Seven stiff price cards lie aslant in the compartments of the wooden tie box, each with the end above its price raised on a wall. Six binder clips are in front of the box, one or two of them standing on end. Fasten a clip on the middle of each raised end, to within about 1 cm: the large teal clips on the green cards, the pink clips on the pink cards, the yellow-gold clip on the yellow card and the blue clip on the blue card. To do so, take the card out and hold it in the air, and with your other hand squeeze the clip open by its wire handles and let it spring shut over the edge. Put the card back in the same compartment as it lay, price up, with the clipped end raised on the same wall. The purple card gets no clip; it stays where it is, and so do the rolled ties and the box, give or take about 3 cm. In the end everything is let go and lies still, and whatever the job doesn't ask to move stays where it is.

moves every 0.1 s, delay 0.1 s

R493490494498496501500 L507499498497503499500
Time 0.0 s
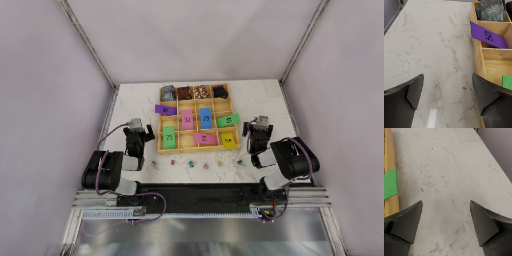C559 R578718382529521594596488474084 L421714383489521597599499512084

R486480487497492501500 L513498496495506497500
R477472479495487502491 L522495495492510496492
R470473474493484502491 L529492495491513494492
R467490471487482501494 L532494496489514493494
R464505469482481500494 L535497494486515493495
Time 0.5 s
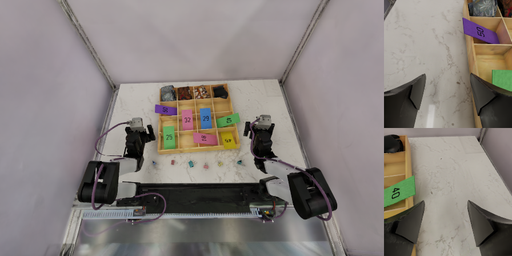C559 R572705375516519597598490485076 L427712381498527596600496504077

R462508468482480500495 L536501491484516492495
R466507472484481500500 L533501491485514493500
R466505470486481500494 L534500490484514492494
R465504469486481500494 L535499489484514492495
R466501471488482501500 L533496490486513492500
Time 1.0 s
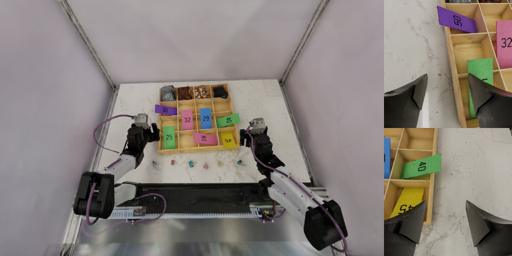C559 R559707364494535593599489511066 L438712378514543589599489489067

R465498470489482501494 L533494490486513492495
R466497470489483501494 L534493489485513491495
R467496472491484501500 L532492490486513492500
R467496471491484501494 L533493489485513491495
R468497470491484501494 L534497487483513491495
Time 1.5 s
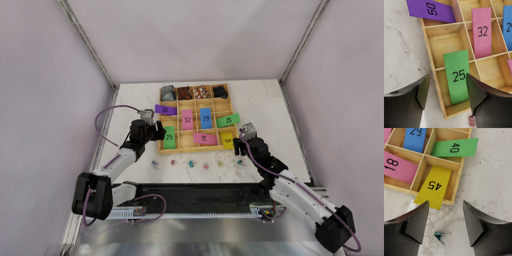C559 R547708353473546585594492534059 L448709376530554579595479479062

R469496472491485501500 L532498487483512492500
R469499472491485501494 L533495487484512492494
R468503472491485500494 L532494487484511492494
R468507472491485500500 L532493487484511492500
R471511475492488500495 L531494488484510492495
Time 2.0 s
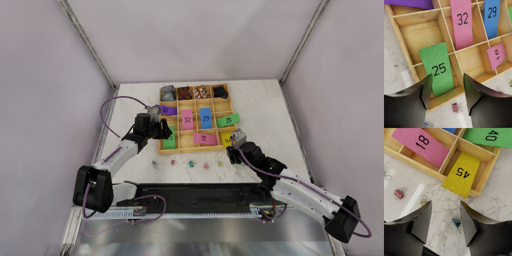C559 R536713342458558570583495555049 L459709373543564564590468472053

R475511481494491501495 L527494488485509492495
R479511486496493502500 L524494489487508493500
R482510490497495502500 L521494490489507494500
R485509493498496502500 L519493491491506494500
R486506494499497503500 L516493493493505495500
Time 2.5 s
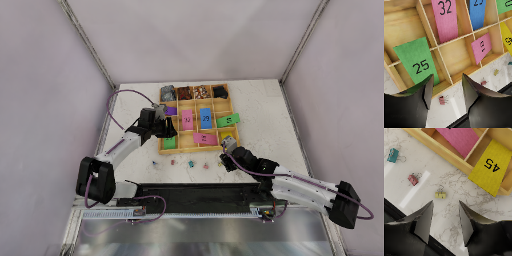C559 R530719335453565560577497564045 L466709370550570551586459471048

R488505497499498503500 L514493494493505495500
R491505498499499502500 L513493495494504496500
R492505499499500502500 L514493495494505496500
R492506499499500501500 L514493495494505496500
R493506499499499501500 L514492495494505495500
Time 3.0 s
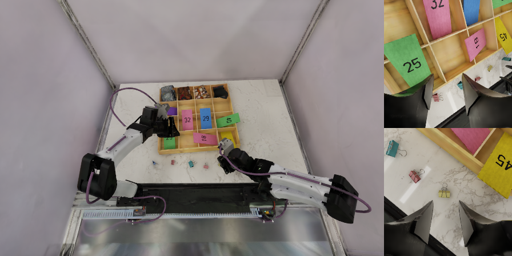C559 R528724334454568557576497565045 L469708369554572544584455471048

R493505500499500501500 L513493496495504496500
R494502500 L511493496496503496500
R494500501 L509493497497503497500
R495498500 L507493498498503497500
R495498500 L506493499499502497500
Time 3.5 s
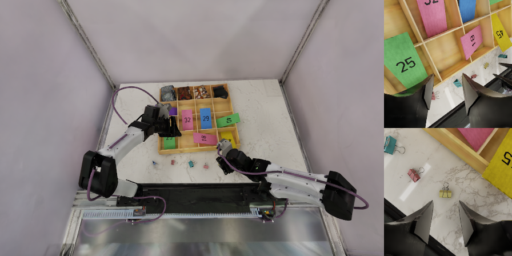C559 R528725334455569556576497565045 L471708368555573541584453471048

R496498500 L506494499499502497500
R496498500 L506494499499502497500
R496498500 L505494499499502497500
R497498500 L504496499
R498499500 L502498499
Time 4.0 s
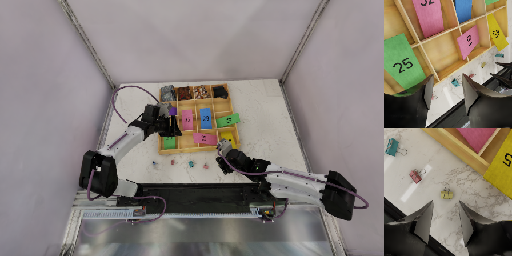C559 R527725334453568557576498565045 L472706368557571540582451470048

hold
hold
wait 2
R500502503499501499500
R498504505499503499500
R497509507498505497500
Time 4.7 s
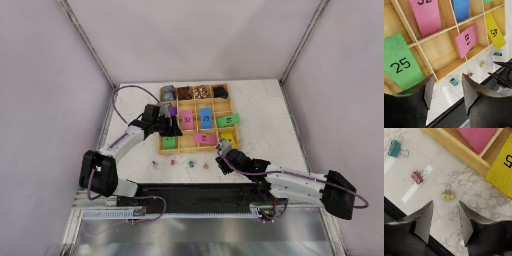C559 R526725334454568556576499565045 L472706368558571539581450470048

R495511510497506497500
R495511510497506497500
R494506510499505499500
R493500511500505501500
R493497511501504502500
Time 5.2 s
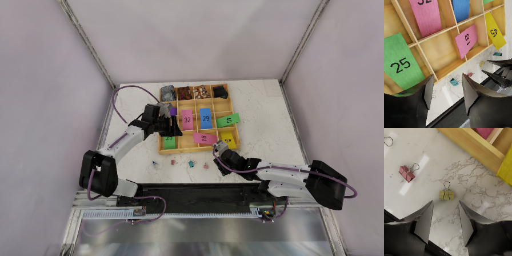C559 R527733334461576552578497562045 L472706368558571539581450470048

R493496511501504502500
R494497510501503501500
R494498509501503500500
R495497509501503500500
R497498508500503500500
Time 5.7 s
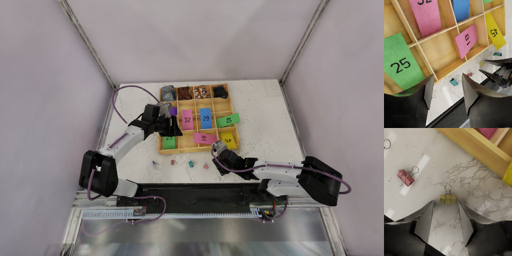C559 R525735335462576552579498561045 L472706368558571539581450470048

R500499507500503499500
R501499506500503498500
R501499505
R502499504
R503499504
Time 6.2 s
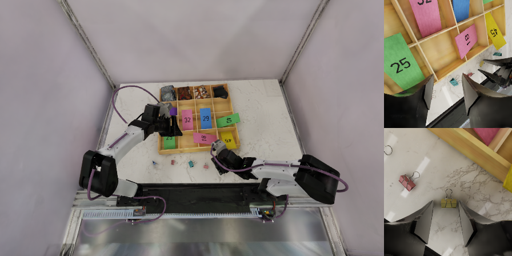C559 R524735336462575553580498560045 L472706368558571539581450470048

R504499504
R503499503
R503499502
R502499501
R502499501
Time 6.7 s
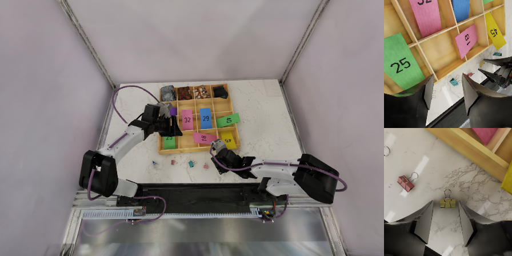C559 R525735336464577553581497559045 L472706368558571539581450470048

hold
hold
hold
hold
R500499501500500501460
R500499501500500501460
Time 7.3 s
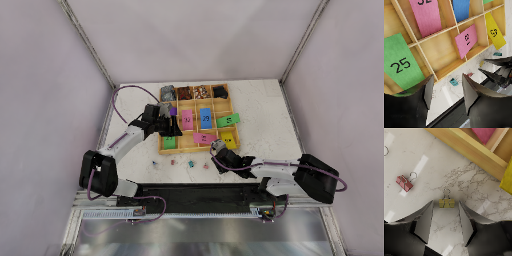C559 R525735336464577553581497559032 L472706368558571539581450470048

R499499500500499501469
R498499499500499501478
R498499499500499501478
R498499499501499501478
R498489499502498503490 L507499496499502499500
R498480499504497504490 L513498492497505497500
R498467499506495506490 L523496485493509494500
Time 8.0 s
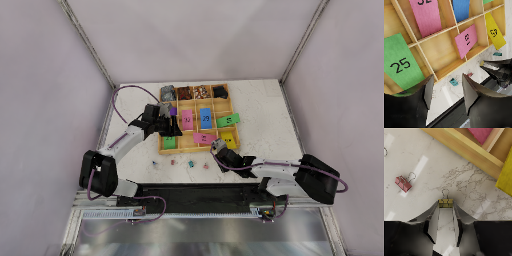C559 R525733337463575555581498558023 L473706368558571539581450470048

R497459497506493506490 L530495480490512491500
R496462496505493504490 L531496476489512490500
R490461494503489501490 L532495473487513489500
R487463491500485497490 L533494471487514488500
R486468488499483495490 L531493473487513489500
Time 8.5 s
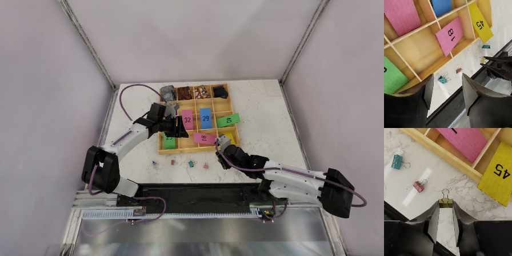C559 R524717338454567558577498563023 L483704363568568526573441466048

R483466488499482496490 L534493470486515488500
R482467486499481496490 L537491467485516487500
R486476488499484496490 L530492472487513489500
R486484491499488498490 L532491470487514488500
R489495493499492499490 L531490472487513488500
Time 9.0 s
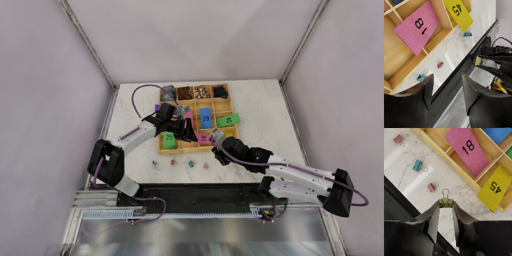C559 R518703336447567552567495574023 L495703355577563507561429464048

R491499494499494500490 L529490475488513488500
R490497495499495501490 L527490477489512488500
R491495496499495502490 L523490480491511489500
R491495496499496502490 L521489482492510490500
R491495497499496502490 L519489483493509491500
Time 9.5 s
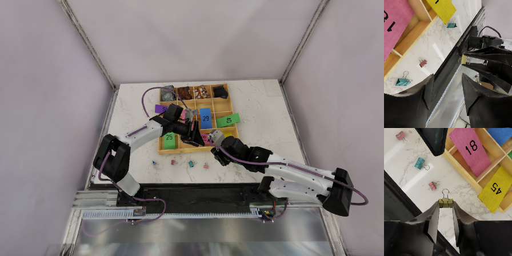C559 R518704335447569550564495576023 L504702348583555491550420466048

R491495497500497502490 L515491485493508492500
R491495498500497502490 L512492487494507493500
R492496498500497502490 L511493488494507494500
R494497499 L510493487495506494500
R496498499 L510493486495506494500
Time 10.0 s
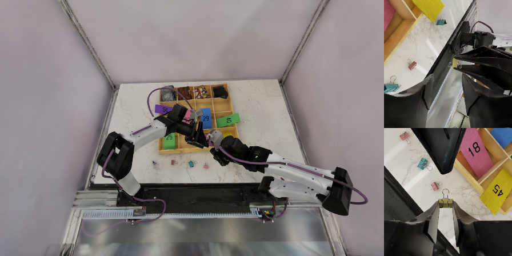C559 R517703335445569548563496578023 L509700346585551485545416468048

R497498500 L509494486495506495500
R497498501 L506495488495505496500
R498498501 L504497490496505496500
R499499501 L502497492496504497500
L502496493497504497500
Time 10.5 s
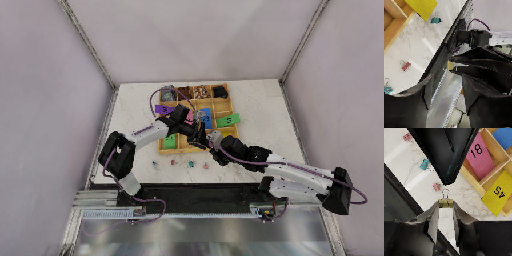C559 R516703335444568548562496578023 L510699344585549482542415469048

L502497493497504497500
L502497493497504497500
L501498493497503498500
L501499495498502498500
L500499496
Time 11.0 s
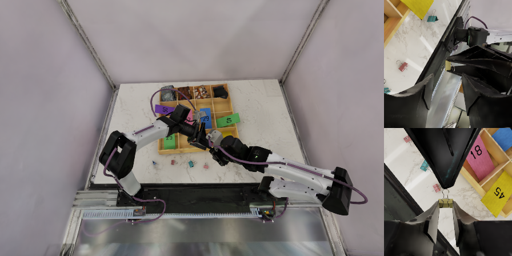C559 R516703335444567548562496578023 L511698343586546479539413470048

L500500498
hold
L499502499
L499502499
L499502499
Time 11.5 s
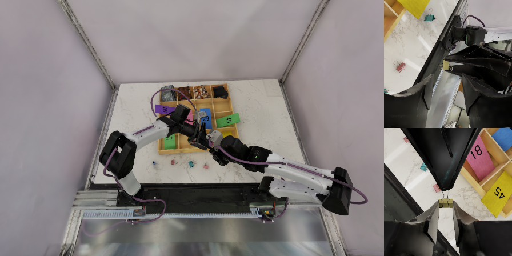C559 R516703335444567548562496578023 L511698343586545478538413469048

L498503499
L498503499
L498502499
hold
hold
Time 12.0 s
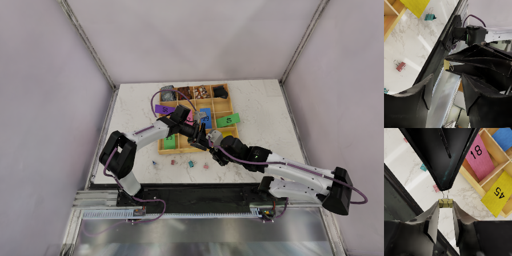C559 R516703335444567548562496578023 L511699342586546478538413470048

hold
R500499501500501500490 L500500499
R498498503500501501490 L500500497500501501500
R496496504501501502490 L501500496
R494494505501501503490 L502499496
R493492505502501504490 L502499496
R492492506502501504490 L502499496499501501500
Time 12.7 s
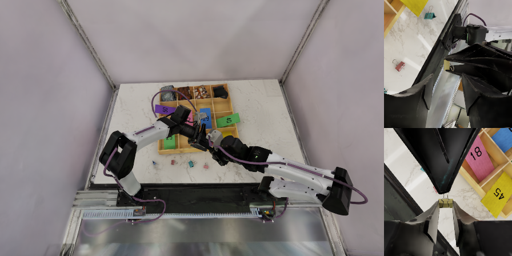C559 R515702335443566548562497578023 L512699341586546477538413470048

R491491506502501505490 L502499497
R491490506502501505490 L502499497
R491490506502501505490 L502499497
R491490506502501505490 L502499497
R492492505501501504490 L502499498
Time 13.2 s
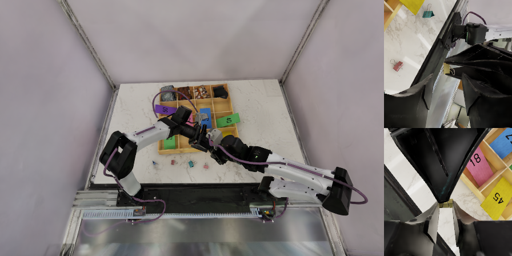C559 R513700336440563550562497578023 L512699340586546476538413470048

R493493504501501503490
R495495503
R496496503
R496496503
R496496503
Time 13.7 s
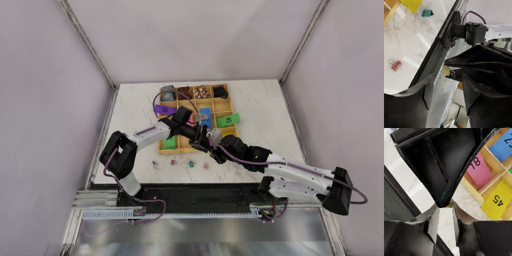C559 R512699337439561550562497578023 L512699340585546475538412471048

R496496503
R497496502
R498495502
R498495502
R499496501
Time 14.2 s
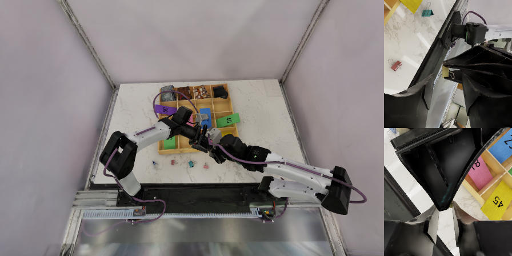C559 R512699337439561551563498578023 L513699340585546476539413471048

hold
hold
hold
L500498500
L500498500
L500498500
L500498500
L500498500
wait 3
L500499500500501500460
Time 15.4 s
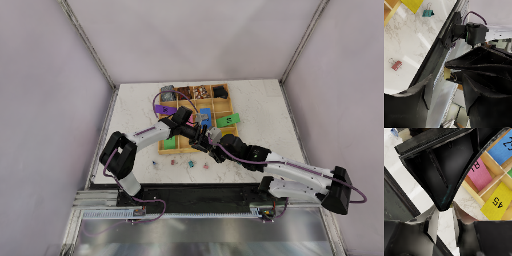C559 R511698337439560551563498578023 L512699340585546476539413471048

L500499500500501500460
L500499500500501499463
L501499500500501499479
L501498500500501498485
R499499501 L501497500499501498487
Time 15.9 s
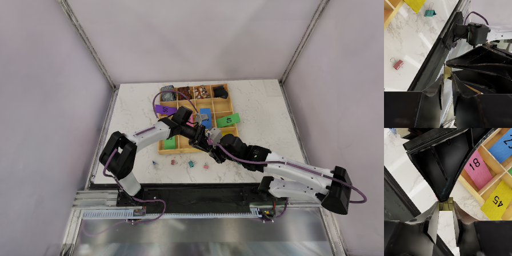C559 R512699337440561551563498578023 L512699340585548476541414470013

L501497500499501498487
L501497500499501498487
L501497499
L501498499
L502498499
L502497499
L502498499
L501498499
L501498499
L501498499
L501498499
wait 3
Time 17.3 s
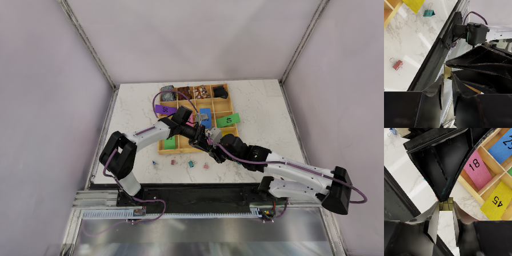C559 R512698337439561551563498578023 L512699340585547476540413470013

hold
hold
R499500499499500501538
R499500499500500501538
R499500499500500500534
R504506497498500497500 L498508503501498504490
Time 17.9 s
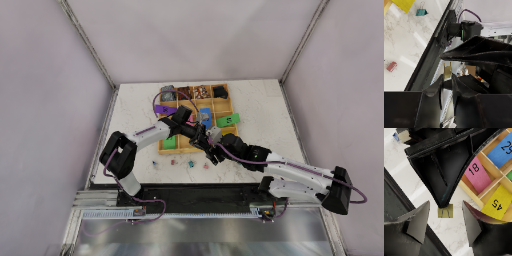C559 R510696338437557553563498578060 L513696339587541472533410471013

R506510496497500496500 L497512504501496506490
R507510496497500495500 L497512504501496507490
R507510496497500495500 L497512504501496507490
R508511494497500496500 L491506508501496506490
R508510494498500497500 L486499512501497505490
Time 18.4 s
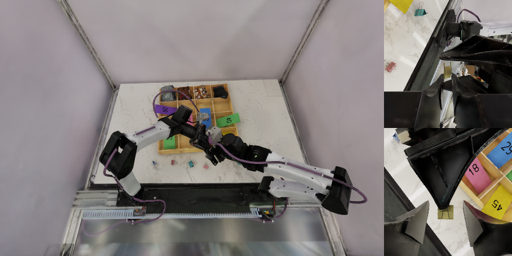C559 R511697338438559552563498578060 L513697339586543473536411472013

R510511492 L480491516502496503490
R512511490 L475485519502494501490
R514511493498502499500 L476490510502486499490
R514511497496504498500 L481492499502481497490
R515512508490509495500 L486494491503476495490
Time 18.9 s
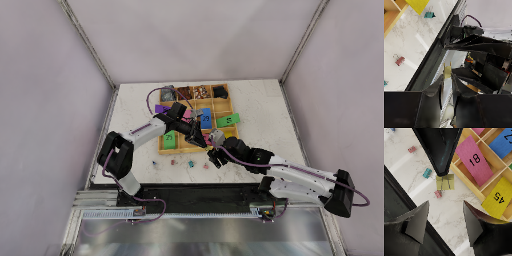C559 R515701335439561551564499577060 L505695342587545481541412476013

R518514517486514493500 L491494495503472494490
R519514523483517492505 L495495501504469493490
R515506523483517493505 L497496502504468493490
R513502522483516495506 L496495504504467492490
R513500522483516495500 L495494506504466492490
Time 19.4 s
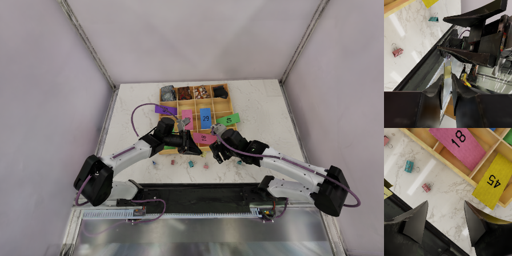C559 R522708343458577548579504562064 L501696335590542509543411488013

R515503522482516494500 L494494508504465492490
R515505521481517493500 L493495508503464492490
R516505521481517493500 L491496508503464492490
R516506520481517493500 L489497509502463492490
R517505520482517493506 L488497512502465492490
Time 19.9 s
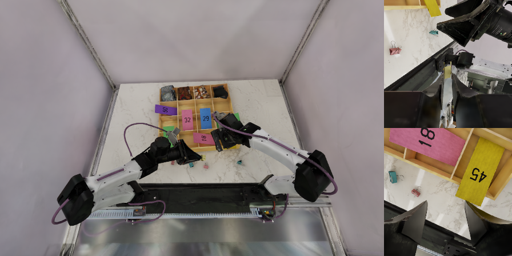C559 R529712355477591535592508538067 L499697329584536540539408500013

R518506519481517493506 L487497515502468493490
R518506518481517493507 L488497519502475495490
R517505517482516493500 L489497520502481496490
R513503509486512494500 L491498517502487497490
R511503506487510494500 L493498513502491497490
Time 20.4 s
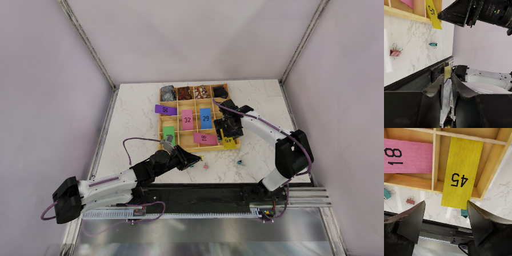C559 R535715364491598520598506517074 L497696331576534556536407507013

R510503503488508495500 L494499510502493497490
R510503505489508495500 L495499508502494497490
R510504505490507496500 L496498506501495498490
R507503501492505496500 L498497504501497498490
R504503499494503497500 L500496503
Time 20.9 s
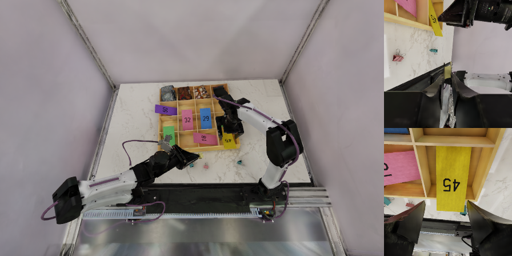C559 R537718366496599510600503509074 L496696333573532560534406508013

R503504498495502497500 L500498501
R503505499495502497500
R503504500496501498500 L500503499
R502501500497501498500 L500503499
R502498500 L500503499
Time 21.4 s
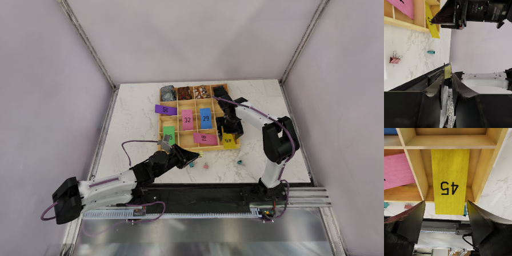C559 R537721366498600506600502507074 L496695333573530561533406507013

R502496500 L500502499
R502496500 L500502499
R502496500 L500502499
R502497500 L500502499
R502498500 L500502499
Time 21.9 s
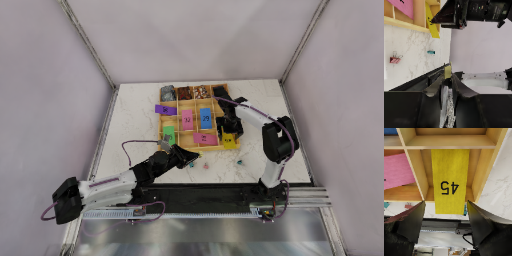C559 R537720366498600506600502507074 L496695333573530561533406507013

R502500499 L500502499
R502501499 L500502499
L500502499
L500502500
hold
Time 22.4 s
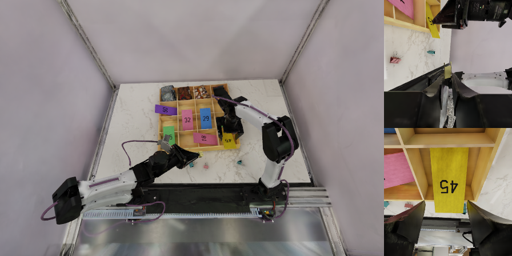C559 R538720366499600505600501507074 L496696333573531561534406507013

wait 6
R501501502
R501502505500499500500
R502507506499498499500
R502512508498497499500
R500516507497497499500
R499515507498497499500
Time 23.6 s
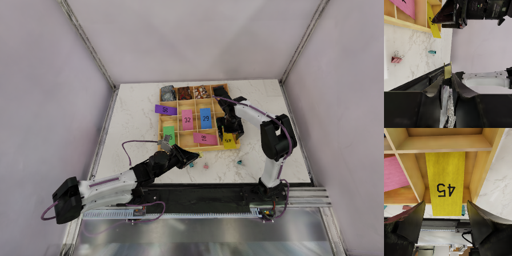C559 R539724366501600501600499506074 L496696333573531561534406507013

R498513507499498500500
R497510507500498500500
R497507506
R497507506500498500500
R497507505
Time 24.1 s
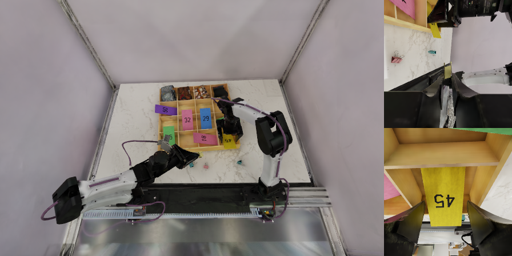C559 R539728366503600497600498506074 L496696333573531561534406507013

R497508505
R498507504500498500500
R498504504
R498502503
R498501503
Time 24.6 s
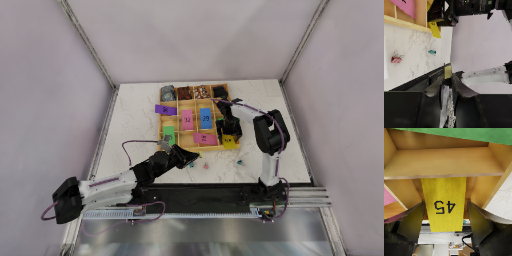C559 R539731367503600496600497506074 L496696333573531561534406507013

R498499504
R498499504
R498499503
R498500502
hold
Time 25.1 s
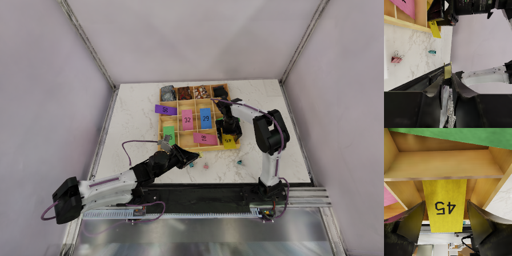C559 R539731368503600497600497507074 L496696333573531561534406507013

hold
hold
hold
hold
R500500500500500500474
R500500500500500500474
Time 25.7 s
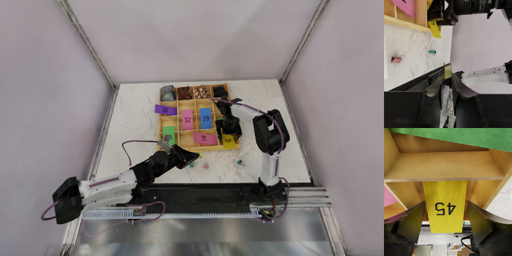C559 R539731368503600497600497508068 L496696333573531561534406507013

R500500500500500500481
R500500500500500500488
R500500500500500500488
R500500500500500500488
R501494499 L506501502500496499490
R501488497501500501490 L512503505500491498490
R501474494503500502490 L522504509501484496490
R501460491504499503490 L528503514501478494490
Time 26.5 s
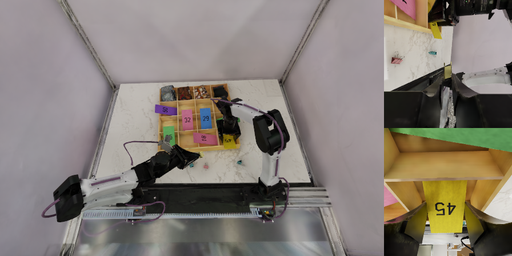C559 R539730368503600497600498508061 L500701333569535563537408510013

R501458491504499503490 L523492518502478491490
R500450490505501503490 L523482524504474487490
R500451488504503503490 L523476525505471484490
R500460486502503502490 L520480521504475487490
R500469485503510500490 L515486516503478489490
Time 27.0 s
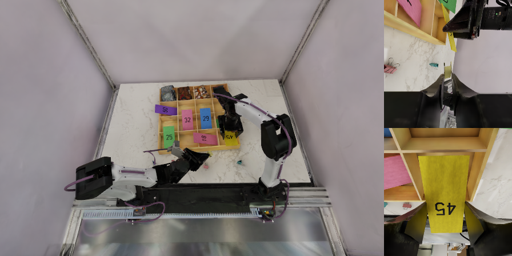C559 R539716367500600503600500507061 L510704336556532576533407515013

R498478485503517499490 L507485517503480489490
R497484485503523498490 L504487514502484491490
R498487486503526497490 L501490508501489493490
R499489485503528497490 L498491504501493495490
R500490485504529496490 L498491502501495496490
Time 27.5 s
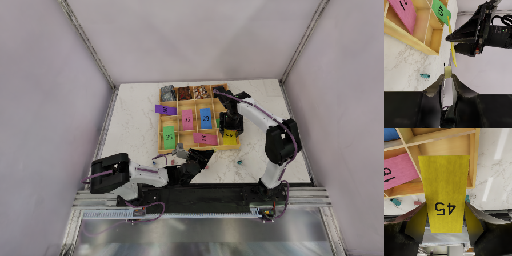C559 R538711366504600509598498482061 L512703340546528584525405518013

R500491484504530496490 L500492501501496496490
R501493483503530495490 L500492500501496496490
R503494483503531495490 L500493500501497497490
R504495483503531495490 L500496501
R504494483503531495490 L499498501
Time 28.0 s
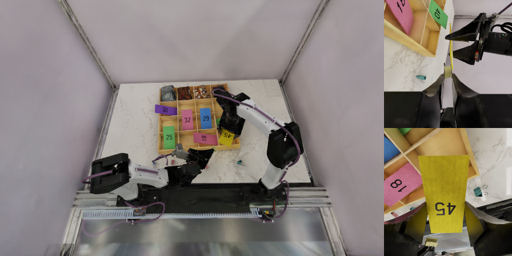C559 R536708364511599512587496451061 L512701341544525586521404518013

R504494483503531495490
R503494482503528495490
R503495482502525496490
R503495484502520497490
R502495485501514498490
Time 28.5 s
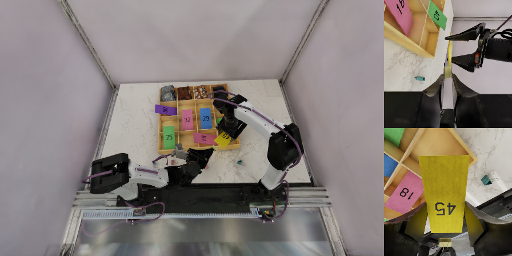C559 R535707361517598511572495430061 L512701341543525586521404518013

R501496485500509499490
R499497484499505500490
R501497485498503500490
R502497486498502499490
R503497487
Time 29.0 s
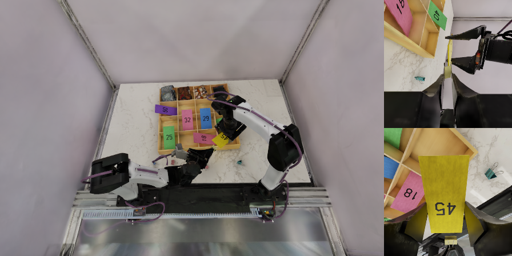C559 R534707361517598511567496426061 L512701341543525586521404518013

R503497487
R503497488
R503497489
R503498490
R503499492
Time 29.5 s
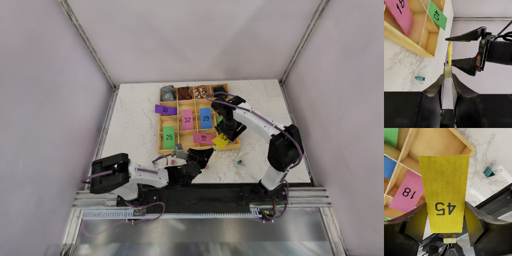C559 R534706359518598510566496425061 L512701341543525586521404518013

R503501494
R502502496
R500502499
hold
hold
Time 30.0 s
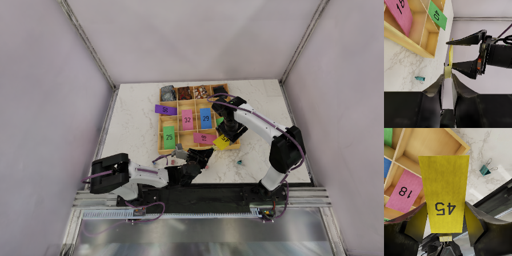C559 R535706357519598509566494425061 L512701341544525586521404518013

hold
R498501500 L501500500
R497502499 L501499499
R497502499
R497502499 L501499500
R498502500
R498502500
hold
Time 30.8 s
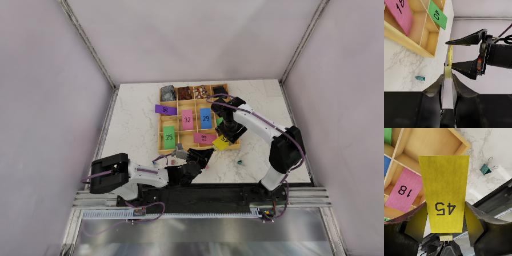C559 R534706357518598509566495425061 L512700341544526586521404518013

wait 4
R499501499 L500500500500500499490
R497502498499500501490
R496501497
R495501496
R494501496499500502490
R494501496
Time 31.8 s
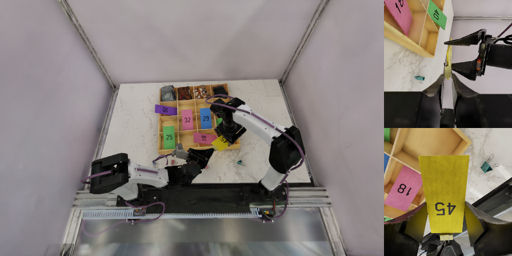C559 R532706356517598509566495425061 L512700341544525586521404518013

R494501496499500502490
R494500496499500502490 L500501501
R494500497
R495500497 L500502501
R495500497 L499502501
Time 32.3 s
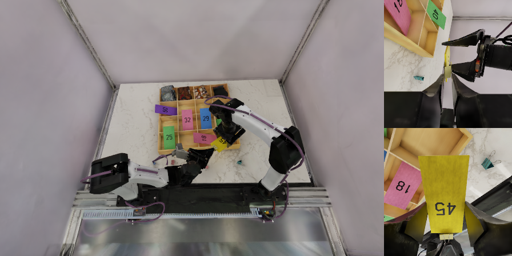C559 R531707355517598508566495425061 L512700341544525586521404517013

R495500497
R495500498
R495500498
R496500498
hold
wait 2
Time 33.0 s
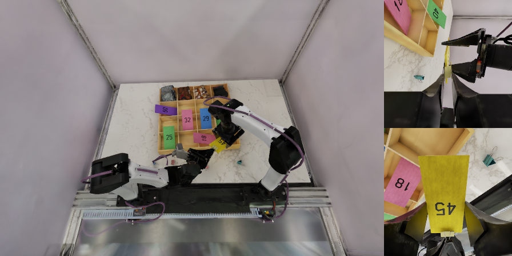C559 R530707354515599507566495425061 L512700340545525586520404518013

hold
hold
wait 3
L500501500500500501540
L500501500500500501540
L500501500500500501540
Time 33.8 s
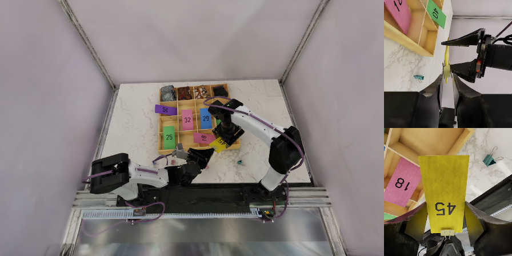C559 R530707354515599507566495425061 L512700340545524586519403517050

L499502500499500502510
L499503500499500502506
L499503500
L500502500
hold
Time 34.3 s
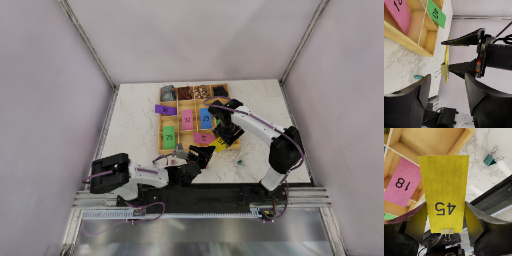C559 R530707354515599507566495425061 L512700340545525586521404518059

hold
R503500502 L494496494
R505501504 L488492488
R508502508500499500490 L478487481500502499500
R511504511 L468486478501503500500
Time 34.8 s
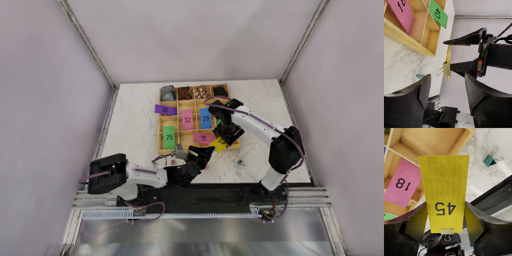C559 R530707355515599507566495425061 L510698338546526585521404518059

R511505511499491501490 L465489491501509503500
R510505509498485501490 L467491505500514506500
R508505508497477502490 L472494515500520510495
R506504507496472503490 L478496515500526512495
R505505506495469503490 L484500508500532514494
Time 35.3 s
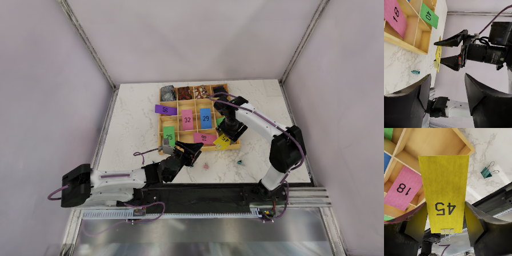C559 R535707359513599508576495435061 L496688343554524581520403515055

R504504506495468503490 L489501502499536514500
R503503507496467504490 L492494499499539512495
R503501509496467504490 L494484497500540509500
R502499511497467505490 L494480497501541507495
R502498512498467506490 L493482496501541507500
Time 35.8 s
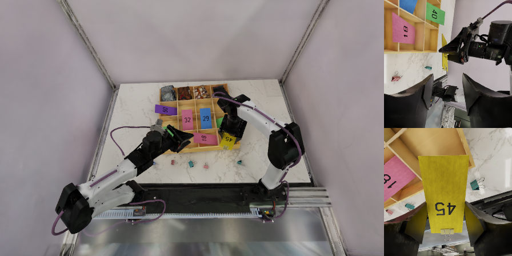C559 R538710359508600503594493465061 L487685353571535561537408510049

R501496513498467506490 L494486493501537506500
R501496513499467506490 L495487490501533504500
R499502514498471506490 L500491485502525501500
R499510511497474505490 L502495485502518500500
R497524510497482504490 L503497487502512499500
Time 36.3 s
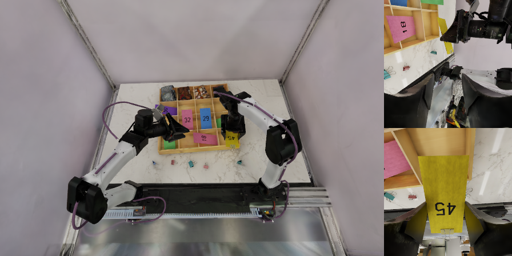C559 R541712362503600499600497499061 L485682354583541537544410501047

R496531510497489503490 L503496492503508499500
R495529508498494503490 L502494497503505498500
R496529507498497502490 L502493499504504498500
R496524508499498501490 L502494500503503498500
R495521509 L501495502503502499500
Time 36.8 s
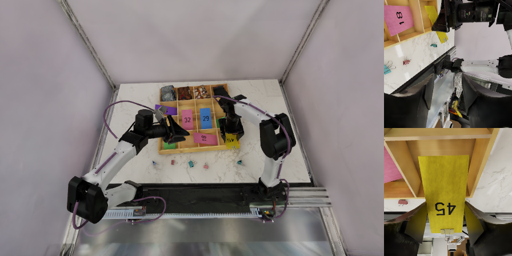C559 R540722364503600495600497507061 L485682351586540532543410498047

R496519507499499501490 L501496502
R496516507 L500497503
R497513507 L500498502
R497511507
R497509508
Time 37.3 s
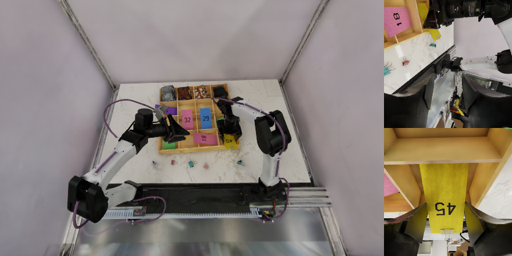C559 R540728366503600494600497508061 L485681352586539532543410496047

R496508508
R497506508
R497504509
R497501508
R497501508
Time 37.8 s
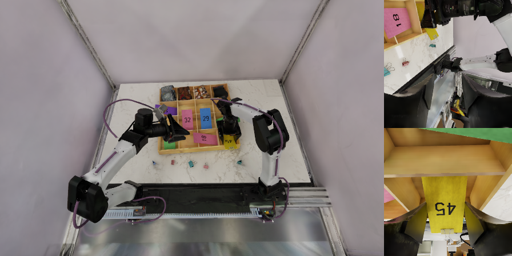C559 R539730366504600493600497508061 L485681352586539532543410495047

R497501508
R496501508
R496500508
R496500508
R497500506
R498500504
R498500502
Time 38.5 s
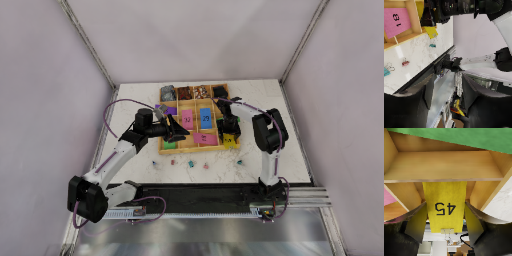C559 R539731368503600494600497508061 L485681352586539532543410495047

R498500501
R498500501
R499500502
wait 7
R499500501501500500514
R499500501501500500513
R499500501501500500511
R501498497
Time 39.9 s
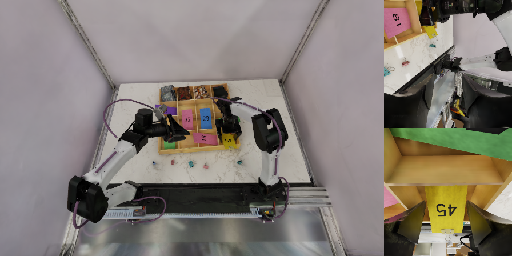C559 R538731369502600496600499509074 L485681352586539532543410495047

R502498495
R502498495
R503485495501501499500 L498505500499503498500
R502473495503501501500 L496510499498507497500
R499459493507501502500 L494516498497511495500
R496447492511501503500 L494520494498516494500
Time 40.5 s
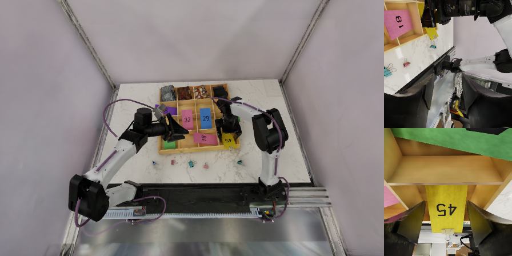C559 R539729369502600496600499509074 L484683354587539531542409497047

R493442491513502504500 L495521490498520492500
R486449483514503502492 L494522487499522491500
R481459476515504501492 L494522484499523491500
R478467472515505499494 L494519483499522490500
R478480466517507499493 L495514483500520490500
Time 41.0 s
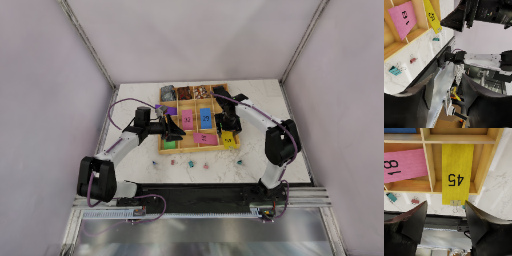C559 R532710364496599515600503509066 L481692355593535514536407495047

R477490466519510499494 L495509484500518491500
R481498472518511499495 L496504485500516491500
R478500477521512500494 L498500486500512493500
R476501481524513501494 L500498485499509494500
R478503483523512502500 L500496485498507495500
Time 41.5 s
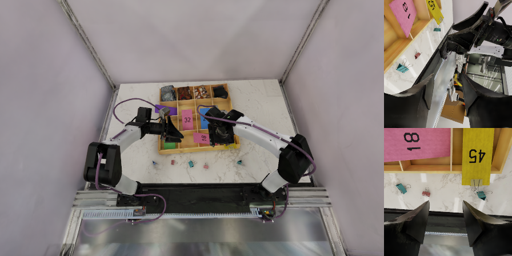C559 R522708349499594533600499506055 L479696355595531503531405490047

R477506483524512503494 L501495487498506495500
R478509486525513504494 L501495488497505495500
R479512486525513503495 L501496489497504495500
R482517489522512503494 L501497490497504496500
R487521496519512503495 L500498492497503497500
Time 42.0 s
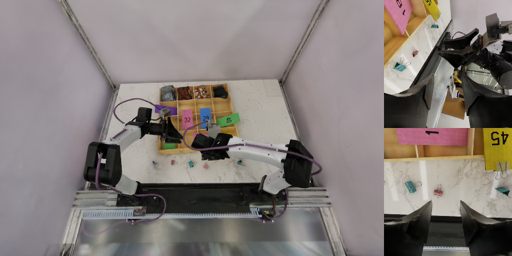C559 R511711338499585553600500503047 L480695353596527500527404489047

R493525501516512502500 L500500494498502499500
R496524502514510501500 L500501497
R496518502513508502500
R497512503511506502500
R500511504509505501500
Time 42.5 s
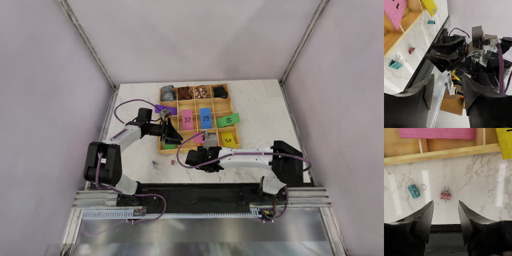C559 R508719335503579561600500495044 L479695351596526497526404490047

R502510505508505500500
R504512504507504498500
R505513503506504497500
R506513503506503497500
R507512503506503497500
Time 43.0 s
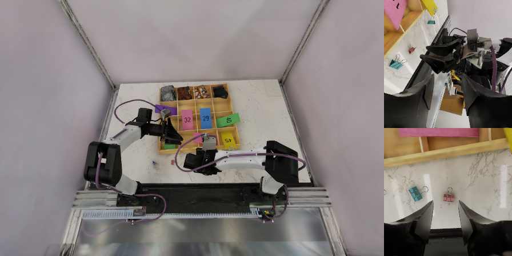C559 R507723336505578563600501492044 L479695351596526497526404490047

R507508503506502498500
R507506503506502498500
R507504504505502498500
R507503504505502498500
R507503503505501498500
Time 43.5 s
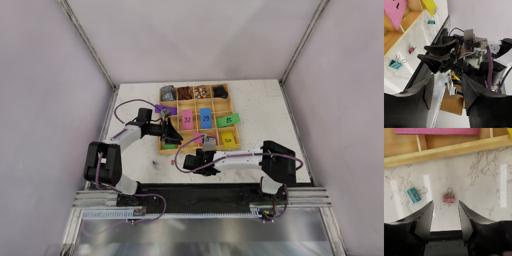C559 R507724336505577563600501491044 L479695351596526497526404490047

R507503503505501498500
R506503503505501498500
R504501502504501499500
R501500502
hold
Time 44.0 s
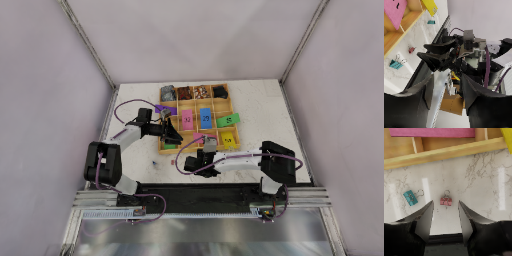C559 R508725336507574567599500490044 L479695351596526497526404490047

hold
hold
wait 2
R500503497499501499500
R499504496499502499500
R498510494498504499500
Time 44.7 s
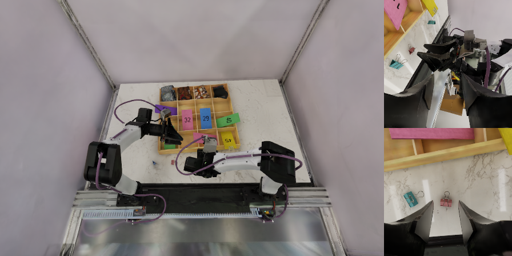C559 R508726336508574567599499489044 L479695351596526497526404490047

R497512493498506498500
R497507495499506499500
R496506497499505500500
R494502500500504502500
R494502502500504502500
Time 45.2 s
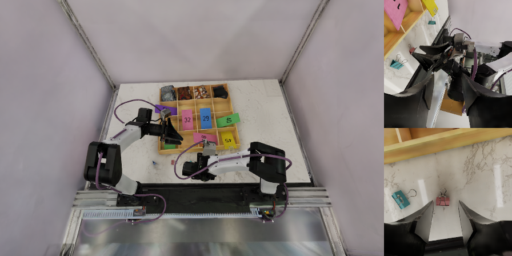C559 R509732334514575565599496484044 L479695351596527497526404490047

R494503502500503501500
R494502502
R492501502500502501500
R492501502
R492500502
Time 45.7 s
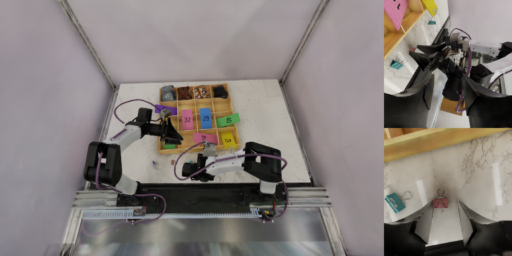C559 R510735334517574565598494481044 L479695351596527497526404490047

R492499502
R492500501499501502500
R493500501
R493500500
R493500500
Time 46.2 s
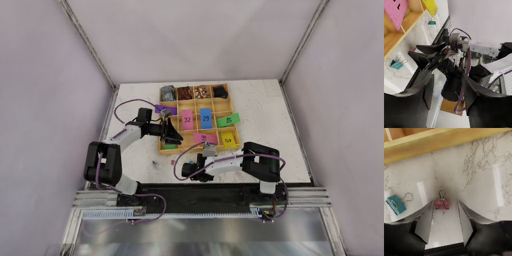C559 R509735334517573566598495481044 L479695351596527497526404490047

R494500499
R494500499
R494500499
R496500499
R498500498
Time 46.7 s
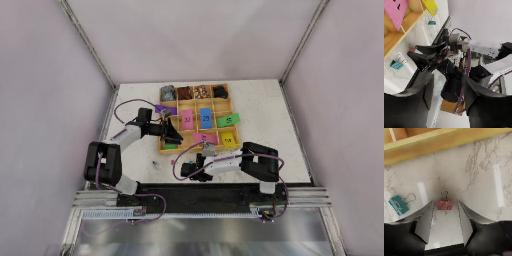C559 R508735335517573566598495480044 L479695351596527498526404490047

hold
hold
hold
hold
hold
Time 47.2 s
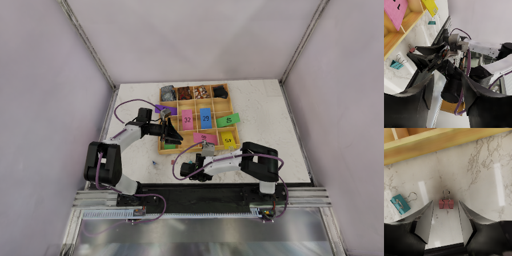C559 R507735334516574565598495480044 L479695351596527498526404490047

hold
R501500499499500500460
R501500499499500500460
R502499500500500499469
R502499500500500499479
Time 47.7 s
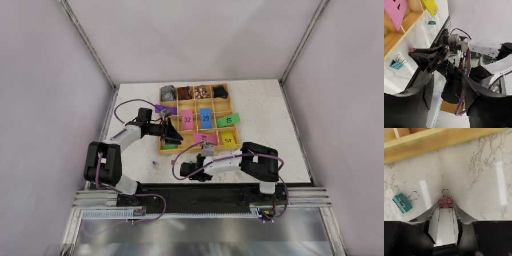C559 R507735334515575564598497480022 L479695351596527498526404490047

R502499500500500499479
R502499500500500499479
R502487500501498500490
R502474500501497501490
R501460501501492502490
R498449504503487503490
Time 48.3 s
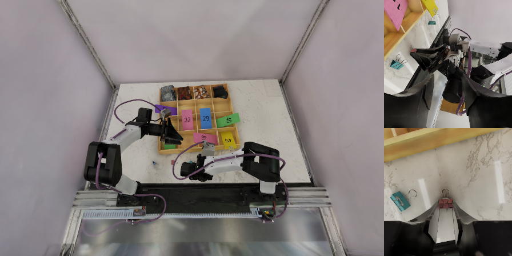C559 R508732333515576563598496482022 L479695351596527498526404490047

R494454505502480502490
R493465505502475500490
R493476506501472497490
R493482505501470497490
R494485505501469497490 L508504495500501500500
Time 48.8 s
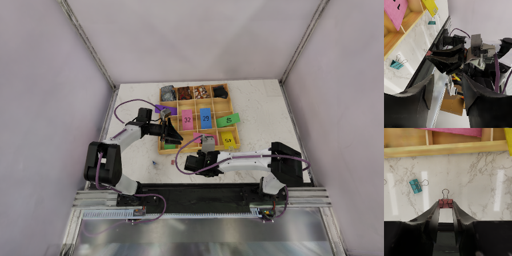C559 R506718333497578562600497508022 L479695351596527498526404490047

R492485504501468497490 L516507489500503500500
R490484505501470499490 L526512481500504500500
R489485504501471499490 L532515472499506501500
R491488504502476500490 L530513474500504501500
R491487503502474500490 L525505481502503500500
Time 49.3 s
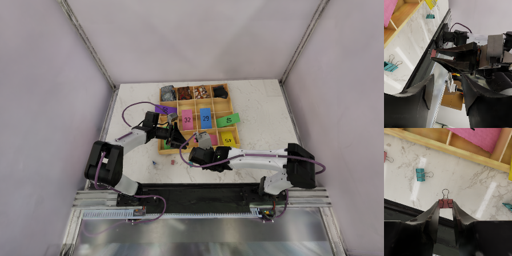C559 R506713333481582554591495540022 L489699344596527489526404491047

R490486503502473500490 L520501485503501499500
R489484504501471501490 L512499491503499499500
R488481504501469501490 L506499494503499499500
R485478504501468502490 L501499498502498499500
R483474504501467503490
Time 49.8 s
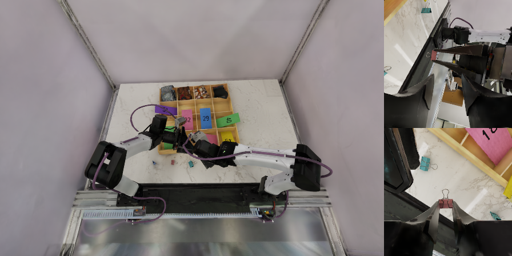C559 R506710332468586539572495569022 L494699341596526488525404489047

R483476504502475505490 L499500497
R484477504503478505490 L498501497
R486480503503481505490 L499501497
R485479505504482505490
R486481507504487506490
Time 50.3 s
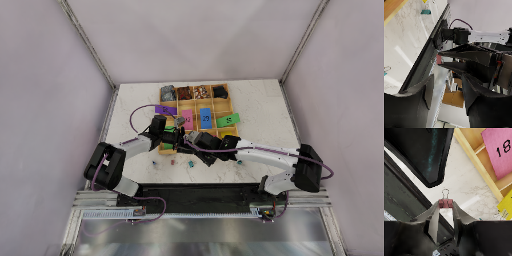C559 R504706332460587528555498584022 L494699340596526489525404488047

R485483508505491506490
R484485509505494507490
R482485510506496508490
R482485511505498508490
R483486511505499508490
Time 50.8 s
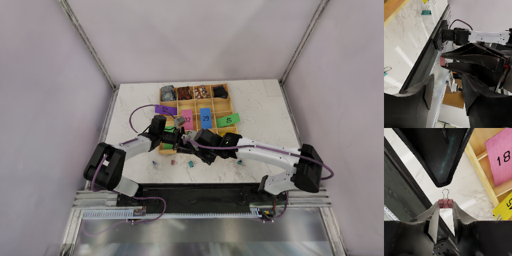C559 R503705332457587525548498588022 L494700340596526489525404488047

R483486511505499508490
R484488511505499507490
R484488511506500507490
R484488511506500507490
R485489511505500507490
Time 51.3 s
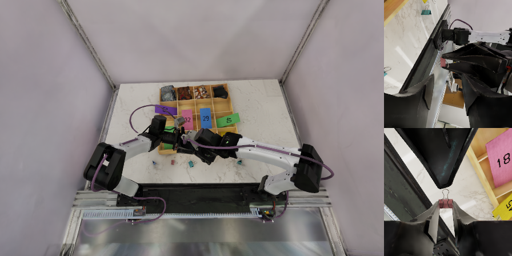C559 R502704332455585526547499588022 L494700340596526489525404488047

R488491508504500505490
R492495506503500503490
R497499503
R500502501
R502502500
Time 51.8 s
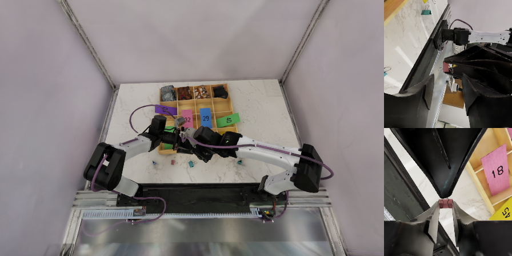C559 R498701334450582528547498588022 L494700340596526489525404488047

R503503500
R503503500
R503503499
R502503499
R502503499
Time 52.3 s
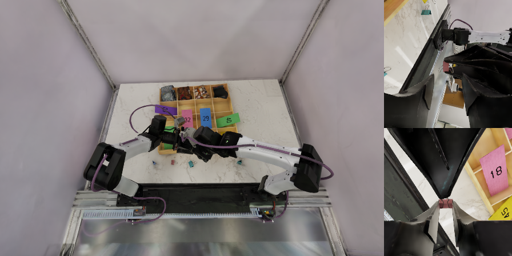C559 R498701335450582529547497588022 L494700340596526489525404488047

R502503499
R502502499
R502502499
R502502499
R502502499
R502502498
R502502499
R502502499
R502502499
R500500500500500501490 L500501499
R497498501 L500501498
R495497502501501503490 L500501498
R492496503501500504490 L501499498501501500500
R490494504501501505490 L502498499
R488493505502501506490 L502497500
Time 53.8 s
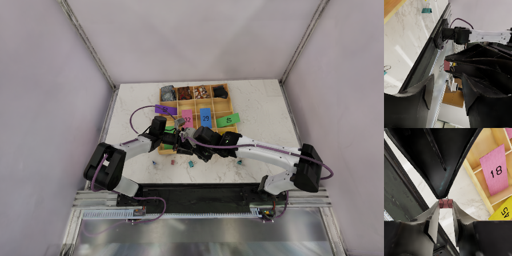C559 R498701335450582529547497588022 L494700339596526488525404489047

R486492505502501507490 L502497500
R485491506502501507490 L502497500501500500500
R488492506502501506490 L502497501
R490493505502501505490 L501497501
R491493504501501505490 L501498502
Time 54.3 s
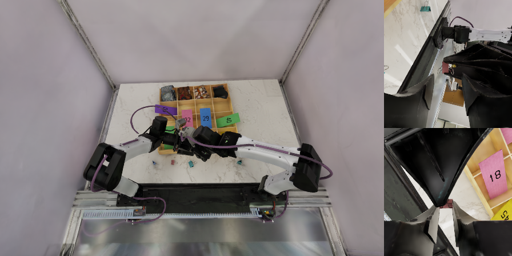C559 R496701336448580530547497588022 L494700338596526487525404488047

R491493503501501505490 L501498503
R492493503501501505490 L501498503
R492493503501501505490 L501498502
R492493503501501505490 L501498502
R492494503501501504490 L501498502
R492494502501500504490 L501498502
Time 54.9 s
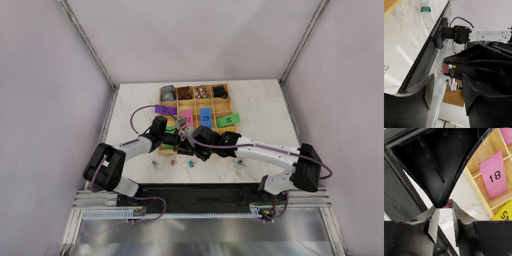C559 R495700336447579531548498588022 L494700339596527488525404488047

R495495502 L501498501
R499497501 L500498501
hold
hold
hold
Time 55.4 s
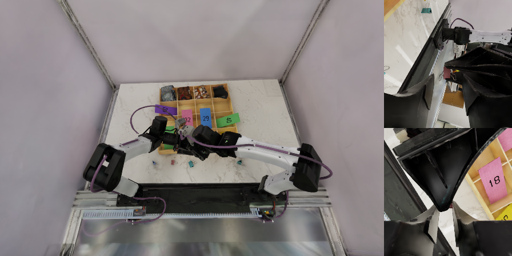C559 R494699337445577532548499588022 L495700339596527489526404488047

R502500499
R502500499
R502500499
R502500500
R502500500
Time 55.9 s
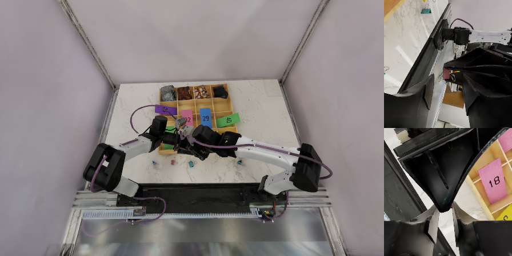C559 R494699337444577532548499588022 L495700339596527489526404488047

R502500499
R502501499
R502502499
hold
hold
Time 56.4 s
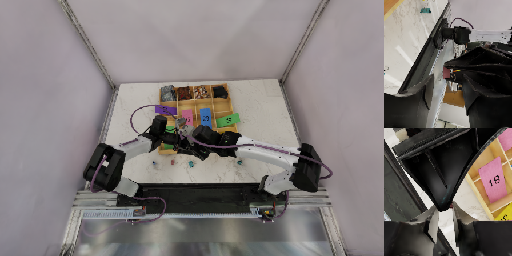C559 R494699337445578531548499588022 L495699339596526488525404487047

hold
L500500500499500500460
L500501500499500500460
L500501500499500500465
L501499499499501500480
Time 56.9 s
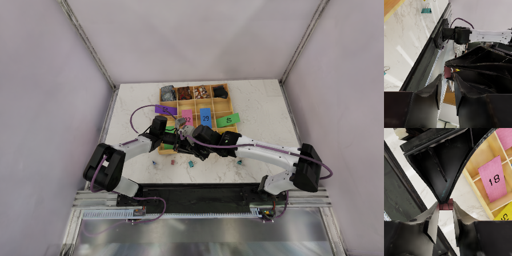C559 R495699336446578531548498588023 L494700339596527488525404487014

R498500501 L501499499499501500486
R498500501 L501499500499500500487
R498500501 L501499500499500500487
R498500501
R498500501
R498500500
R498500500
R498500500
R498500501
R498500501
R498500500
R498500500
R498500500500500501538
R498500501500500501538
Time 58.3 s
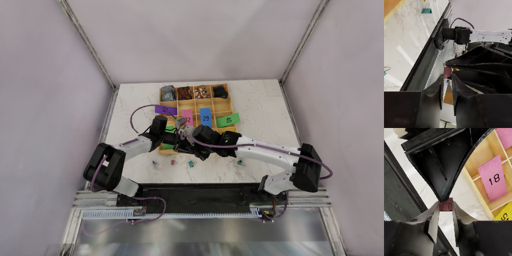C559 R494699337445577532548498588040 L495699339596527488525404488014

R498500501500500501534
R503503498 L499503500
R506505497499500497500 L498504501
R506506497499500497500 L498504501
R506506497499500497500 L498504501
R509507496498500497500 L493502503
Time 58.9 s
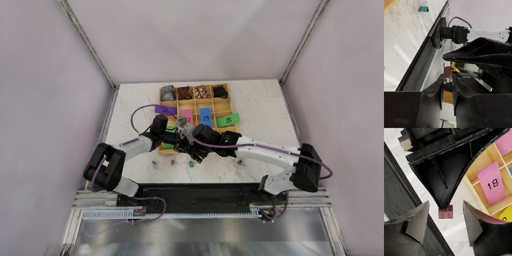C559 R493698338443576533548499588059 L495698339596526487525404489014

R511507495498500497500 L488499506
R514508493 L480495511
R516506491 L473488517500499500490
R517504496501498500500 L475487524500494501490
R516502503502496501500 L479492526499491502490
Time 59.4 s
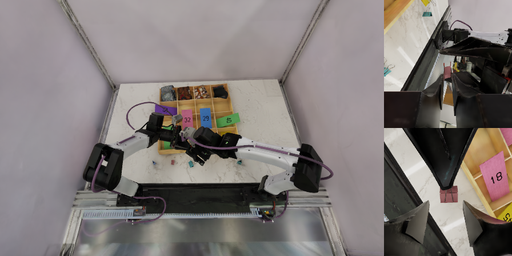C559 R497703335447579531548498588059 L489696346596527492526404486013

R512503519503490501505 L487499521497490503490
R508506532503485501505 L492500519498491503490
R503505534503483502500 L495500517498491503490
R499509534503480501505 L497500515499493503490
R496507534504477502505 L497500513499494503490
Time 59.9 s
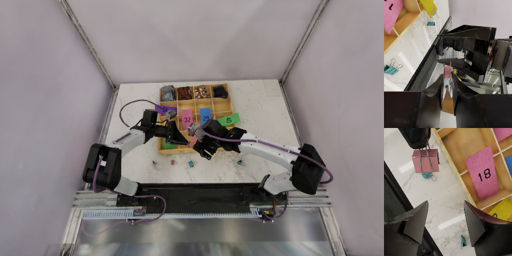C559 R504708346447581525541498591064 L486696350596528499528405490013

R493501534505477504500 L498500510500495502490
R492496540506477505505 L498500509500496502490
R491495541507476506505 L498500509500496502490
R491495538506477505500 L498501508500496502490
R494500531504479503500 L498500507500497502490
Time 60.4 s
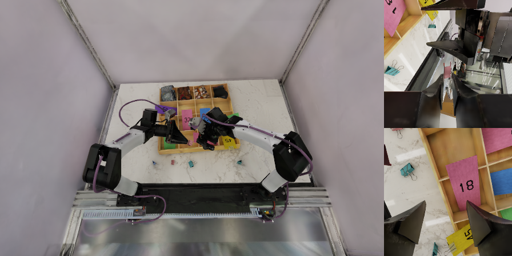C559 R506714362442580514518496598072 L485696352596530501529405490013

R495501521503481502500 L499500505
R496500515502483502500 L499499503
R496499511501486502500
R496497510501489502500 L500502499
R496495508500491502500 L500502498
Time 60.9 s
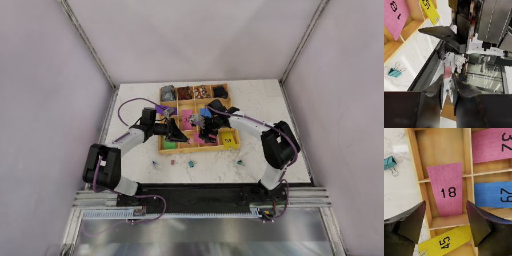C559 R506717369441580507504494600072 L485695353595530503530405490013

R496496504499493502500 L500502498
R496498502498494502500 L500502498
R496500500498495502500 L500501498
R496501499498496501500
R495498500498496502500
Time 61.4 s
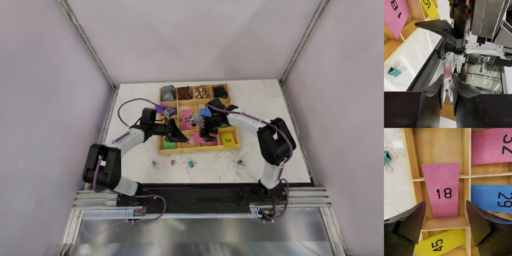C559 R506720370442581504499495600072 L485695353595531503531405491013

R495495500499497502500
R495493500499498503500
R495492500499498503500
R495492500499498503500
R495492500499498503500
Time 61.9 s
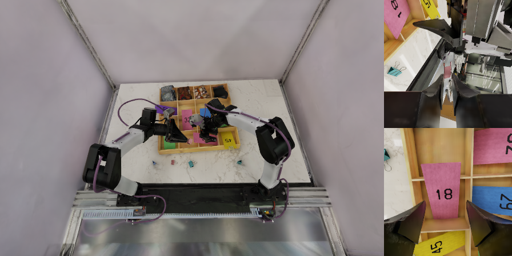C559 R506720370442581503498495600072 L485695353595531503531405491013

R496492500
R498495500
R500498499
R500500498
hold
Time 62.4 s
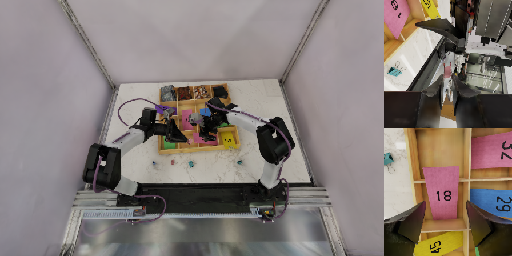C559 R505718370439580501496496600072 L485695353595531503531405491013

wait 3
R500503500
R500505499500500499500
R500511498499499498500
R500517497498498498500
R501521497498498497500
R500521498499497498500
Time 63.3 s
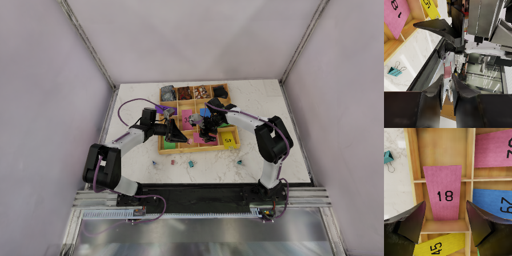C559 R505722369441581498496499600072 L485695353595531503531405491013

R500518498500498498500
R499515499500498499500
R500513499
R500514498500498499500
R500514498
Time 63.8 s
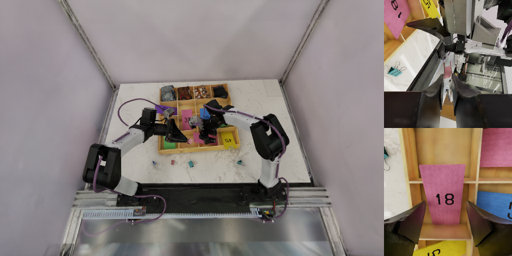C559 R505726370442582496494500600072 L485695353595531503531405491013

R500514498500498499500
R500512497
R501510496
R501507497
R500506497
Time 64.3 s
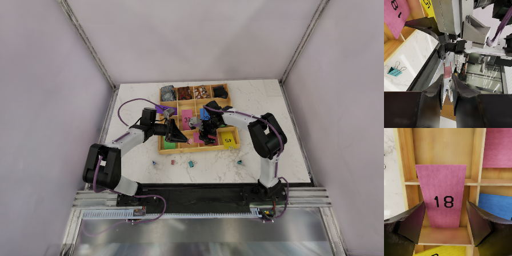C559 R505728370443582495493500600072 L485695353595531503531405491013

R501506496
R501506496
R501506496
R501504497
R500502498
hold
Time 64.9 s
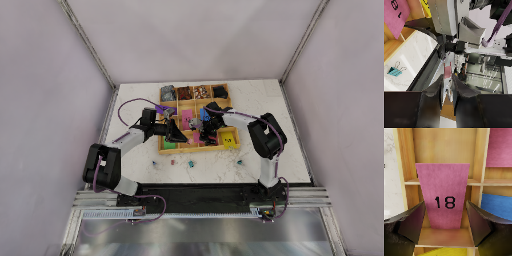C559 R506730369443582495492501600072 L485695353595531503531405491013

hold
hold
hold
hold
hold
R500500500500500499476
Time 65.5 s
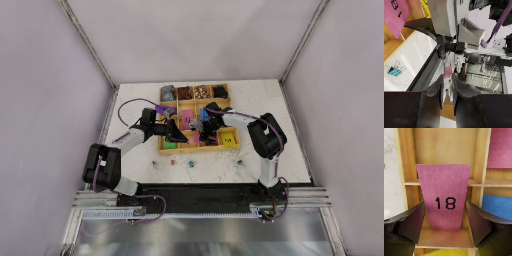C559 R505730369443582495492500600072 L485696353595531503531405491013

R501500500500500499476
R501500500500500499482
R501500500500500499488
R501500500500500499488
R501500500500500499488
R499493500500501500490 L490502505500498501490
R497486500501501502490 L479504509500496502490
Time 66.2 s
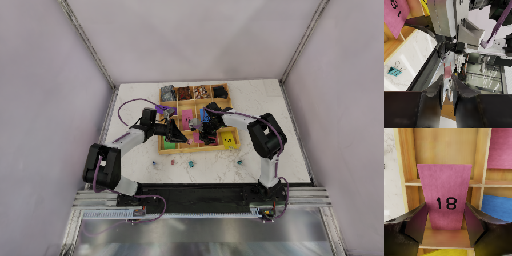C559 R505730369443582495492500600061 L484696353595531503531405491013

R494472499502502503490 L474507519500491504490
R492457499503503505490 L474509527501487506490
R491450500503503505490 L482508527502488506490
R499442507504504503490 L494509537502484507490
R508442512504505500490 L502509546503479508490
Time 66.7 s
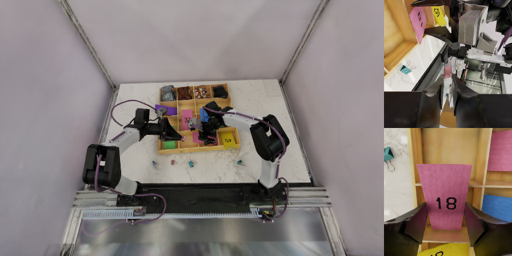C559 R504722368441581496492499600061 L477698359593534513534406495013

R511455510502505498490 L504507543503481507490
R522469509500506494490 L512505538503482505490
R527480510499506492490 L517504532502484503490
R530485512499506491490 L520504529502485503490
R528486513500505492490 L517502527502486502490
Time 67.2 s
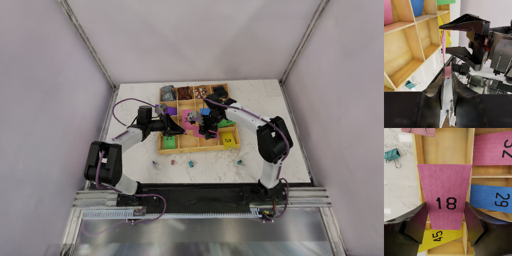C559 R508713370446584498496499600061 L482700368589537527539408498013

R523489511501503493490 L513501526502487502490
R518492509500502494490 L508500523502488502490
R512494507500502496490 L508500520501490502490
R507494507 L507499517502491501490
R505494506 L508498516502493501490
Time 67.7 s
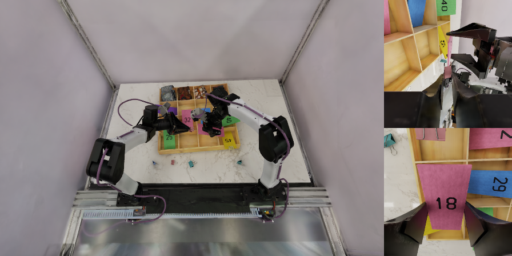C559 R513711371452588498497500600061 L487701371586538533540408501013

R503494507 L509497516502493501490
R501493508501502501490 L509498515502493501490
R501493508 L507496515502493501490
R501494508 L504495516503494500490
R501494508 L502494516503494500490
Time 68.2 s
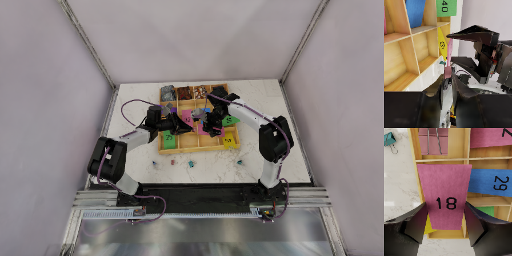C559 R513711371452588498497501600061 L489701372586539533541409503013

R502494508 L501495516504494500490
R502494508 L501494515504495501490
R501494507 L501494514504495501490
R501497504 L501495512503496501490
L501494510503497500490
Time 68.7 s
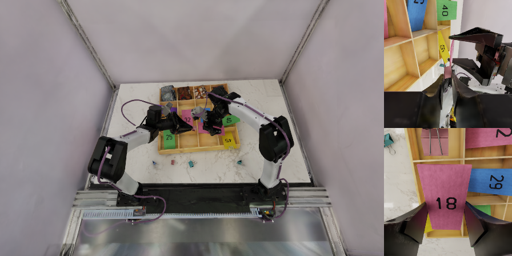C559 R513710373451587500498499600061 L489701374584539537541409503013

L501495506
L500497503
hold
hold
hold
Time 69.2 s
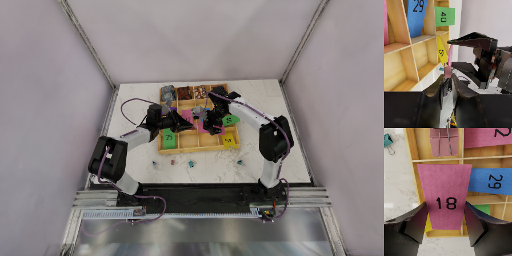C559 R513710373451587500498499600061 L490700376584538539541409502013

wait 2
R499500499 L501500499
R497499500499500501490 L501501498
R496499499 L501501498
R494498499499500502490 L502501498
R493496499 L502501497
R492495499500500504490 L502501497
R491495499501500504490 L502501498499501500490
R490494499501499504490 L501501498
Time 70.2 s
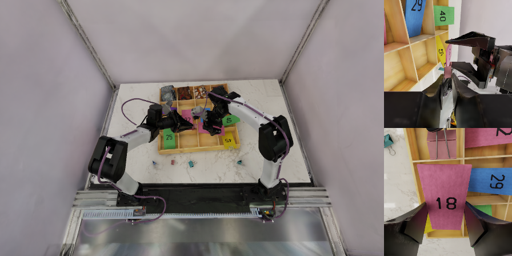C559 R513710373451587499499501600061 L490700375584538539541409501013

R489494499501499504490 L501501498
R488494499501499505490 L502501497
R487493499501498505490 L502501497
R485493499502498505490 L502501497
R486493499502498505490 L501501498
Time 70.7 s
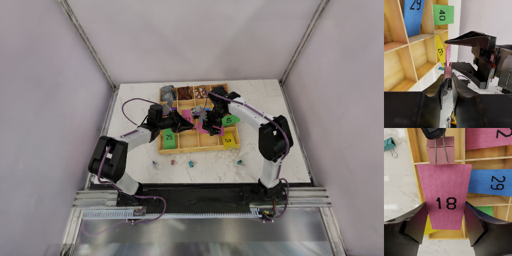C559 R512710372450587498500502600061 L491700375584538538541409501013

R486493499502498505490 L501501498
R488494499502498504490 L501501498
R489494500502498504490 L500501498
R490494500502498504490
R490494500502498504490
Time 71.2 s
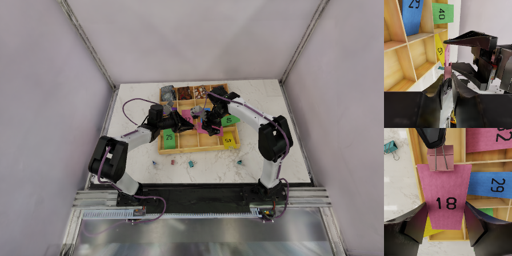C559 R511710372449586498499502600061 L491700374585538538541409501013

R491494500502498503490 L499502499
R493495500502499502490 L499502499
R493495500502499502490
R493495501502499502490 L499502499
R494495500502499502490
R494495500501499503490
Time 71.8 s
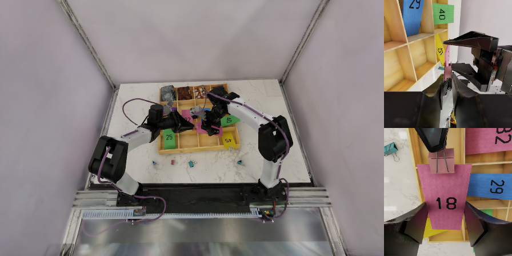C559 R511710372449586498499501600061 L491700375584538538541409501013

R494495500501499503490
R494495500501499503490
R494496500501499503490
R495496500501499503490 L498500499
R495496500501499503490 L496499499
R495496500 L494498498
R496496499 L492498497
R498497498 L491497496
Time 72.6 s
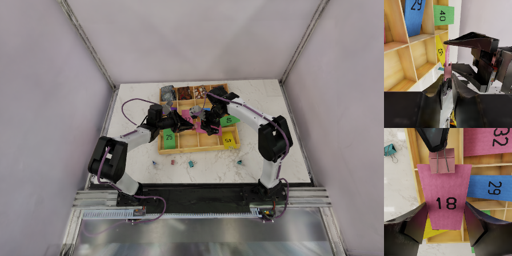C559 R509709373448585500499499600061 L490700375584538539541409502013

R500497497 L491497496
R502498498 L493497495500503500490
R503498498 L494498495500504500490
R508501500500501497490 L496498495500504500490
R513505504500503494490 L496497496501503500490
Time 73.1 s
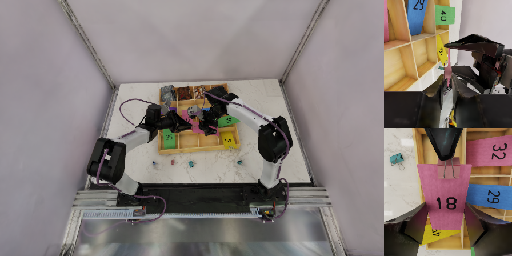C559 R506707371442582497495500600061 L489699375584539539541409503013

R513505504500503494490 L497498496501503500490
R513505504500503494490 L497498496
R512505504500503495490 L497498496
R509504503500502496490 L497497497
R507503503500502497490 L498497498
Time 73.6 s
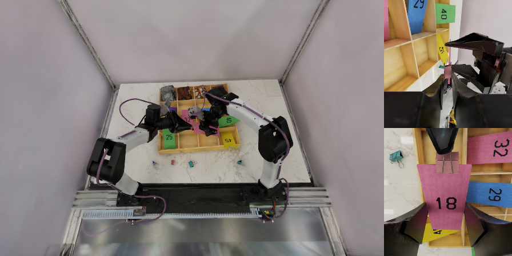C559 R507708371445583498497500600061 L488700374584539538541409503013

R504502502 L500497499
R501502501 L501497500
L501498500
L501498501
L501498501
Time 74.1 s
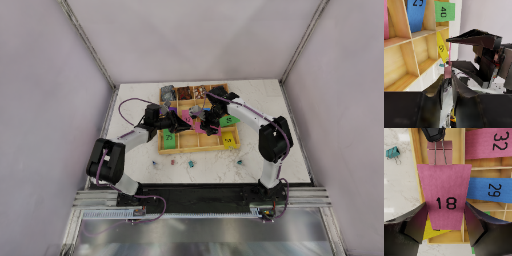C559 R509708372447584499498500600061 L488699373585539537541409502013

L501498501
L500498501
L501498501
L501498501
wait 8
R498501499500499501490 L500499502
R497500498 L500499502
R496500497
R496500497499499501490 L501500501
R495500497499499502490 L501500500
R493499496 L502500500
R492499496499498503490 L501501500
R491499495499498503490 L501501499
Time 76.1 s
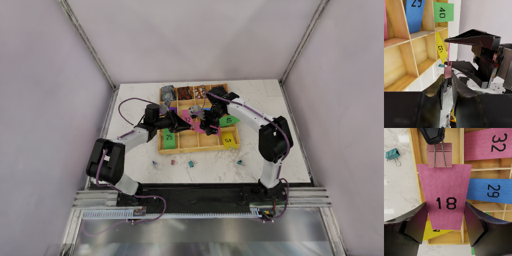C559 R508708372445584499498500600061 L488698374585538537540409502013

R491499495499498503490 L502501499499500500490
R492499495 L502502499
R493500494 L502502499
R494500494 L501502499
R494500495 L501502499
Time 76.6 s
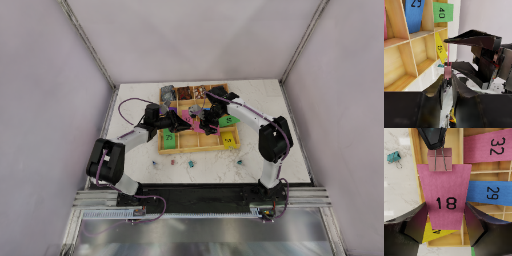C559 R507707372444583499498500600061 L488698374585538537540408502013

R495500495 L501502499
R496500495 L501502499
R497500497 L501502499
L500502500
L500502500
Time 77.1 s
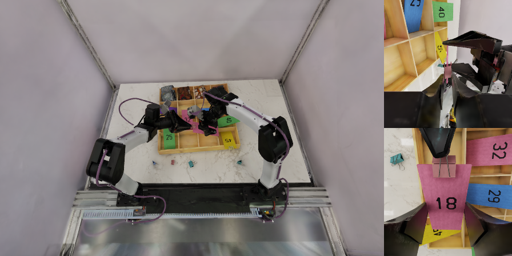C559 R505707371443582498497500600061 L488698374585538537540408502013

hold
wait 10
L500501500500500500540
L500501500500500500540
L500501500500500500540
L500501500500500500510
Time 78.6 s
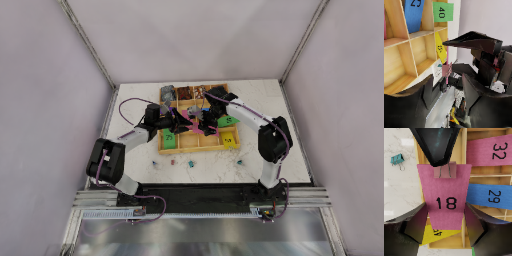C559 R505707371443582498497500600061 L488698374585538537540408502053

L500501500500500500506
hold
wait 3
R503502500 L492498499
R506503500 L485495499
R510505500 L472490498500501501500
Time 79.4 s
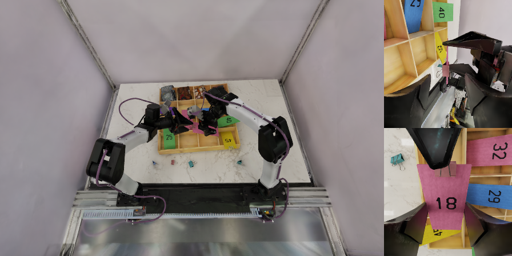C559 R505707371443582498497500600061 L488698374585538537540409502059

R514507500 L461485495502503501500
R503506496502500502490 L461480492508508501500
R489503494505499505490 L467477489513514502500
R483509494506498506490 L475480485517519503495
R481514495507498507490 L477484483518521504495
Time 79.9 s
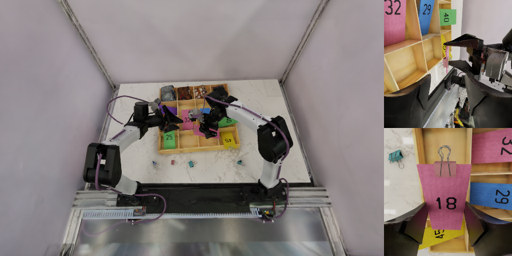C559 R505713369444583496496502600061 L474695376584539537544410494058

R488519499506498506490 L481488482516519503495
R496521503504499504490 L486490483513516502500
R498516506504499504490 L491492485509513500500
R500516507502499502490 L495493487505510499500
R503519505500499499490 L497492490503507498500
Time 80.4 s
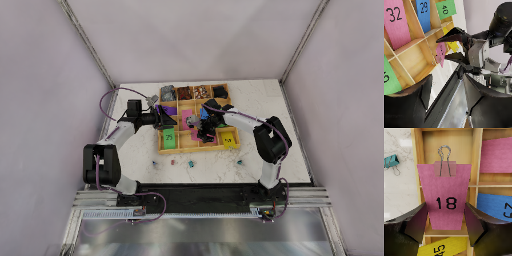C559 R503721368441581498494498600061 L469693373587538530546415474054

R506520504 L498493492501505498500
R507517503500498498490 L498494493500504497500
R507511503 L498493494500503497500
R507509503501498498490 L498493494500503497500
R508510503 L498493495500502498500
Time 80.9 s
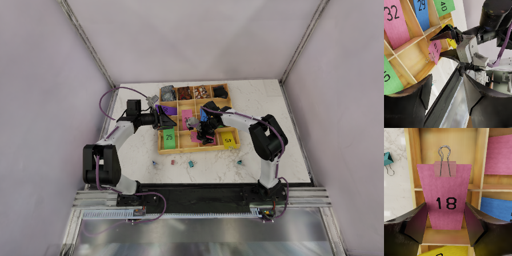C559 R503726368442582496492500600061 L469693372588537528545415472054

R509513503500499497490 L499495496
R510513504500499497490 L500496498
R510510504 L500497499
R511507505 L500497500
R510504505 L500498500
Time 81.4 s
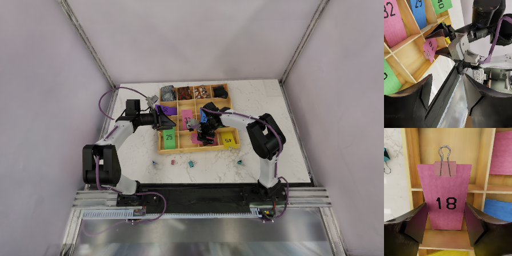C559 R503729368444583494491501600061 L469692371589536527543414472054

R509503504
R508503503
R508503502
R508504502
R508504502
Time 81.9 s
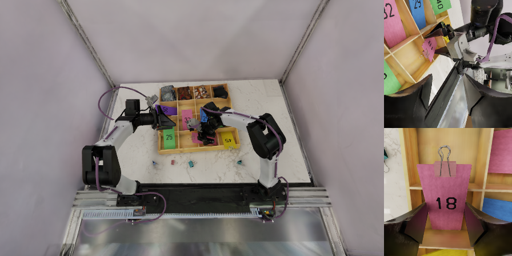C559 R504729368444583494491501600061 L469691371589536527543415471054

R507503502
R505502501
R503501501
hold
hold
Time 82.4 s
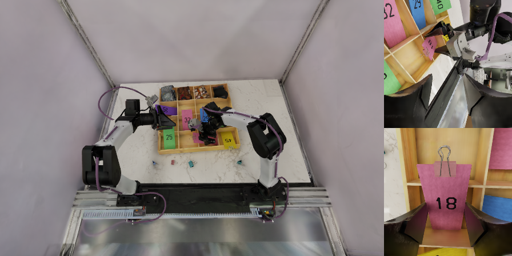C559 R505730369444583494491501600061 L469691371589536527543415471054

hold
R501500500500501499514
R501500500500501499513
R501500500500501499511
hold
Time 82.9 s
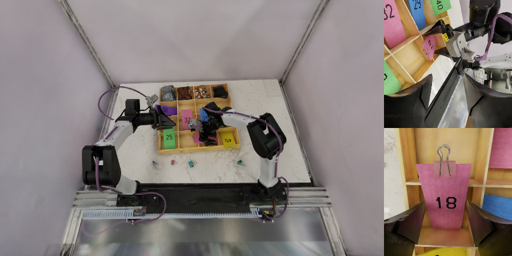C559 R506730369445583495491500600073 L469691371590535527543415470054

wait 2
R499487499501501502500
R499475499502502504500
R497461494504502502500
R494450489505502501500
R492448487505502499500
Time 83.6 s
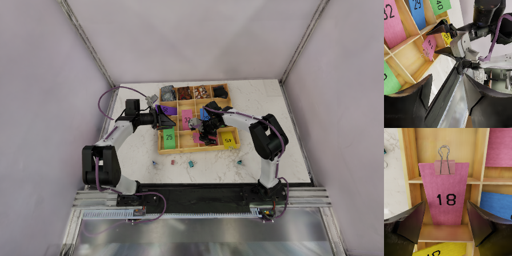C559 R506724368445583498493498600073 L469691372589535527543415471054

R485458477504499493492 L494501499501503500500
R479468470504496488492 L488500498503506501500
R479476469504496485494 L485499498503508501500
R481484465504496483494 L491496497506513501500
R483490467505497481495 L499495494507518501500
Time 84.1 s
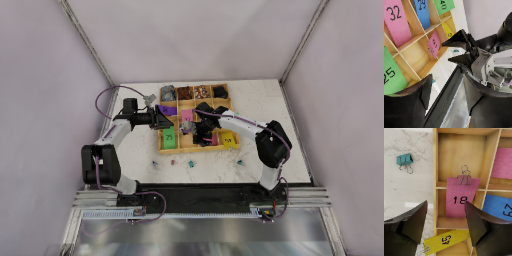C559 R498714357455589499485494599065 L465691373589538527545417466054

R486496471505498482500 L504496491507519500500
R485503469504497480494 L512495490507520500500
R486508468504498479494 L519495488507521499500
R486508471504498481500 L523494489507521499500
R487514472504498482495 L527493490507521499500
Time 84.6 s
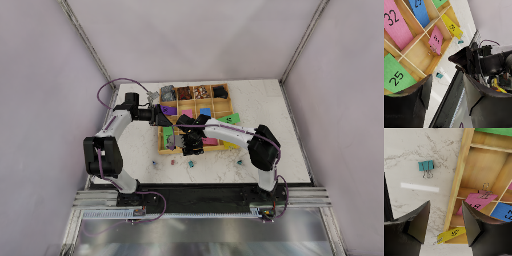C559 R490715344476597500475493597056 L467690372590541513541424449054

R489520475504498483495 L528494491507520499500
R489523478504499484500 L527494492506519499500
R492522485503499487500 L533495493506518499500
R495516492503500491500 L534496494505516499500
R497509499502501495500 L534497495504514499500
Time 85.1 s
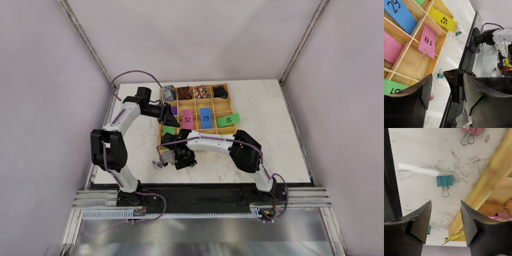C559 R487726335495600501470497595051 L480688370591542496529432433054

R497505502502502497500 L530497497503512500500
R495503501 L520499499501508500500
R495501501 L516500500500506501500
R495499501 L513502499500504501500
R494497501 L514501499500504501500
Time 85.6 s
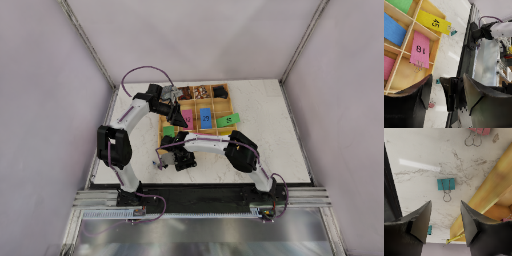C559 R488728335497600501471498596051 L487687370590542491523434428054

R494497501 L514501499500504501500
R494497501 L514501501500503500500
R495497500 L513501503
R498499498 L513501503499502500500
R500500498 L512501503
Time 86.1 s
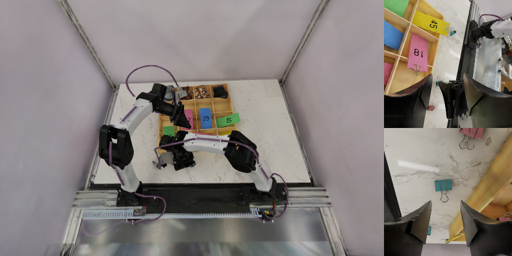C559 R486727336496600503471496596051 L490687369590543489521436426054

R502501498 L509501503
L507501502
L505500502
L505500502
L505500502
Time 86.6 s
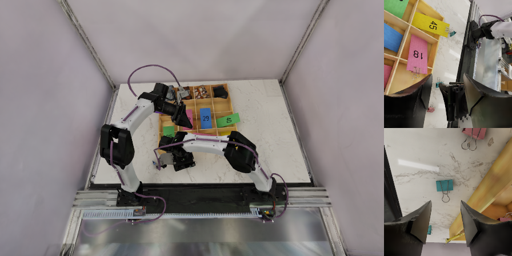C559 R486727335497600503471496596051 L492688369590543488521436427054

L505500502
L504501501
L502501499
hold
hold
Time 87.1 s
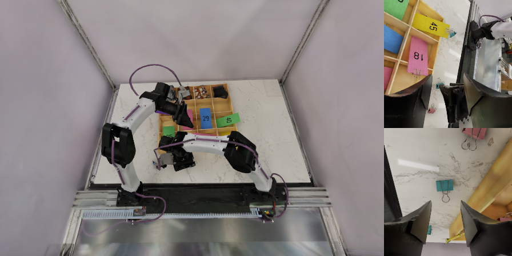C559 R486727335497600503471496596051 L493688370589543487521435426054

hold
hold
hold
hold
hold
hold
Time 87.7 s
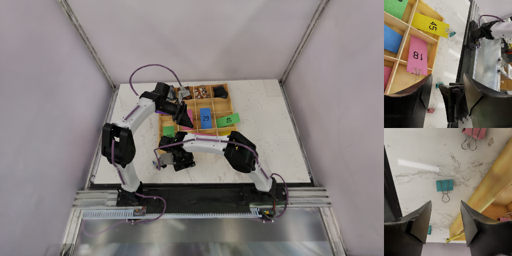C559 R486727335497600503471496596051 L493688369589543487521435427054

R499502499500498499500
R498504498500496499500
R497510497500493498500
R496516496499491497500
R496515497499492497500
R497517499499494497500
R496514500500496499500
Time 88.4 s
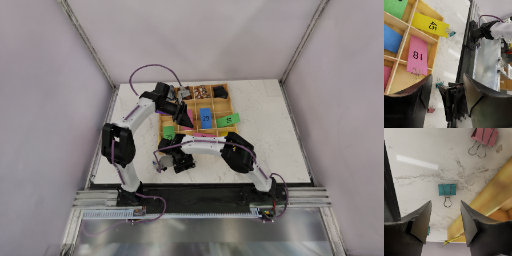C559 R486731334501600501466499594051 L493688369589543487521435427054

R495513501500497500500
R495513501
R497512500500497499500
R498513500499497498500
R499514499499497498500
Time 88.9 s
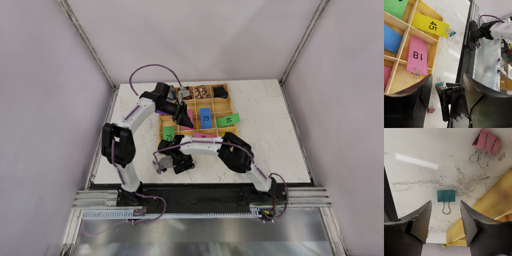C559 R486733334501600501465499594051 L493688369589543487521435427054

R498512499499497498500
R497509500
R497507500
R496505500
R496504500
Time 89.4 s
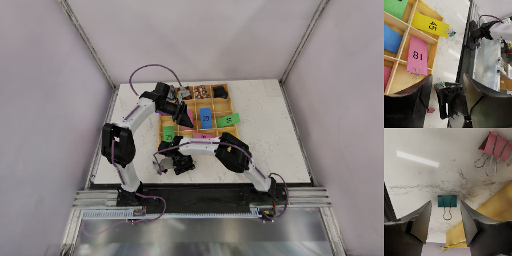C559 R486736334503600500465501594051 L493688369589543487521435427054

R497504500
R497504500
R497504500
R497503500
R498503500
R498500500
R498499500
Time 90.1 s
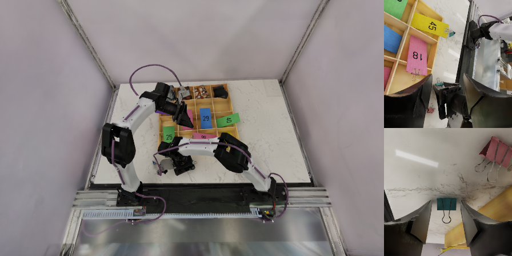C559 R486737334503600500463501593051 L493688369589543487520435427054

R498498500
R499498500
R499498500
R499498500
R499498501
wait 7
R500500500500500500460
R500500500500500500460
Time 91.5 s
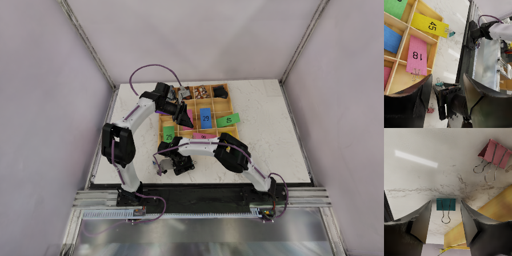C559 R485737334503600500462501593040 L493688369589543487520435427054

R500500500500500500461
R500500500500500500471
R500500500500500500471
R501500500500500500471
R500488500501501502490
R500477500501501503490
R503463500502499503490
R504449499503496503490
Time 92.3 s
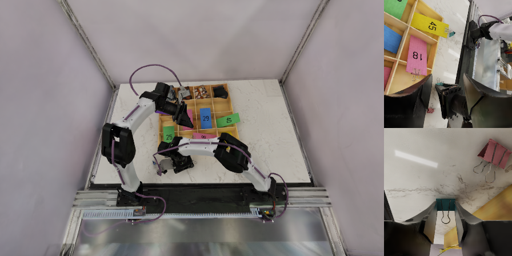C559 R485736334503600501462501593030 L493688369589543487520435427054

R510450499504490500490
R516459498505484495490
R523473496505479489490
R526482496504476485490
R527483498504475484490
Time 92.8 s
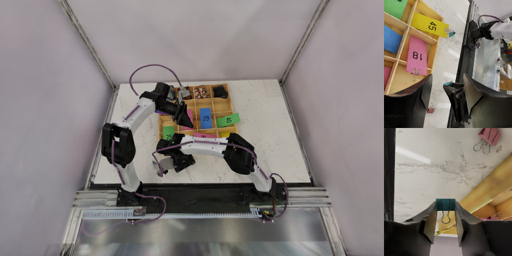C559 R488724333506600505448499585030 L493688369589543487520435427054

R527482500505474485490
R526480501505474485490
R527479500505474485490
R530480499505474484490
R533481499505474483490
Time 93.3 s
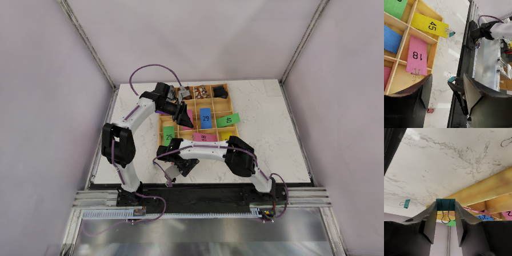C559 R494720332518598513425505567030 L493688369589543487520435427054

R534483499505474482490 L506502492502505501500
R534483500505474481490 L512504484503509501500
R532483501505475482490 L520507472504515501500
R531484501505476483490 L524509465505519502500
R527485502504481485490 L520508469505517502500
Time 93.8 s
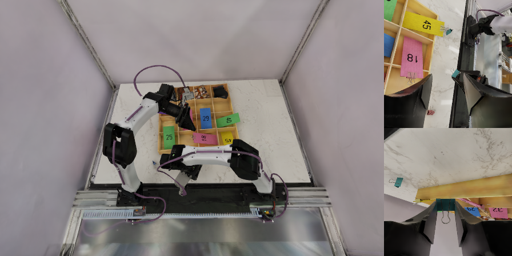C559 R502716331529592524410517541030 L499689361587544476509438422054

R527485502504481485490 L519508468505518502500
R526485502504481485490 L519508467506518502500
R527487501504483486490 L516508471506516503500
R526486501504482485490 L518509469506517503500
R525486502504483486490 L515509472506515504500
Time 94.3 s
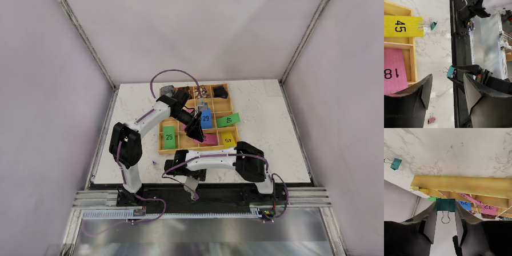C559 R506713331533589532407525525030 L507691349580545461492443418054

R525487502504483486490 L514510475506514504500
R522489502504487488490 L508510482505510505500
R524487502504485487490 L506510486504508505500
R525487502505483486490 L503509490504506505500
R526488502505483485490 L503509491503506505500
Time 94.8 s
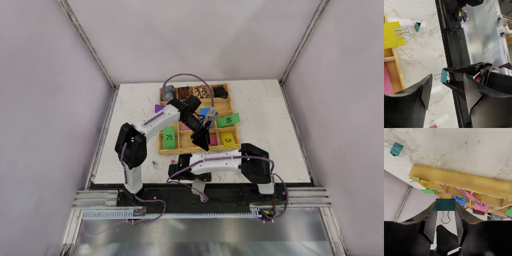C559 R511711330535584541407535509030 L513693340574547451480447418054

R524486502505483486490 L501507494503504505500
R521486504505485487490 L499506497502502505500
R521487504505485487490 L496505501502500505500
R520488504505487488490 L495505502502500504500
R517488506505489489490 L495504502501500504500
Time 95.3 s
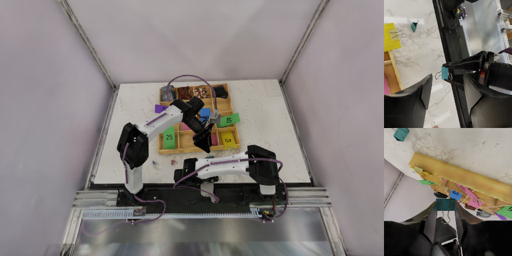C559 R514708330534581548409541497030 L514694339572548450478447418054

R514487508506491491490 L496504501501500504500
R512488508506493492490 L496504501501500504500
R512490507505495492490 L497503501501500503500
R513492505504496493490 L498502501
R514493504504497493490
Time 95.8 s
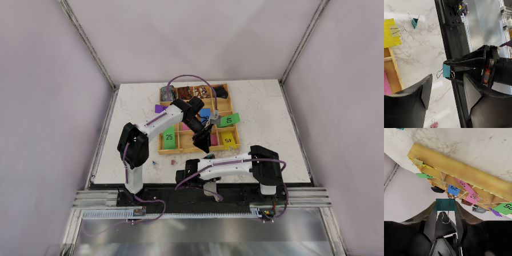C559 R514707331533579552410543493030 L513695339570551450479448417054

R514494504504497493490
R514494503503497493490
R512494502503498494490
R508495501502498496490
R504497501
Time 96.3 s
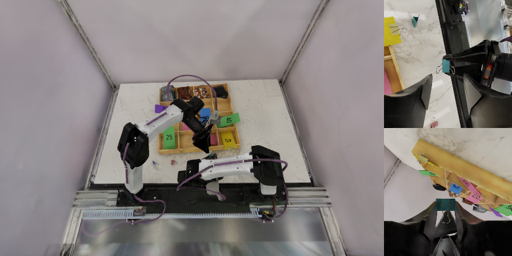C559 R517705332536575555413548492030 L513695339570551450479448417054

R502500501
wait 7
R497499501 L501500500
R495498502501499501490 L502500500
R493496503502499502490 L502500499
R492494505503499502490 L502501498
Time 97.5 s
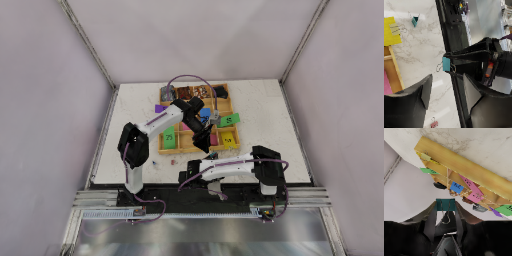C559 R517704332536574556413549491030 L513695339570551450480447417054

R491492506504499503490 L502501497
R490491506504498503490 L502501496498500501500
R489490507504498504490 L502502495
R489490507505498504490 L501502494
R489491506504499504490 L501502495
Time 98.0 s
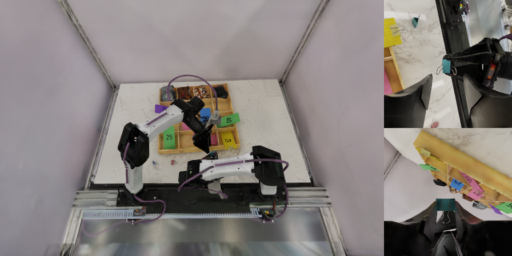C559 R517703333535572560414550491030 L514695339570551450479448417054

R490492505503500504490 L501501496
R490493504502500505490 L500501496
R491494503501500504490 L500501496
R491495503501500504490 L500501496
R492495503501500504490 L500501497
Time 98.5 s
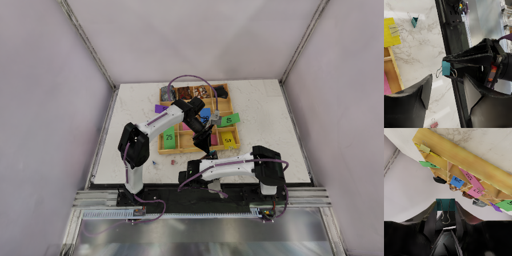C559 R516702334534571561414549491030 L514695339570551450479447418054

R493495502501500504490 L500502497
R495497501 L499502498
R497499501 L499502498
L499501498
hold
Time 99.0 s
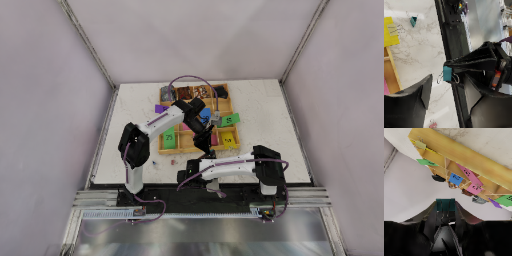C559 R514701334532572562412547491030 L514696338569551449480446418054

hold
hold
hold
L500499500500501499460
L500499500500501499460
L500499500500500500460
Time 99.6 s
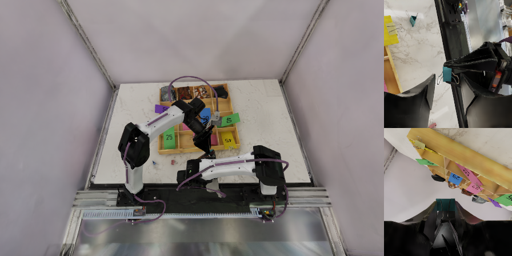C559 R514701334532572561412547491030 L514696338569551449480446418022

L500499501501500500478
L500499500500500500482
L500499500500500500482
L500499500500500500482
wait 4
R499499500501500500537
R499499500501500500537
R500499500501500500535
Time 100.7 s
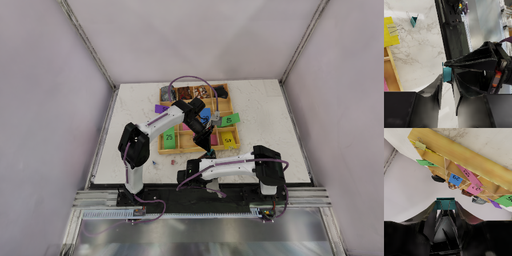C559 R514701335532571563412547491063 L514696338569551449480446418018

R501501499
R502502498
R502502498
R502502498
R504505496 L499495503
R505508494 L497492505
R508513492 L492484510
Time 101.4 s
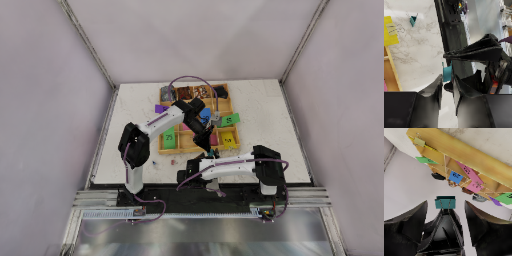C559 R514701335531571563412546492066 L514694338569551449480446418018

R511518489 L488480514
R525521492496504500500 L486483514
R536520496495508503500 L485488513
R545516504494513506500 L489497506
R547512510493517509500 L493501502
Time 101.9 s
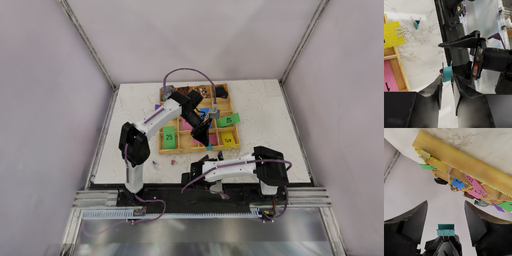C559 R522705334534572561411546495066 L511687342570552450479448417018

R542512511493517509500 L496503501
R539515513492519509500 L485503503501500501490
R537517514491520510500 L474503504503499501490
R530518515490520510500 L460504504507497502490
R523517513491518509500 L449503503510496504490
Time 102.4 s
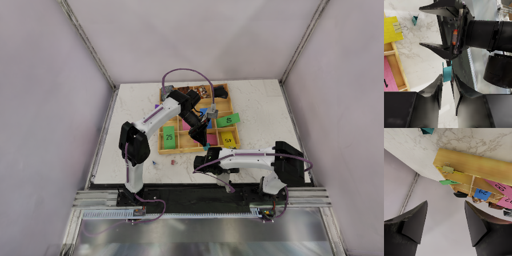C559 R539707343538581545408532522066 L505689343569553450481447417018

R515517510491514508500 L447499501514497504490
R511518511491515510500 L449498503520496506490
R510518516491517512500 L451504504522495509490
R507517520491520514500 L461509506525494512490
R502515523491520515500 L472510511527493512490
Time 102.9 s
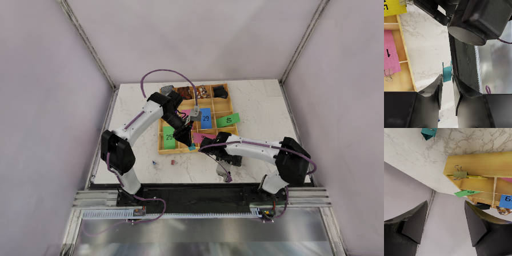C559 R545710349538587531412524541066 L489687341569563464488461409018

R496514525492520516505 L483511515528492513490
R495515526492521516505 L489512518528490513490
R497515526493521517505 L495511519528489513490
R498515527493522517500 L496510520528488512490
R499514528494522518500 L499508523529486512490
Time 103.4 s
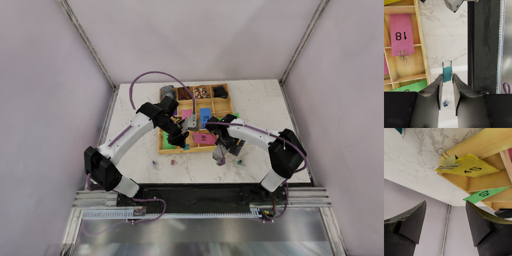C559 R548713360529594515424513564071 L486689342562578489496488401018

R498513530495523518500 L502507525529485511490
R499512531496523519500 L514505526530485511490
R499511532496523519500 L524504528530484510490
R498510530497521518500 L535502529527485508490
R495510528497519517500 L539502530524485506490
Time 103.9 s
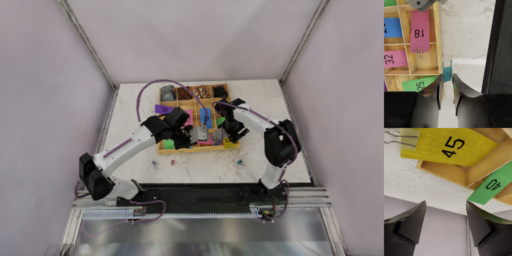C559 R552714374516599506446503584071 L493690342552584516502518402018

R493510524497516516500 L540503532521484506490
R491509527497518517500 L541496531519486503490
R490508531498520519500 L541489529518487500490
R484507535498523520500 L528487526515489498490
R479507533498523520500 L515489523512490497490
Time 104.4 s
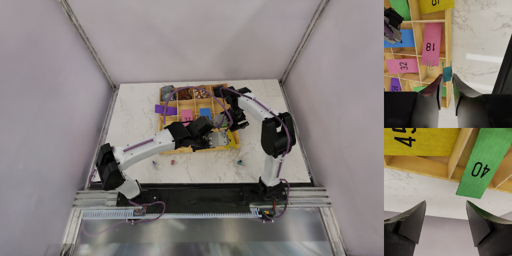C559 R553714386501600505468495595071 L508693345544584530506531405017

R478507522498517516500 L505491520509491497490
R474508514497514514500 L503491518508493497490
R474508510497511512500 L504492517507494497490
R473507512497510512500 L504492516507494497490
R474509511497509511500 L504493514506495497490
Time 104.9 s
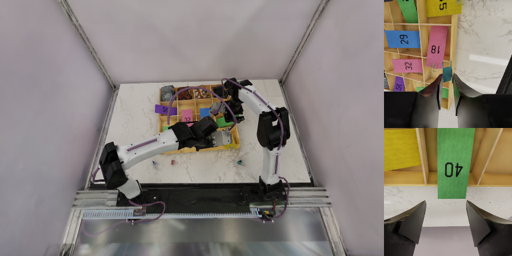C559 R548715395491599508487491599071 L509693347543583536510535407017

R476509507497507510500 L503495510505497498490
R479508503497505508500 L502497506503498499490
R481510501497503507500 L501499503
R482512501497501506500
R483515501496500505500
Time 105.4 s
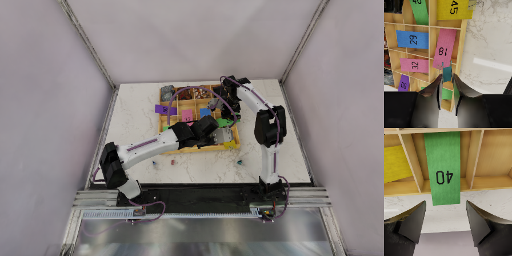C559 R546716397487599507495492600071 L510691350544580541513539409017

R483516501496500505500 L499501498
R483515501497500505500 L499501498
R484511500497500505500
R484508500498499505500
R484508500499499505500
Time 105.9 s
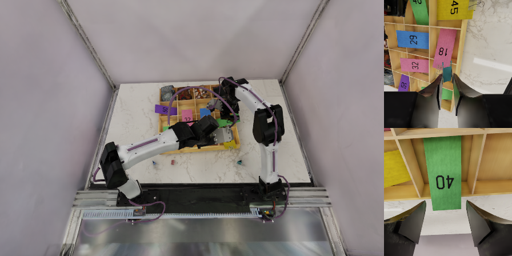C559 R545718398488599506496494600071 L510691350544580541513539409017

R485507499498499505500
R485507499498499505500
R486507499498499505500
R487507500499499505500
R491504501500499504500
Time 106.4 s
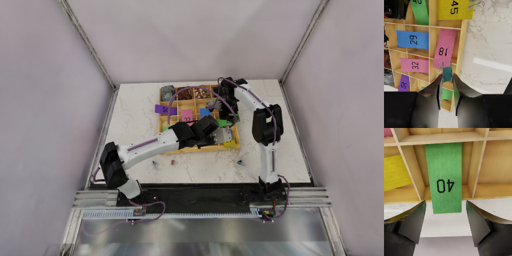C559 R543720397485599503496496600071 L510691350544580541513539409017

R495502502
R498501502
hold
hold
R502501499
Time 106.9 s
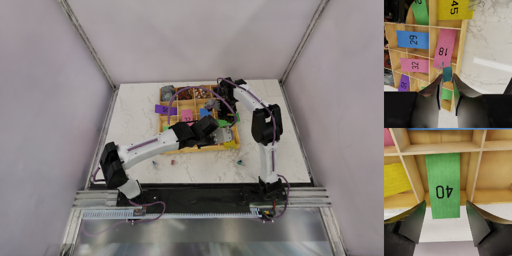C559 R541720398482598505495494600071 L510691350544580541513539409017

R502501499
R502501498
R502501498
R502501498
R502501498
R502501498
R502501499
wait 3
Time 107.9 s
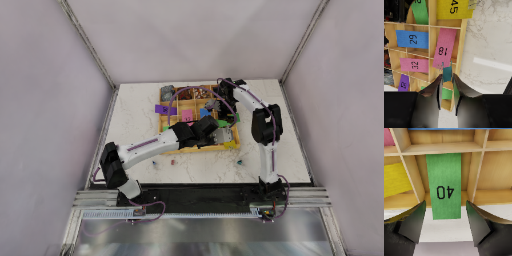C559 R541721398482598504495495600071 L509691350543581541513539409017

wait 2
R501500500
R501502500
R501507500499500499500
R501511501498499499500
R501514501
R501518501497499499500
R501519501497499499500
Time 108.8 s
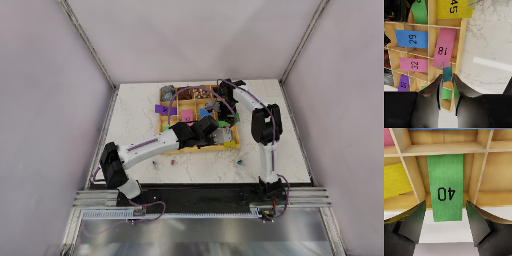C559 R541723397483598502495497600071 L509691350543581541513539409017

R500518502497498499500
R500515502498498499500
R501514502498499499500
R501513502
R501514501498499499500
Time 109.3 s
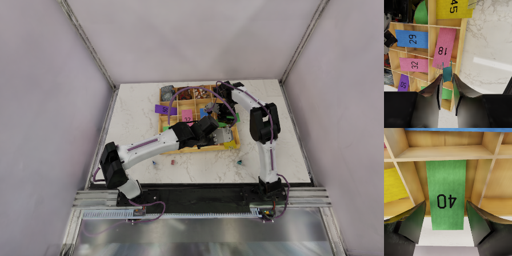C559 R541727397484599500495499600071 L509691350543580541513539409017

R501512501
R501510500
R501507500
R501505500
R501505500
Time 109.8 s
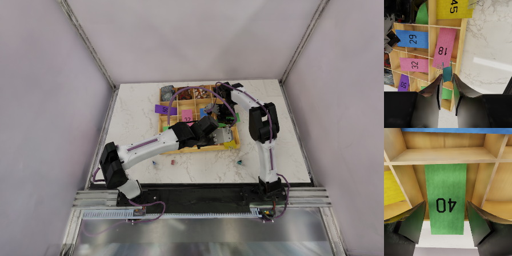C559 R541729397484599499495500600071 L509691350543580541513539409017

R501505500
R501505500
R501504500
R501502501
hold
hold
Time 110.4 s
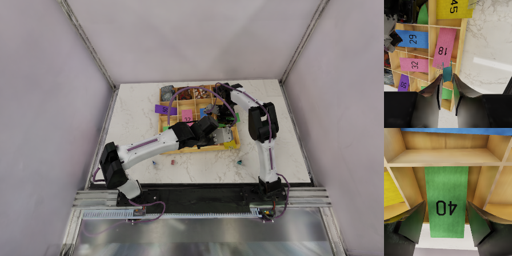C559 R541731397484599498494501600071 L509691350543580541513539409017

hold
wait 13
R500499500500500500476
R500499500500500500476
R500500499500500500483
R500500499500500500488
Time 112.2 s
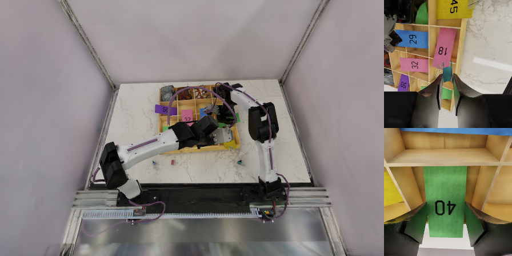C559 R541730397484599498493501600061 L509691350543580541513539409017

R500500499500500500488
R500500499500500500488
R502494500
R504488500502501500490
R506473500503501500490
R508459500505501500490
R508454501506501500490
R507444501508504501490
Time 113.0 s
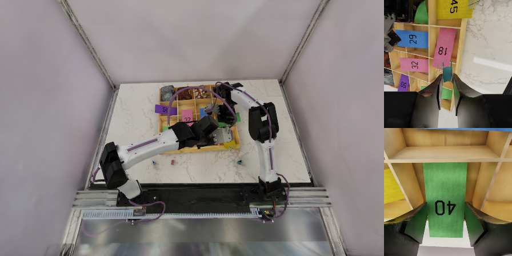C559 R542727397485599498494501600061 L509691350543580541513539409017

R506439500508507502490
R501450498507514503490 L505501502504499501490
R497463496505521504490 L508503505508499502490
R493475493504526504490 L515505510516497504490
R490482493503529505490 L521508515522496506490
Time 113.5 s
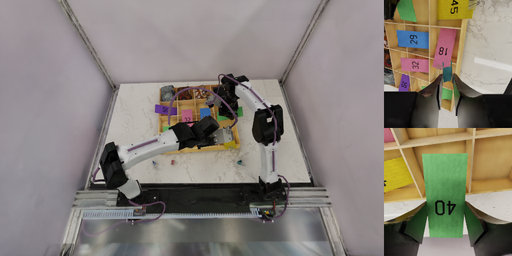C559 R543714398484598507512495599061 L511691350543578546513545411017

R488484495504531505490 L524510519526495508490
R484485495505531506490 L525512524529493509490
R482485494506531506490 L523510526530492509490
R482486495506531506490 L522507527532492509490
R483485496506531506490 L522504526532492508490
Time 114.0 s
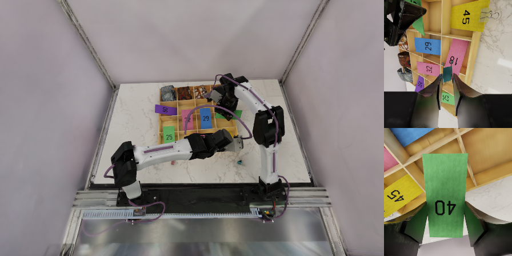C559 R539713396485598514542494591061 L520696353535567565510567426017

R483485498507531506490 L522503525533492508490
R484485498507531506490 L522502524533491508490
R484485498507531506490 L521501523533491508490
R483485498507531507490 L520500522532491507490
R483485499507532507490 L519498521531491506490
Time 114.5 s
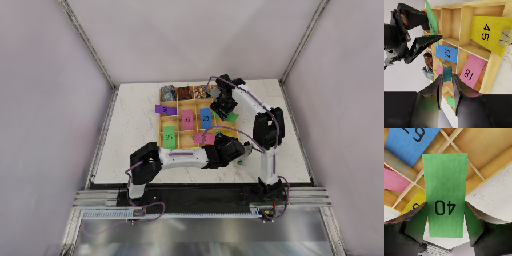C559 R534711396488597521570493571061 L530700360527544586504588453017

R484485498507532507490 L512495518525492504490
R484485499508532506490 L505494515520492503490
R484485498508532506490 L499492510513493501490
R484484498508532506490 L497493506509494500490
R486484498508529506490 L496499504505495501490
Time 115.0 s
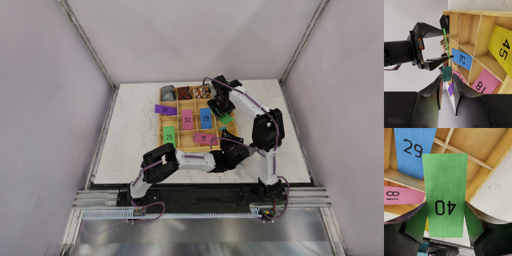C559 R529710394494596528592494540061 L534698364523526594504596473017

R488485498507526505490 L496503503504495502490
R490486498507522505490 L496505502503495502490
R492487497505516504490 L496506502503496502490
R493487495504511503490 L497506502502496502490
R494488493503507502490 L498503501
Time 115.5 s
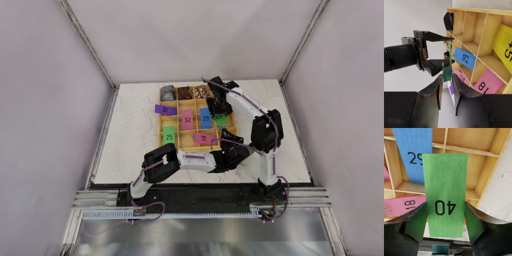C559 R526709394497595530598496521061 L533699365520524595503597475017

R495488494503504501490
R497488495504503501490 L500498500
R498488497504502501490 L501497500
R499487498504502501490 L502498500
R499488498504501500490 L502498500
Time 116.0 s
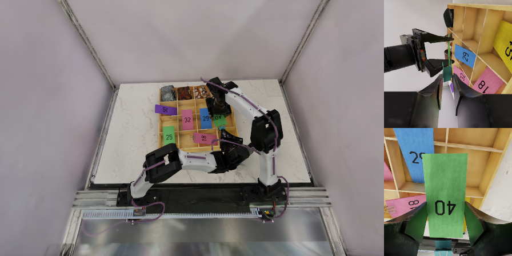C559 R525710393498596529598497518061 L532700365518523596502597476017

R499488498504501500490 L502498500
R499489498504501500490 L502498500
R500492498503501500490 L502498500
R501498499 L502498500
R501503501
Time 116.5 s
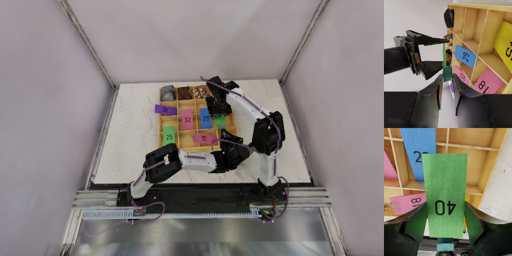C559 R525705392498594533598496517061 L532699365518523596503597476017

R500505501
R499504502
R499504502
R499504502
R499504502
R499504502
R499504501
R499504501
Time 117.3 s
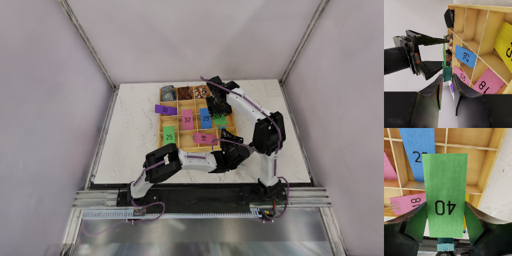C559 R525705392498594534599496517061 L532699365518523596503597476017

R500504500
R500504500
R500503500
hold
hold
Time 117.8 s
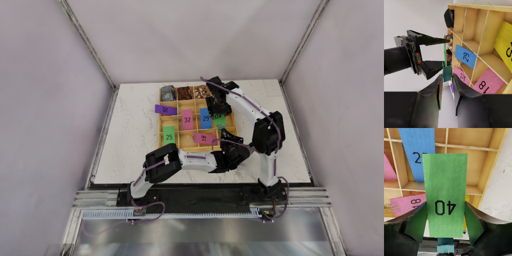C559 R525706392498594533598496517061 L532699365518523596502597476017

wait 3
R500499498 L499500501
R499500497499499500490 L499499502
R499500496 L499499502
R499500495 L498499502
R499500494498499500490 L498500502
R498500492 L498500502
R498500492497499500490 L498500502
R498500491497499500490 L498500502
R499500489496499500490 L497500503
R499500487495499500490 L497501503
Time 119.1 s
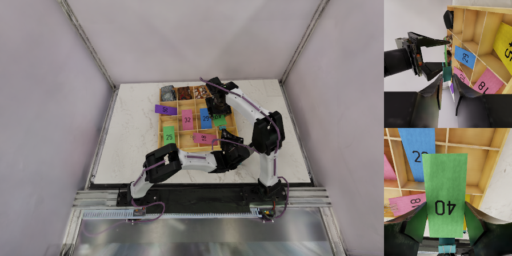C559 R525707392498595533598496517061 L533699365519524595502597476017

R499500485494499500490 L496501504500499500490
R498500484494499500490 L495502505
R498500486495499500490 L494502505
R498499487495499501490 L494502505
R498499490496499501490 L495502504
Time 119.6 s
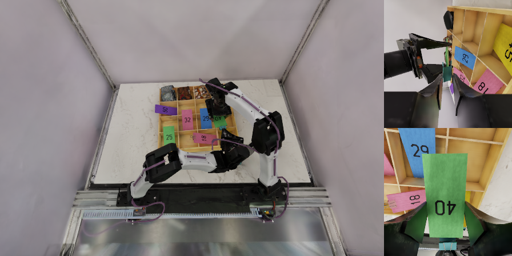C559 R525707389499596529598495518061 L533699365519524595503597475017

R498499491496499501490 L495502504
R499498492497500501490 L495502503
R499498493 L496502503
R499498494 L496502502
R498498496
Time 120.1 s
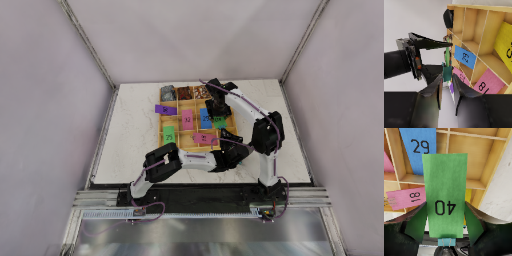C559 R525707387499596527598496519061 L532700366518524595503597475017

R498498498
R499497499
R500497501 L500498500
R500497501 L500498500
R500497501
R500497502
R500498502
R500498501
R500498501
R500498501
R500498501
R500498501
R500498501
R500498501
R500498501
R500498501
R500498501
R500498501
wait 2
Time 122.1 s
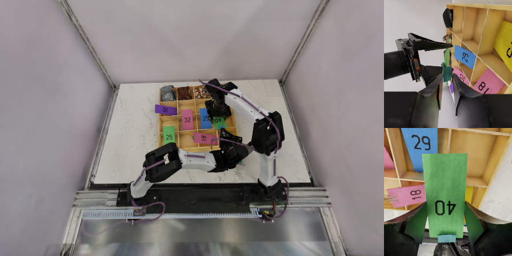C559 R524707386498597526598497519061 L532700366518524595503597475017

hold
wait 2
L500499500500499499540
L500499500500499499540
L500499500500500500540
L500499500500500500514
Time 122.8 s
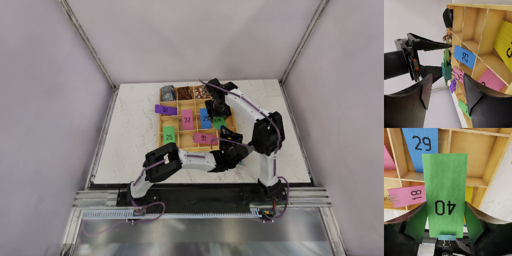C559 R524707387498596526598497519061 L532700366518524595503597475057

L500499500500500500510
L500499500500500500506
hold
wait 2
R500501503 L502498491
R500502506 L503496482
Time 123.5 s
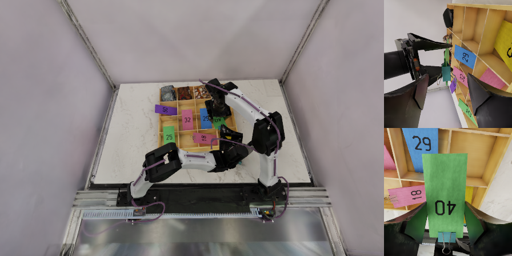C559 R524707387498596526598497519061 L532700366518524595502597475067

R499503511 L501494469498500499500
R498504517500499499490 L499491460497500498500
R501505518500493499490 L486494462490502496500
R507510515498487497490 L471499471485503495500
R513514509496480495490 L457510482479504495494
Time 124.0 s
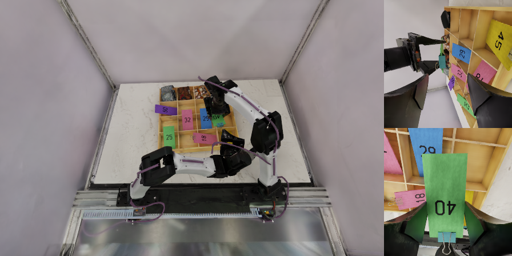C559 R523705390496596529597497522061 L530695355523529593505595469067

R515512509496475495490 L452521486476505495494
R515512508496472495490 L454531488473506496493
R513511507495469496490 L457537486472508497500
R509510505495476497490 L473533487478507498500
R509511505495476497490 L474533485478507498500
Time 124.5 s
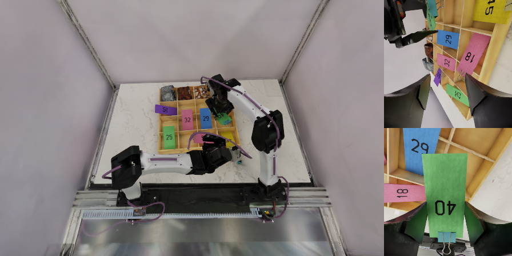C559 R529706393493596527587493548061 L511698352531550581509583445060

R510511504495475497490 L473533484477508497500
R508511503495479497490 L476532487481507499500
R510511503495477497490 L472529487480507498495
R511511503495475497490 L474528485478508496495
R508511502495479498490 L478529485481507498500
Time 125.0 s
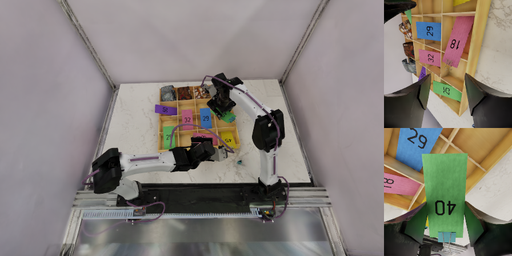C559 R532706394491596525573490568061 L501703349539564566509569428055

R510511503494478497490 L473529484479507498500
R511511503494476497490 L474529482477509497500
R508511502494480498490 L477529484480508498500
R510512501494478498490 L473529483479509498494
R511511502494476497490 L475530479478512497494
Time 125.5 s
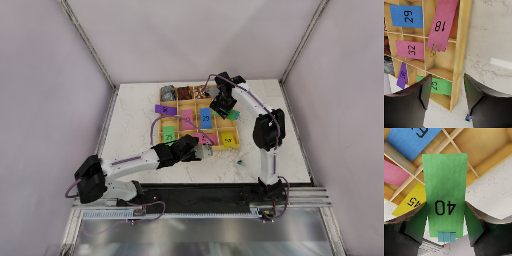C559 R536706396489597521556488582061 L488708348545573552511553416053

R508511501494479498490 L480529480480511499500
R509511502494478498490 L475529481479511498500
R510512501494476498490 L476530478477514497500
R508512501494479499490 L479529478480513498500
R509512501494478498490 L476531477478513497495
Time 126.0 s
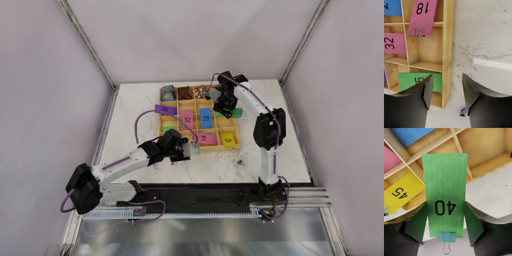C559 R540707397488598518533487593061 L475714346550580534509534406049

R509512501493476498490 L478532474477515495495
R507511501493479499490 L481530476479514495500
R509512501493477499490 L481530477480512496500
R511514500493476498490 L488529474480514496500
R508526499492478498490 L494525476483512496500
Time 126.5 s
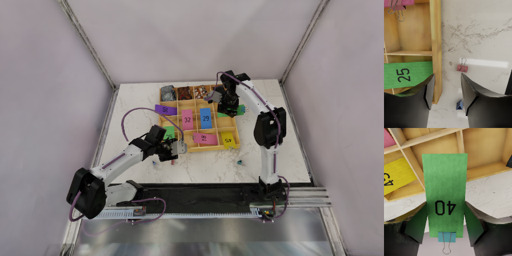C559 R544707398488598514510488599061 L467721344556581516503518402045

R505537498492482498490 L497520479487509497500
R500549497490488499490 L504513480490508497500
R499555495490492499490 L505511482492507497500
R497551496491495500490 L504511484492505498500
R495544496492497501490 L504511485492504498500
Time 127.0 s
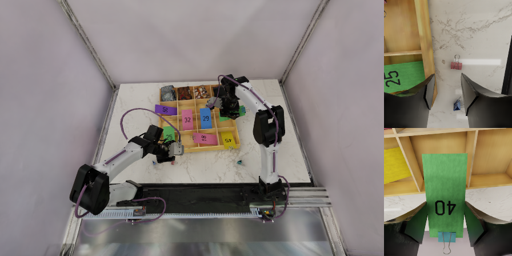C559 R545717398490599507496492600061 L465723342558581509498513401045

R494536497492498502490 L502510487492503499500
R493533497492498503490 L502507491494502500500
R493532494491498503490 L501503495497501500500
R493528493492498503490 L501501498
R492525493492497503490
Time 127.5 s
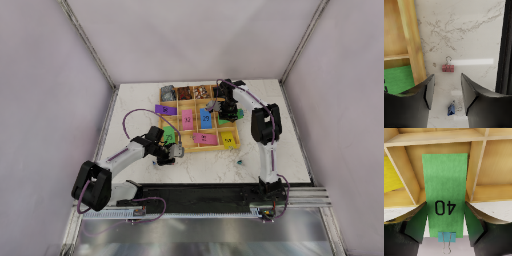C559 R544724399490599506496494600061 L466726338558581502496506400045

R491524492492497503490
R490525491491497502490
R490524491492497502490
R489520491492498502490
R489517492493498503490
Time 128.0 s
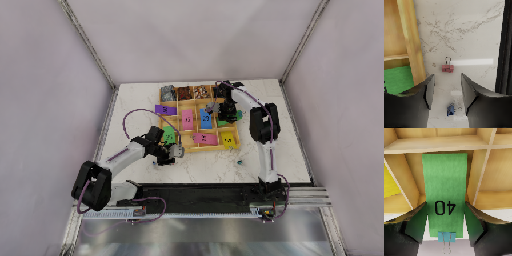C559 R543727399489599504495496600061 L466726338558581502496505400045

R491515493494498503490
R492514493494498503490
R493514493494499502490
R493514493494499502490
R493514493494499502490
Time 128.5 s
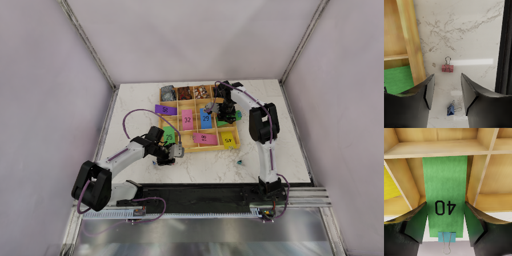C559 R542727399489599503494496600061 L466726338558581502496505400045

R494512493494499502490
R496507495496499502490
R498501497
R499500498
R500499498
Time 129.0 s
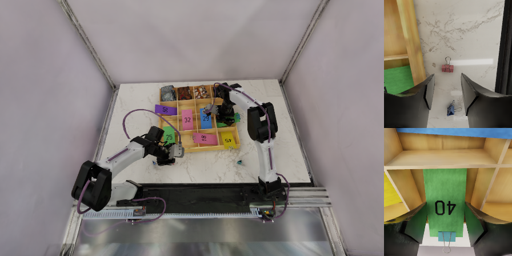C559 R541730398487599499494500600061 L466726338558581502496506400045

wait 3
R499499500500500500514
R499499500500500500513
R500500501500500500511
hold
R502501501
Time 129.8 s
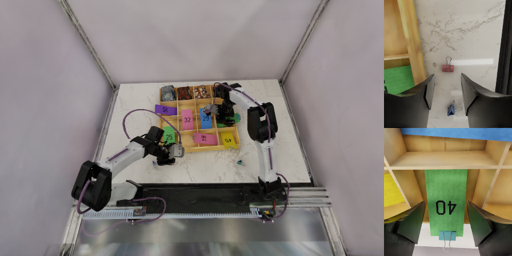C559 R540730397486599498494501600073 L466726338558581502496506400045

R502501501
R502489501502500499500 L500504500
R502478501505501500500 L501508499499500500500
R499464498504503502500 L501517499497501501500
R495451496504506504500 L502524499496502503500
R494450496505506505500 L502522500496502503500
R485451490499510509490 L501520500497503502500
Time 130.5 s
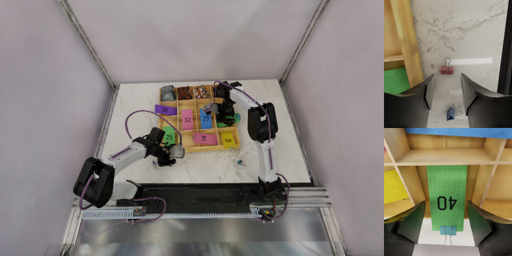C559 R539724397485599499496501600073 L466731337556583499495502400045

R479457482492513512490 L501516502498503502500
R472461477486516514486 L501514502498503501500
R471469473483517514493 L500512501499503501500
R478484472483513510495 L500507501500503501500
R481492472482512509492 L500504501
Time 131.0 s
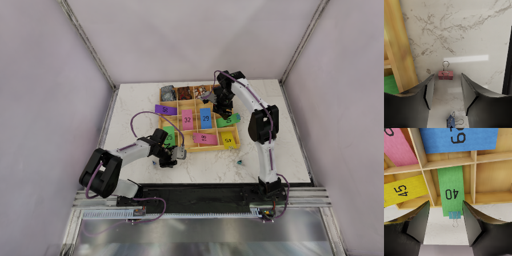C559 R531709394470595495509508599058 L466735338555583497494500400045

R483492476484511508492 L500504499
R483489482486511508495 L499503499
R484488485489510508500 L499503499
R487490486490508506500 L499503499
R489493487491507505500
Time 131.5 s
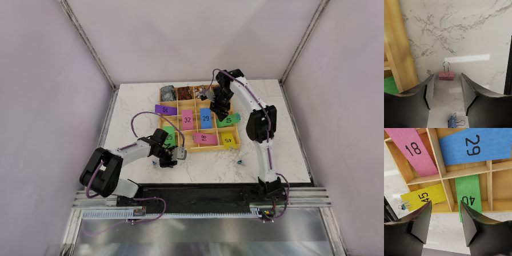C559 R526706389462591486518522596050 L466736338555584496492500400045

R489492489492506505500
R489493491493506505500
R489493491493506505500
R490493491494505505500
R491495493495504504500
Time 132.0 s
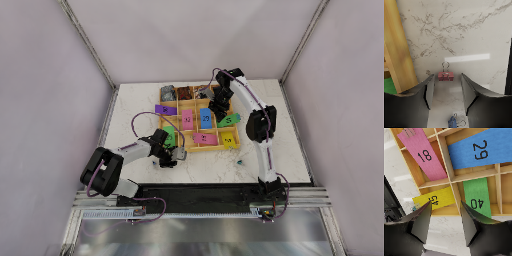C559 R524704387457589483522529593050 L466736338554584496491500400045

R493497495496503503500
R495497496497503502500
R496498497498502502500
R497498497498502501500
R497499497
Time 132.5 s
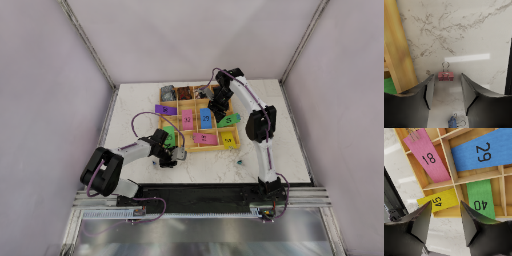C559 R523703386456588482523531592050 L466736338554584496491500400045

R497499498
R498499498
hold
hold
hold
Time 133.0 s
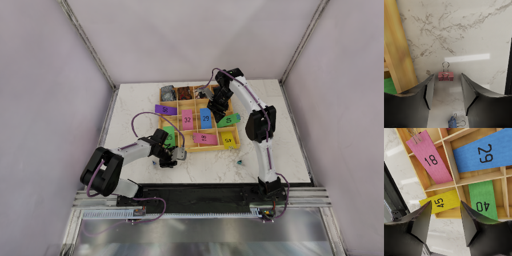C559 R522703386455587481524532592050 L466736338554584496491500400045

hold
L501499501500500499460
L500499501500500499460
L501499501500500500468
L501499500500500499478
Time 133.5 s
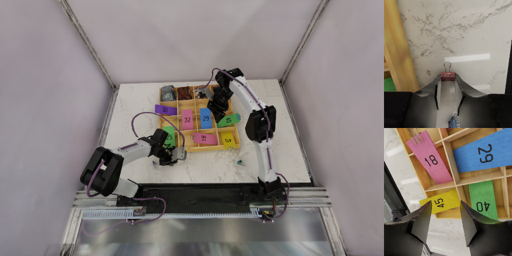C559 R522703386455587481524532592050 L466736338554584496491500400022

L501499500500500499478
L501499501500500499478
R495498497498502502500 L501489500501498498490
R491497494496504504500 L501478500503496497490
R483495489492507507500 L503463503505493495490
R477493484489509509500 L506452506507489494490
R477493486490509509500 L506457506506489494490
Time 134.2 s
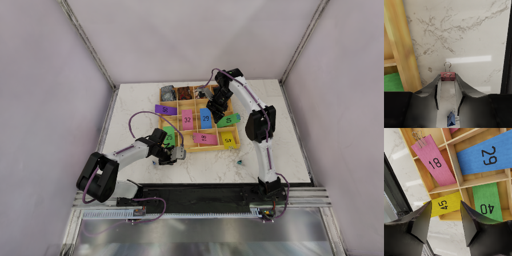C559 R519703383451584478527539588050 L467729338557582501496505400022

R473489484490511511500 L512463510505485495490
R470485484490512513500 L517470514504481495490
R467481482489514514500 L523472521505477495490
R464476483490515516500 L526470529508474493490
R462474483490515517500 L528469536511471491490
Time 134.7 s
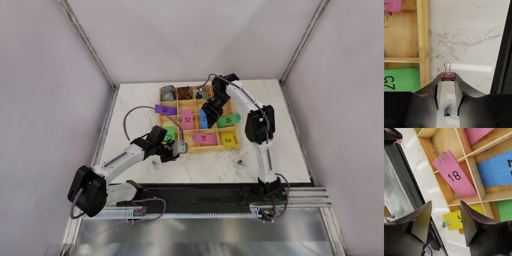C559 R510703376440574471534557575050 L472719341560579514513508401022

R462474484490515517500 L529469539513470490490
R468477489493512514500 L529468541514469489490
R474480494495510512500 L530467542514469489490
R483484500499506509500 L530467544514468488490
R490486502501504507500 L530468544514468488490
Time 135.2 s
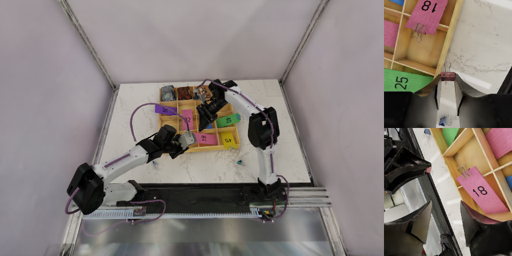C559 R500699370428563472537570561050 L482713349557573538541515410022

R494488503503502505500 L528469542514468488490
R496489502503501504500 L526470540514471488490
R497489501504501504500 L521472535513475489490
R498490501504500504500 L517475532513478489490
R498490500504500503500 L515476528512481489490
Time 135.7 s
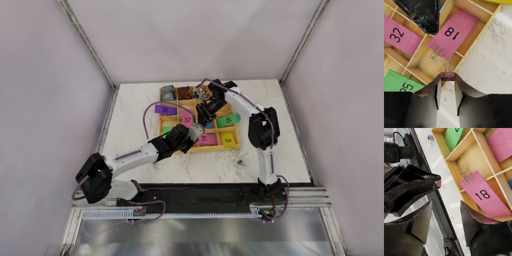C559 R499698371426562473537570561050 L490709358548566558563520425022

R498492501503500503500 L515477525511484490490
R499497501 L514477523510486490490
L513477522510487491490
R501503500 L512476520510490491490
R501503500 L511476518509492491490
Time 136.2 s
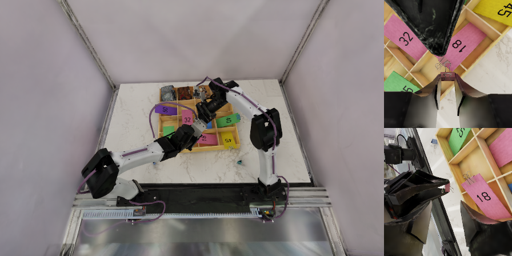C559 R499696371424560475535570563050 L494708362543561567573521435022

R501502500 L511475516509493491490
R501502500 L509476514508494491490
R501502500 L508479512508495492490
R501502500 L507481511507495493490
R501502500 L506482510507496494490
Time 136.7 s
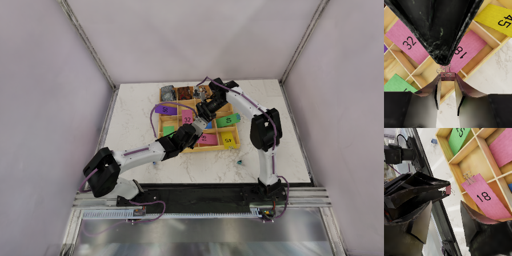C559 R499696371424560475535570563050 L495706364543558569575520436022

L506483510506496494490
L505483510506496494490
L505484509505496495490
L504487506504497496490
L503492504503499498490
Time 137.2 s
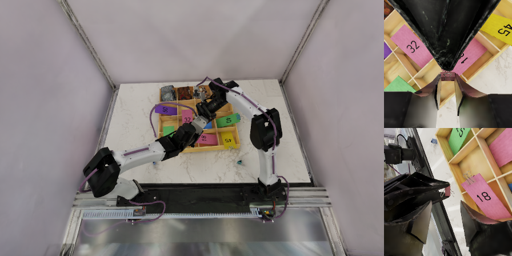C559 R499696371424560475535570563050 L496703366543554573577519440022

L501497501
hold
L499501499
L499502499
L499502499
L499502499
L499502499
L499502499
L499502499
L499502499
L499502499
L499502499
L499502499
L499502499
L499502498
L499502498
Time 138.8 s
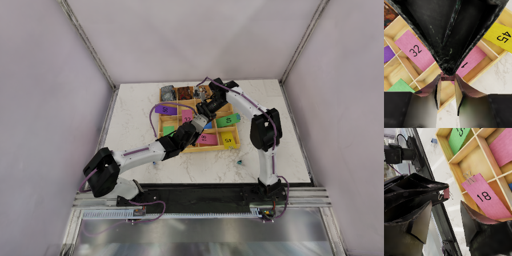C559 R499696371424560475535570563050 L497701367543552574578520441022

R499500498 L500499500500500499490
R498500497499499500500 L501497502
R497500496 L502495503501499498490
R496499497 L505492503502500497490
R496499497 L506490504503500497490
R495499496 L507487505503500496490
R495499496500499500500 L508485507504500495490
R494499496 L509483508505500495490
R494498496 L509483507505500495490
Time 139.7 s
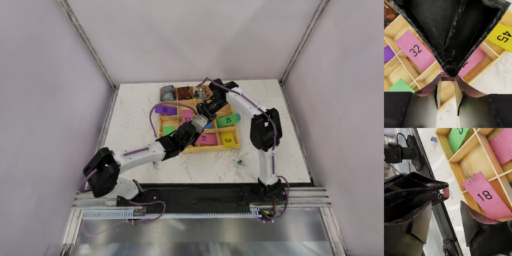C559 R499697370425560474535570562050 L497701367543551574578520441022

R495498497 L509484507504500495490
R495498497 L507486506503500495490
R495498498 L507487506503500496490
R496498498 L507487505503500496490
R497498500 L507487505503500496490
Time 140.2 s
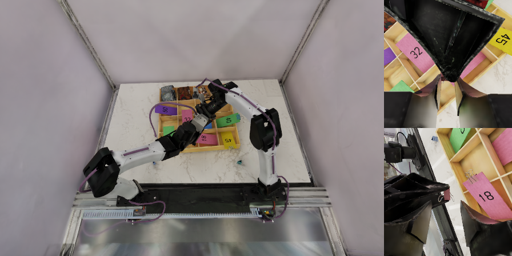C559 R498697369425560473535571562050 L497700367544550575578520441022

R499498501 L506489505503500496490
R500498501 L504492504502500497490
L503495502
L501497501
L501499501
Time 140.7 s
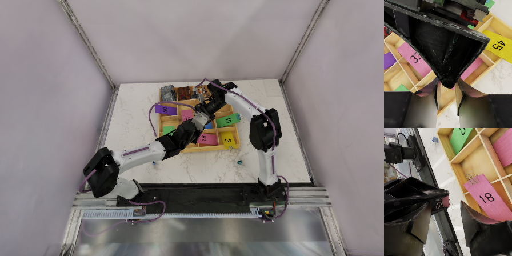C559 R497697369425560474535570562050 L499697368546547575578518440022

hold
hold
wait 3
R500499499500499500460
R500499499500499500460
R500499500500499500461
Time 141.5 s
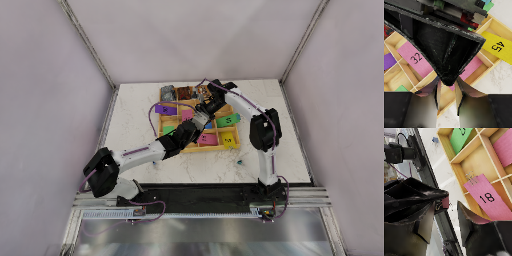C559 R497696369425560473534571562019 L499697368547547575578518440023

R501499501500500499481
R500499500500500500487
R500499500499500500487
R500499500499500500487
hold
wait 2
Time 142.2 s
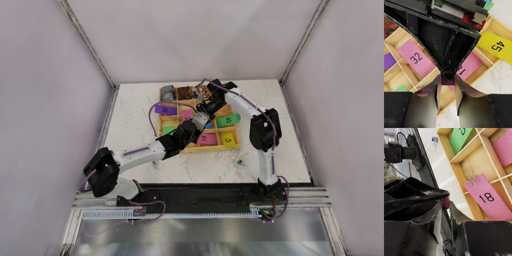C559 R498696369425561474535570563014 L499697368547547575578518440022

hold
hold
hold
hold
hold
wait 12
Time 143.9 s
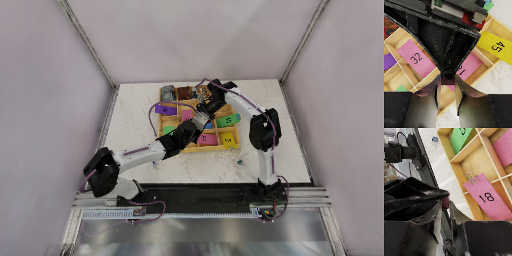C559 R497696369425560473534570562014 L499697368547547575578518440022

L499500500500500500537
L499500500500500500537
L500500500500500500535
R500501502 L502501498
R501503504504500498490 L502501498
R501503504504500498490
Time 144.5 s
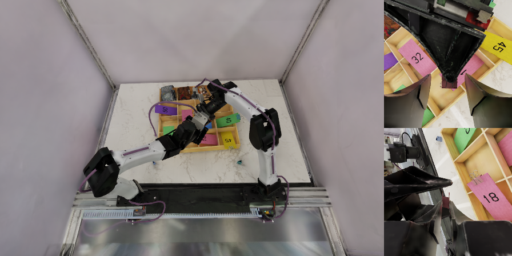C559 R497695368424558471533573560014 L499697368546547576579519441058

R501503504504500498490
R505497507504500498490 L499503498
R509490511504500498490 L498506496
R517483514502501499490 L495510494
R525480515499502500490 L492515491
R536491505491505501490 L488518494498498500500
R543501495484507502490 L487515499497496499500
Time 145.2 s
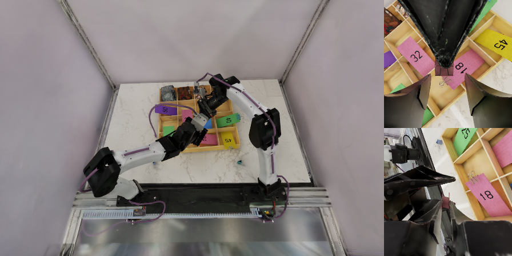C559 R502689373423559475535571561014 L497701367545548575578519441058

R538507486481507504490 L487510513494490497500
R532505482482506505490 L485511524491484496500
R518495485490503505490 L482515534487479496506
R508488489496501505490 L483517536485477497506
R502485491500499505490 L481517535484477498508
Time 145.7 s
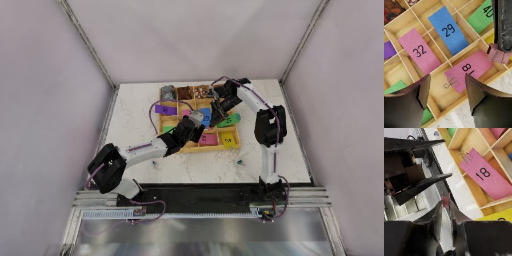C559 R513695372421553471539581543014 L494704377535553577587511453064

R502486491500499504490 L479519533483476498500
R502486492501499504490 L478520532483476499505
R502487492501500503490 L476521531482475499500
R502488493501500503490 L476522529482476499505
R502492495 L476521525483477500500
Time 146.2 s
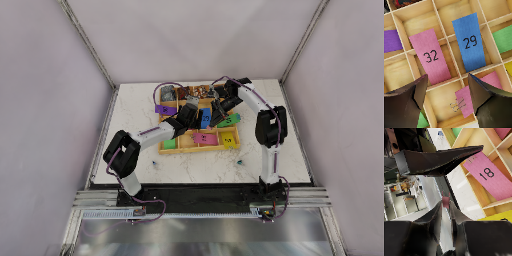C559 R513692370419551471536582544014 L490709393518565574597500477070

R501498499 L479518516486482501500
R500504500 L481518509487484501500
R500505501 L483517505488487502500
R500505501 L484516506489488502500
R500504502 L484515506491489502500
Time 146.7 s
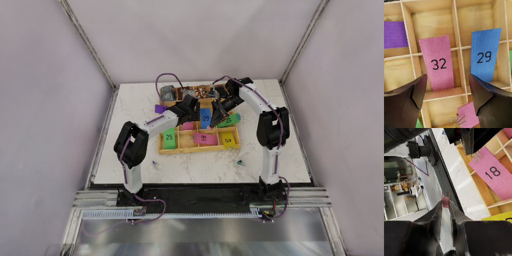C559 R513691369419550471535582544014 L486713400507573568600496494073

R500504502 L485514502492491503500
R500504502 L487513499493493503500
R500504501 L489513498494494503500
R500504501 L489514498495495503500
R500503501 L489514498495495503500
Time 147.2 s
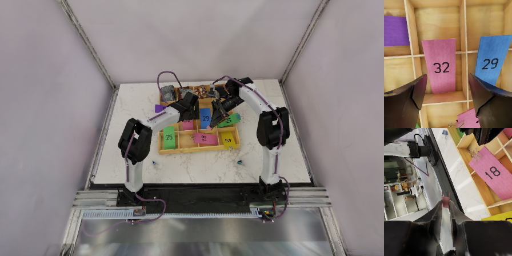C559 R513691369419550471535583544014 L485717402503577564600496500073

R500503501 L489512499495496503500
R500503502 L490509499496496503500
R500503502 L491505498497497503500
R500502501 L491504498497497503500
L491504497497497503500
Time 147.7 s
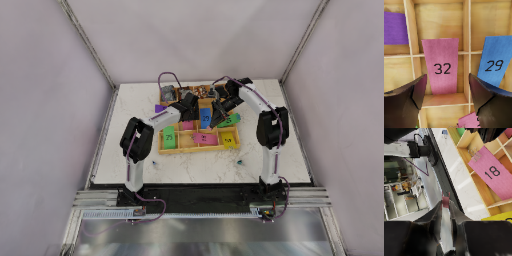C559 R513692369419550470535583544013 L485719402502578563600497501073

L491504498497497503500
L491504498498498503500
L493504498498498502500
L495502499
L498501499
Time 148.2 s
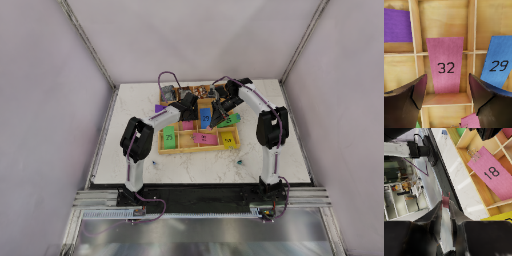C559 R513692369419550470535583544013 L482720401499579561600499503073

hold
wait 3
L501501502
L501503502
L500508503
L500512504499500501500
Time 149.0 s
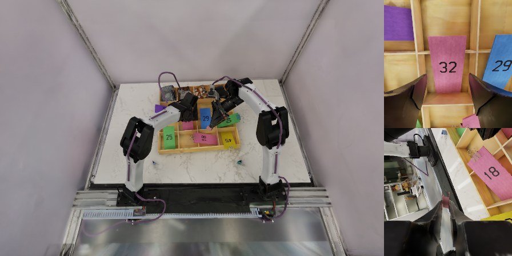C559 R513692369419550470535583544013 L482721401498580560600500504073

L500516504
L501518503
L502514503499500500500
L501510503
L501509502
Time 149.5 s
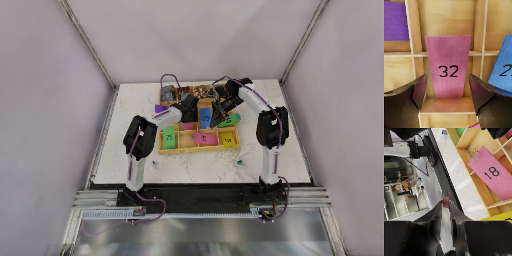C559 R513692369419550470535583544013 L482727401496582558600502504073

L501508503
L502508503500500499500
L502510502
L501509501
L502505502
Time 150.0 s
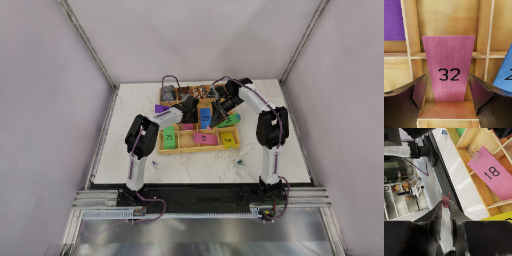C559 R513692369419550470535583544013 L482730402495582557600503504073

L502502502
L502501502
L501501501
L501501501
hold
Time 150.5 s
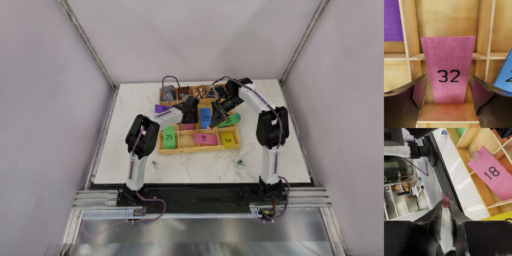C559 R513692369419550470535583544013 L482730402496582557600502504073

L501502499
L501503498
L500503497
L500503496
L500503497
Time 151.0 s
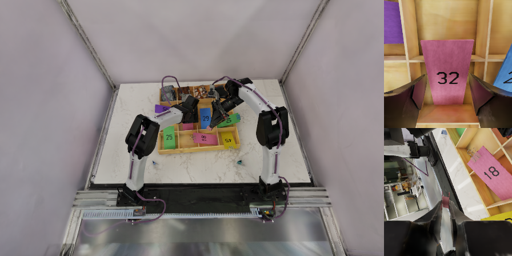C559 R513692369419550470535583544013 L482731403496581558600502505073

L501501498
hold
hold
L501500499499500500475
L500500499499500500475
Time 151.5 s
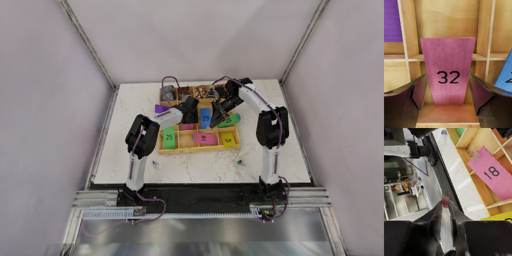C559 R513692369419550471535583544013 L482731402496582558600501504066

L500500499500500500481
L500500499500500501487
L500500499500500501487
L500500499500500501487
L499493501501500500490
L499486503503500500490
L499471506504500499490
L499457510506501499490
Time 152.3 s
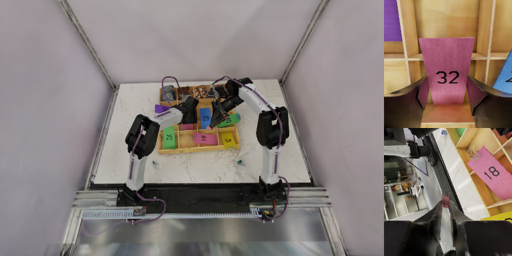C559 R513691369419550471535583544013 L482731402496582557600501504061

L500449511507501498490
L501438505508503498490
L501431498508506498490
L501433494507507499490
L504442482505510499490
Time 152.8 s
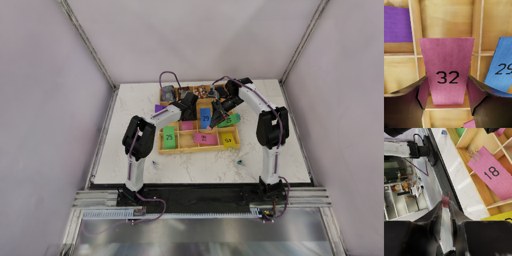C559 R513691369419550471535583544013 L481718402498580559600501502061

L506453470502513500490
L507463459500516501490
L507473462499515502490
L505480460498515502490
L502484458498516502490
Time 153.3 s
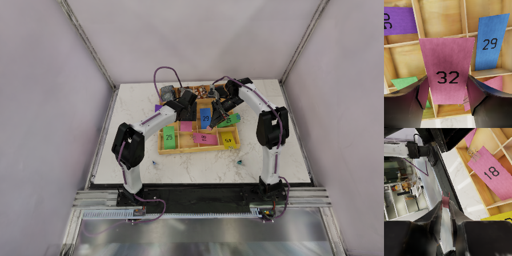C559 R513691369419550471535583544013 L483707391505580559599501490061

L500486451497517503490
L501484460499515502490
L502483462500516501490
L499488460499516501490
L496492452498518502490
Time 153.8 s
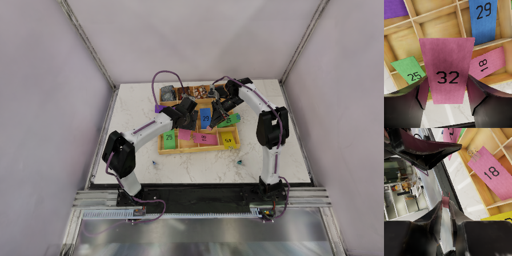C559 R513691369419550471535583544013 L483706376511583554596504474061

L498491460499515501490
R495502499499500500490 L497492461499516500490
R489504497498499501490 L495496461499516500490
R485506496496499501490 L492500454498518501490
R485506495496498502490 L495498462499516501490
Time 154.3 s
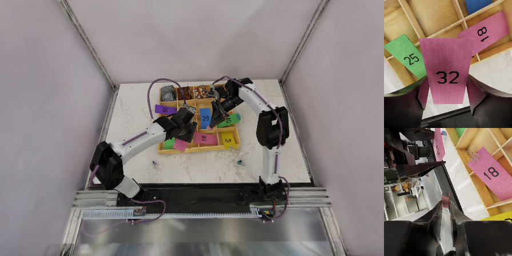C559 R512692370419550471536583543013 L480706360517586548591505458061

R475509491494497503490 L495501464499516500490
R467512489492497504490 L493506464499516500490
R462515488490497505490 L491512461498517501490
R467513491491497505490 L496506470500515499490
R470514493491498505490 L502500482501511498490
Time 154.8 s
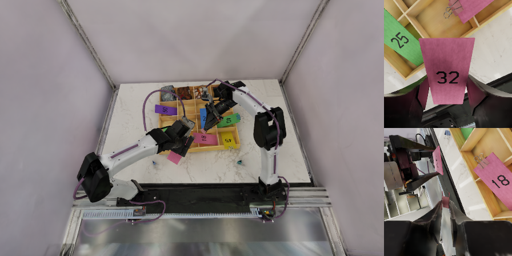C559 R503694366419548466533584542013 L476710346523588542583505444061

R473515495490498504490 L505498492502508497490
R473515494490498504490 L506498495502506497490
R474514493490497504490 L506498496503506496490
R477512494491498504490 L506496497503505496490
R481510495492498504490 L507495498503505495490
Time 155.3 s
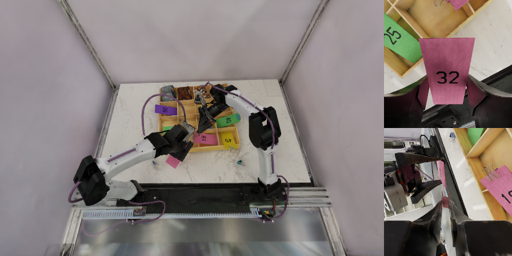C559 R496696364419545462531587538013 L475711343524588540580505440061

R484509496493499503490 L507495499503505496490
R485510494493498503490 L507495499503504496490
R485511493492498502490 L506495499503504497490
R485511491492497502490 L506494500503504497490
R487511491492497502490 L506494500503504497490
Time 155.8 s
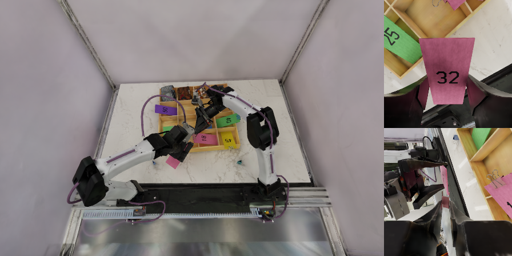C559 R493697363418543461529588537013 L476711343526588540579504439061

R489511493493498502490 L505495500502503497490
R491510495494498502490 L504497500501502498490
R493510496494499502490 L502499500
R493509496494498502490
R493509496494498502490
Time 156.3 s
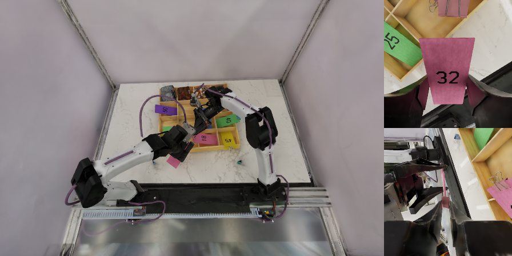C559 R492697362418542460529589535013 L477710343530586541578503437061

R493508496494498502490
R494507497495499501490
R496503498
R498499500
R500498500
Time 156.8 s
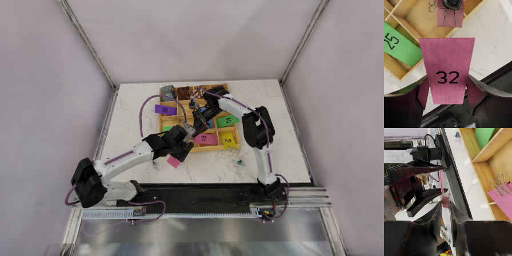C559 R490699361418539457527591531013 L477710343530586541578503437061

hold
hold
hold
R500499498 L501501499
R498497495499499499490 L503501498499501499490
R498497495 L503501499
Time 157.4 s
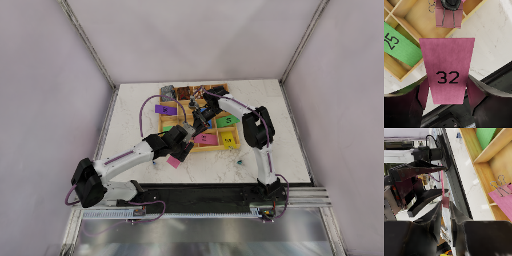C559 R490700361418539457527591530013 L477710343530586541578503437061

R497496494 L504500500500500498490
R498496496 L503500500
R499496498 L502500501
R500496499
R501497499
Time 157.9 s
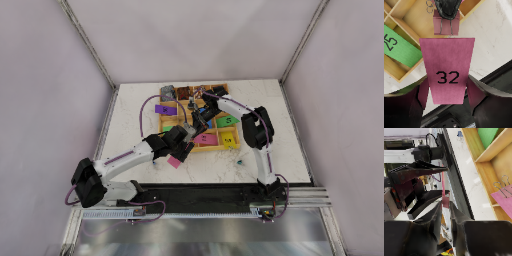C559 R489700360419539456528591530013 L478710343531586541577502437061

R500497499
R500497499
R501497499
R501497499
R500497499
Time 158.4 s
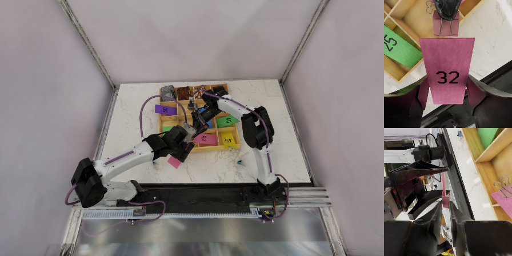C559 R489700360419539456528591530013 L478710343531586541577502437061

R500497499
R501497499
R501497499
R501497500
R501497500
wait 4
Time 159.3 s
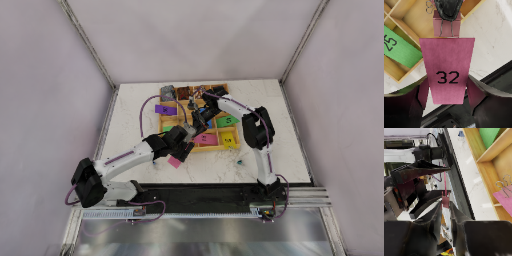C559 R489699360419539456527591530013 L478710343531586541577502437061

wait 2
R499501500 L501499500
R499501499500499500490 L502499500
R498501499 L503498501501501499490
R498501498 L503498501
R497501497 L504497502
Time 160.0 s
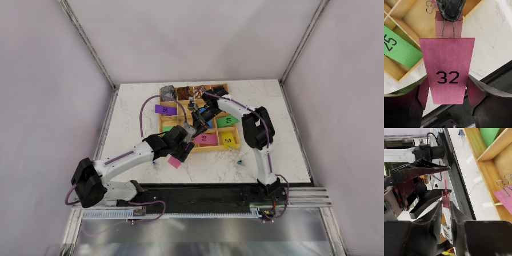C559 R489699359419539455528592529013 L478710343531586541578502437061

R496501497500498500490 L505497502501501498490
R496501496 L505497503
R496501496 L506496503502501498490
R496501497 L505496503
R497501498 L505496503
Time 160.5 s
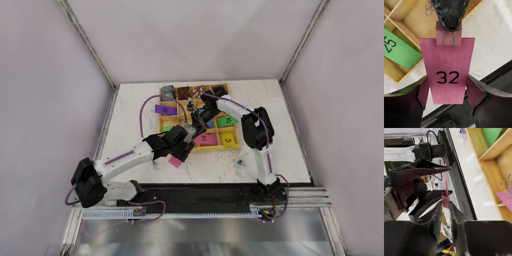C559 R488699358420539454528592529013 L479709343533585542577501437061

R498501499 L504497503
R498501500 L504497503
R498501500 L504497503
R498501500 L503497502
R498501500 L503497502
L503497502
L502497502
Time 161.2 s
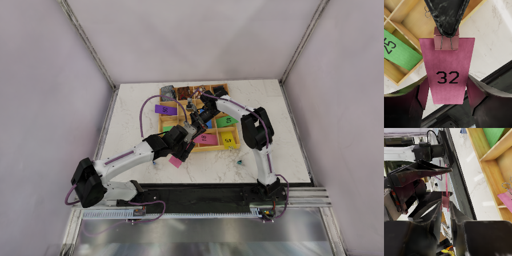C559 R488699358420539454527592530014 L480709343533584542577501436061

L502497502
L502498502
L501498502
hold
hold
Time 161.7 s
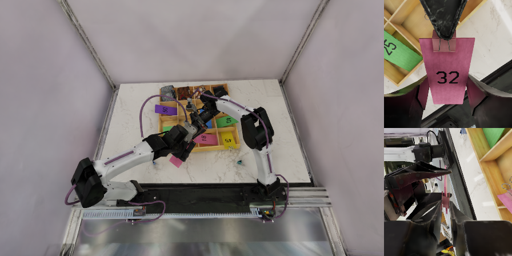C559 R488699358420539454527592530014 L480708344534584542577501436061

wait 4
R500501500500499500540
R500501500500499500540
R500500500500499500540
R500500500500499500510
R500500501500500500506
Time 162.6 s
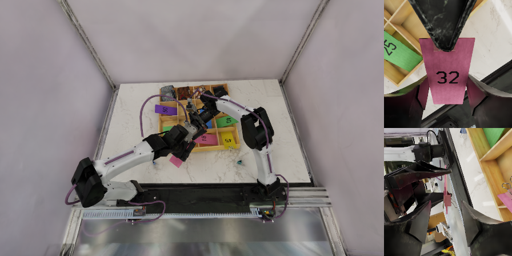C559 R488699357420539454527592529057 L480709344534584542577501436061

hold
R499500502
R499500502
R499500502
R505497509 L498501498
R510494515 L496502495
R522492522501500500500 L494503492
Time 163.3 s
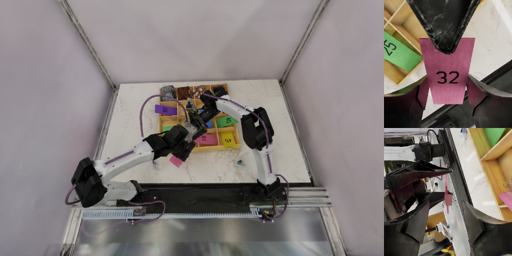C559 R488696358420539454526591532059 L480709344534584542577501436061

R534496525500500498500 L491505490
R534503519498500497500 L490505489
R540507506501499495500 L494501499500496500490
R544510493506497494500 L498494510500492500490
R547511488509497494500 L501490518500490500490
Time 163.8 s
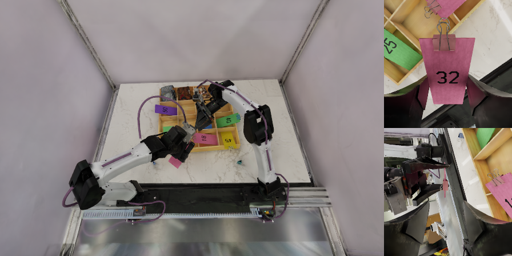C559 R498694366419541457525589537059 L479708343535583543577501436061

R549508485512497494500 L504486530501486500490
R548503487516497495500 L504486538501483500490
R546503487518496496500 L502488543501481500490
R534506489513497496500 L499493531500485501490
R532510489512497495500 L497495532500485501490
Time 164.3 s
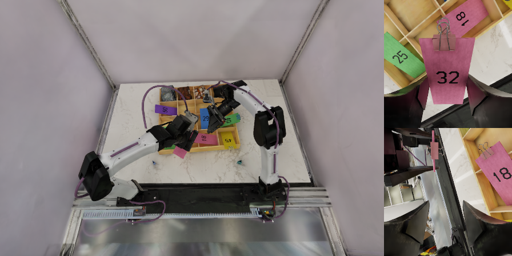C559 R513693362422550462526580554059 L484702357530582549585500448061

R532514488512497494500 L497497534500484500490
R535515487514497494500 L498496543501482500490
R529511491512498495500 L496499534501484500490
R528511493514498495500 L496499535501484500490
R528515492514497494500 L495500537501484500490
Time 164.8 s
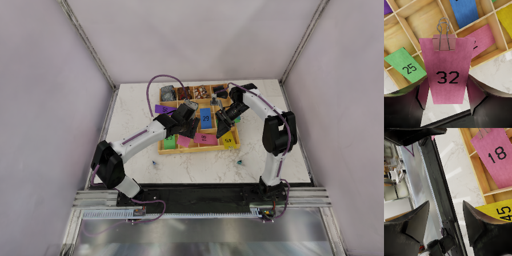C559 R522695358425558468527571565059 L486701369522582553592500461061

R532519488515497493500 L496500546502482499490
R527516492512498494500 L493502535501484500490
R527516492513498494500 L491505534502484500490
R528518492514498494500 L491504537502484499490
R532522488514498493500 L490505545503482499490
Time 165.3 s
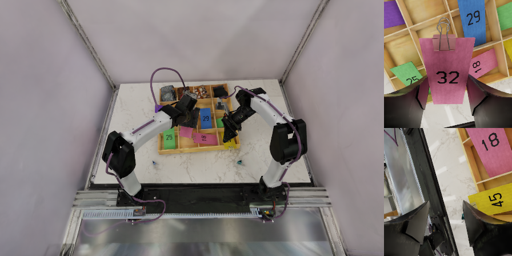C559 R531699352430567476528557578059 L486702385514580558597500477061

R526518492512498494500 L490505537503485499490
R526518493513498493496 L488509535503485500490
R527522492513497492500 L489511536503485499490
R532526488514498491500 L489512545504483499490
R527521491511499493500 L488511536504485499490
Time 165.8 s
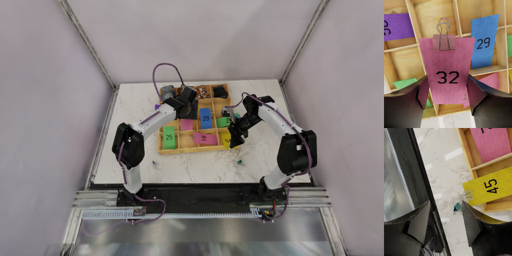C559 R538702348434574484527543586056 L484706398507580560599499490061

R529524491513498491500 L488520527503487499490
R532529489515497490500 L490526519504489499490
R530529488513497490500 L492523516504491499490
R532531487516497489500 L491534509502492500490
R529532490517497488500 L490539502500493501490
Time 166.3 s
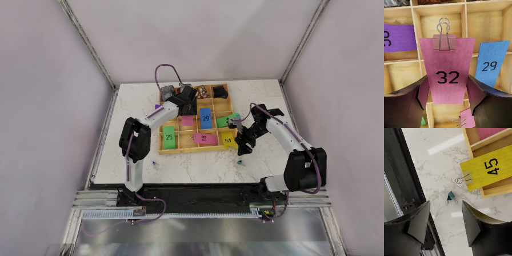C559 R547708343440580496527524593056 L483713405502578562600498498061

R526532490513498489500 L491534500499494501490
R521531492513498489500 L493531499498495502490
R516529496512498489500 L494525499498495502490
R514531494511499489500 L494523497498495502490
R512527494509499490500 L493523495497495502490
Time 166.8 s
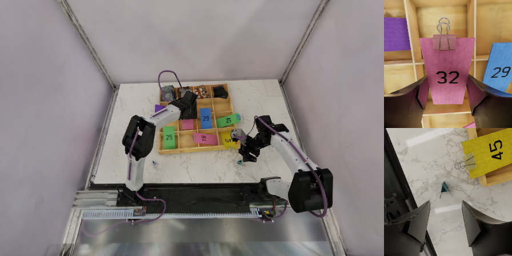C559 R553717337450586509524504597056 L483723405500580560600499500061

R509520498507500492500 L493519495497495502490
R507519499505501493500 L493518494497496502490
R505518498504501494500 L494516493497496502490
R504520496503502494500 L495516493497496502490
R504519495502502494500 L495517492497496502490
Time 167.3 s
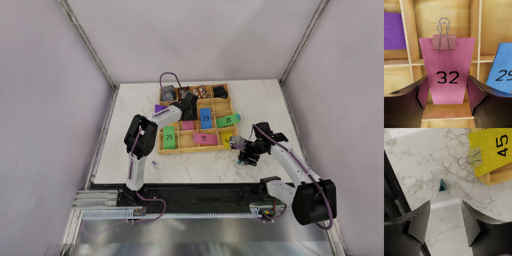C559 R554721336453587514520495598056 L483726405499581559600499502061

R504519496502503494500 L495517492497496502490
R504517497501504495500 L494514493497496502490
R505514498500504496500 L494513492498497502490
R506512500499505497500 L494512491498497502490
R506511500499504497500 L494511491498497502490
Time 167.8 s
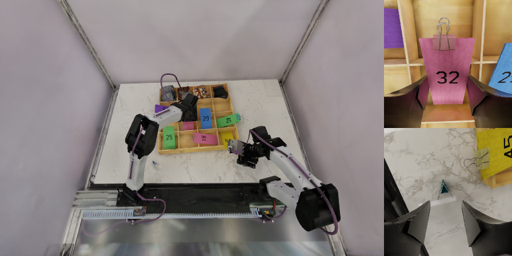C559 R553723335456588517519490598056 L483728404499582558600500503061

R506511499498504497500 L495510492498497502490
R506511498498504497500 L495509493499497502490
R505510497498503498500 L495508493499497502490
R503507498498503499500 L495509493499497502490
R501504500 L496507494499498502490
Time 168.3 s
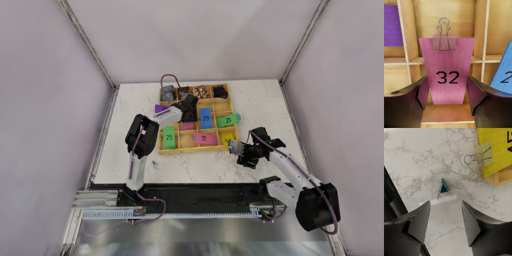C559 R554725335458589517521491597056 L482730403498582557600500504061

L497503497
L498501500
hold
hold
hold
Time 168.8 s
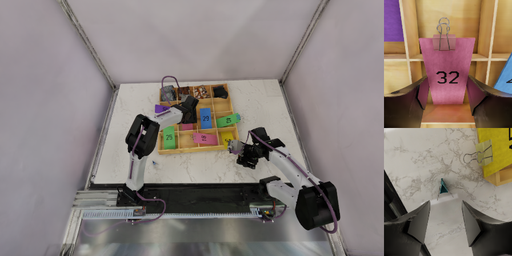C559 R554726335459589518523491597056 L481731402496582557600502505061

hold
L500500500500500500514
L500500500500500500512
L500500500500500500511
hold
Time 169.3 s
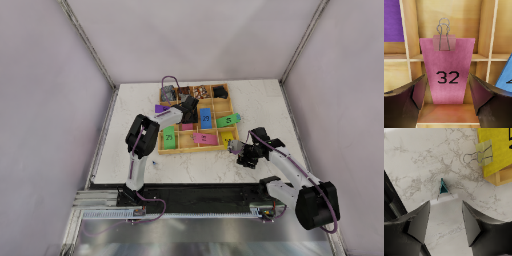C559 R554726335459589518523491597056 L481731402496582557600502505073

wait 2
R500502499499498500500 L500489499501501499500
R501504499499497499500 L500477499503501499500
R501509498498495499500 L496464495504502498500
R501512498497493499500 L492450490506502497500
R500512500497493499500 L490446489506502497500
R499512502498493500500 L485449483505502498500
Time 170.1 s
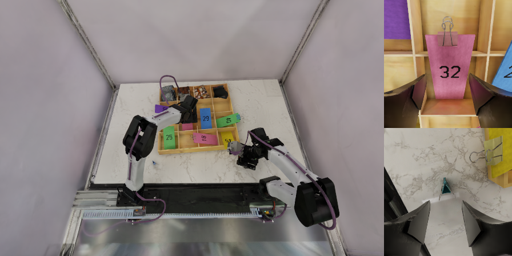C559 R555729334460591512519496598056 L480723400497580559600499505073

R497512503499493500500 L481460480503502499500
R497512503499493501500 L477473474
R497510503499494501500 L479478476
R497507503500495501500 L484481484
R497505503500496502500 L486482487
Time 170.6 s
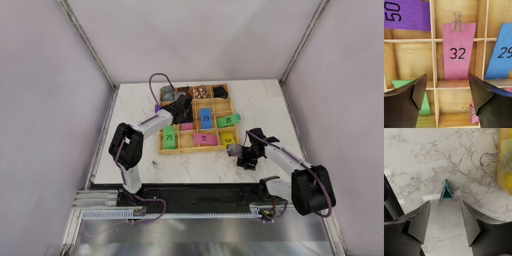C559 R556733334461592506514499599056 L475713393499579562600498504073

R497504502500496502500 L487484489
R497503501500497502500 L487485489
R496503501500497502500 L487485490
R496502500500497502500 L488485491
R496502500499497502500 L489486491
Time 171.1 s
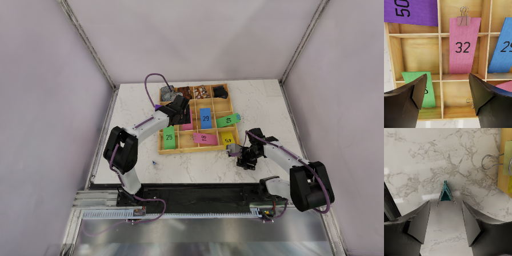C559 R556735335461592506512499599056 L472710390499579562600498504073

R497503500499497502500 L490487491
R497503500499497502500 L492489493
R497502500499497502500 L493490494
R497501500 L494492496
R497500500 L495492496
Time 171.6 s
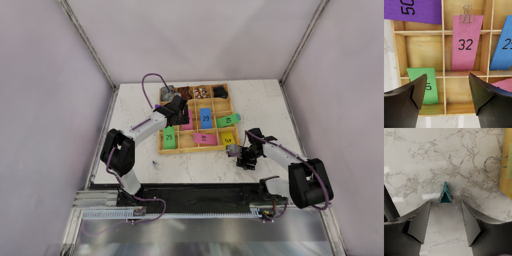C559 R556736334461592504511501599056 L471709389499579562600499504073

R496500500 L495492497
R496499501 L495491497
R497499501 L496492498
R498499500 L499495498
L501499498
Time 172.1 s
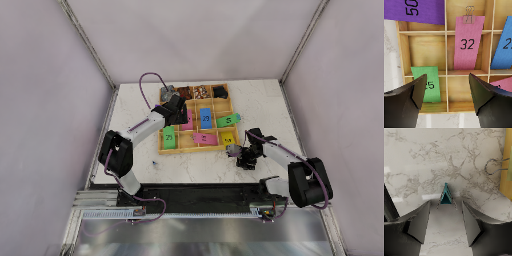C559 R555736334460592503509501600056 L469707388499578562600498504073

L502502498
L501502499
hold
hold
hold
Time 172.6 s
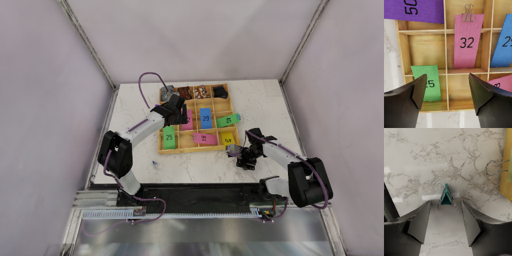C559 R555736334459591503509501600056 L469707388500579562600498503073

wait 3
L495505495502500500500
R500499501 L490509489
R500499501500500500460 L482513480504500500500
R500499501500500500460 L479508479507500498500
R500499500500500500460 L480504483508500497500
R500486500503503500479 L481506487508500497500
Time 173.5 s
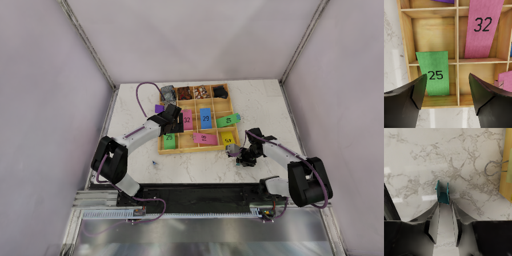C559 R555736334459591503509501600018 L461715377498580560600500502073

R500474500506506501483 L483512489507500497500
R498460503509507502483 L489514494504500498500
R496451507511508502483 L496511500503500498500
R494451506509507502490 L503504509503500498500
R489456507508502502490 L505502510503500498500
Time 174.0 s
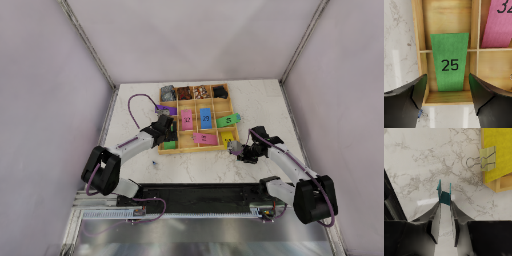C559 R553722337456588516514489598018 L456720372499578562600499503073

R485461509509499501490 L503503507
R482462513510496501490 L502504505
R487473511509498500490 L501504504
R485474517512497501490 L501504503
R481474521514496502490 L500504503
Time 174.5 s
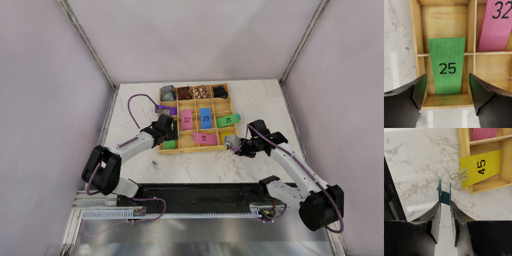C559 R547711340452585521509481598018 L457720373500577563600498503073

R478472524517494503490 L500502502
R474470530520494504490
R476475531520495504490
R477479530518495503490
R480480529517496503490
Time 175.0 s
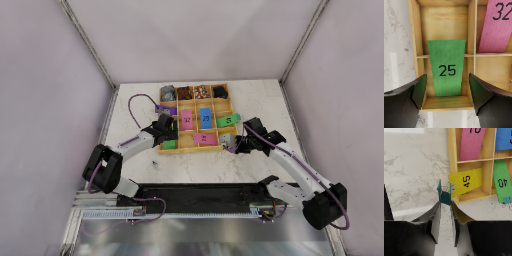C559 R539705345446580527500468595018 L457720374500577564600498503073

R484480526516497503490
R486484524516498503490
R487487522515498503490
R488490520514498502490
R489494518512498502490
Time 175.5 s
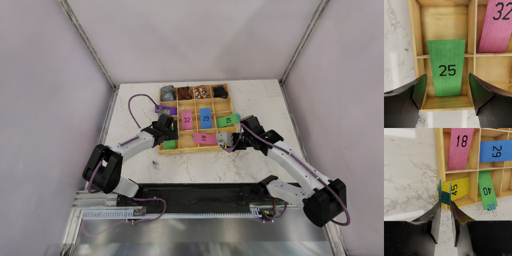C559 R535702349443575532498459591018 L457720374500577564600498503073

R490498516511499501490
R491501515510499501490
R493502512509499501490
R495501511508500500490
R497500509507500500490
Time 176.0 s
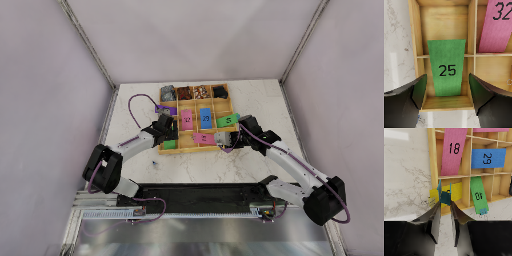C559 R532702352441573535496454589018 L457720374500577564600498503073

R498499508506501500490
R498500507505501500490
R499501506505501499490
R499500506504501499490
R499499504503501500490
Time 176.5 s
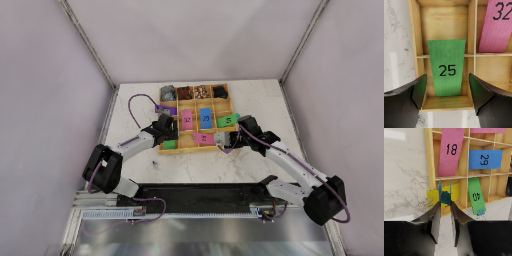C559 R532703353441572537496452587018 L457720374500577564600498503073

R500498504
hold
hold
hold
hold
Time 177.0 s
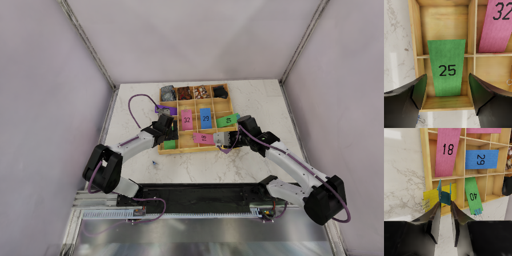C559 R532702354441571539496450586018 L457720374500577564600498503073

hold
L500501499
L500503499
L500508499498500501500
L500512499497500501500
L501516501497500501500
L501516501497500501500
L502513503498499500500
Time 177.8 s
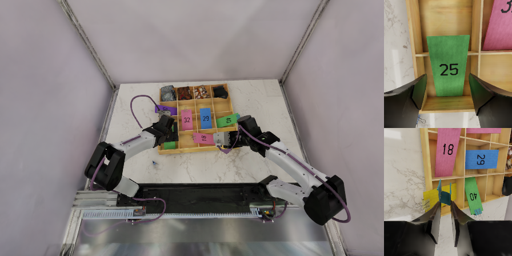C559 R532702354441571539496450586018 L456726373497581559600501503073

L502510504
L503506505
L503506505500499499500
L503506505
L502508505499498499500
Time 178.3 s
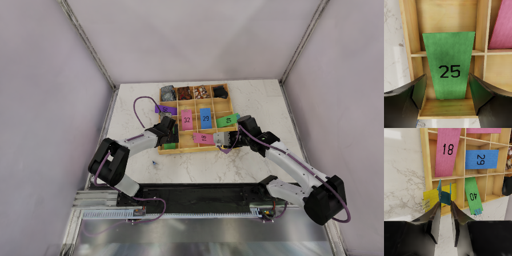C559 R532702354441571539496450586018 L456730372496582557600503502073

L503503506
L503500507502498498500
L503497507503498497500
L503496507503498497500
L503496507502498498500
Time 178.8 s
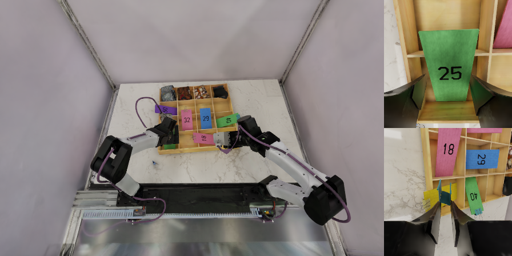C559 R532703354441571539496450586018 L456732372496583556600503502073

L502496506502498498500
L502497505502498498500
L502496505
L502497505
L502497503
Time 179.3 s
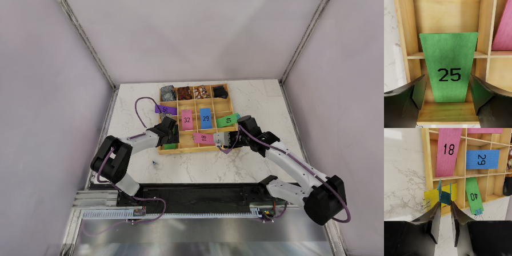C559 R532703354441571538496450587018 L456731373496582557600502504073

L502498503
L501498502
L501498502
L501498502
L501499501
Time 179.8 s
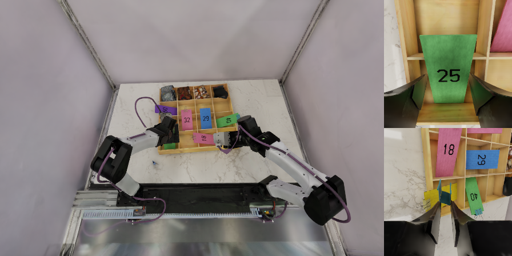C559 R532702354441571538496450587018 L456731373496582557600501504073

hold
hold
hold
L500501499500501500475
L500500499500501500475
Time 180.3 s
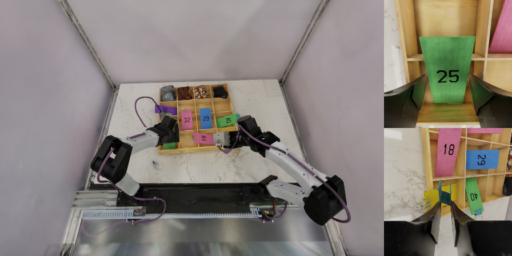C559 R532702354441571538496450587018 L457731374497582557600501504066

L500500499500501500482
L499501499500500500487
L499501499500500500487
L499501499500500500487
R492499505504498501490 L499495500501501500490
R485498510508496501490 L499490502502501500490
R474495520515492503490 L499475504505501499490
R464493527520490504490 L499460507508502499490
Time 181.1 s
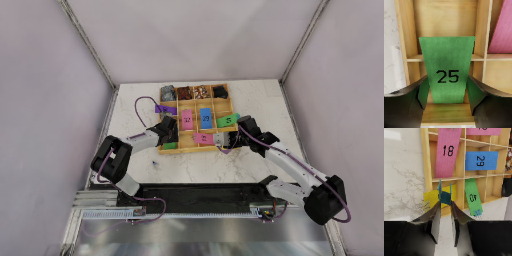C559 R529702355439569539494447585018 L457730374497581558600501504061

R469493527518492504490 L499459507508502499490
R466490530521492504490 L498453509507503499490
R464486533524491505490 L496454507504505500490
R468487529521493505490 L495464503502505502490
R466487530522492505490 L496470499498510503490
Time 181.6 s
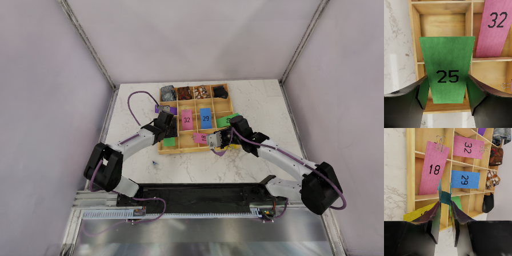C559 R518703363431559542486432572018 L457715378501576565600497501061

R464484532524491506490 L498479494494515504490
R468484528522492505490 L497486493492514504490
R465484528523491506490 L498487492491516505490
R461481528525490507490 L499488490490519506490
R465481524522491507490 L500490491491517505490
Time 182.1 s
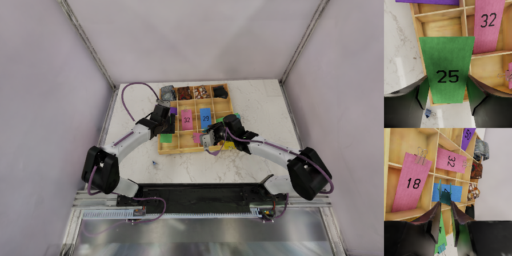C559 R507703373424547546482418554017 L457708378508580560599502485061

R462481525523490507490 L499492491489518505490
R459474527525489509490 L498495489487519506490
R463472524523490509490 L498496490488517505490
R459470527524489509490 L498494489488518505490
R456463529527488510490 L498494487488520505490
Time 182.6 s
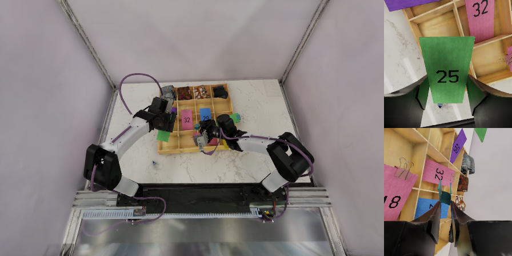C559 R499706379419538544479410539017 L457705377513585551595504469061

R460463526525490510490 L499494489489517505490
R459467525525490510490 L499494489489518505490
R461469522524490509490 L499494487488518505490
R462469521523490509490 L498494488488517504490
R465470519522491509490 L498494488489516504490
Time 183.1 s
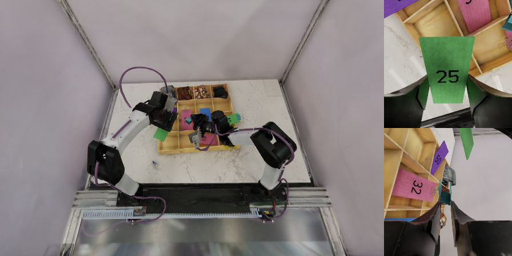C559 R486703388412524540481403517017 L457702377516590540587506451061

R470472514520491508490 L498496487490514503490
R472473512518492507490 L498496487490513503490
R476475511516494506490 L499497489491511502490
R480478509513495506490 L499497490492509502490
R482480508512496506490 L499498490493508501490
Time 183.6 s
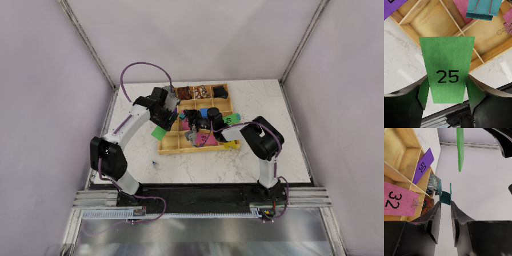C559 R479700393407514535485401500017 L457700375517594531580505440061

R483483505510496505490 L500498491494507500490
R483484502508496504490 L501497492494506500490
R483484500508496504490 L502496493495505499490
R484484499507496504490 L502497494495504499490
R486487500506497504490 L502498493495503499490
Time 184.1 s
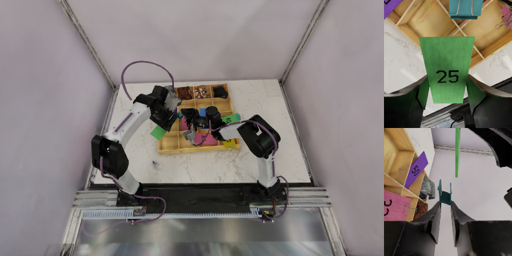C559 R476698393406511532487401495017 L457700375517595528577505436061

R489489501505498504490 L501499493496502499490
R490488502505499504490 L501499494496502499490
R491487502505500503490 L501499493496502499490
R491487503504500503490 L501499493496502499490
R493488502504500503490 L501499495497502500490
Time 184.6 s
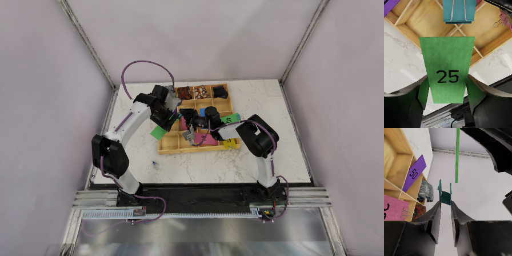C559 R474697393405509530488401493017 L457699374518595526576503435061

R496493503502501502490 L500500497
R500499502
R501501502
hold
hold
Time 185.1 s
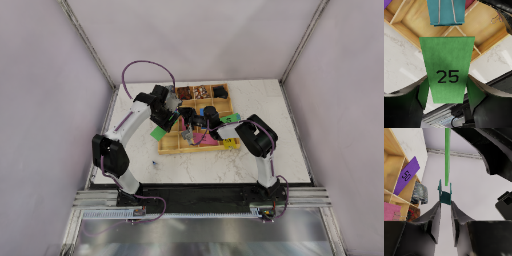C559 R473695393405507530490401490017 L457699373518596523575502434061

hold
R499500499499500500490 L500500500
R497499497499499501490 L500501499500499500490
R496499496
R496499496499498501490 L501501499
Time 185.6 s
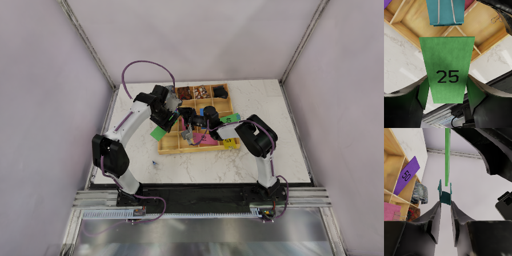C559 R472695392405507529490401490017 L457699373518596523575502434061

R497500496 L501501499
R498500497 L502501499
R497500496499498500490 L502501499500498500490
R497500496 L503501499
R497501496499497500490 L503501499
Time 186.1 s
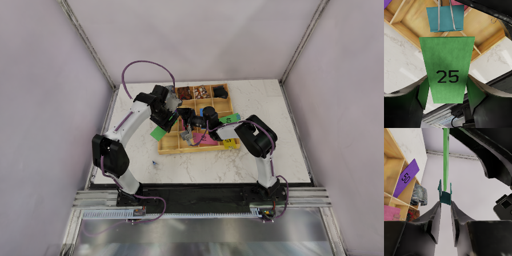C559 R472695392404506529490401490017 L457699373518596523575502434061

R497501496 L503500500
R496501495498497500490 L504500500500497499490
R495501493498496500490 L504500501501497499490
R494501492498496500490 L505500501501497499490
R494502491498495500490 L506500501501497498490
R495502491498496500490 L506499501501497498490
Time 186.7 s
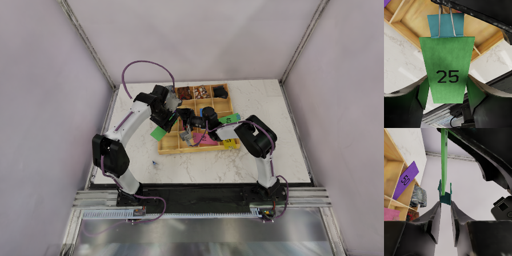C559 R470695390404506527491401489017 L457700373518596523576501435061

R495502492498496500490 L505499502501497498490
R497502494498497500490 L505500502
R498502495498497500490 L505500502
R499502496498497500490 L506499502
R499502496498497500490 L506500502
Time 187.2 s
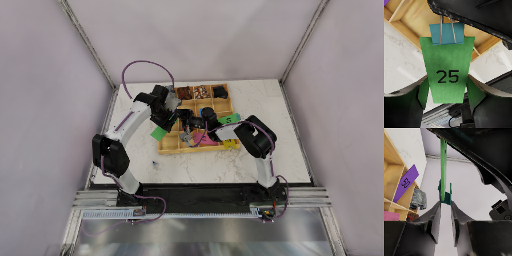C559 R470695389404506526491401489017 L458700373518595523577501437061

R499502496498497500490 L504500502
R499502497 L504500501
R500502499 L503500500
L502500499
R500502501
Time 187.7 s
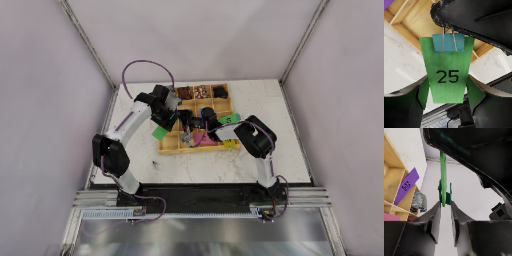C559 R469695388403506523492401490017 L459699373519595525578500438061

R501502501
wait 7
R500500500500501500540
R500500500500501500540
R500500500500501500540
R500500501500501500514
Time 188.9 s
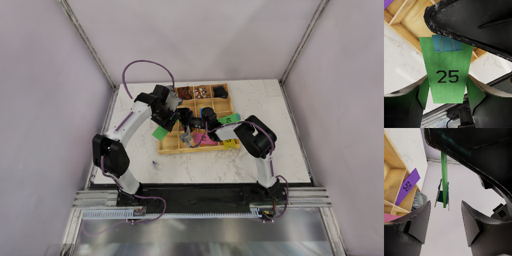C559 R469695388403506523491401491057 L459699373519595525578500438061

R500500501500501500511
R501500501500501500506
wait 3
R506498508 L497501497
R511497516 L496501494
R519495525499502501500 L493503490
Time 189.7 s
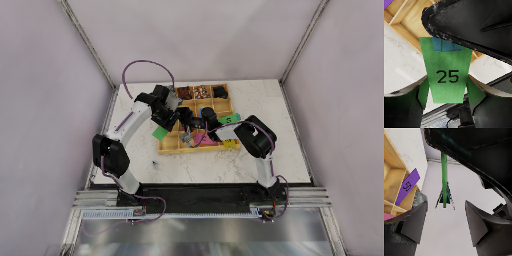C559 R470695389403506523491401491067 L459700373519595524578500438061

R526495530497503502500 L491502487
R527501518491507504500 L492500492505495499490
R523506503486510506500 L495499498509491497490
R521509491482513508500 L497501506513484496490
R522508485481516510500 L498503513515479495490
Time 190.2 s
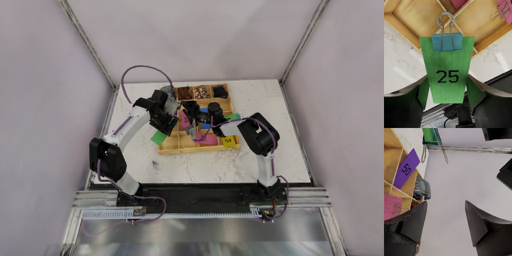C559 R480701396407509534494400508067 L457703368519594527582500443061

R524496486483519512500 L499504518517475495490
R525485488486520514500 L499504521518473495490
R526483490486521515500 L500503522519472495490
R527487491486522515500 L501501523519472494490
R527491491484522514505 L500500524520471494490
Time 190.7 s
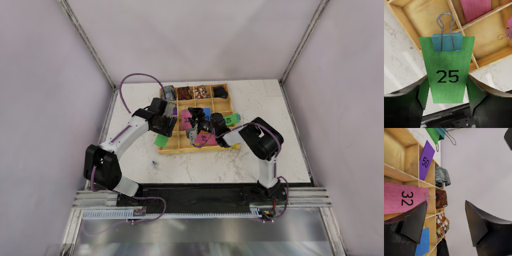C559 R487703391415509551506404527067 L457708370515589542594501465061

R528494490484522514505 L499499525520471494490
R529494490484522514505 L499501524520471495490
R530495490483523514500 L498502524520472495490
R530497489483522514500 L497512520517477496490
R530501489482522513500 L496520517514482497490
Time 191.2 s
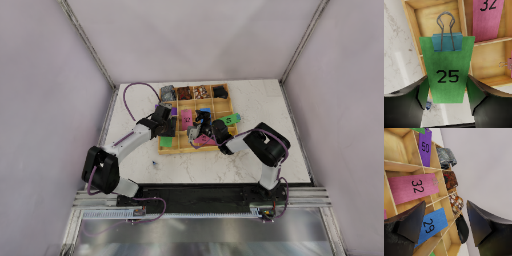C559 R495703388429512569527414542073 L457714374505582557600500491061

R530505488482521512500 L496525514509487499490
R528508489482520510500 L498525512506490500490
R524508489485517508500 L499522510504493501490
R521507491488514506500 L498519507502494501490
R517507491491510504500 L497515506502495502490
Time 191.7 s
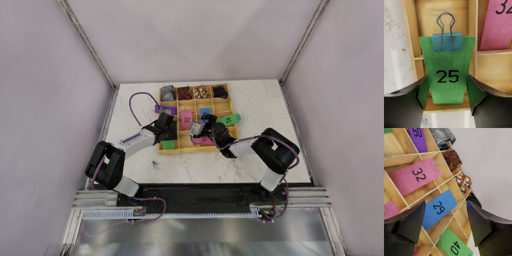C559 R502704385443518580546426549073 L457724374501581559600499500061

R515506491492508503500 L497513505501495502490
R512504491494506503500 L496513503500495502490
R510502492496505502500 L496510502500496502490
R508500493498503502500 L495509501501496503490
R507500493 L496509500501496503490
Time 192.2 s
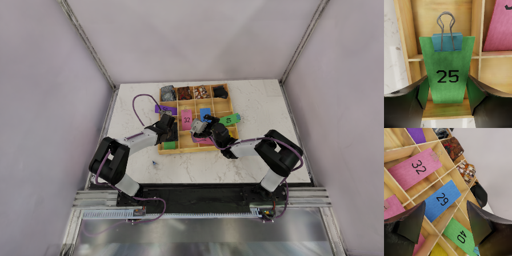C559 R505706385449523583552432551073 L457728374500583556600499501061

R505499493 L496509499500496503490
R505498494 L495508499501496503490
R505497494 L494506499501497503490
R503496495 L494505499501497503490
R501496497 L494504499501497503490
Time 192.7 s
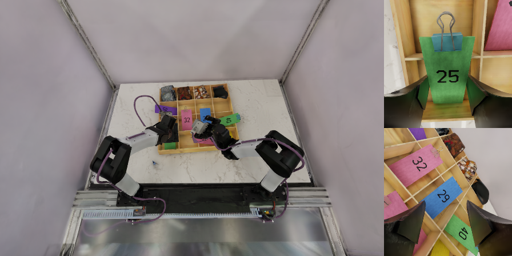C559 R506706383449523583553432551073 L458730373500583556600499502061

R500497499 L494504499501497503490
L494504499501497503490
L494504499501498503490
L495503499501498503490
L496502500
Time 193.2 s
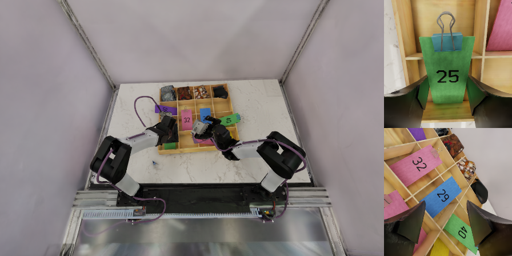C559 R506706383450523583553432551073 L457730373498582557600500504061

L497501500
L498501500
hold
hold
hold
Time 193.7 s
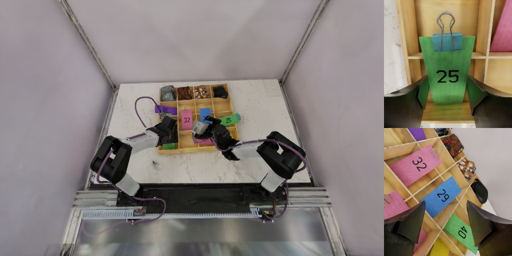C559 R506706383450523583553432551073 L456731373496582557600502505061

hold
L500500500500500499514
L500500501500500499512
L500500500500500499511
hold
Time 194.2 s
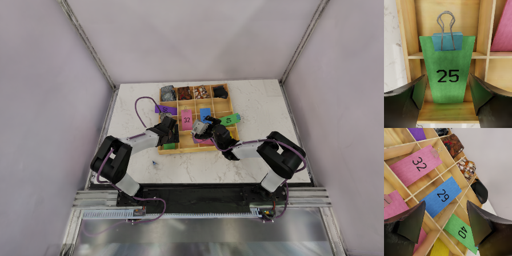C559 R506706383449523583553432551073 L456731373496582557600502505073

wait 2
R501500502497503501500 L502489501502501499500
R503499503494506503500 L502480501504502498500
R505499504489511505500 L500466496506502496500
R506497506485515507500 L497453492507501495500
R504495507486513506500 L497458491506501496500
R504497506486514506500 L491473478499498496491
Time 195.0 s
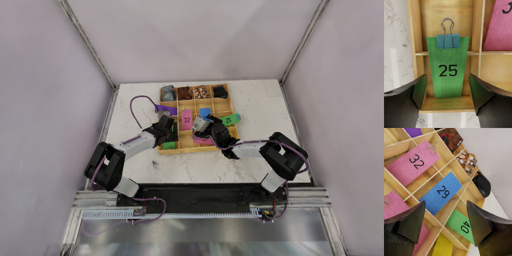C559 R508704384457527586563440550073 L456720372500577563600497505073

R506502504484514505500 L485487466492495496491
R506504504484514505500 L483493461489493496493
R506502504484514505500 L480497455488490495492
R508501504484514506500 L479502453487489494493
R509501504484514505500 L478507452486488494495
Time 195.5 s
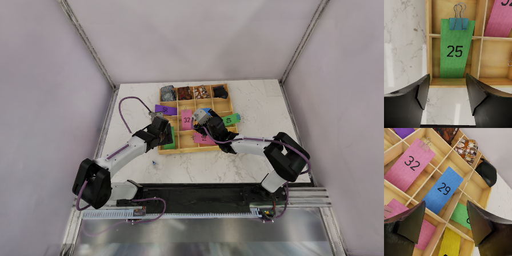C559 R509704385467538586574453549073 L451716361499582558599493512057

R510501504484515505500 L478508451485488493492
R511500504484516505500 L479508451486488493493
R511501504484515505500 L480509452486488493495
R510504503488512502500 L487507464489492495500
R510507502488511501500 L490510470489493496495
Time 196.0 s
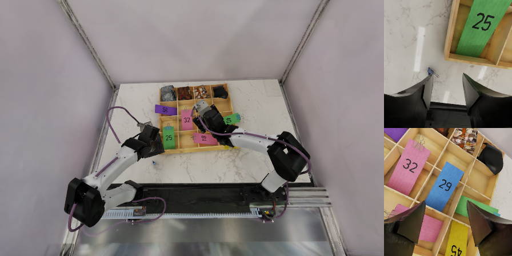C559 R510701387475547585584468543073 L442718346497588547596489527050

R510509501488510501500 L492513475490494497495
R509508503488510501500 L491515475490494497500
R508507504489510501500 L492512478492494497500
R506509503489509500500 L495509482493495497500
R506510502491507499500 L497507485494496498500
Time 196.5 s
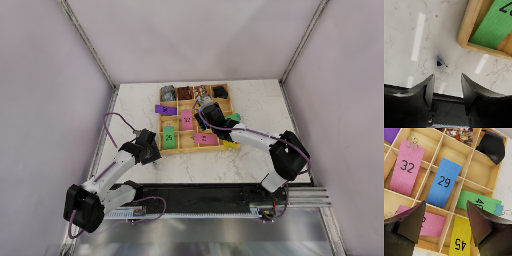C559 R512701387480554582590476537073 L439723339497592538593489534046

R506510502491507498500 L498507489494497499500
R507509503491507498500 L498508491494497499500
R506507504491507499500 L498510492494498500500
R506506504492507499500 L498512493493497500500
R506507502493506499500 L499509495495498500500
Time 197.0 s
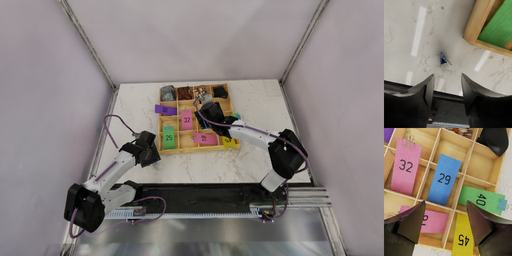C559 R513701388484559579593481533073 L438726337495594532593493537046

R505508501494504498500 L500505497497498499500
R504508501495503497500 L501501499
R504507502496502497500
R503506503496502497500
R503505503497501497500
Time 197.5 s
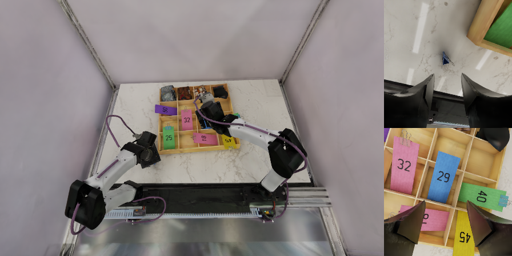C559 R513702388486562577593482531073 L438727336494595531592493538046

R502504501498501498500
R502502500
hold
hold
hold
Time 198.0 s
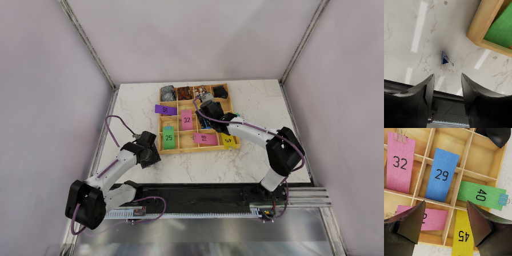C559 R514703388488564576593481531073 L438727336495595531592492538046

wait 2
L500502499499497500500
L500503499498493500500
L500507499497487500500
L500509499497483500500
L500513499496484502500
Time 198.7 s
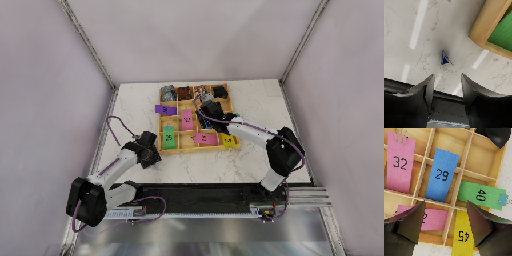C559 R514703388488564576593481531073 L439729335494596527588493547046

L499514500497488503500
L498515501497491504500
L498513503499494504500
L498512503500496504500
L498511502500497504500
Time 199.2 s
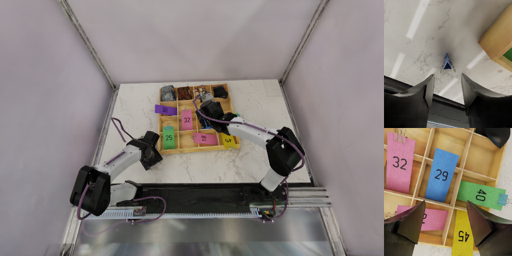C559 R514703388488564576593481531073 L439734335489598519581498558046

L498511502500498504500
L498510501500499504500
L497508501500499504500
L497506501500500503500
L497504501501500503500
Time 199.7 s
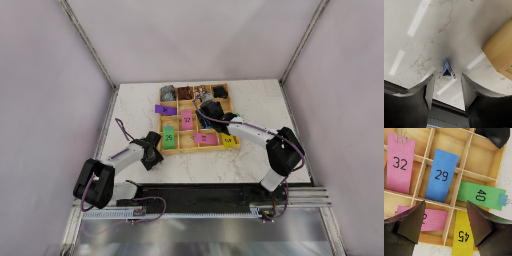C559 R514703388488563576593481531073 L439737335487598516580500561046

L497503500501500503500
L497502500501501503500
L496502499501501503500
L496502499501501503500
L497502499501501503500
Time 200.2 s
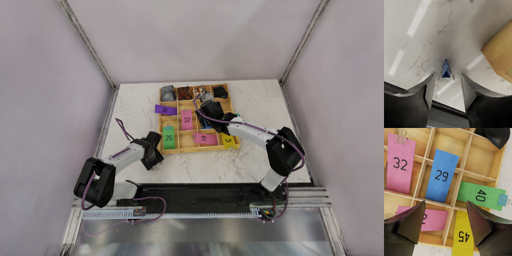C559 R514703388488563577593481531073 L438738335486598517579501561046

L498501500
hold
hold
hold
R498506506497503502500 L499500500
R495512512494506504500 L499499500
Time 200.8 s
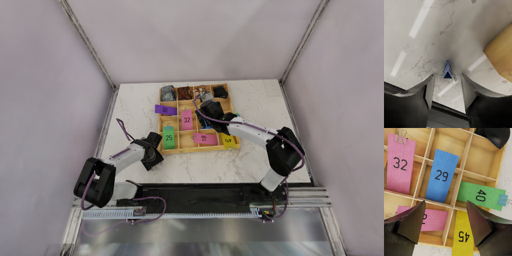C559 R514703389488563577593481530073 L438738335485597517580501560046

R492522522488511507500 L499499500500500500460
R491532524483514508500 L499499500500500500460
R494530514484511507500 L499499500500500500467
R495531507484510506500 L500490500502502499480
R496528500484508506500 L500483500504503498486
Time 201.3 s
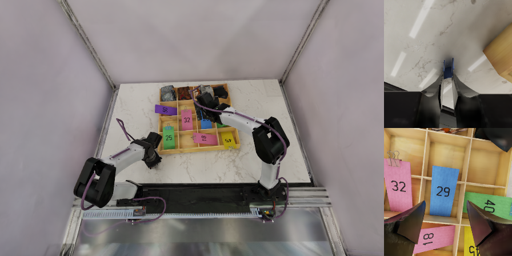C559 R512710401494570572598491516073 L438738336485597518580501560014

R493525503485508506500 L500478501505504497486
R494524500487506505500 L500480500504504498486
R499523495488504503500 L500482498502504499490
R500520490490502501500 L501483499501504499490
R499516490492501501500 L501482501502504498490
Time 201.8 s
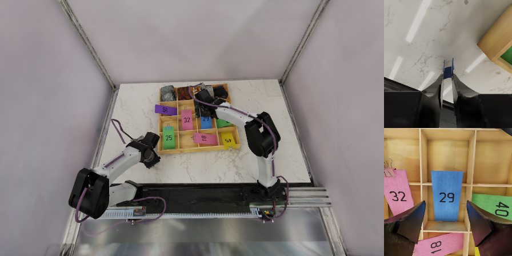C559 R510715404496576565600498509073 L438732335488596524581496558014

R499515491493500500500 L502481503503504498490
R499515491493500500500 L503482503503504497490
R499515491493500500500 L503482503503504497490
R499514492493500500500 L503483503503504497490
R500513492494499500500 L503485503502503497490
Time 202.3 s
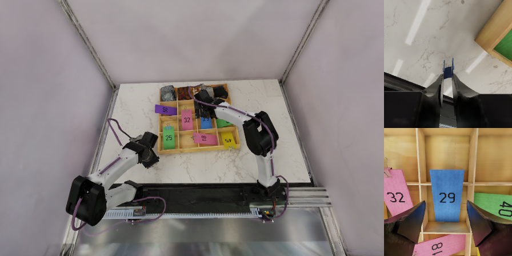C559 R509718404497577564600498507073 L438728335489596527583493555014

R500511492494499500500 L504488503501502497490
R500510491495499500500 L504490504
R500509491495499500500 L504491504
R500509491495499500500 L504492504
R500509491495499500500 L504492504
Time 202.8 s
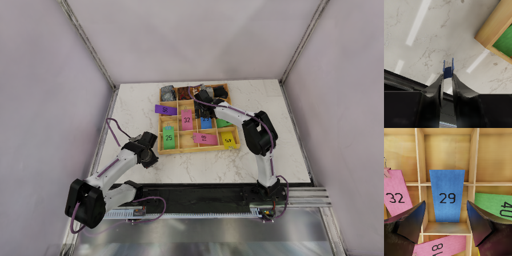C559 R509718404496577563600499507073 L437727335489596527583494555014

R501509491495499499500 L504493504
R501508492496499499500 L504496502
R501506494497499499500 L502498500
R501504497
R501502498
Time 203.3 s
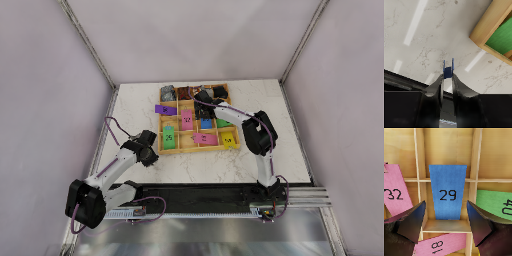C559 R509720403496580560600499508073 L438725335492596528584491554014

R501502499
hold
R501502500
R501502499
R501502499
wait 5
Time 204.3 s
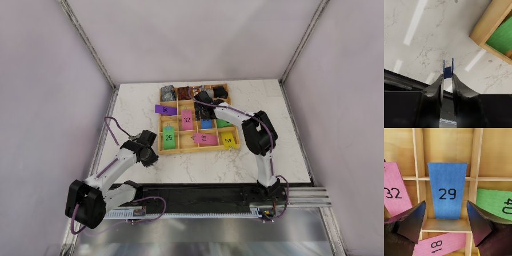C559 R510720402496580559600499508073 L438725335492596528584491554014

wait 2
R500498502
R500498502
R500499501
R500499502
R500500503
R501504505500501500500
R501509506499501499500
R501514505
R501514505498501499500
R499510505
R499507505
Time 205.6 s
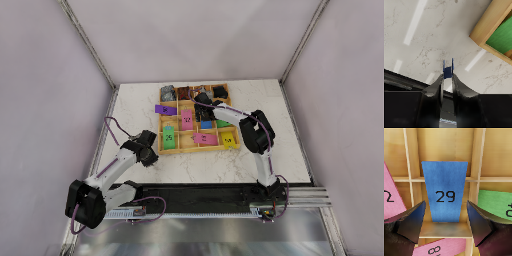C559 R510726402498582557600497508073 L438725335492596528584491554014

R498505505500501501500
R498505504
R499507503499501500500
R499508504
R499505504
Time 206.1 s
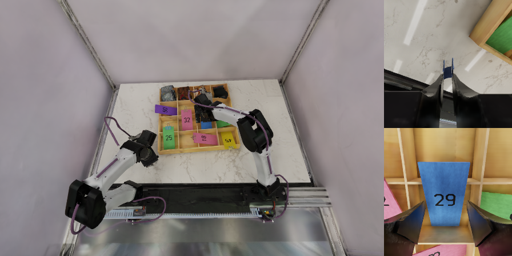C559 R510729402499583556600496508073 L438725335492596528584491554014

R498501504
R498498504
R498497504
R498497504
R499497503
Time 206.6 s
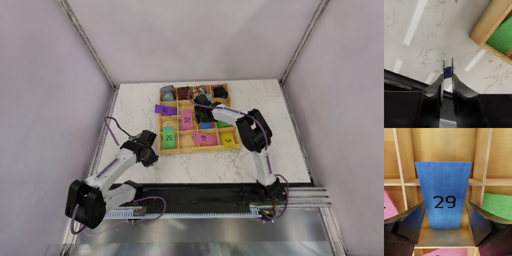C559 R511730403499583556600496507073 L438725335492596528584491554014

R499497503
R499498503
R498498503
R498498502
R498498502
R498497502
R498497502
R498498501
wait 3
R500500500500500500475
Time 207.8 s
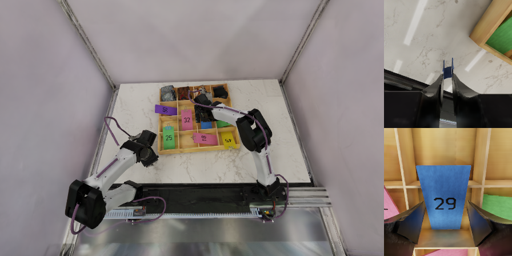C559 R510730403499583556600497507073 L438725335492596528584491554014

R500500500500500500475
R500500500500500500481
R500500500500500500488
R500500500500500500488
R500500500500500500488
R500494501501500500490 L500498504501505500490
R500488503502499501490 L499495507502509499490
R500473506504499501490 L500491512503516498490
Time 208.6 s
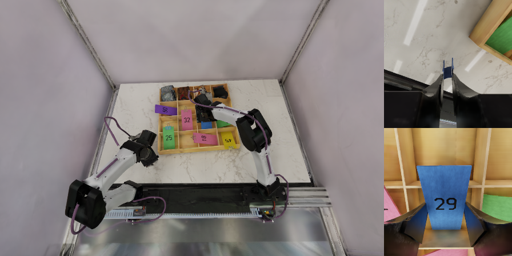C559 R510730404499583556600497507061 L438725336492596528585491553014

R500459508506499502490 L502487516504522496490
R500456508506499502490 L506486516505522495490
R504449501504497501490 L510486517506524495490
R508442494503495500490 L512487517506527495490
R509448492502494499490 L512488515505523495490
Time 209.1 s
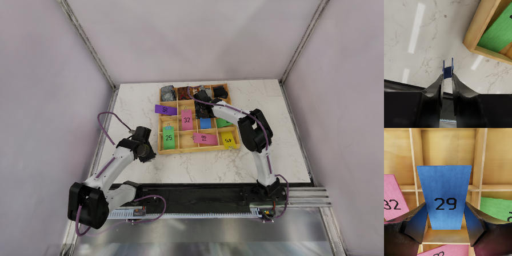C559 R509721406497580559600499507061 L437722341500594534593488535014

R513454479497491498490 L513488517506524495490
R517465466492487497490 L515489517507525496490
R518476462490487496490 L515490515506523496490
R520478456488485495490 L516489518508523496490
R522481450487483494490 L517489519508524495490
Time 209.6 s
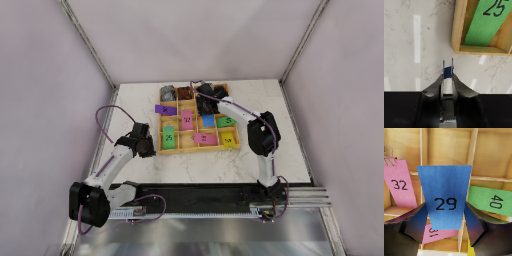C559 R512709400491583555599499517061 L439719346510592538598485512014

R522487451486484494490 L517490518508522495490
R524489447485483493490 L519489519509523496490
R525490445484483493490 L521488520511525496490
R524493449485484494490 L520488519510522496490
R521493457488487495490 L523487521512525496490
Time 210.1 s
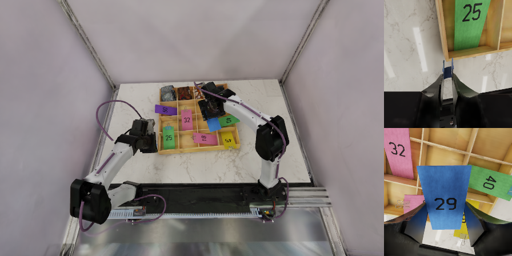C559 R516703387487590541594498534061 L443716351519588542598484489014

R518494467491490496490 L525486522513527496490
R514497475494493497490 L528485524515530497490
R512499480495495497490 L530485525517531497490
R510499483496497498490 L532484526518532497490
R509498485497497498490 L532484526519532497490
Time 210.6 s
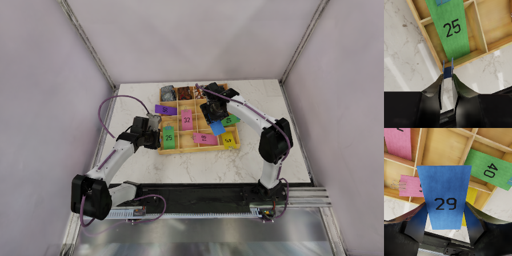C559 R518702382486592536592498539061 L448714358531583547592488462014

R509498486497497498490 L533483526520532497490
R508497487498497499490 L533482526521532497490
R508497488498498499490 L534481525522531498490
R505498492 L534481526523531498490
R503500497 L535480525523531498490
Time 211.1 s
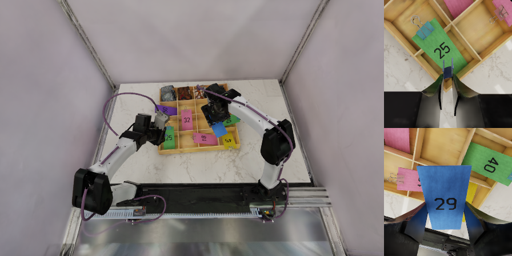C559 R520701378486593534591498541061 L455711365544574551576499435014

R501503500 L535480525524530498490
R500503500 L535480525525530499490
R500503501 L535479525526529499490
R499502501 L535480524526529499490
R499502501 L535480523526529499490
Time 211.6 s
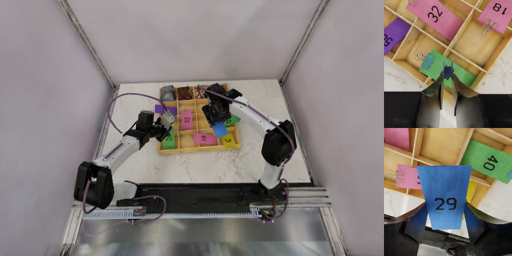C559 R521701378486593533591498542061 L463708373556564553556518419014

R499502501 L535480522527528499490
R499502501 L535479521527528499490
R499502501 L535478520528528500490
R499502501 L535479519528527500490
R499502501 L536478519529527500490
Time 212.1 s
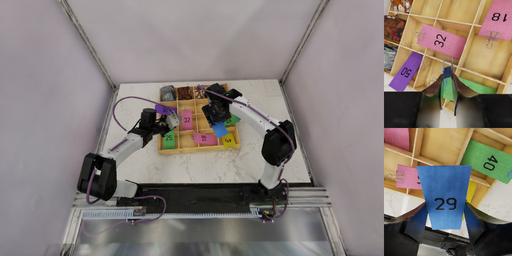C559 R521701378486593533591498542061 L470706380567553552533541415014

R499502501 L536477519530527500490
R499502501 L536477518530526500490
L536476518531525499490
L537475518531525499490
L537475517532525499490
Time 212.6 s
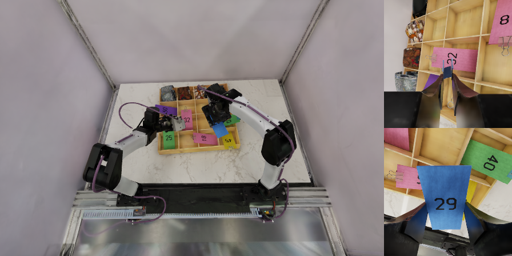C559 R521701378487593533591498542061 L477704387576542550513565425014

L538474517532524499490
L538474515533524500490
L539475514533523500490
L539476513533523500490
L539478512533522499490
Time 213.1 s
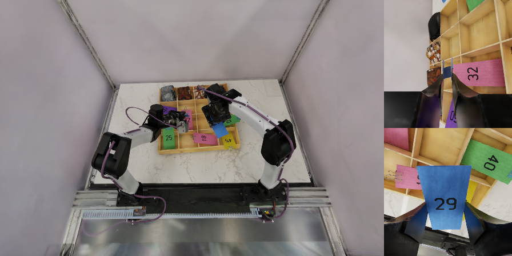C559 R521702378487594533591498542061 L486701394584530545498585448014

L540478511533521499490
L541479510533521499490
L542479509534520500490
L542479509534520500490
L540482507532518500490
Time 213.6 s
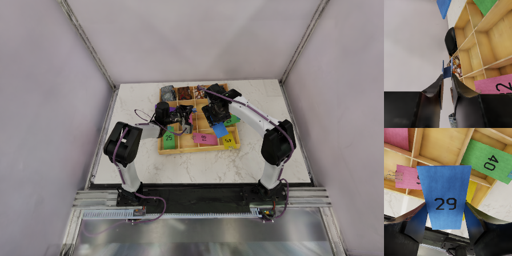C559 R521702378487594533591498542061 L497699401591519538489597479014

L533484502526516499490
L530486498522514499490
L528488496519513499490
L527489496517513499490
L526492495515512499490
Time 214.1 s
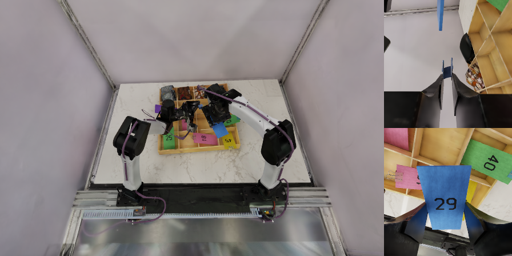C559 R521702378487594533591498542061 L504697405594511533487599504014

L522494493512511499490
L519494492510510499490
L518494489508510499490
L519494488507510499490
L520495486507510499490
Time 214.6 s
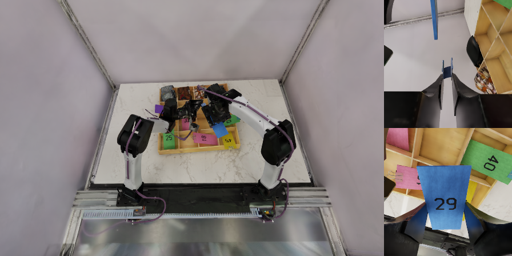C559 R521702378487593533591498542061 L508696406595509530486598513014

L519496487506510498490
L516498488505509498490
L513497489504508498490
L512497490503507499490
L511496490503507499490
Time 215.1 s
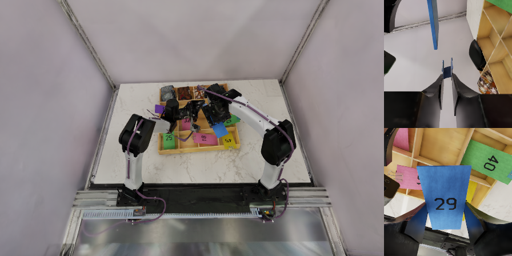C559 R521702378487593533591498542061 L510696405596508527487598516014

L511496490503507499490
L510497491502506499490
L507499494501504499490
L503501497
hold
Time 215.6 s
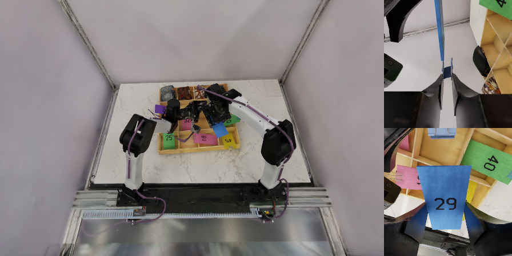C559 R521702378487593533591498542061 L513695402597506521489598519014

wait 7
L502499498500501500490
R501500501500501500490 L504499496500502500490
L506498494501503500490
R501500501500502500490 L506498493501503500490
R500500502 L508498491501504500490
R500499503501503500490 L509499490501505500490
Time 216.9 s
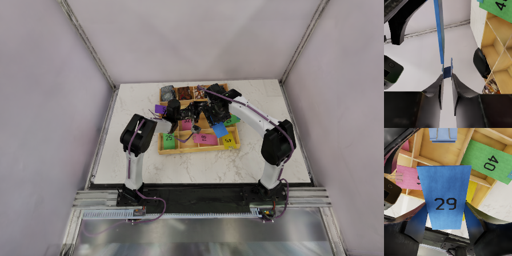C559 R521702378487593533591498541061 L513695401598506520490598520014

R500499503501503500490 L508499490501505500490
R501500502 L506499492501504500490
L504499494501503500490
L503499496
L503499496
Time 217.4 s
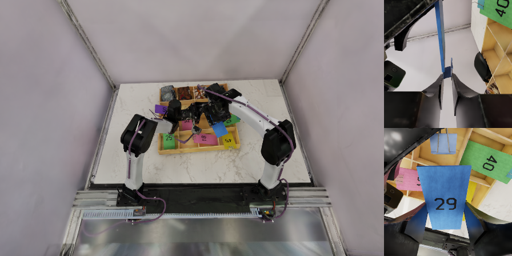C559 R521701379487593534592498539061 L515695400598506518490597520014

L503499496
L503499497
L503499497
L502499498
hold
hold
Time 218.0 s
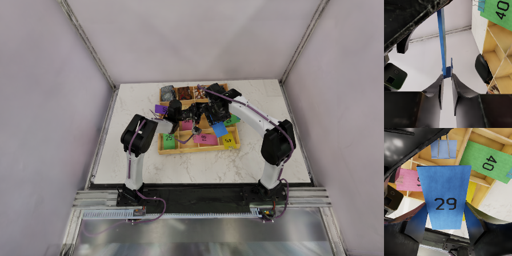C559 R521701379488593534592498539061 L515695399599506516491597521014

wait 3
R500501499 L500500499
R500502499 L501499498499501500490
R500501499
R501502498
R501502498
R501502498
R501502497
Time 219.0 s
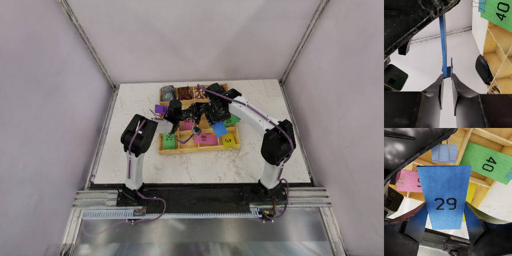C559 R521701380487593535592498539061 L516695398599506515491597521014

R501502497
R501502497
R502502498
R502502498 L500498500
R501502498 L500498500
R501501498 L500498500
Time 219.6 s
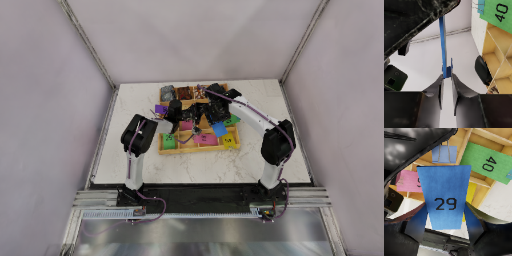C559 R521702379488593534592498539061 L516695398599506515491597521014

L500498500
L500498500
hold
L500498500
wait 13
R500499501500501500490 L501499499
L502499498
R500499502 L502499497501501500490
R500498503501502500490 L502499497
R500498503 L502499497501502500490
R499498504502502501490 L502500496
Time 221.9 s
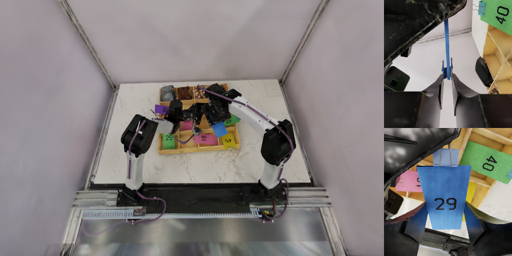C559 R521702379488593535592498538061 L517695398599506514491597521014

R499498505502502501490 L503500495502503500490
R499497505502502501490 L503500495
R498497505502502501490 L503500495
R498497505502502501490 L502500497
R498497505502502502490 L501501497
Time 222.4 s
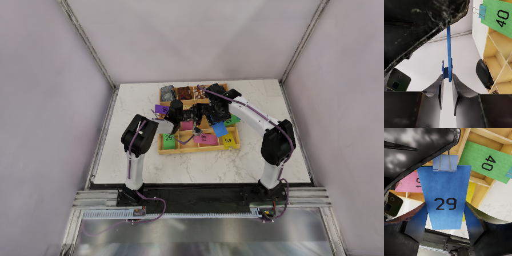C559 R521702379489593535593497537061 L517695396599506512492597521014

R498497505502502502490
R498497504
R498497504
R498498504
R499498503
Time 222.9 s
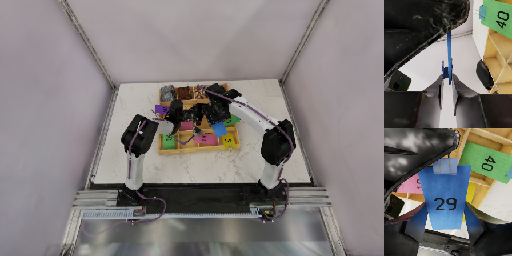C559 R521702380488593536593498536061 L518695396599506512492597522014

R499498502
R500498502
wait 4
L500502499
L500502499
L500502499
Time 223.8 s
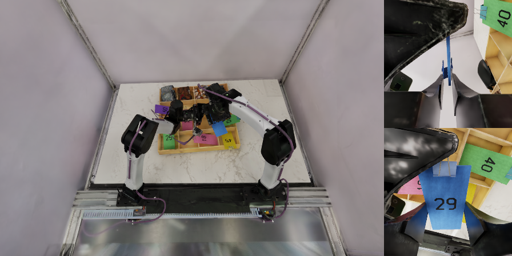C559 R521701381488592537593498536061 L518694396599505512492597523014

L500502499
L500502500
hold
hold
hold
L500502501
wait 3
L500502501499500501540
L500502501499500501540
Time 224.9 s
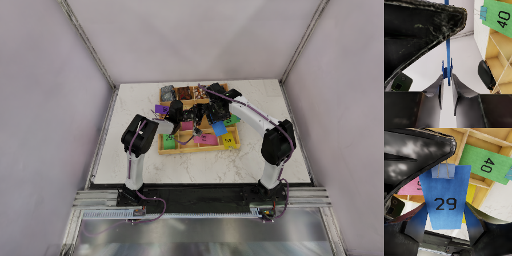C559 R521701381488592537593498535061 L518694396599505511492597523017

L500501501499500501540
L500501501500500500509
L500499501500500500505
hold
hold
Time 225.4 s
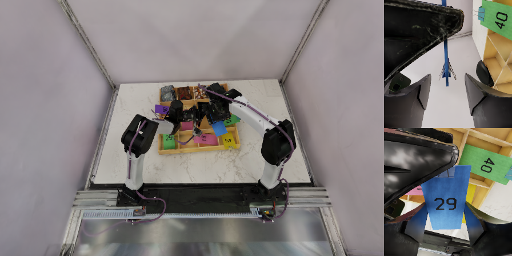C559 R521701381488592537593498535061 L518695396599506511492597522058

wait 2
R501501496 L497496509
R502502493 L494494517
R504503490 L487492529500499500500
R506505487 L479496538499497500500
R505509486 L478506535497497501500
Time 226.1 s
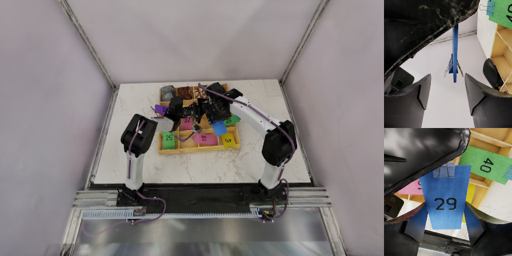C559 R522700380487592538593498535061 L516688401599503511494596526058

R499513499501503500490 L472516531496495502500
R492515512503505501490 L469521525495494502500
R487516521505507501490 L464519525495493502500
R483519531506509502490 L460517528496491502500
R479522539507511502490 L458516528496490501500
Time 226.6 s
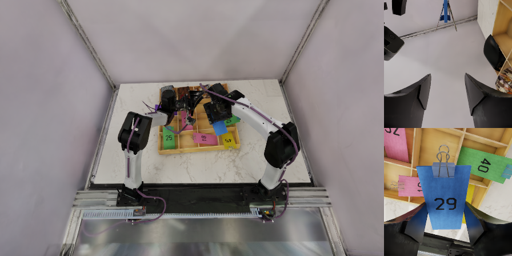C559 R521700383489590543595498530061 L504688412598504519491597524058

R474520546509512503490 L459515528497490501500
R478514537508510503490 L471514520497493501500
R478512538509510503490 L476514517497494501500
R478512539510510503490 L479514516497495501500
R475515545511511504490 L478514517497495501500
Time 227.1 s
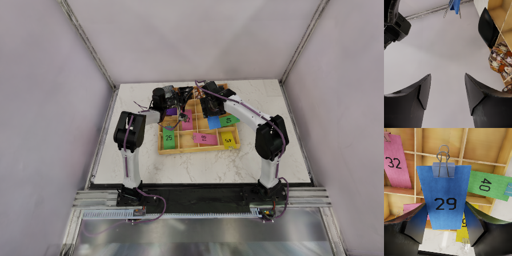C559 R516704396492585552598498518061 L493689419596505527489597523058

R479516534508509503490 L482514515497495500500
R483526526506507502490 L487515511497497500500
R485533520505506501490 L494516506497498500500
R487542514504505501490 L497514504
R489549507501504500490 L497513504
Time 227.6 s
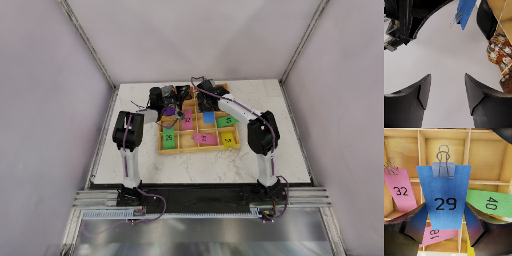C559 R511709407495580560600499509061 L490689421595505530488597522058

R493549500 L497513504
R495546496497502498490 L497512504
R496541495496501498490 L497508503
R497538493496501498490 L497502502
R498537492495501497490 L497498502
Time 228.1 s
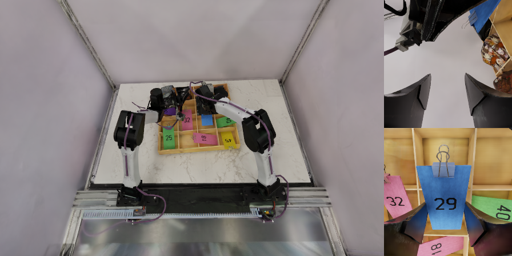C559 R510718408496580559600499507061 L489692422595505530488597521058

R499534491495500497490 L498499501
R499532491495500497490
R499532490495500497490
R499532489495500497490
R500535488494500497490
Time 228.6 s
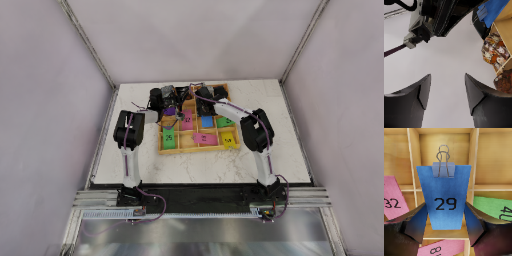C559 R511721407497582558600499506061 L489692422595505531488597521058

R500534489494500497490
R499531489495500497490
R499529488496500498490
R499526489496500498490
R499525489496500498490
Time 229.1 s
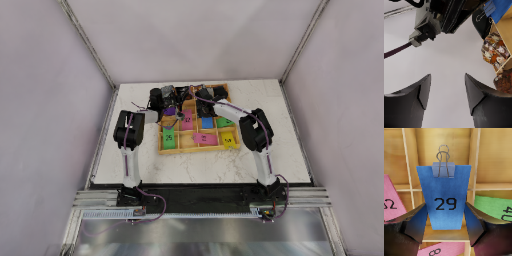C559 R511724406498583556600498506061 L489692423595505531488597521058

R498521491497500498490
R498521492497499498490
R498521492497499498490
R499521492497499498490
R499520492497500498490
R500516494497500498490
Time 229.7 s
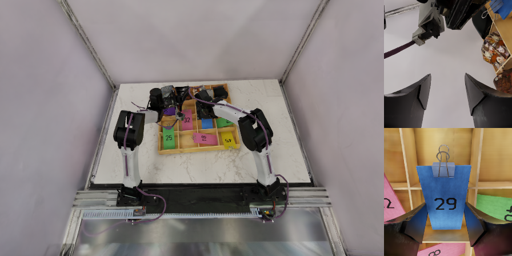C559 R511727404499584555600497507061 L489692423595505531488597521058

R500509498
hold
hold
hold
R501499501500500500514
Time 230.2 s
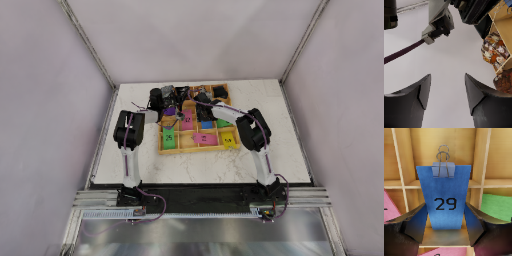C559 R510730403500585553600496507061 L489692423595505531488597520058

R501499501501500500513
R500499501501500500511
hold
hold
hold
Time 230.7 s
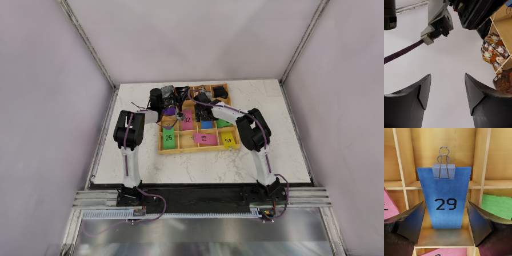C559 R510730404500584554600496506073 L489692423595505531488597520058

R501489499501500501500
R501478499502499502500
R505462492504498503500
R509447486506498503500
R515442475506498503500
R518445470505498503500
R521457464503498502500
R523470460
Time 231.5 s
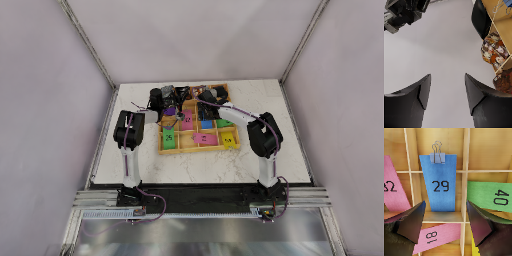C559 R515715397496581559600500507073 L489692423595505531488597520058

R524475458
R523475458
R516478470
R515478471
R515481472
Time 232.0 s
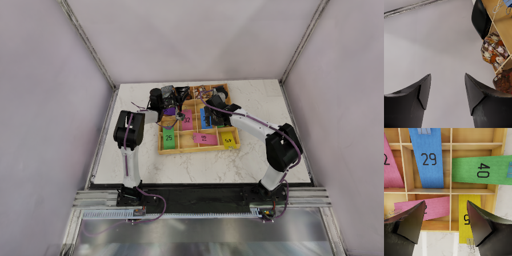C559 R522707385495580560600500508073 L489692423595505531488597520058

R518485468
R517483470
R513484477
R511487480
R510491482
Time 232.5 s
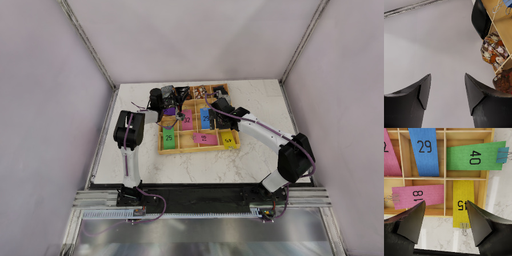C559 R527702376495580560600500508073 L489693422595505531488597520058

R510493483
R509493484
R508492485
R508492486
R507492486
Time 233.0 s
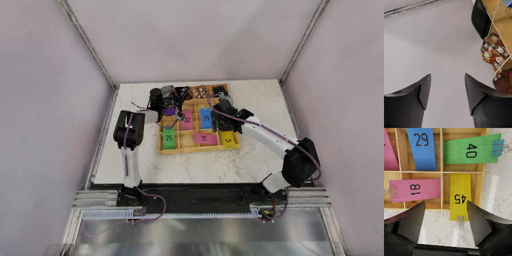C559 R529701373495581559600500508073 L489693422595505531488597520058

R506493488
R505495490
R504496492
R504497493
R503497494
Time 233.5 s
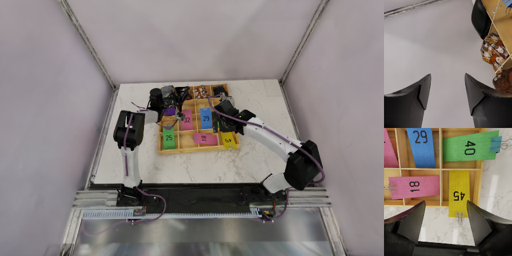C559 R530700371496581559600499508073 L489693422595505531488597520058

R503496494
R503496495
R502497496
R501499498
hold
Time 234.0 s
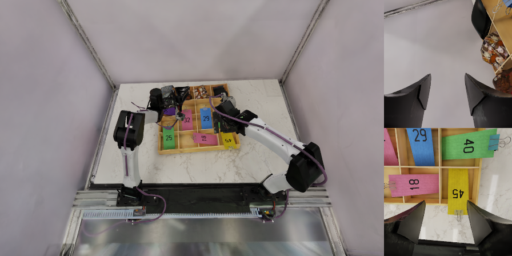C559 R531699370495581559600500508073 L489693422595505531488597520058

R500502500
hold
hold
hold
hold
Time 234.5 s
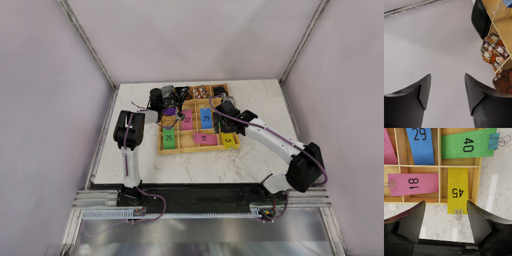C559 R531699369496581559600499508073 L489693422595505531488597520058

hold
hold
hold
hold
hold
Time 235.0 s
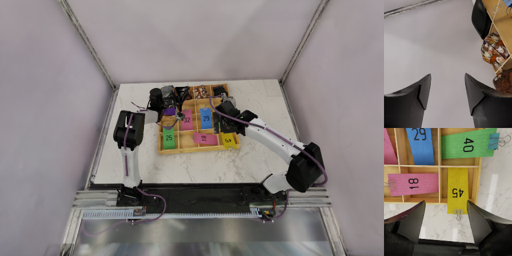C559 R531699369496581559600499508073 L489692422595505531488597520058

hold
hold
hold
hold
hold
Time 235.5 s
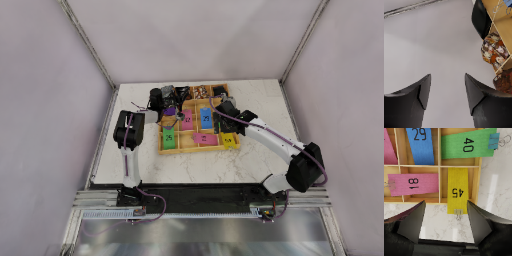C559 R531699369496581559600499508073 L489692422595505531488597520058

done
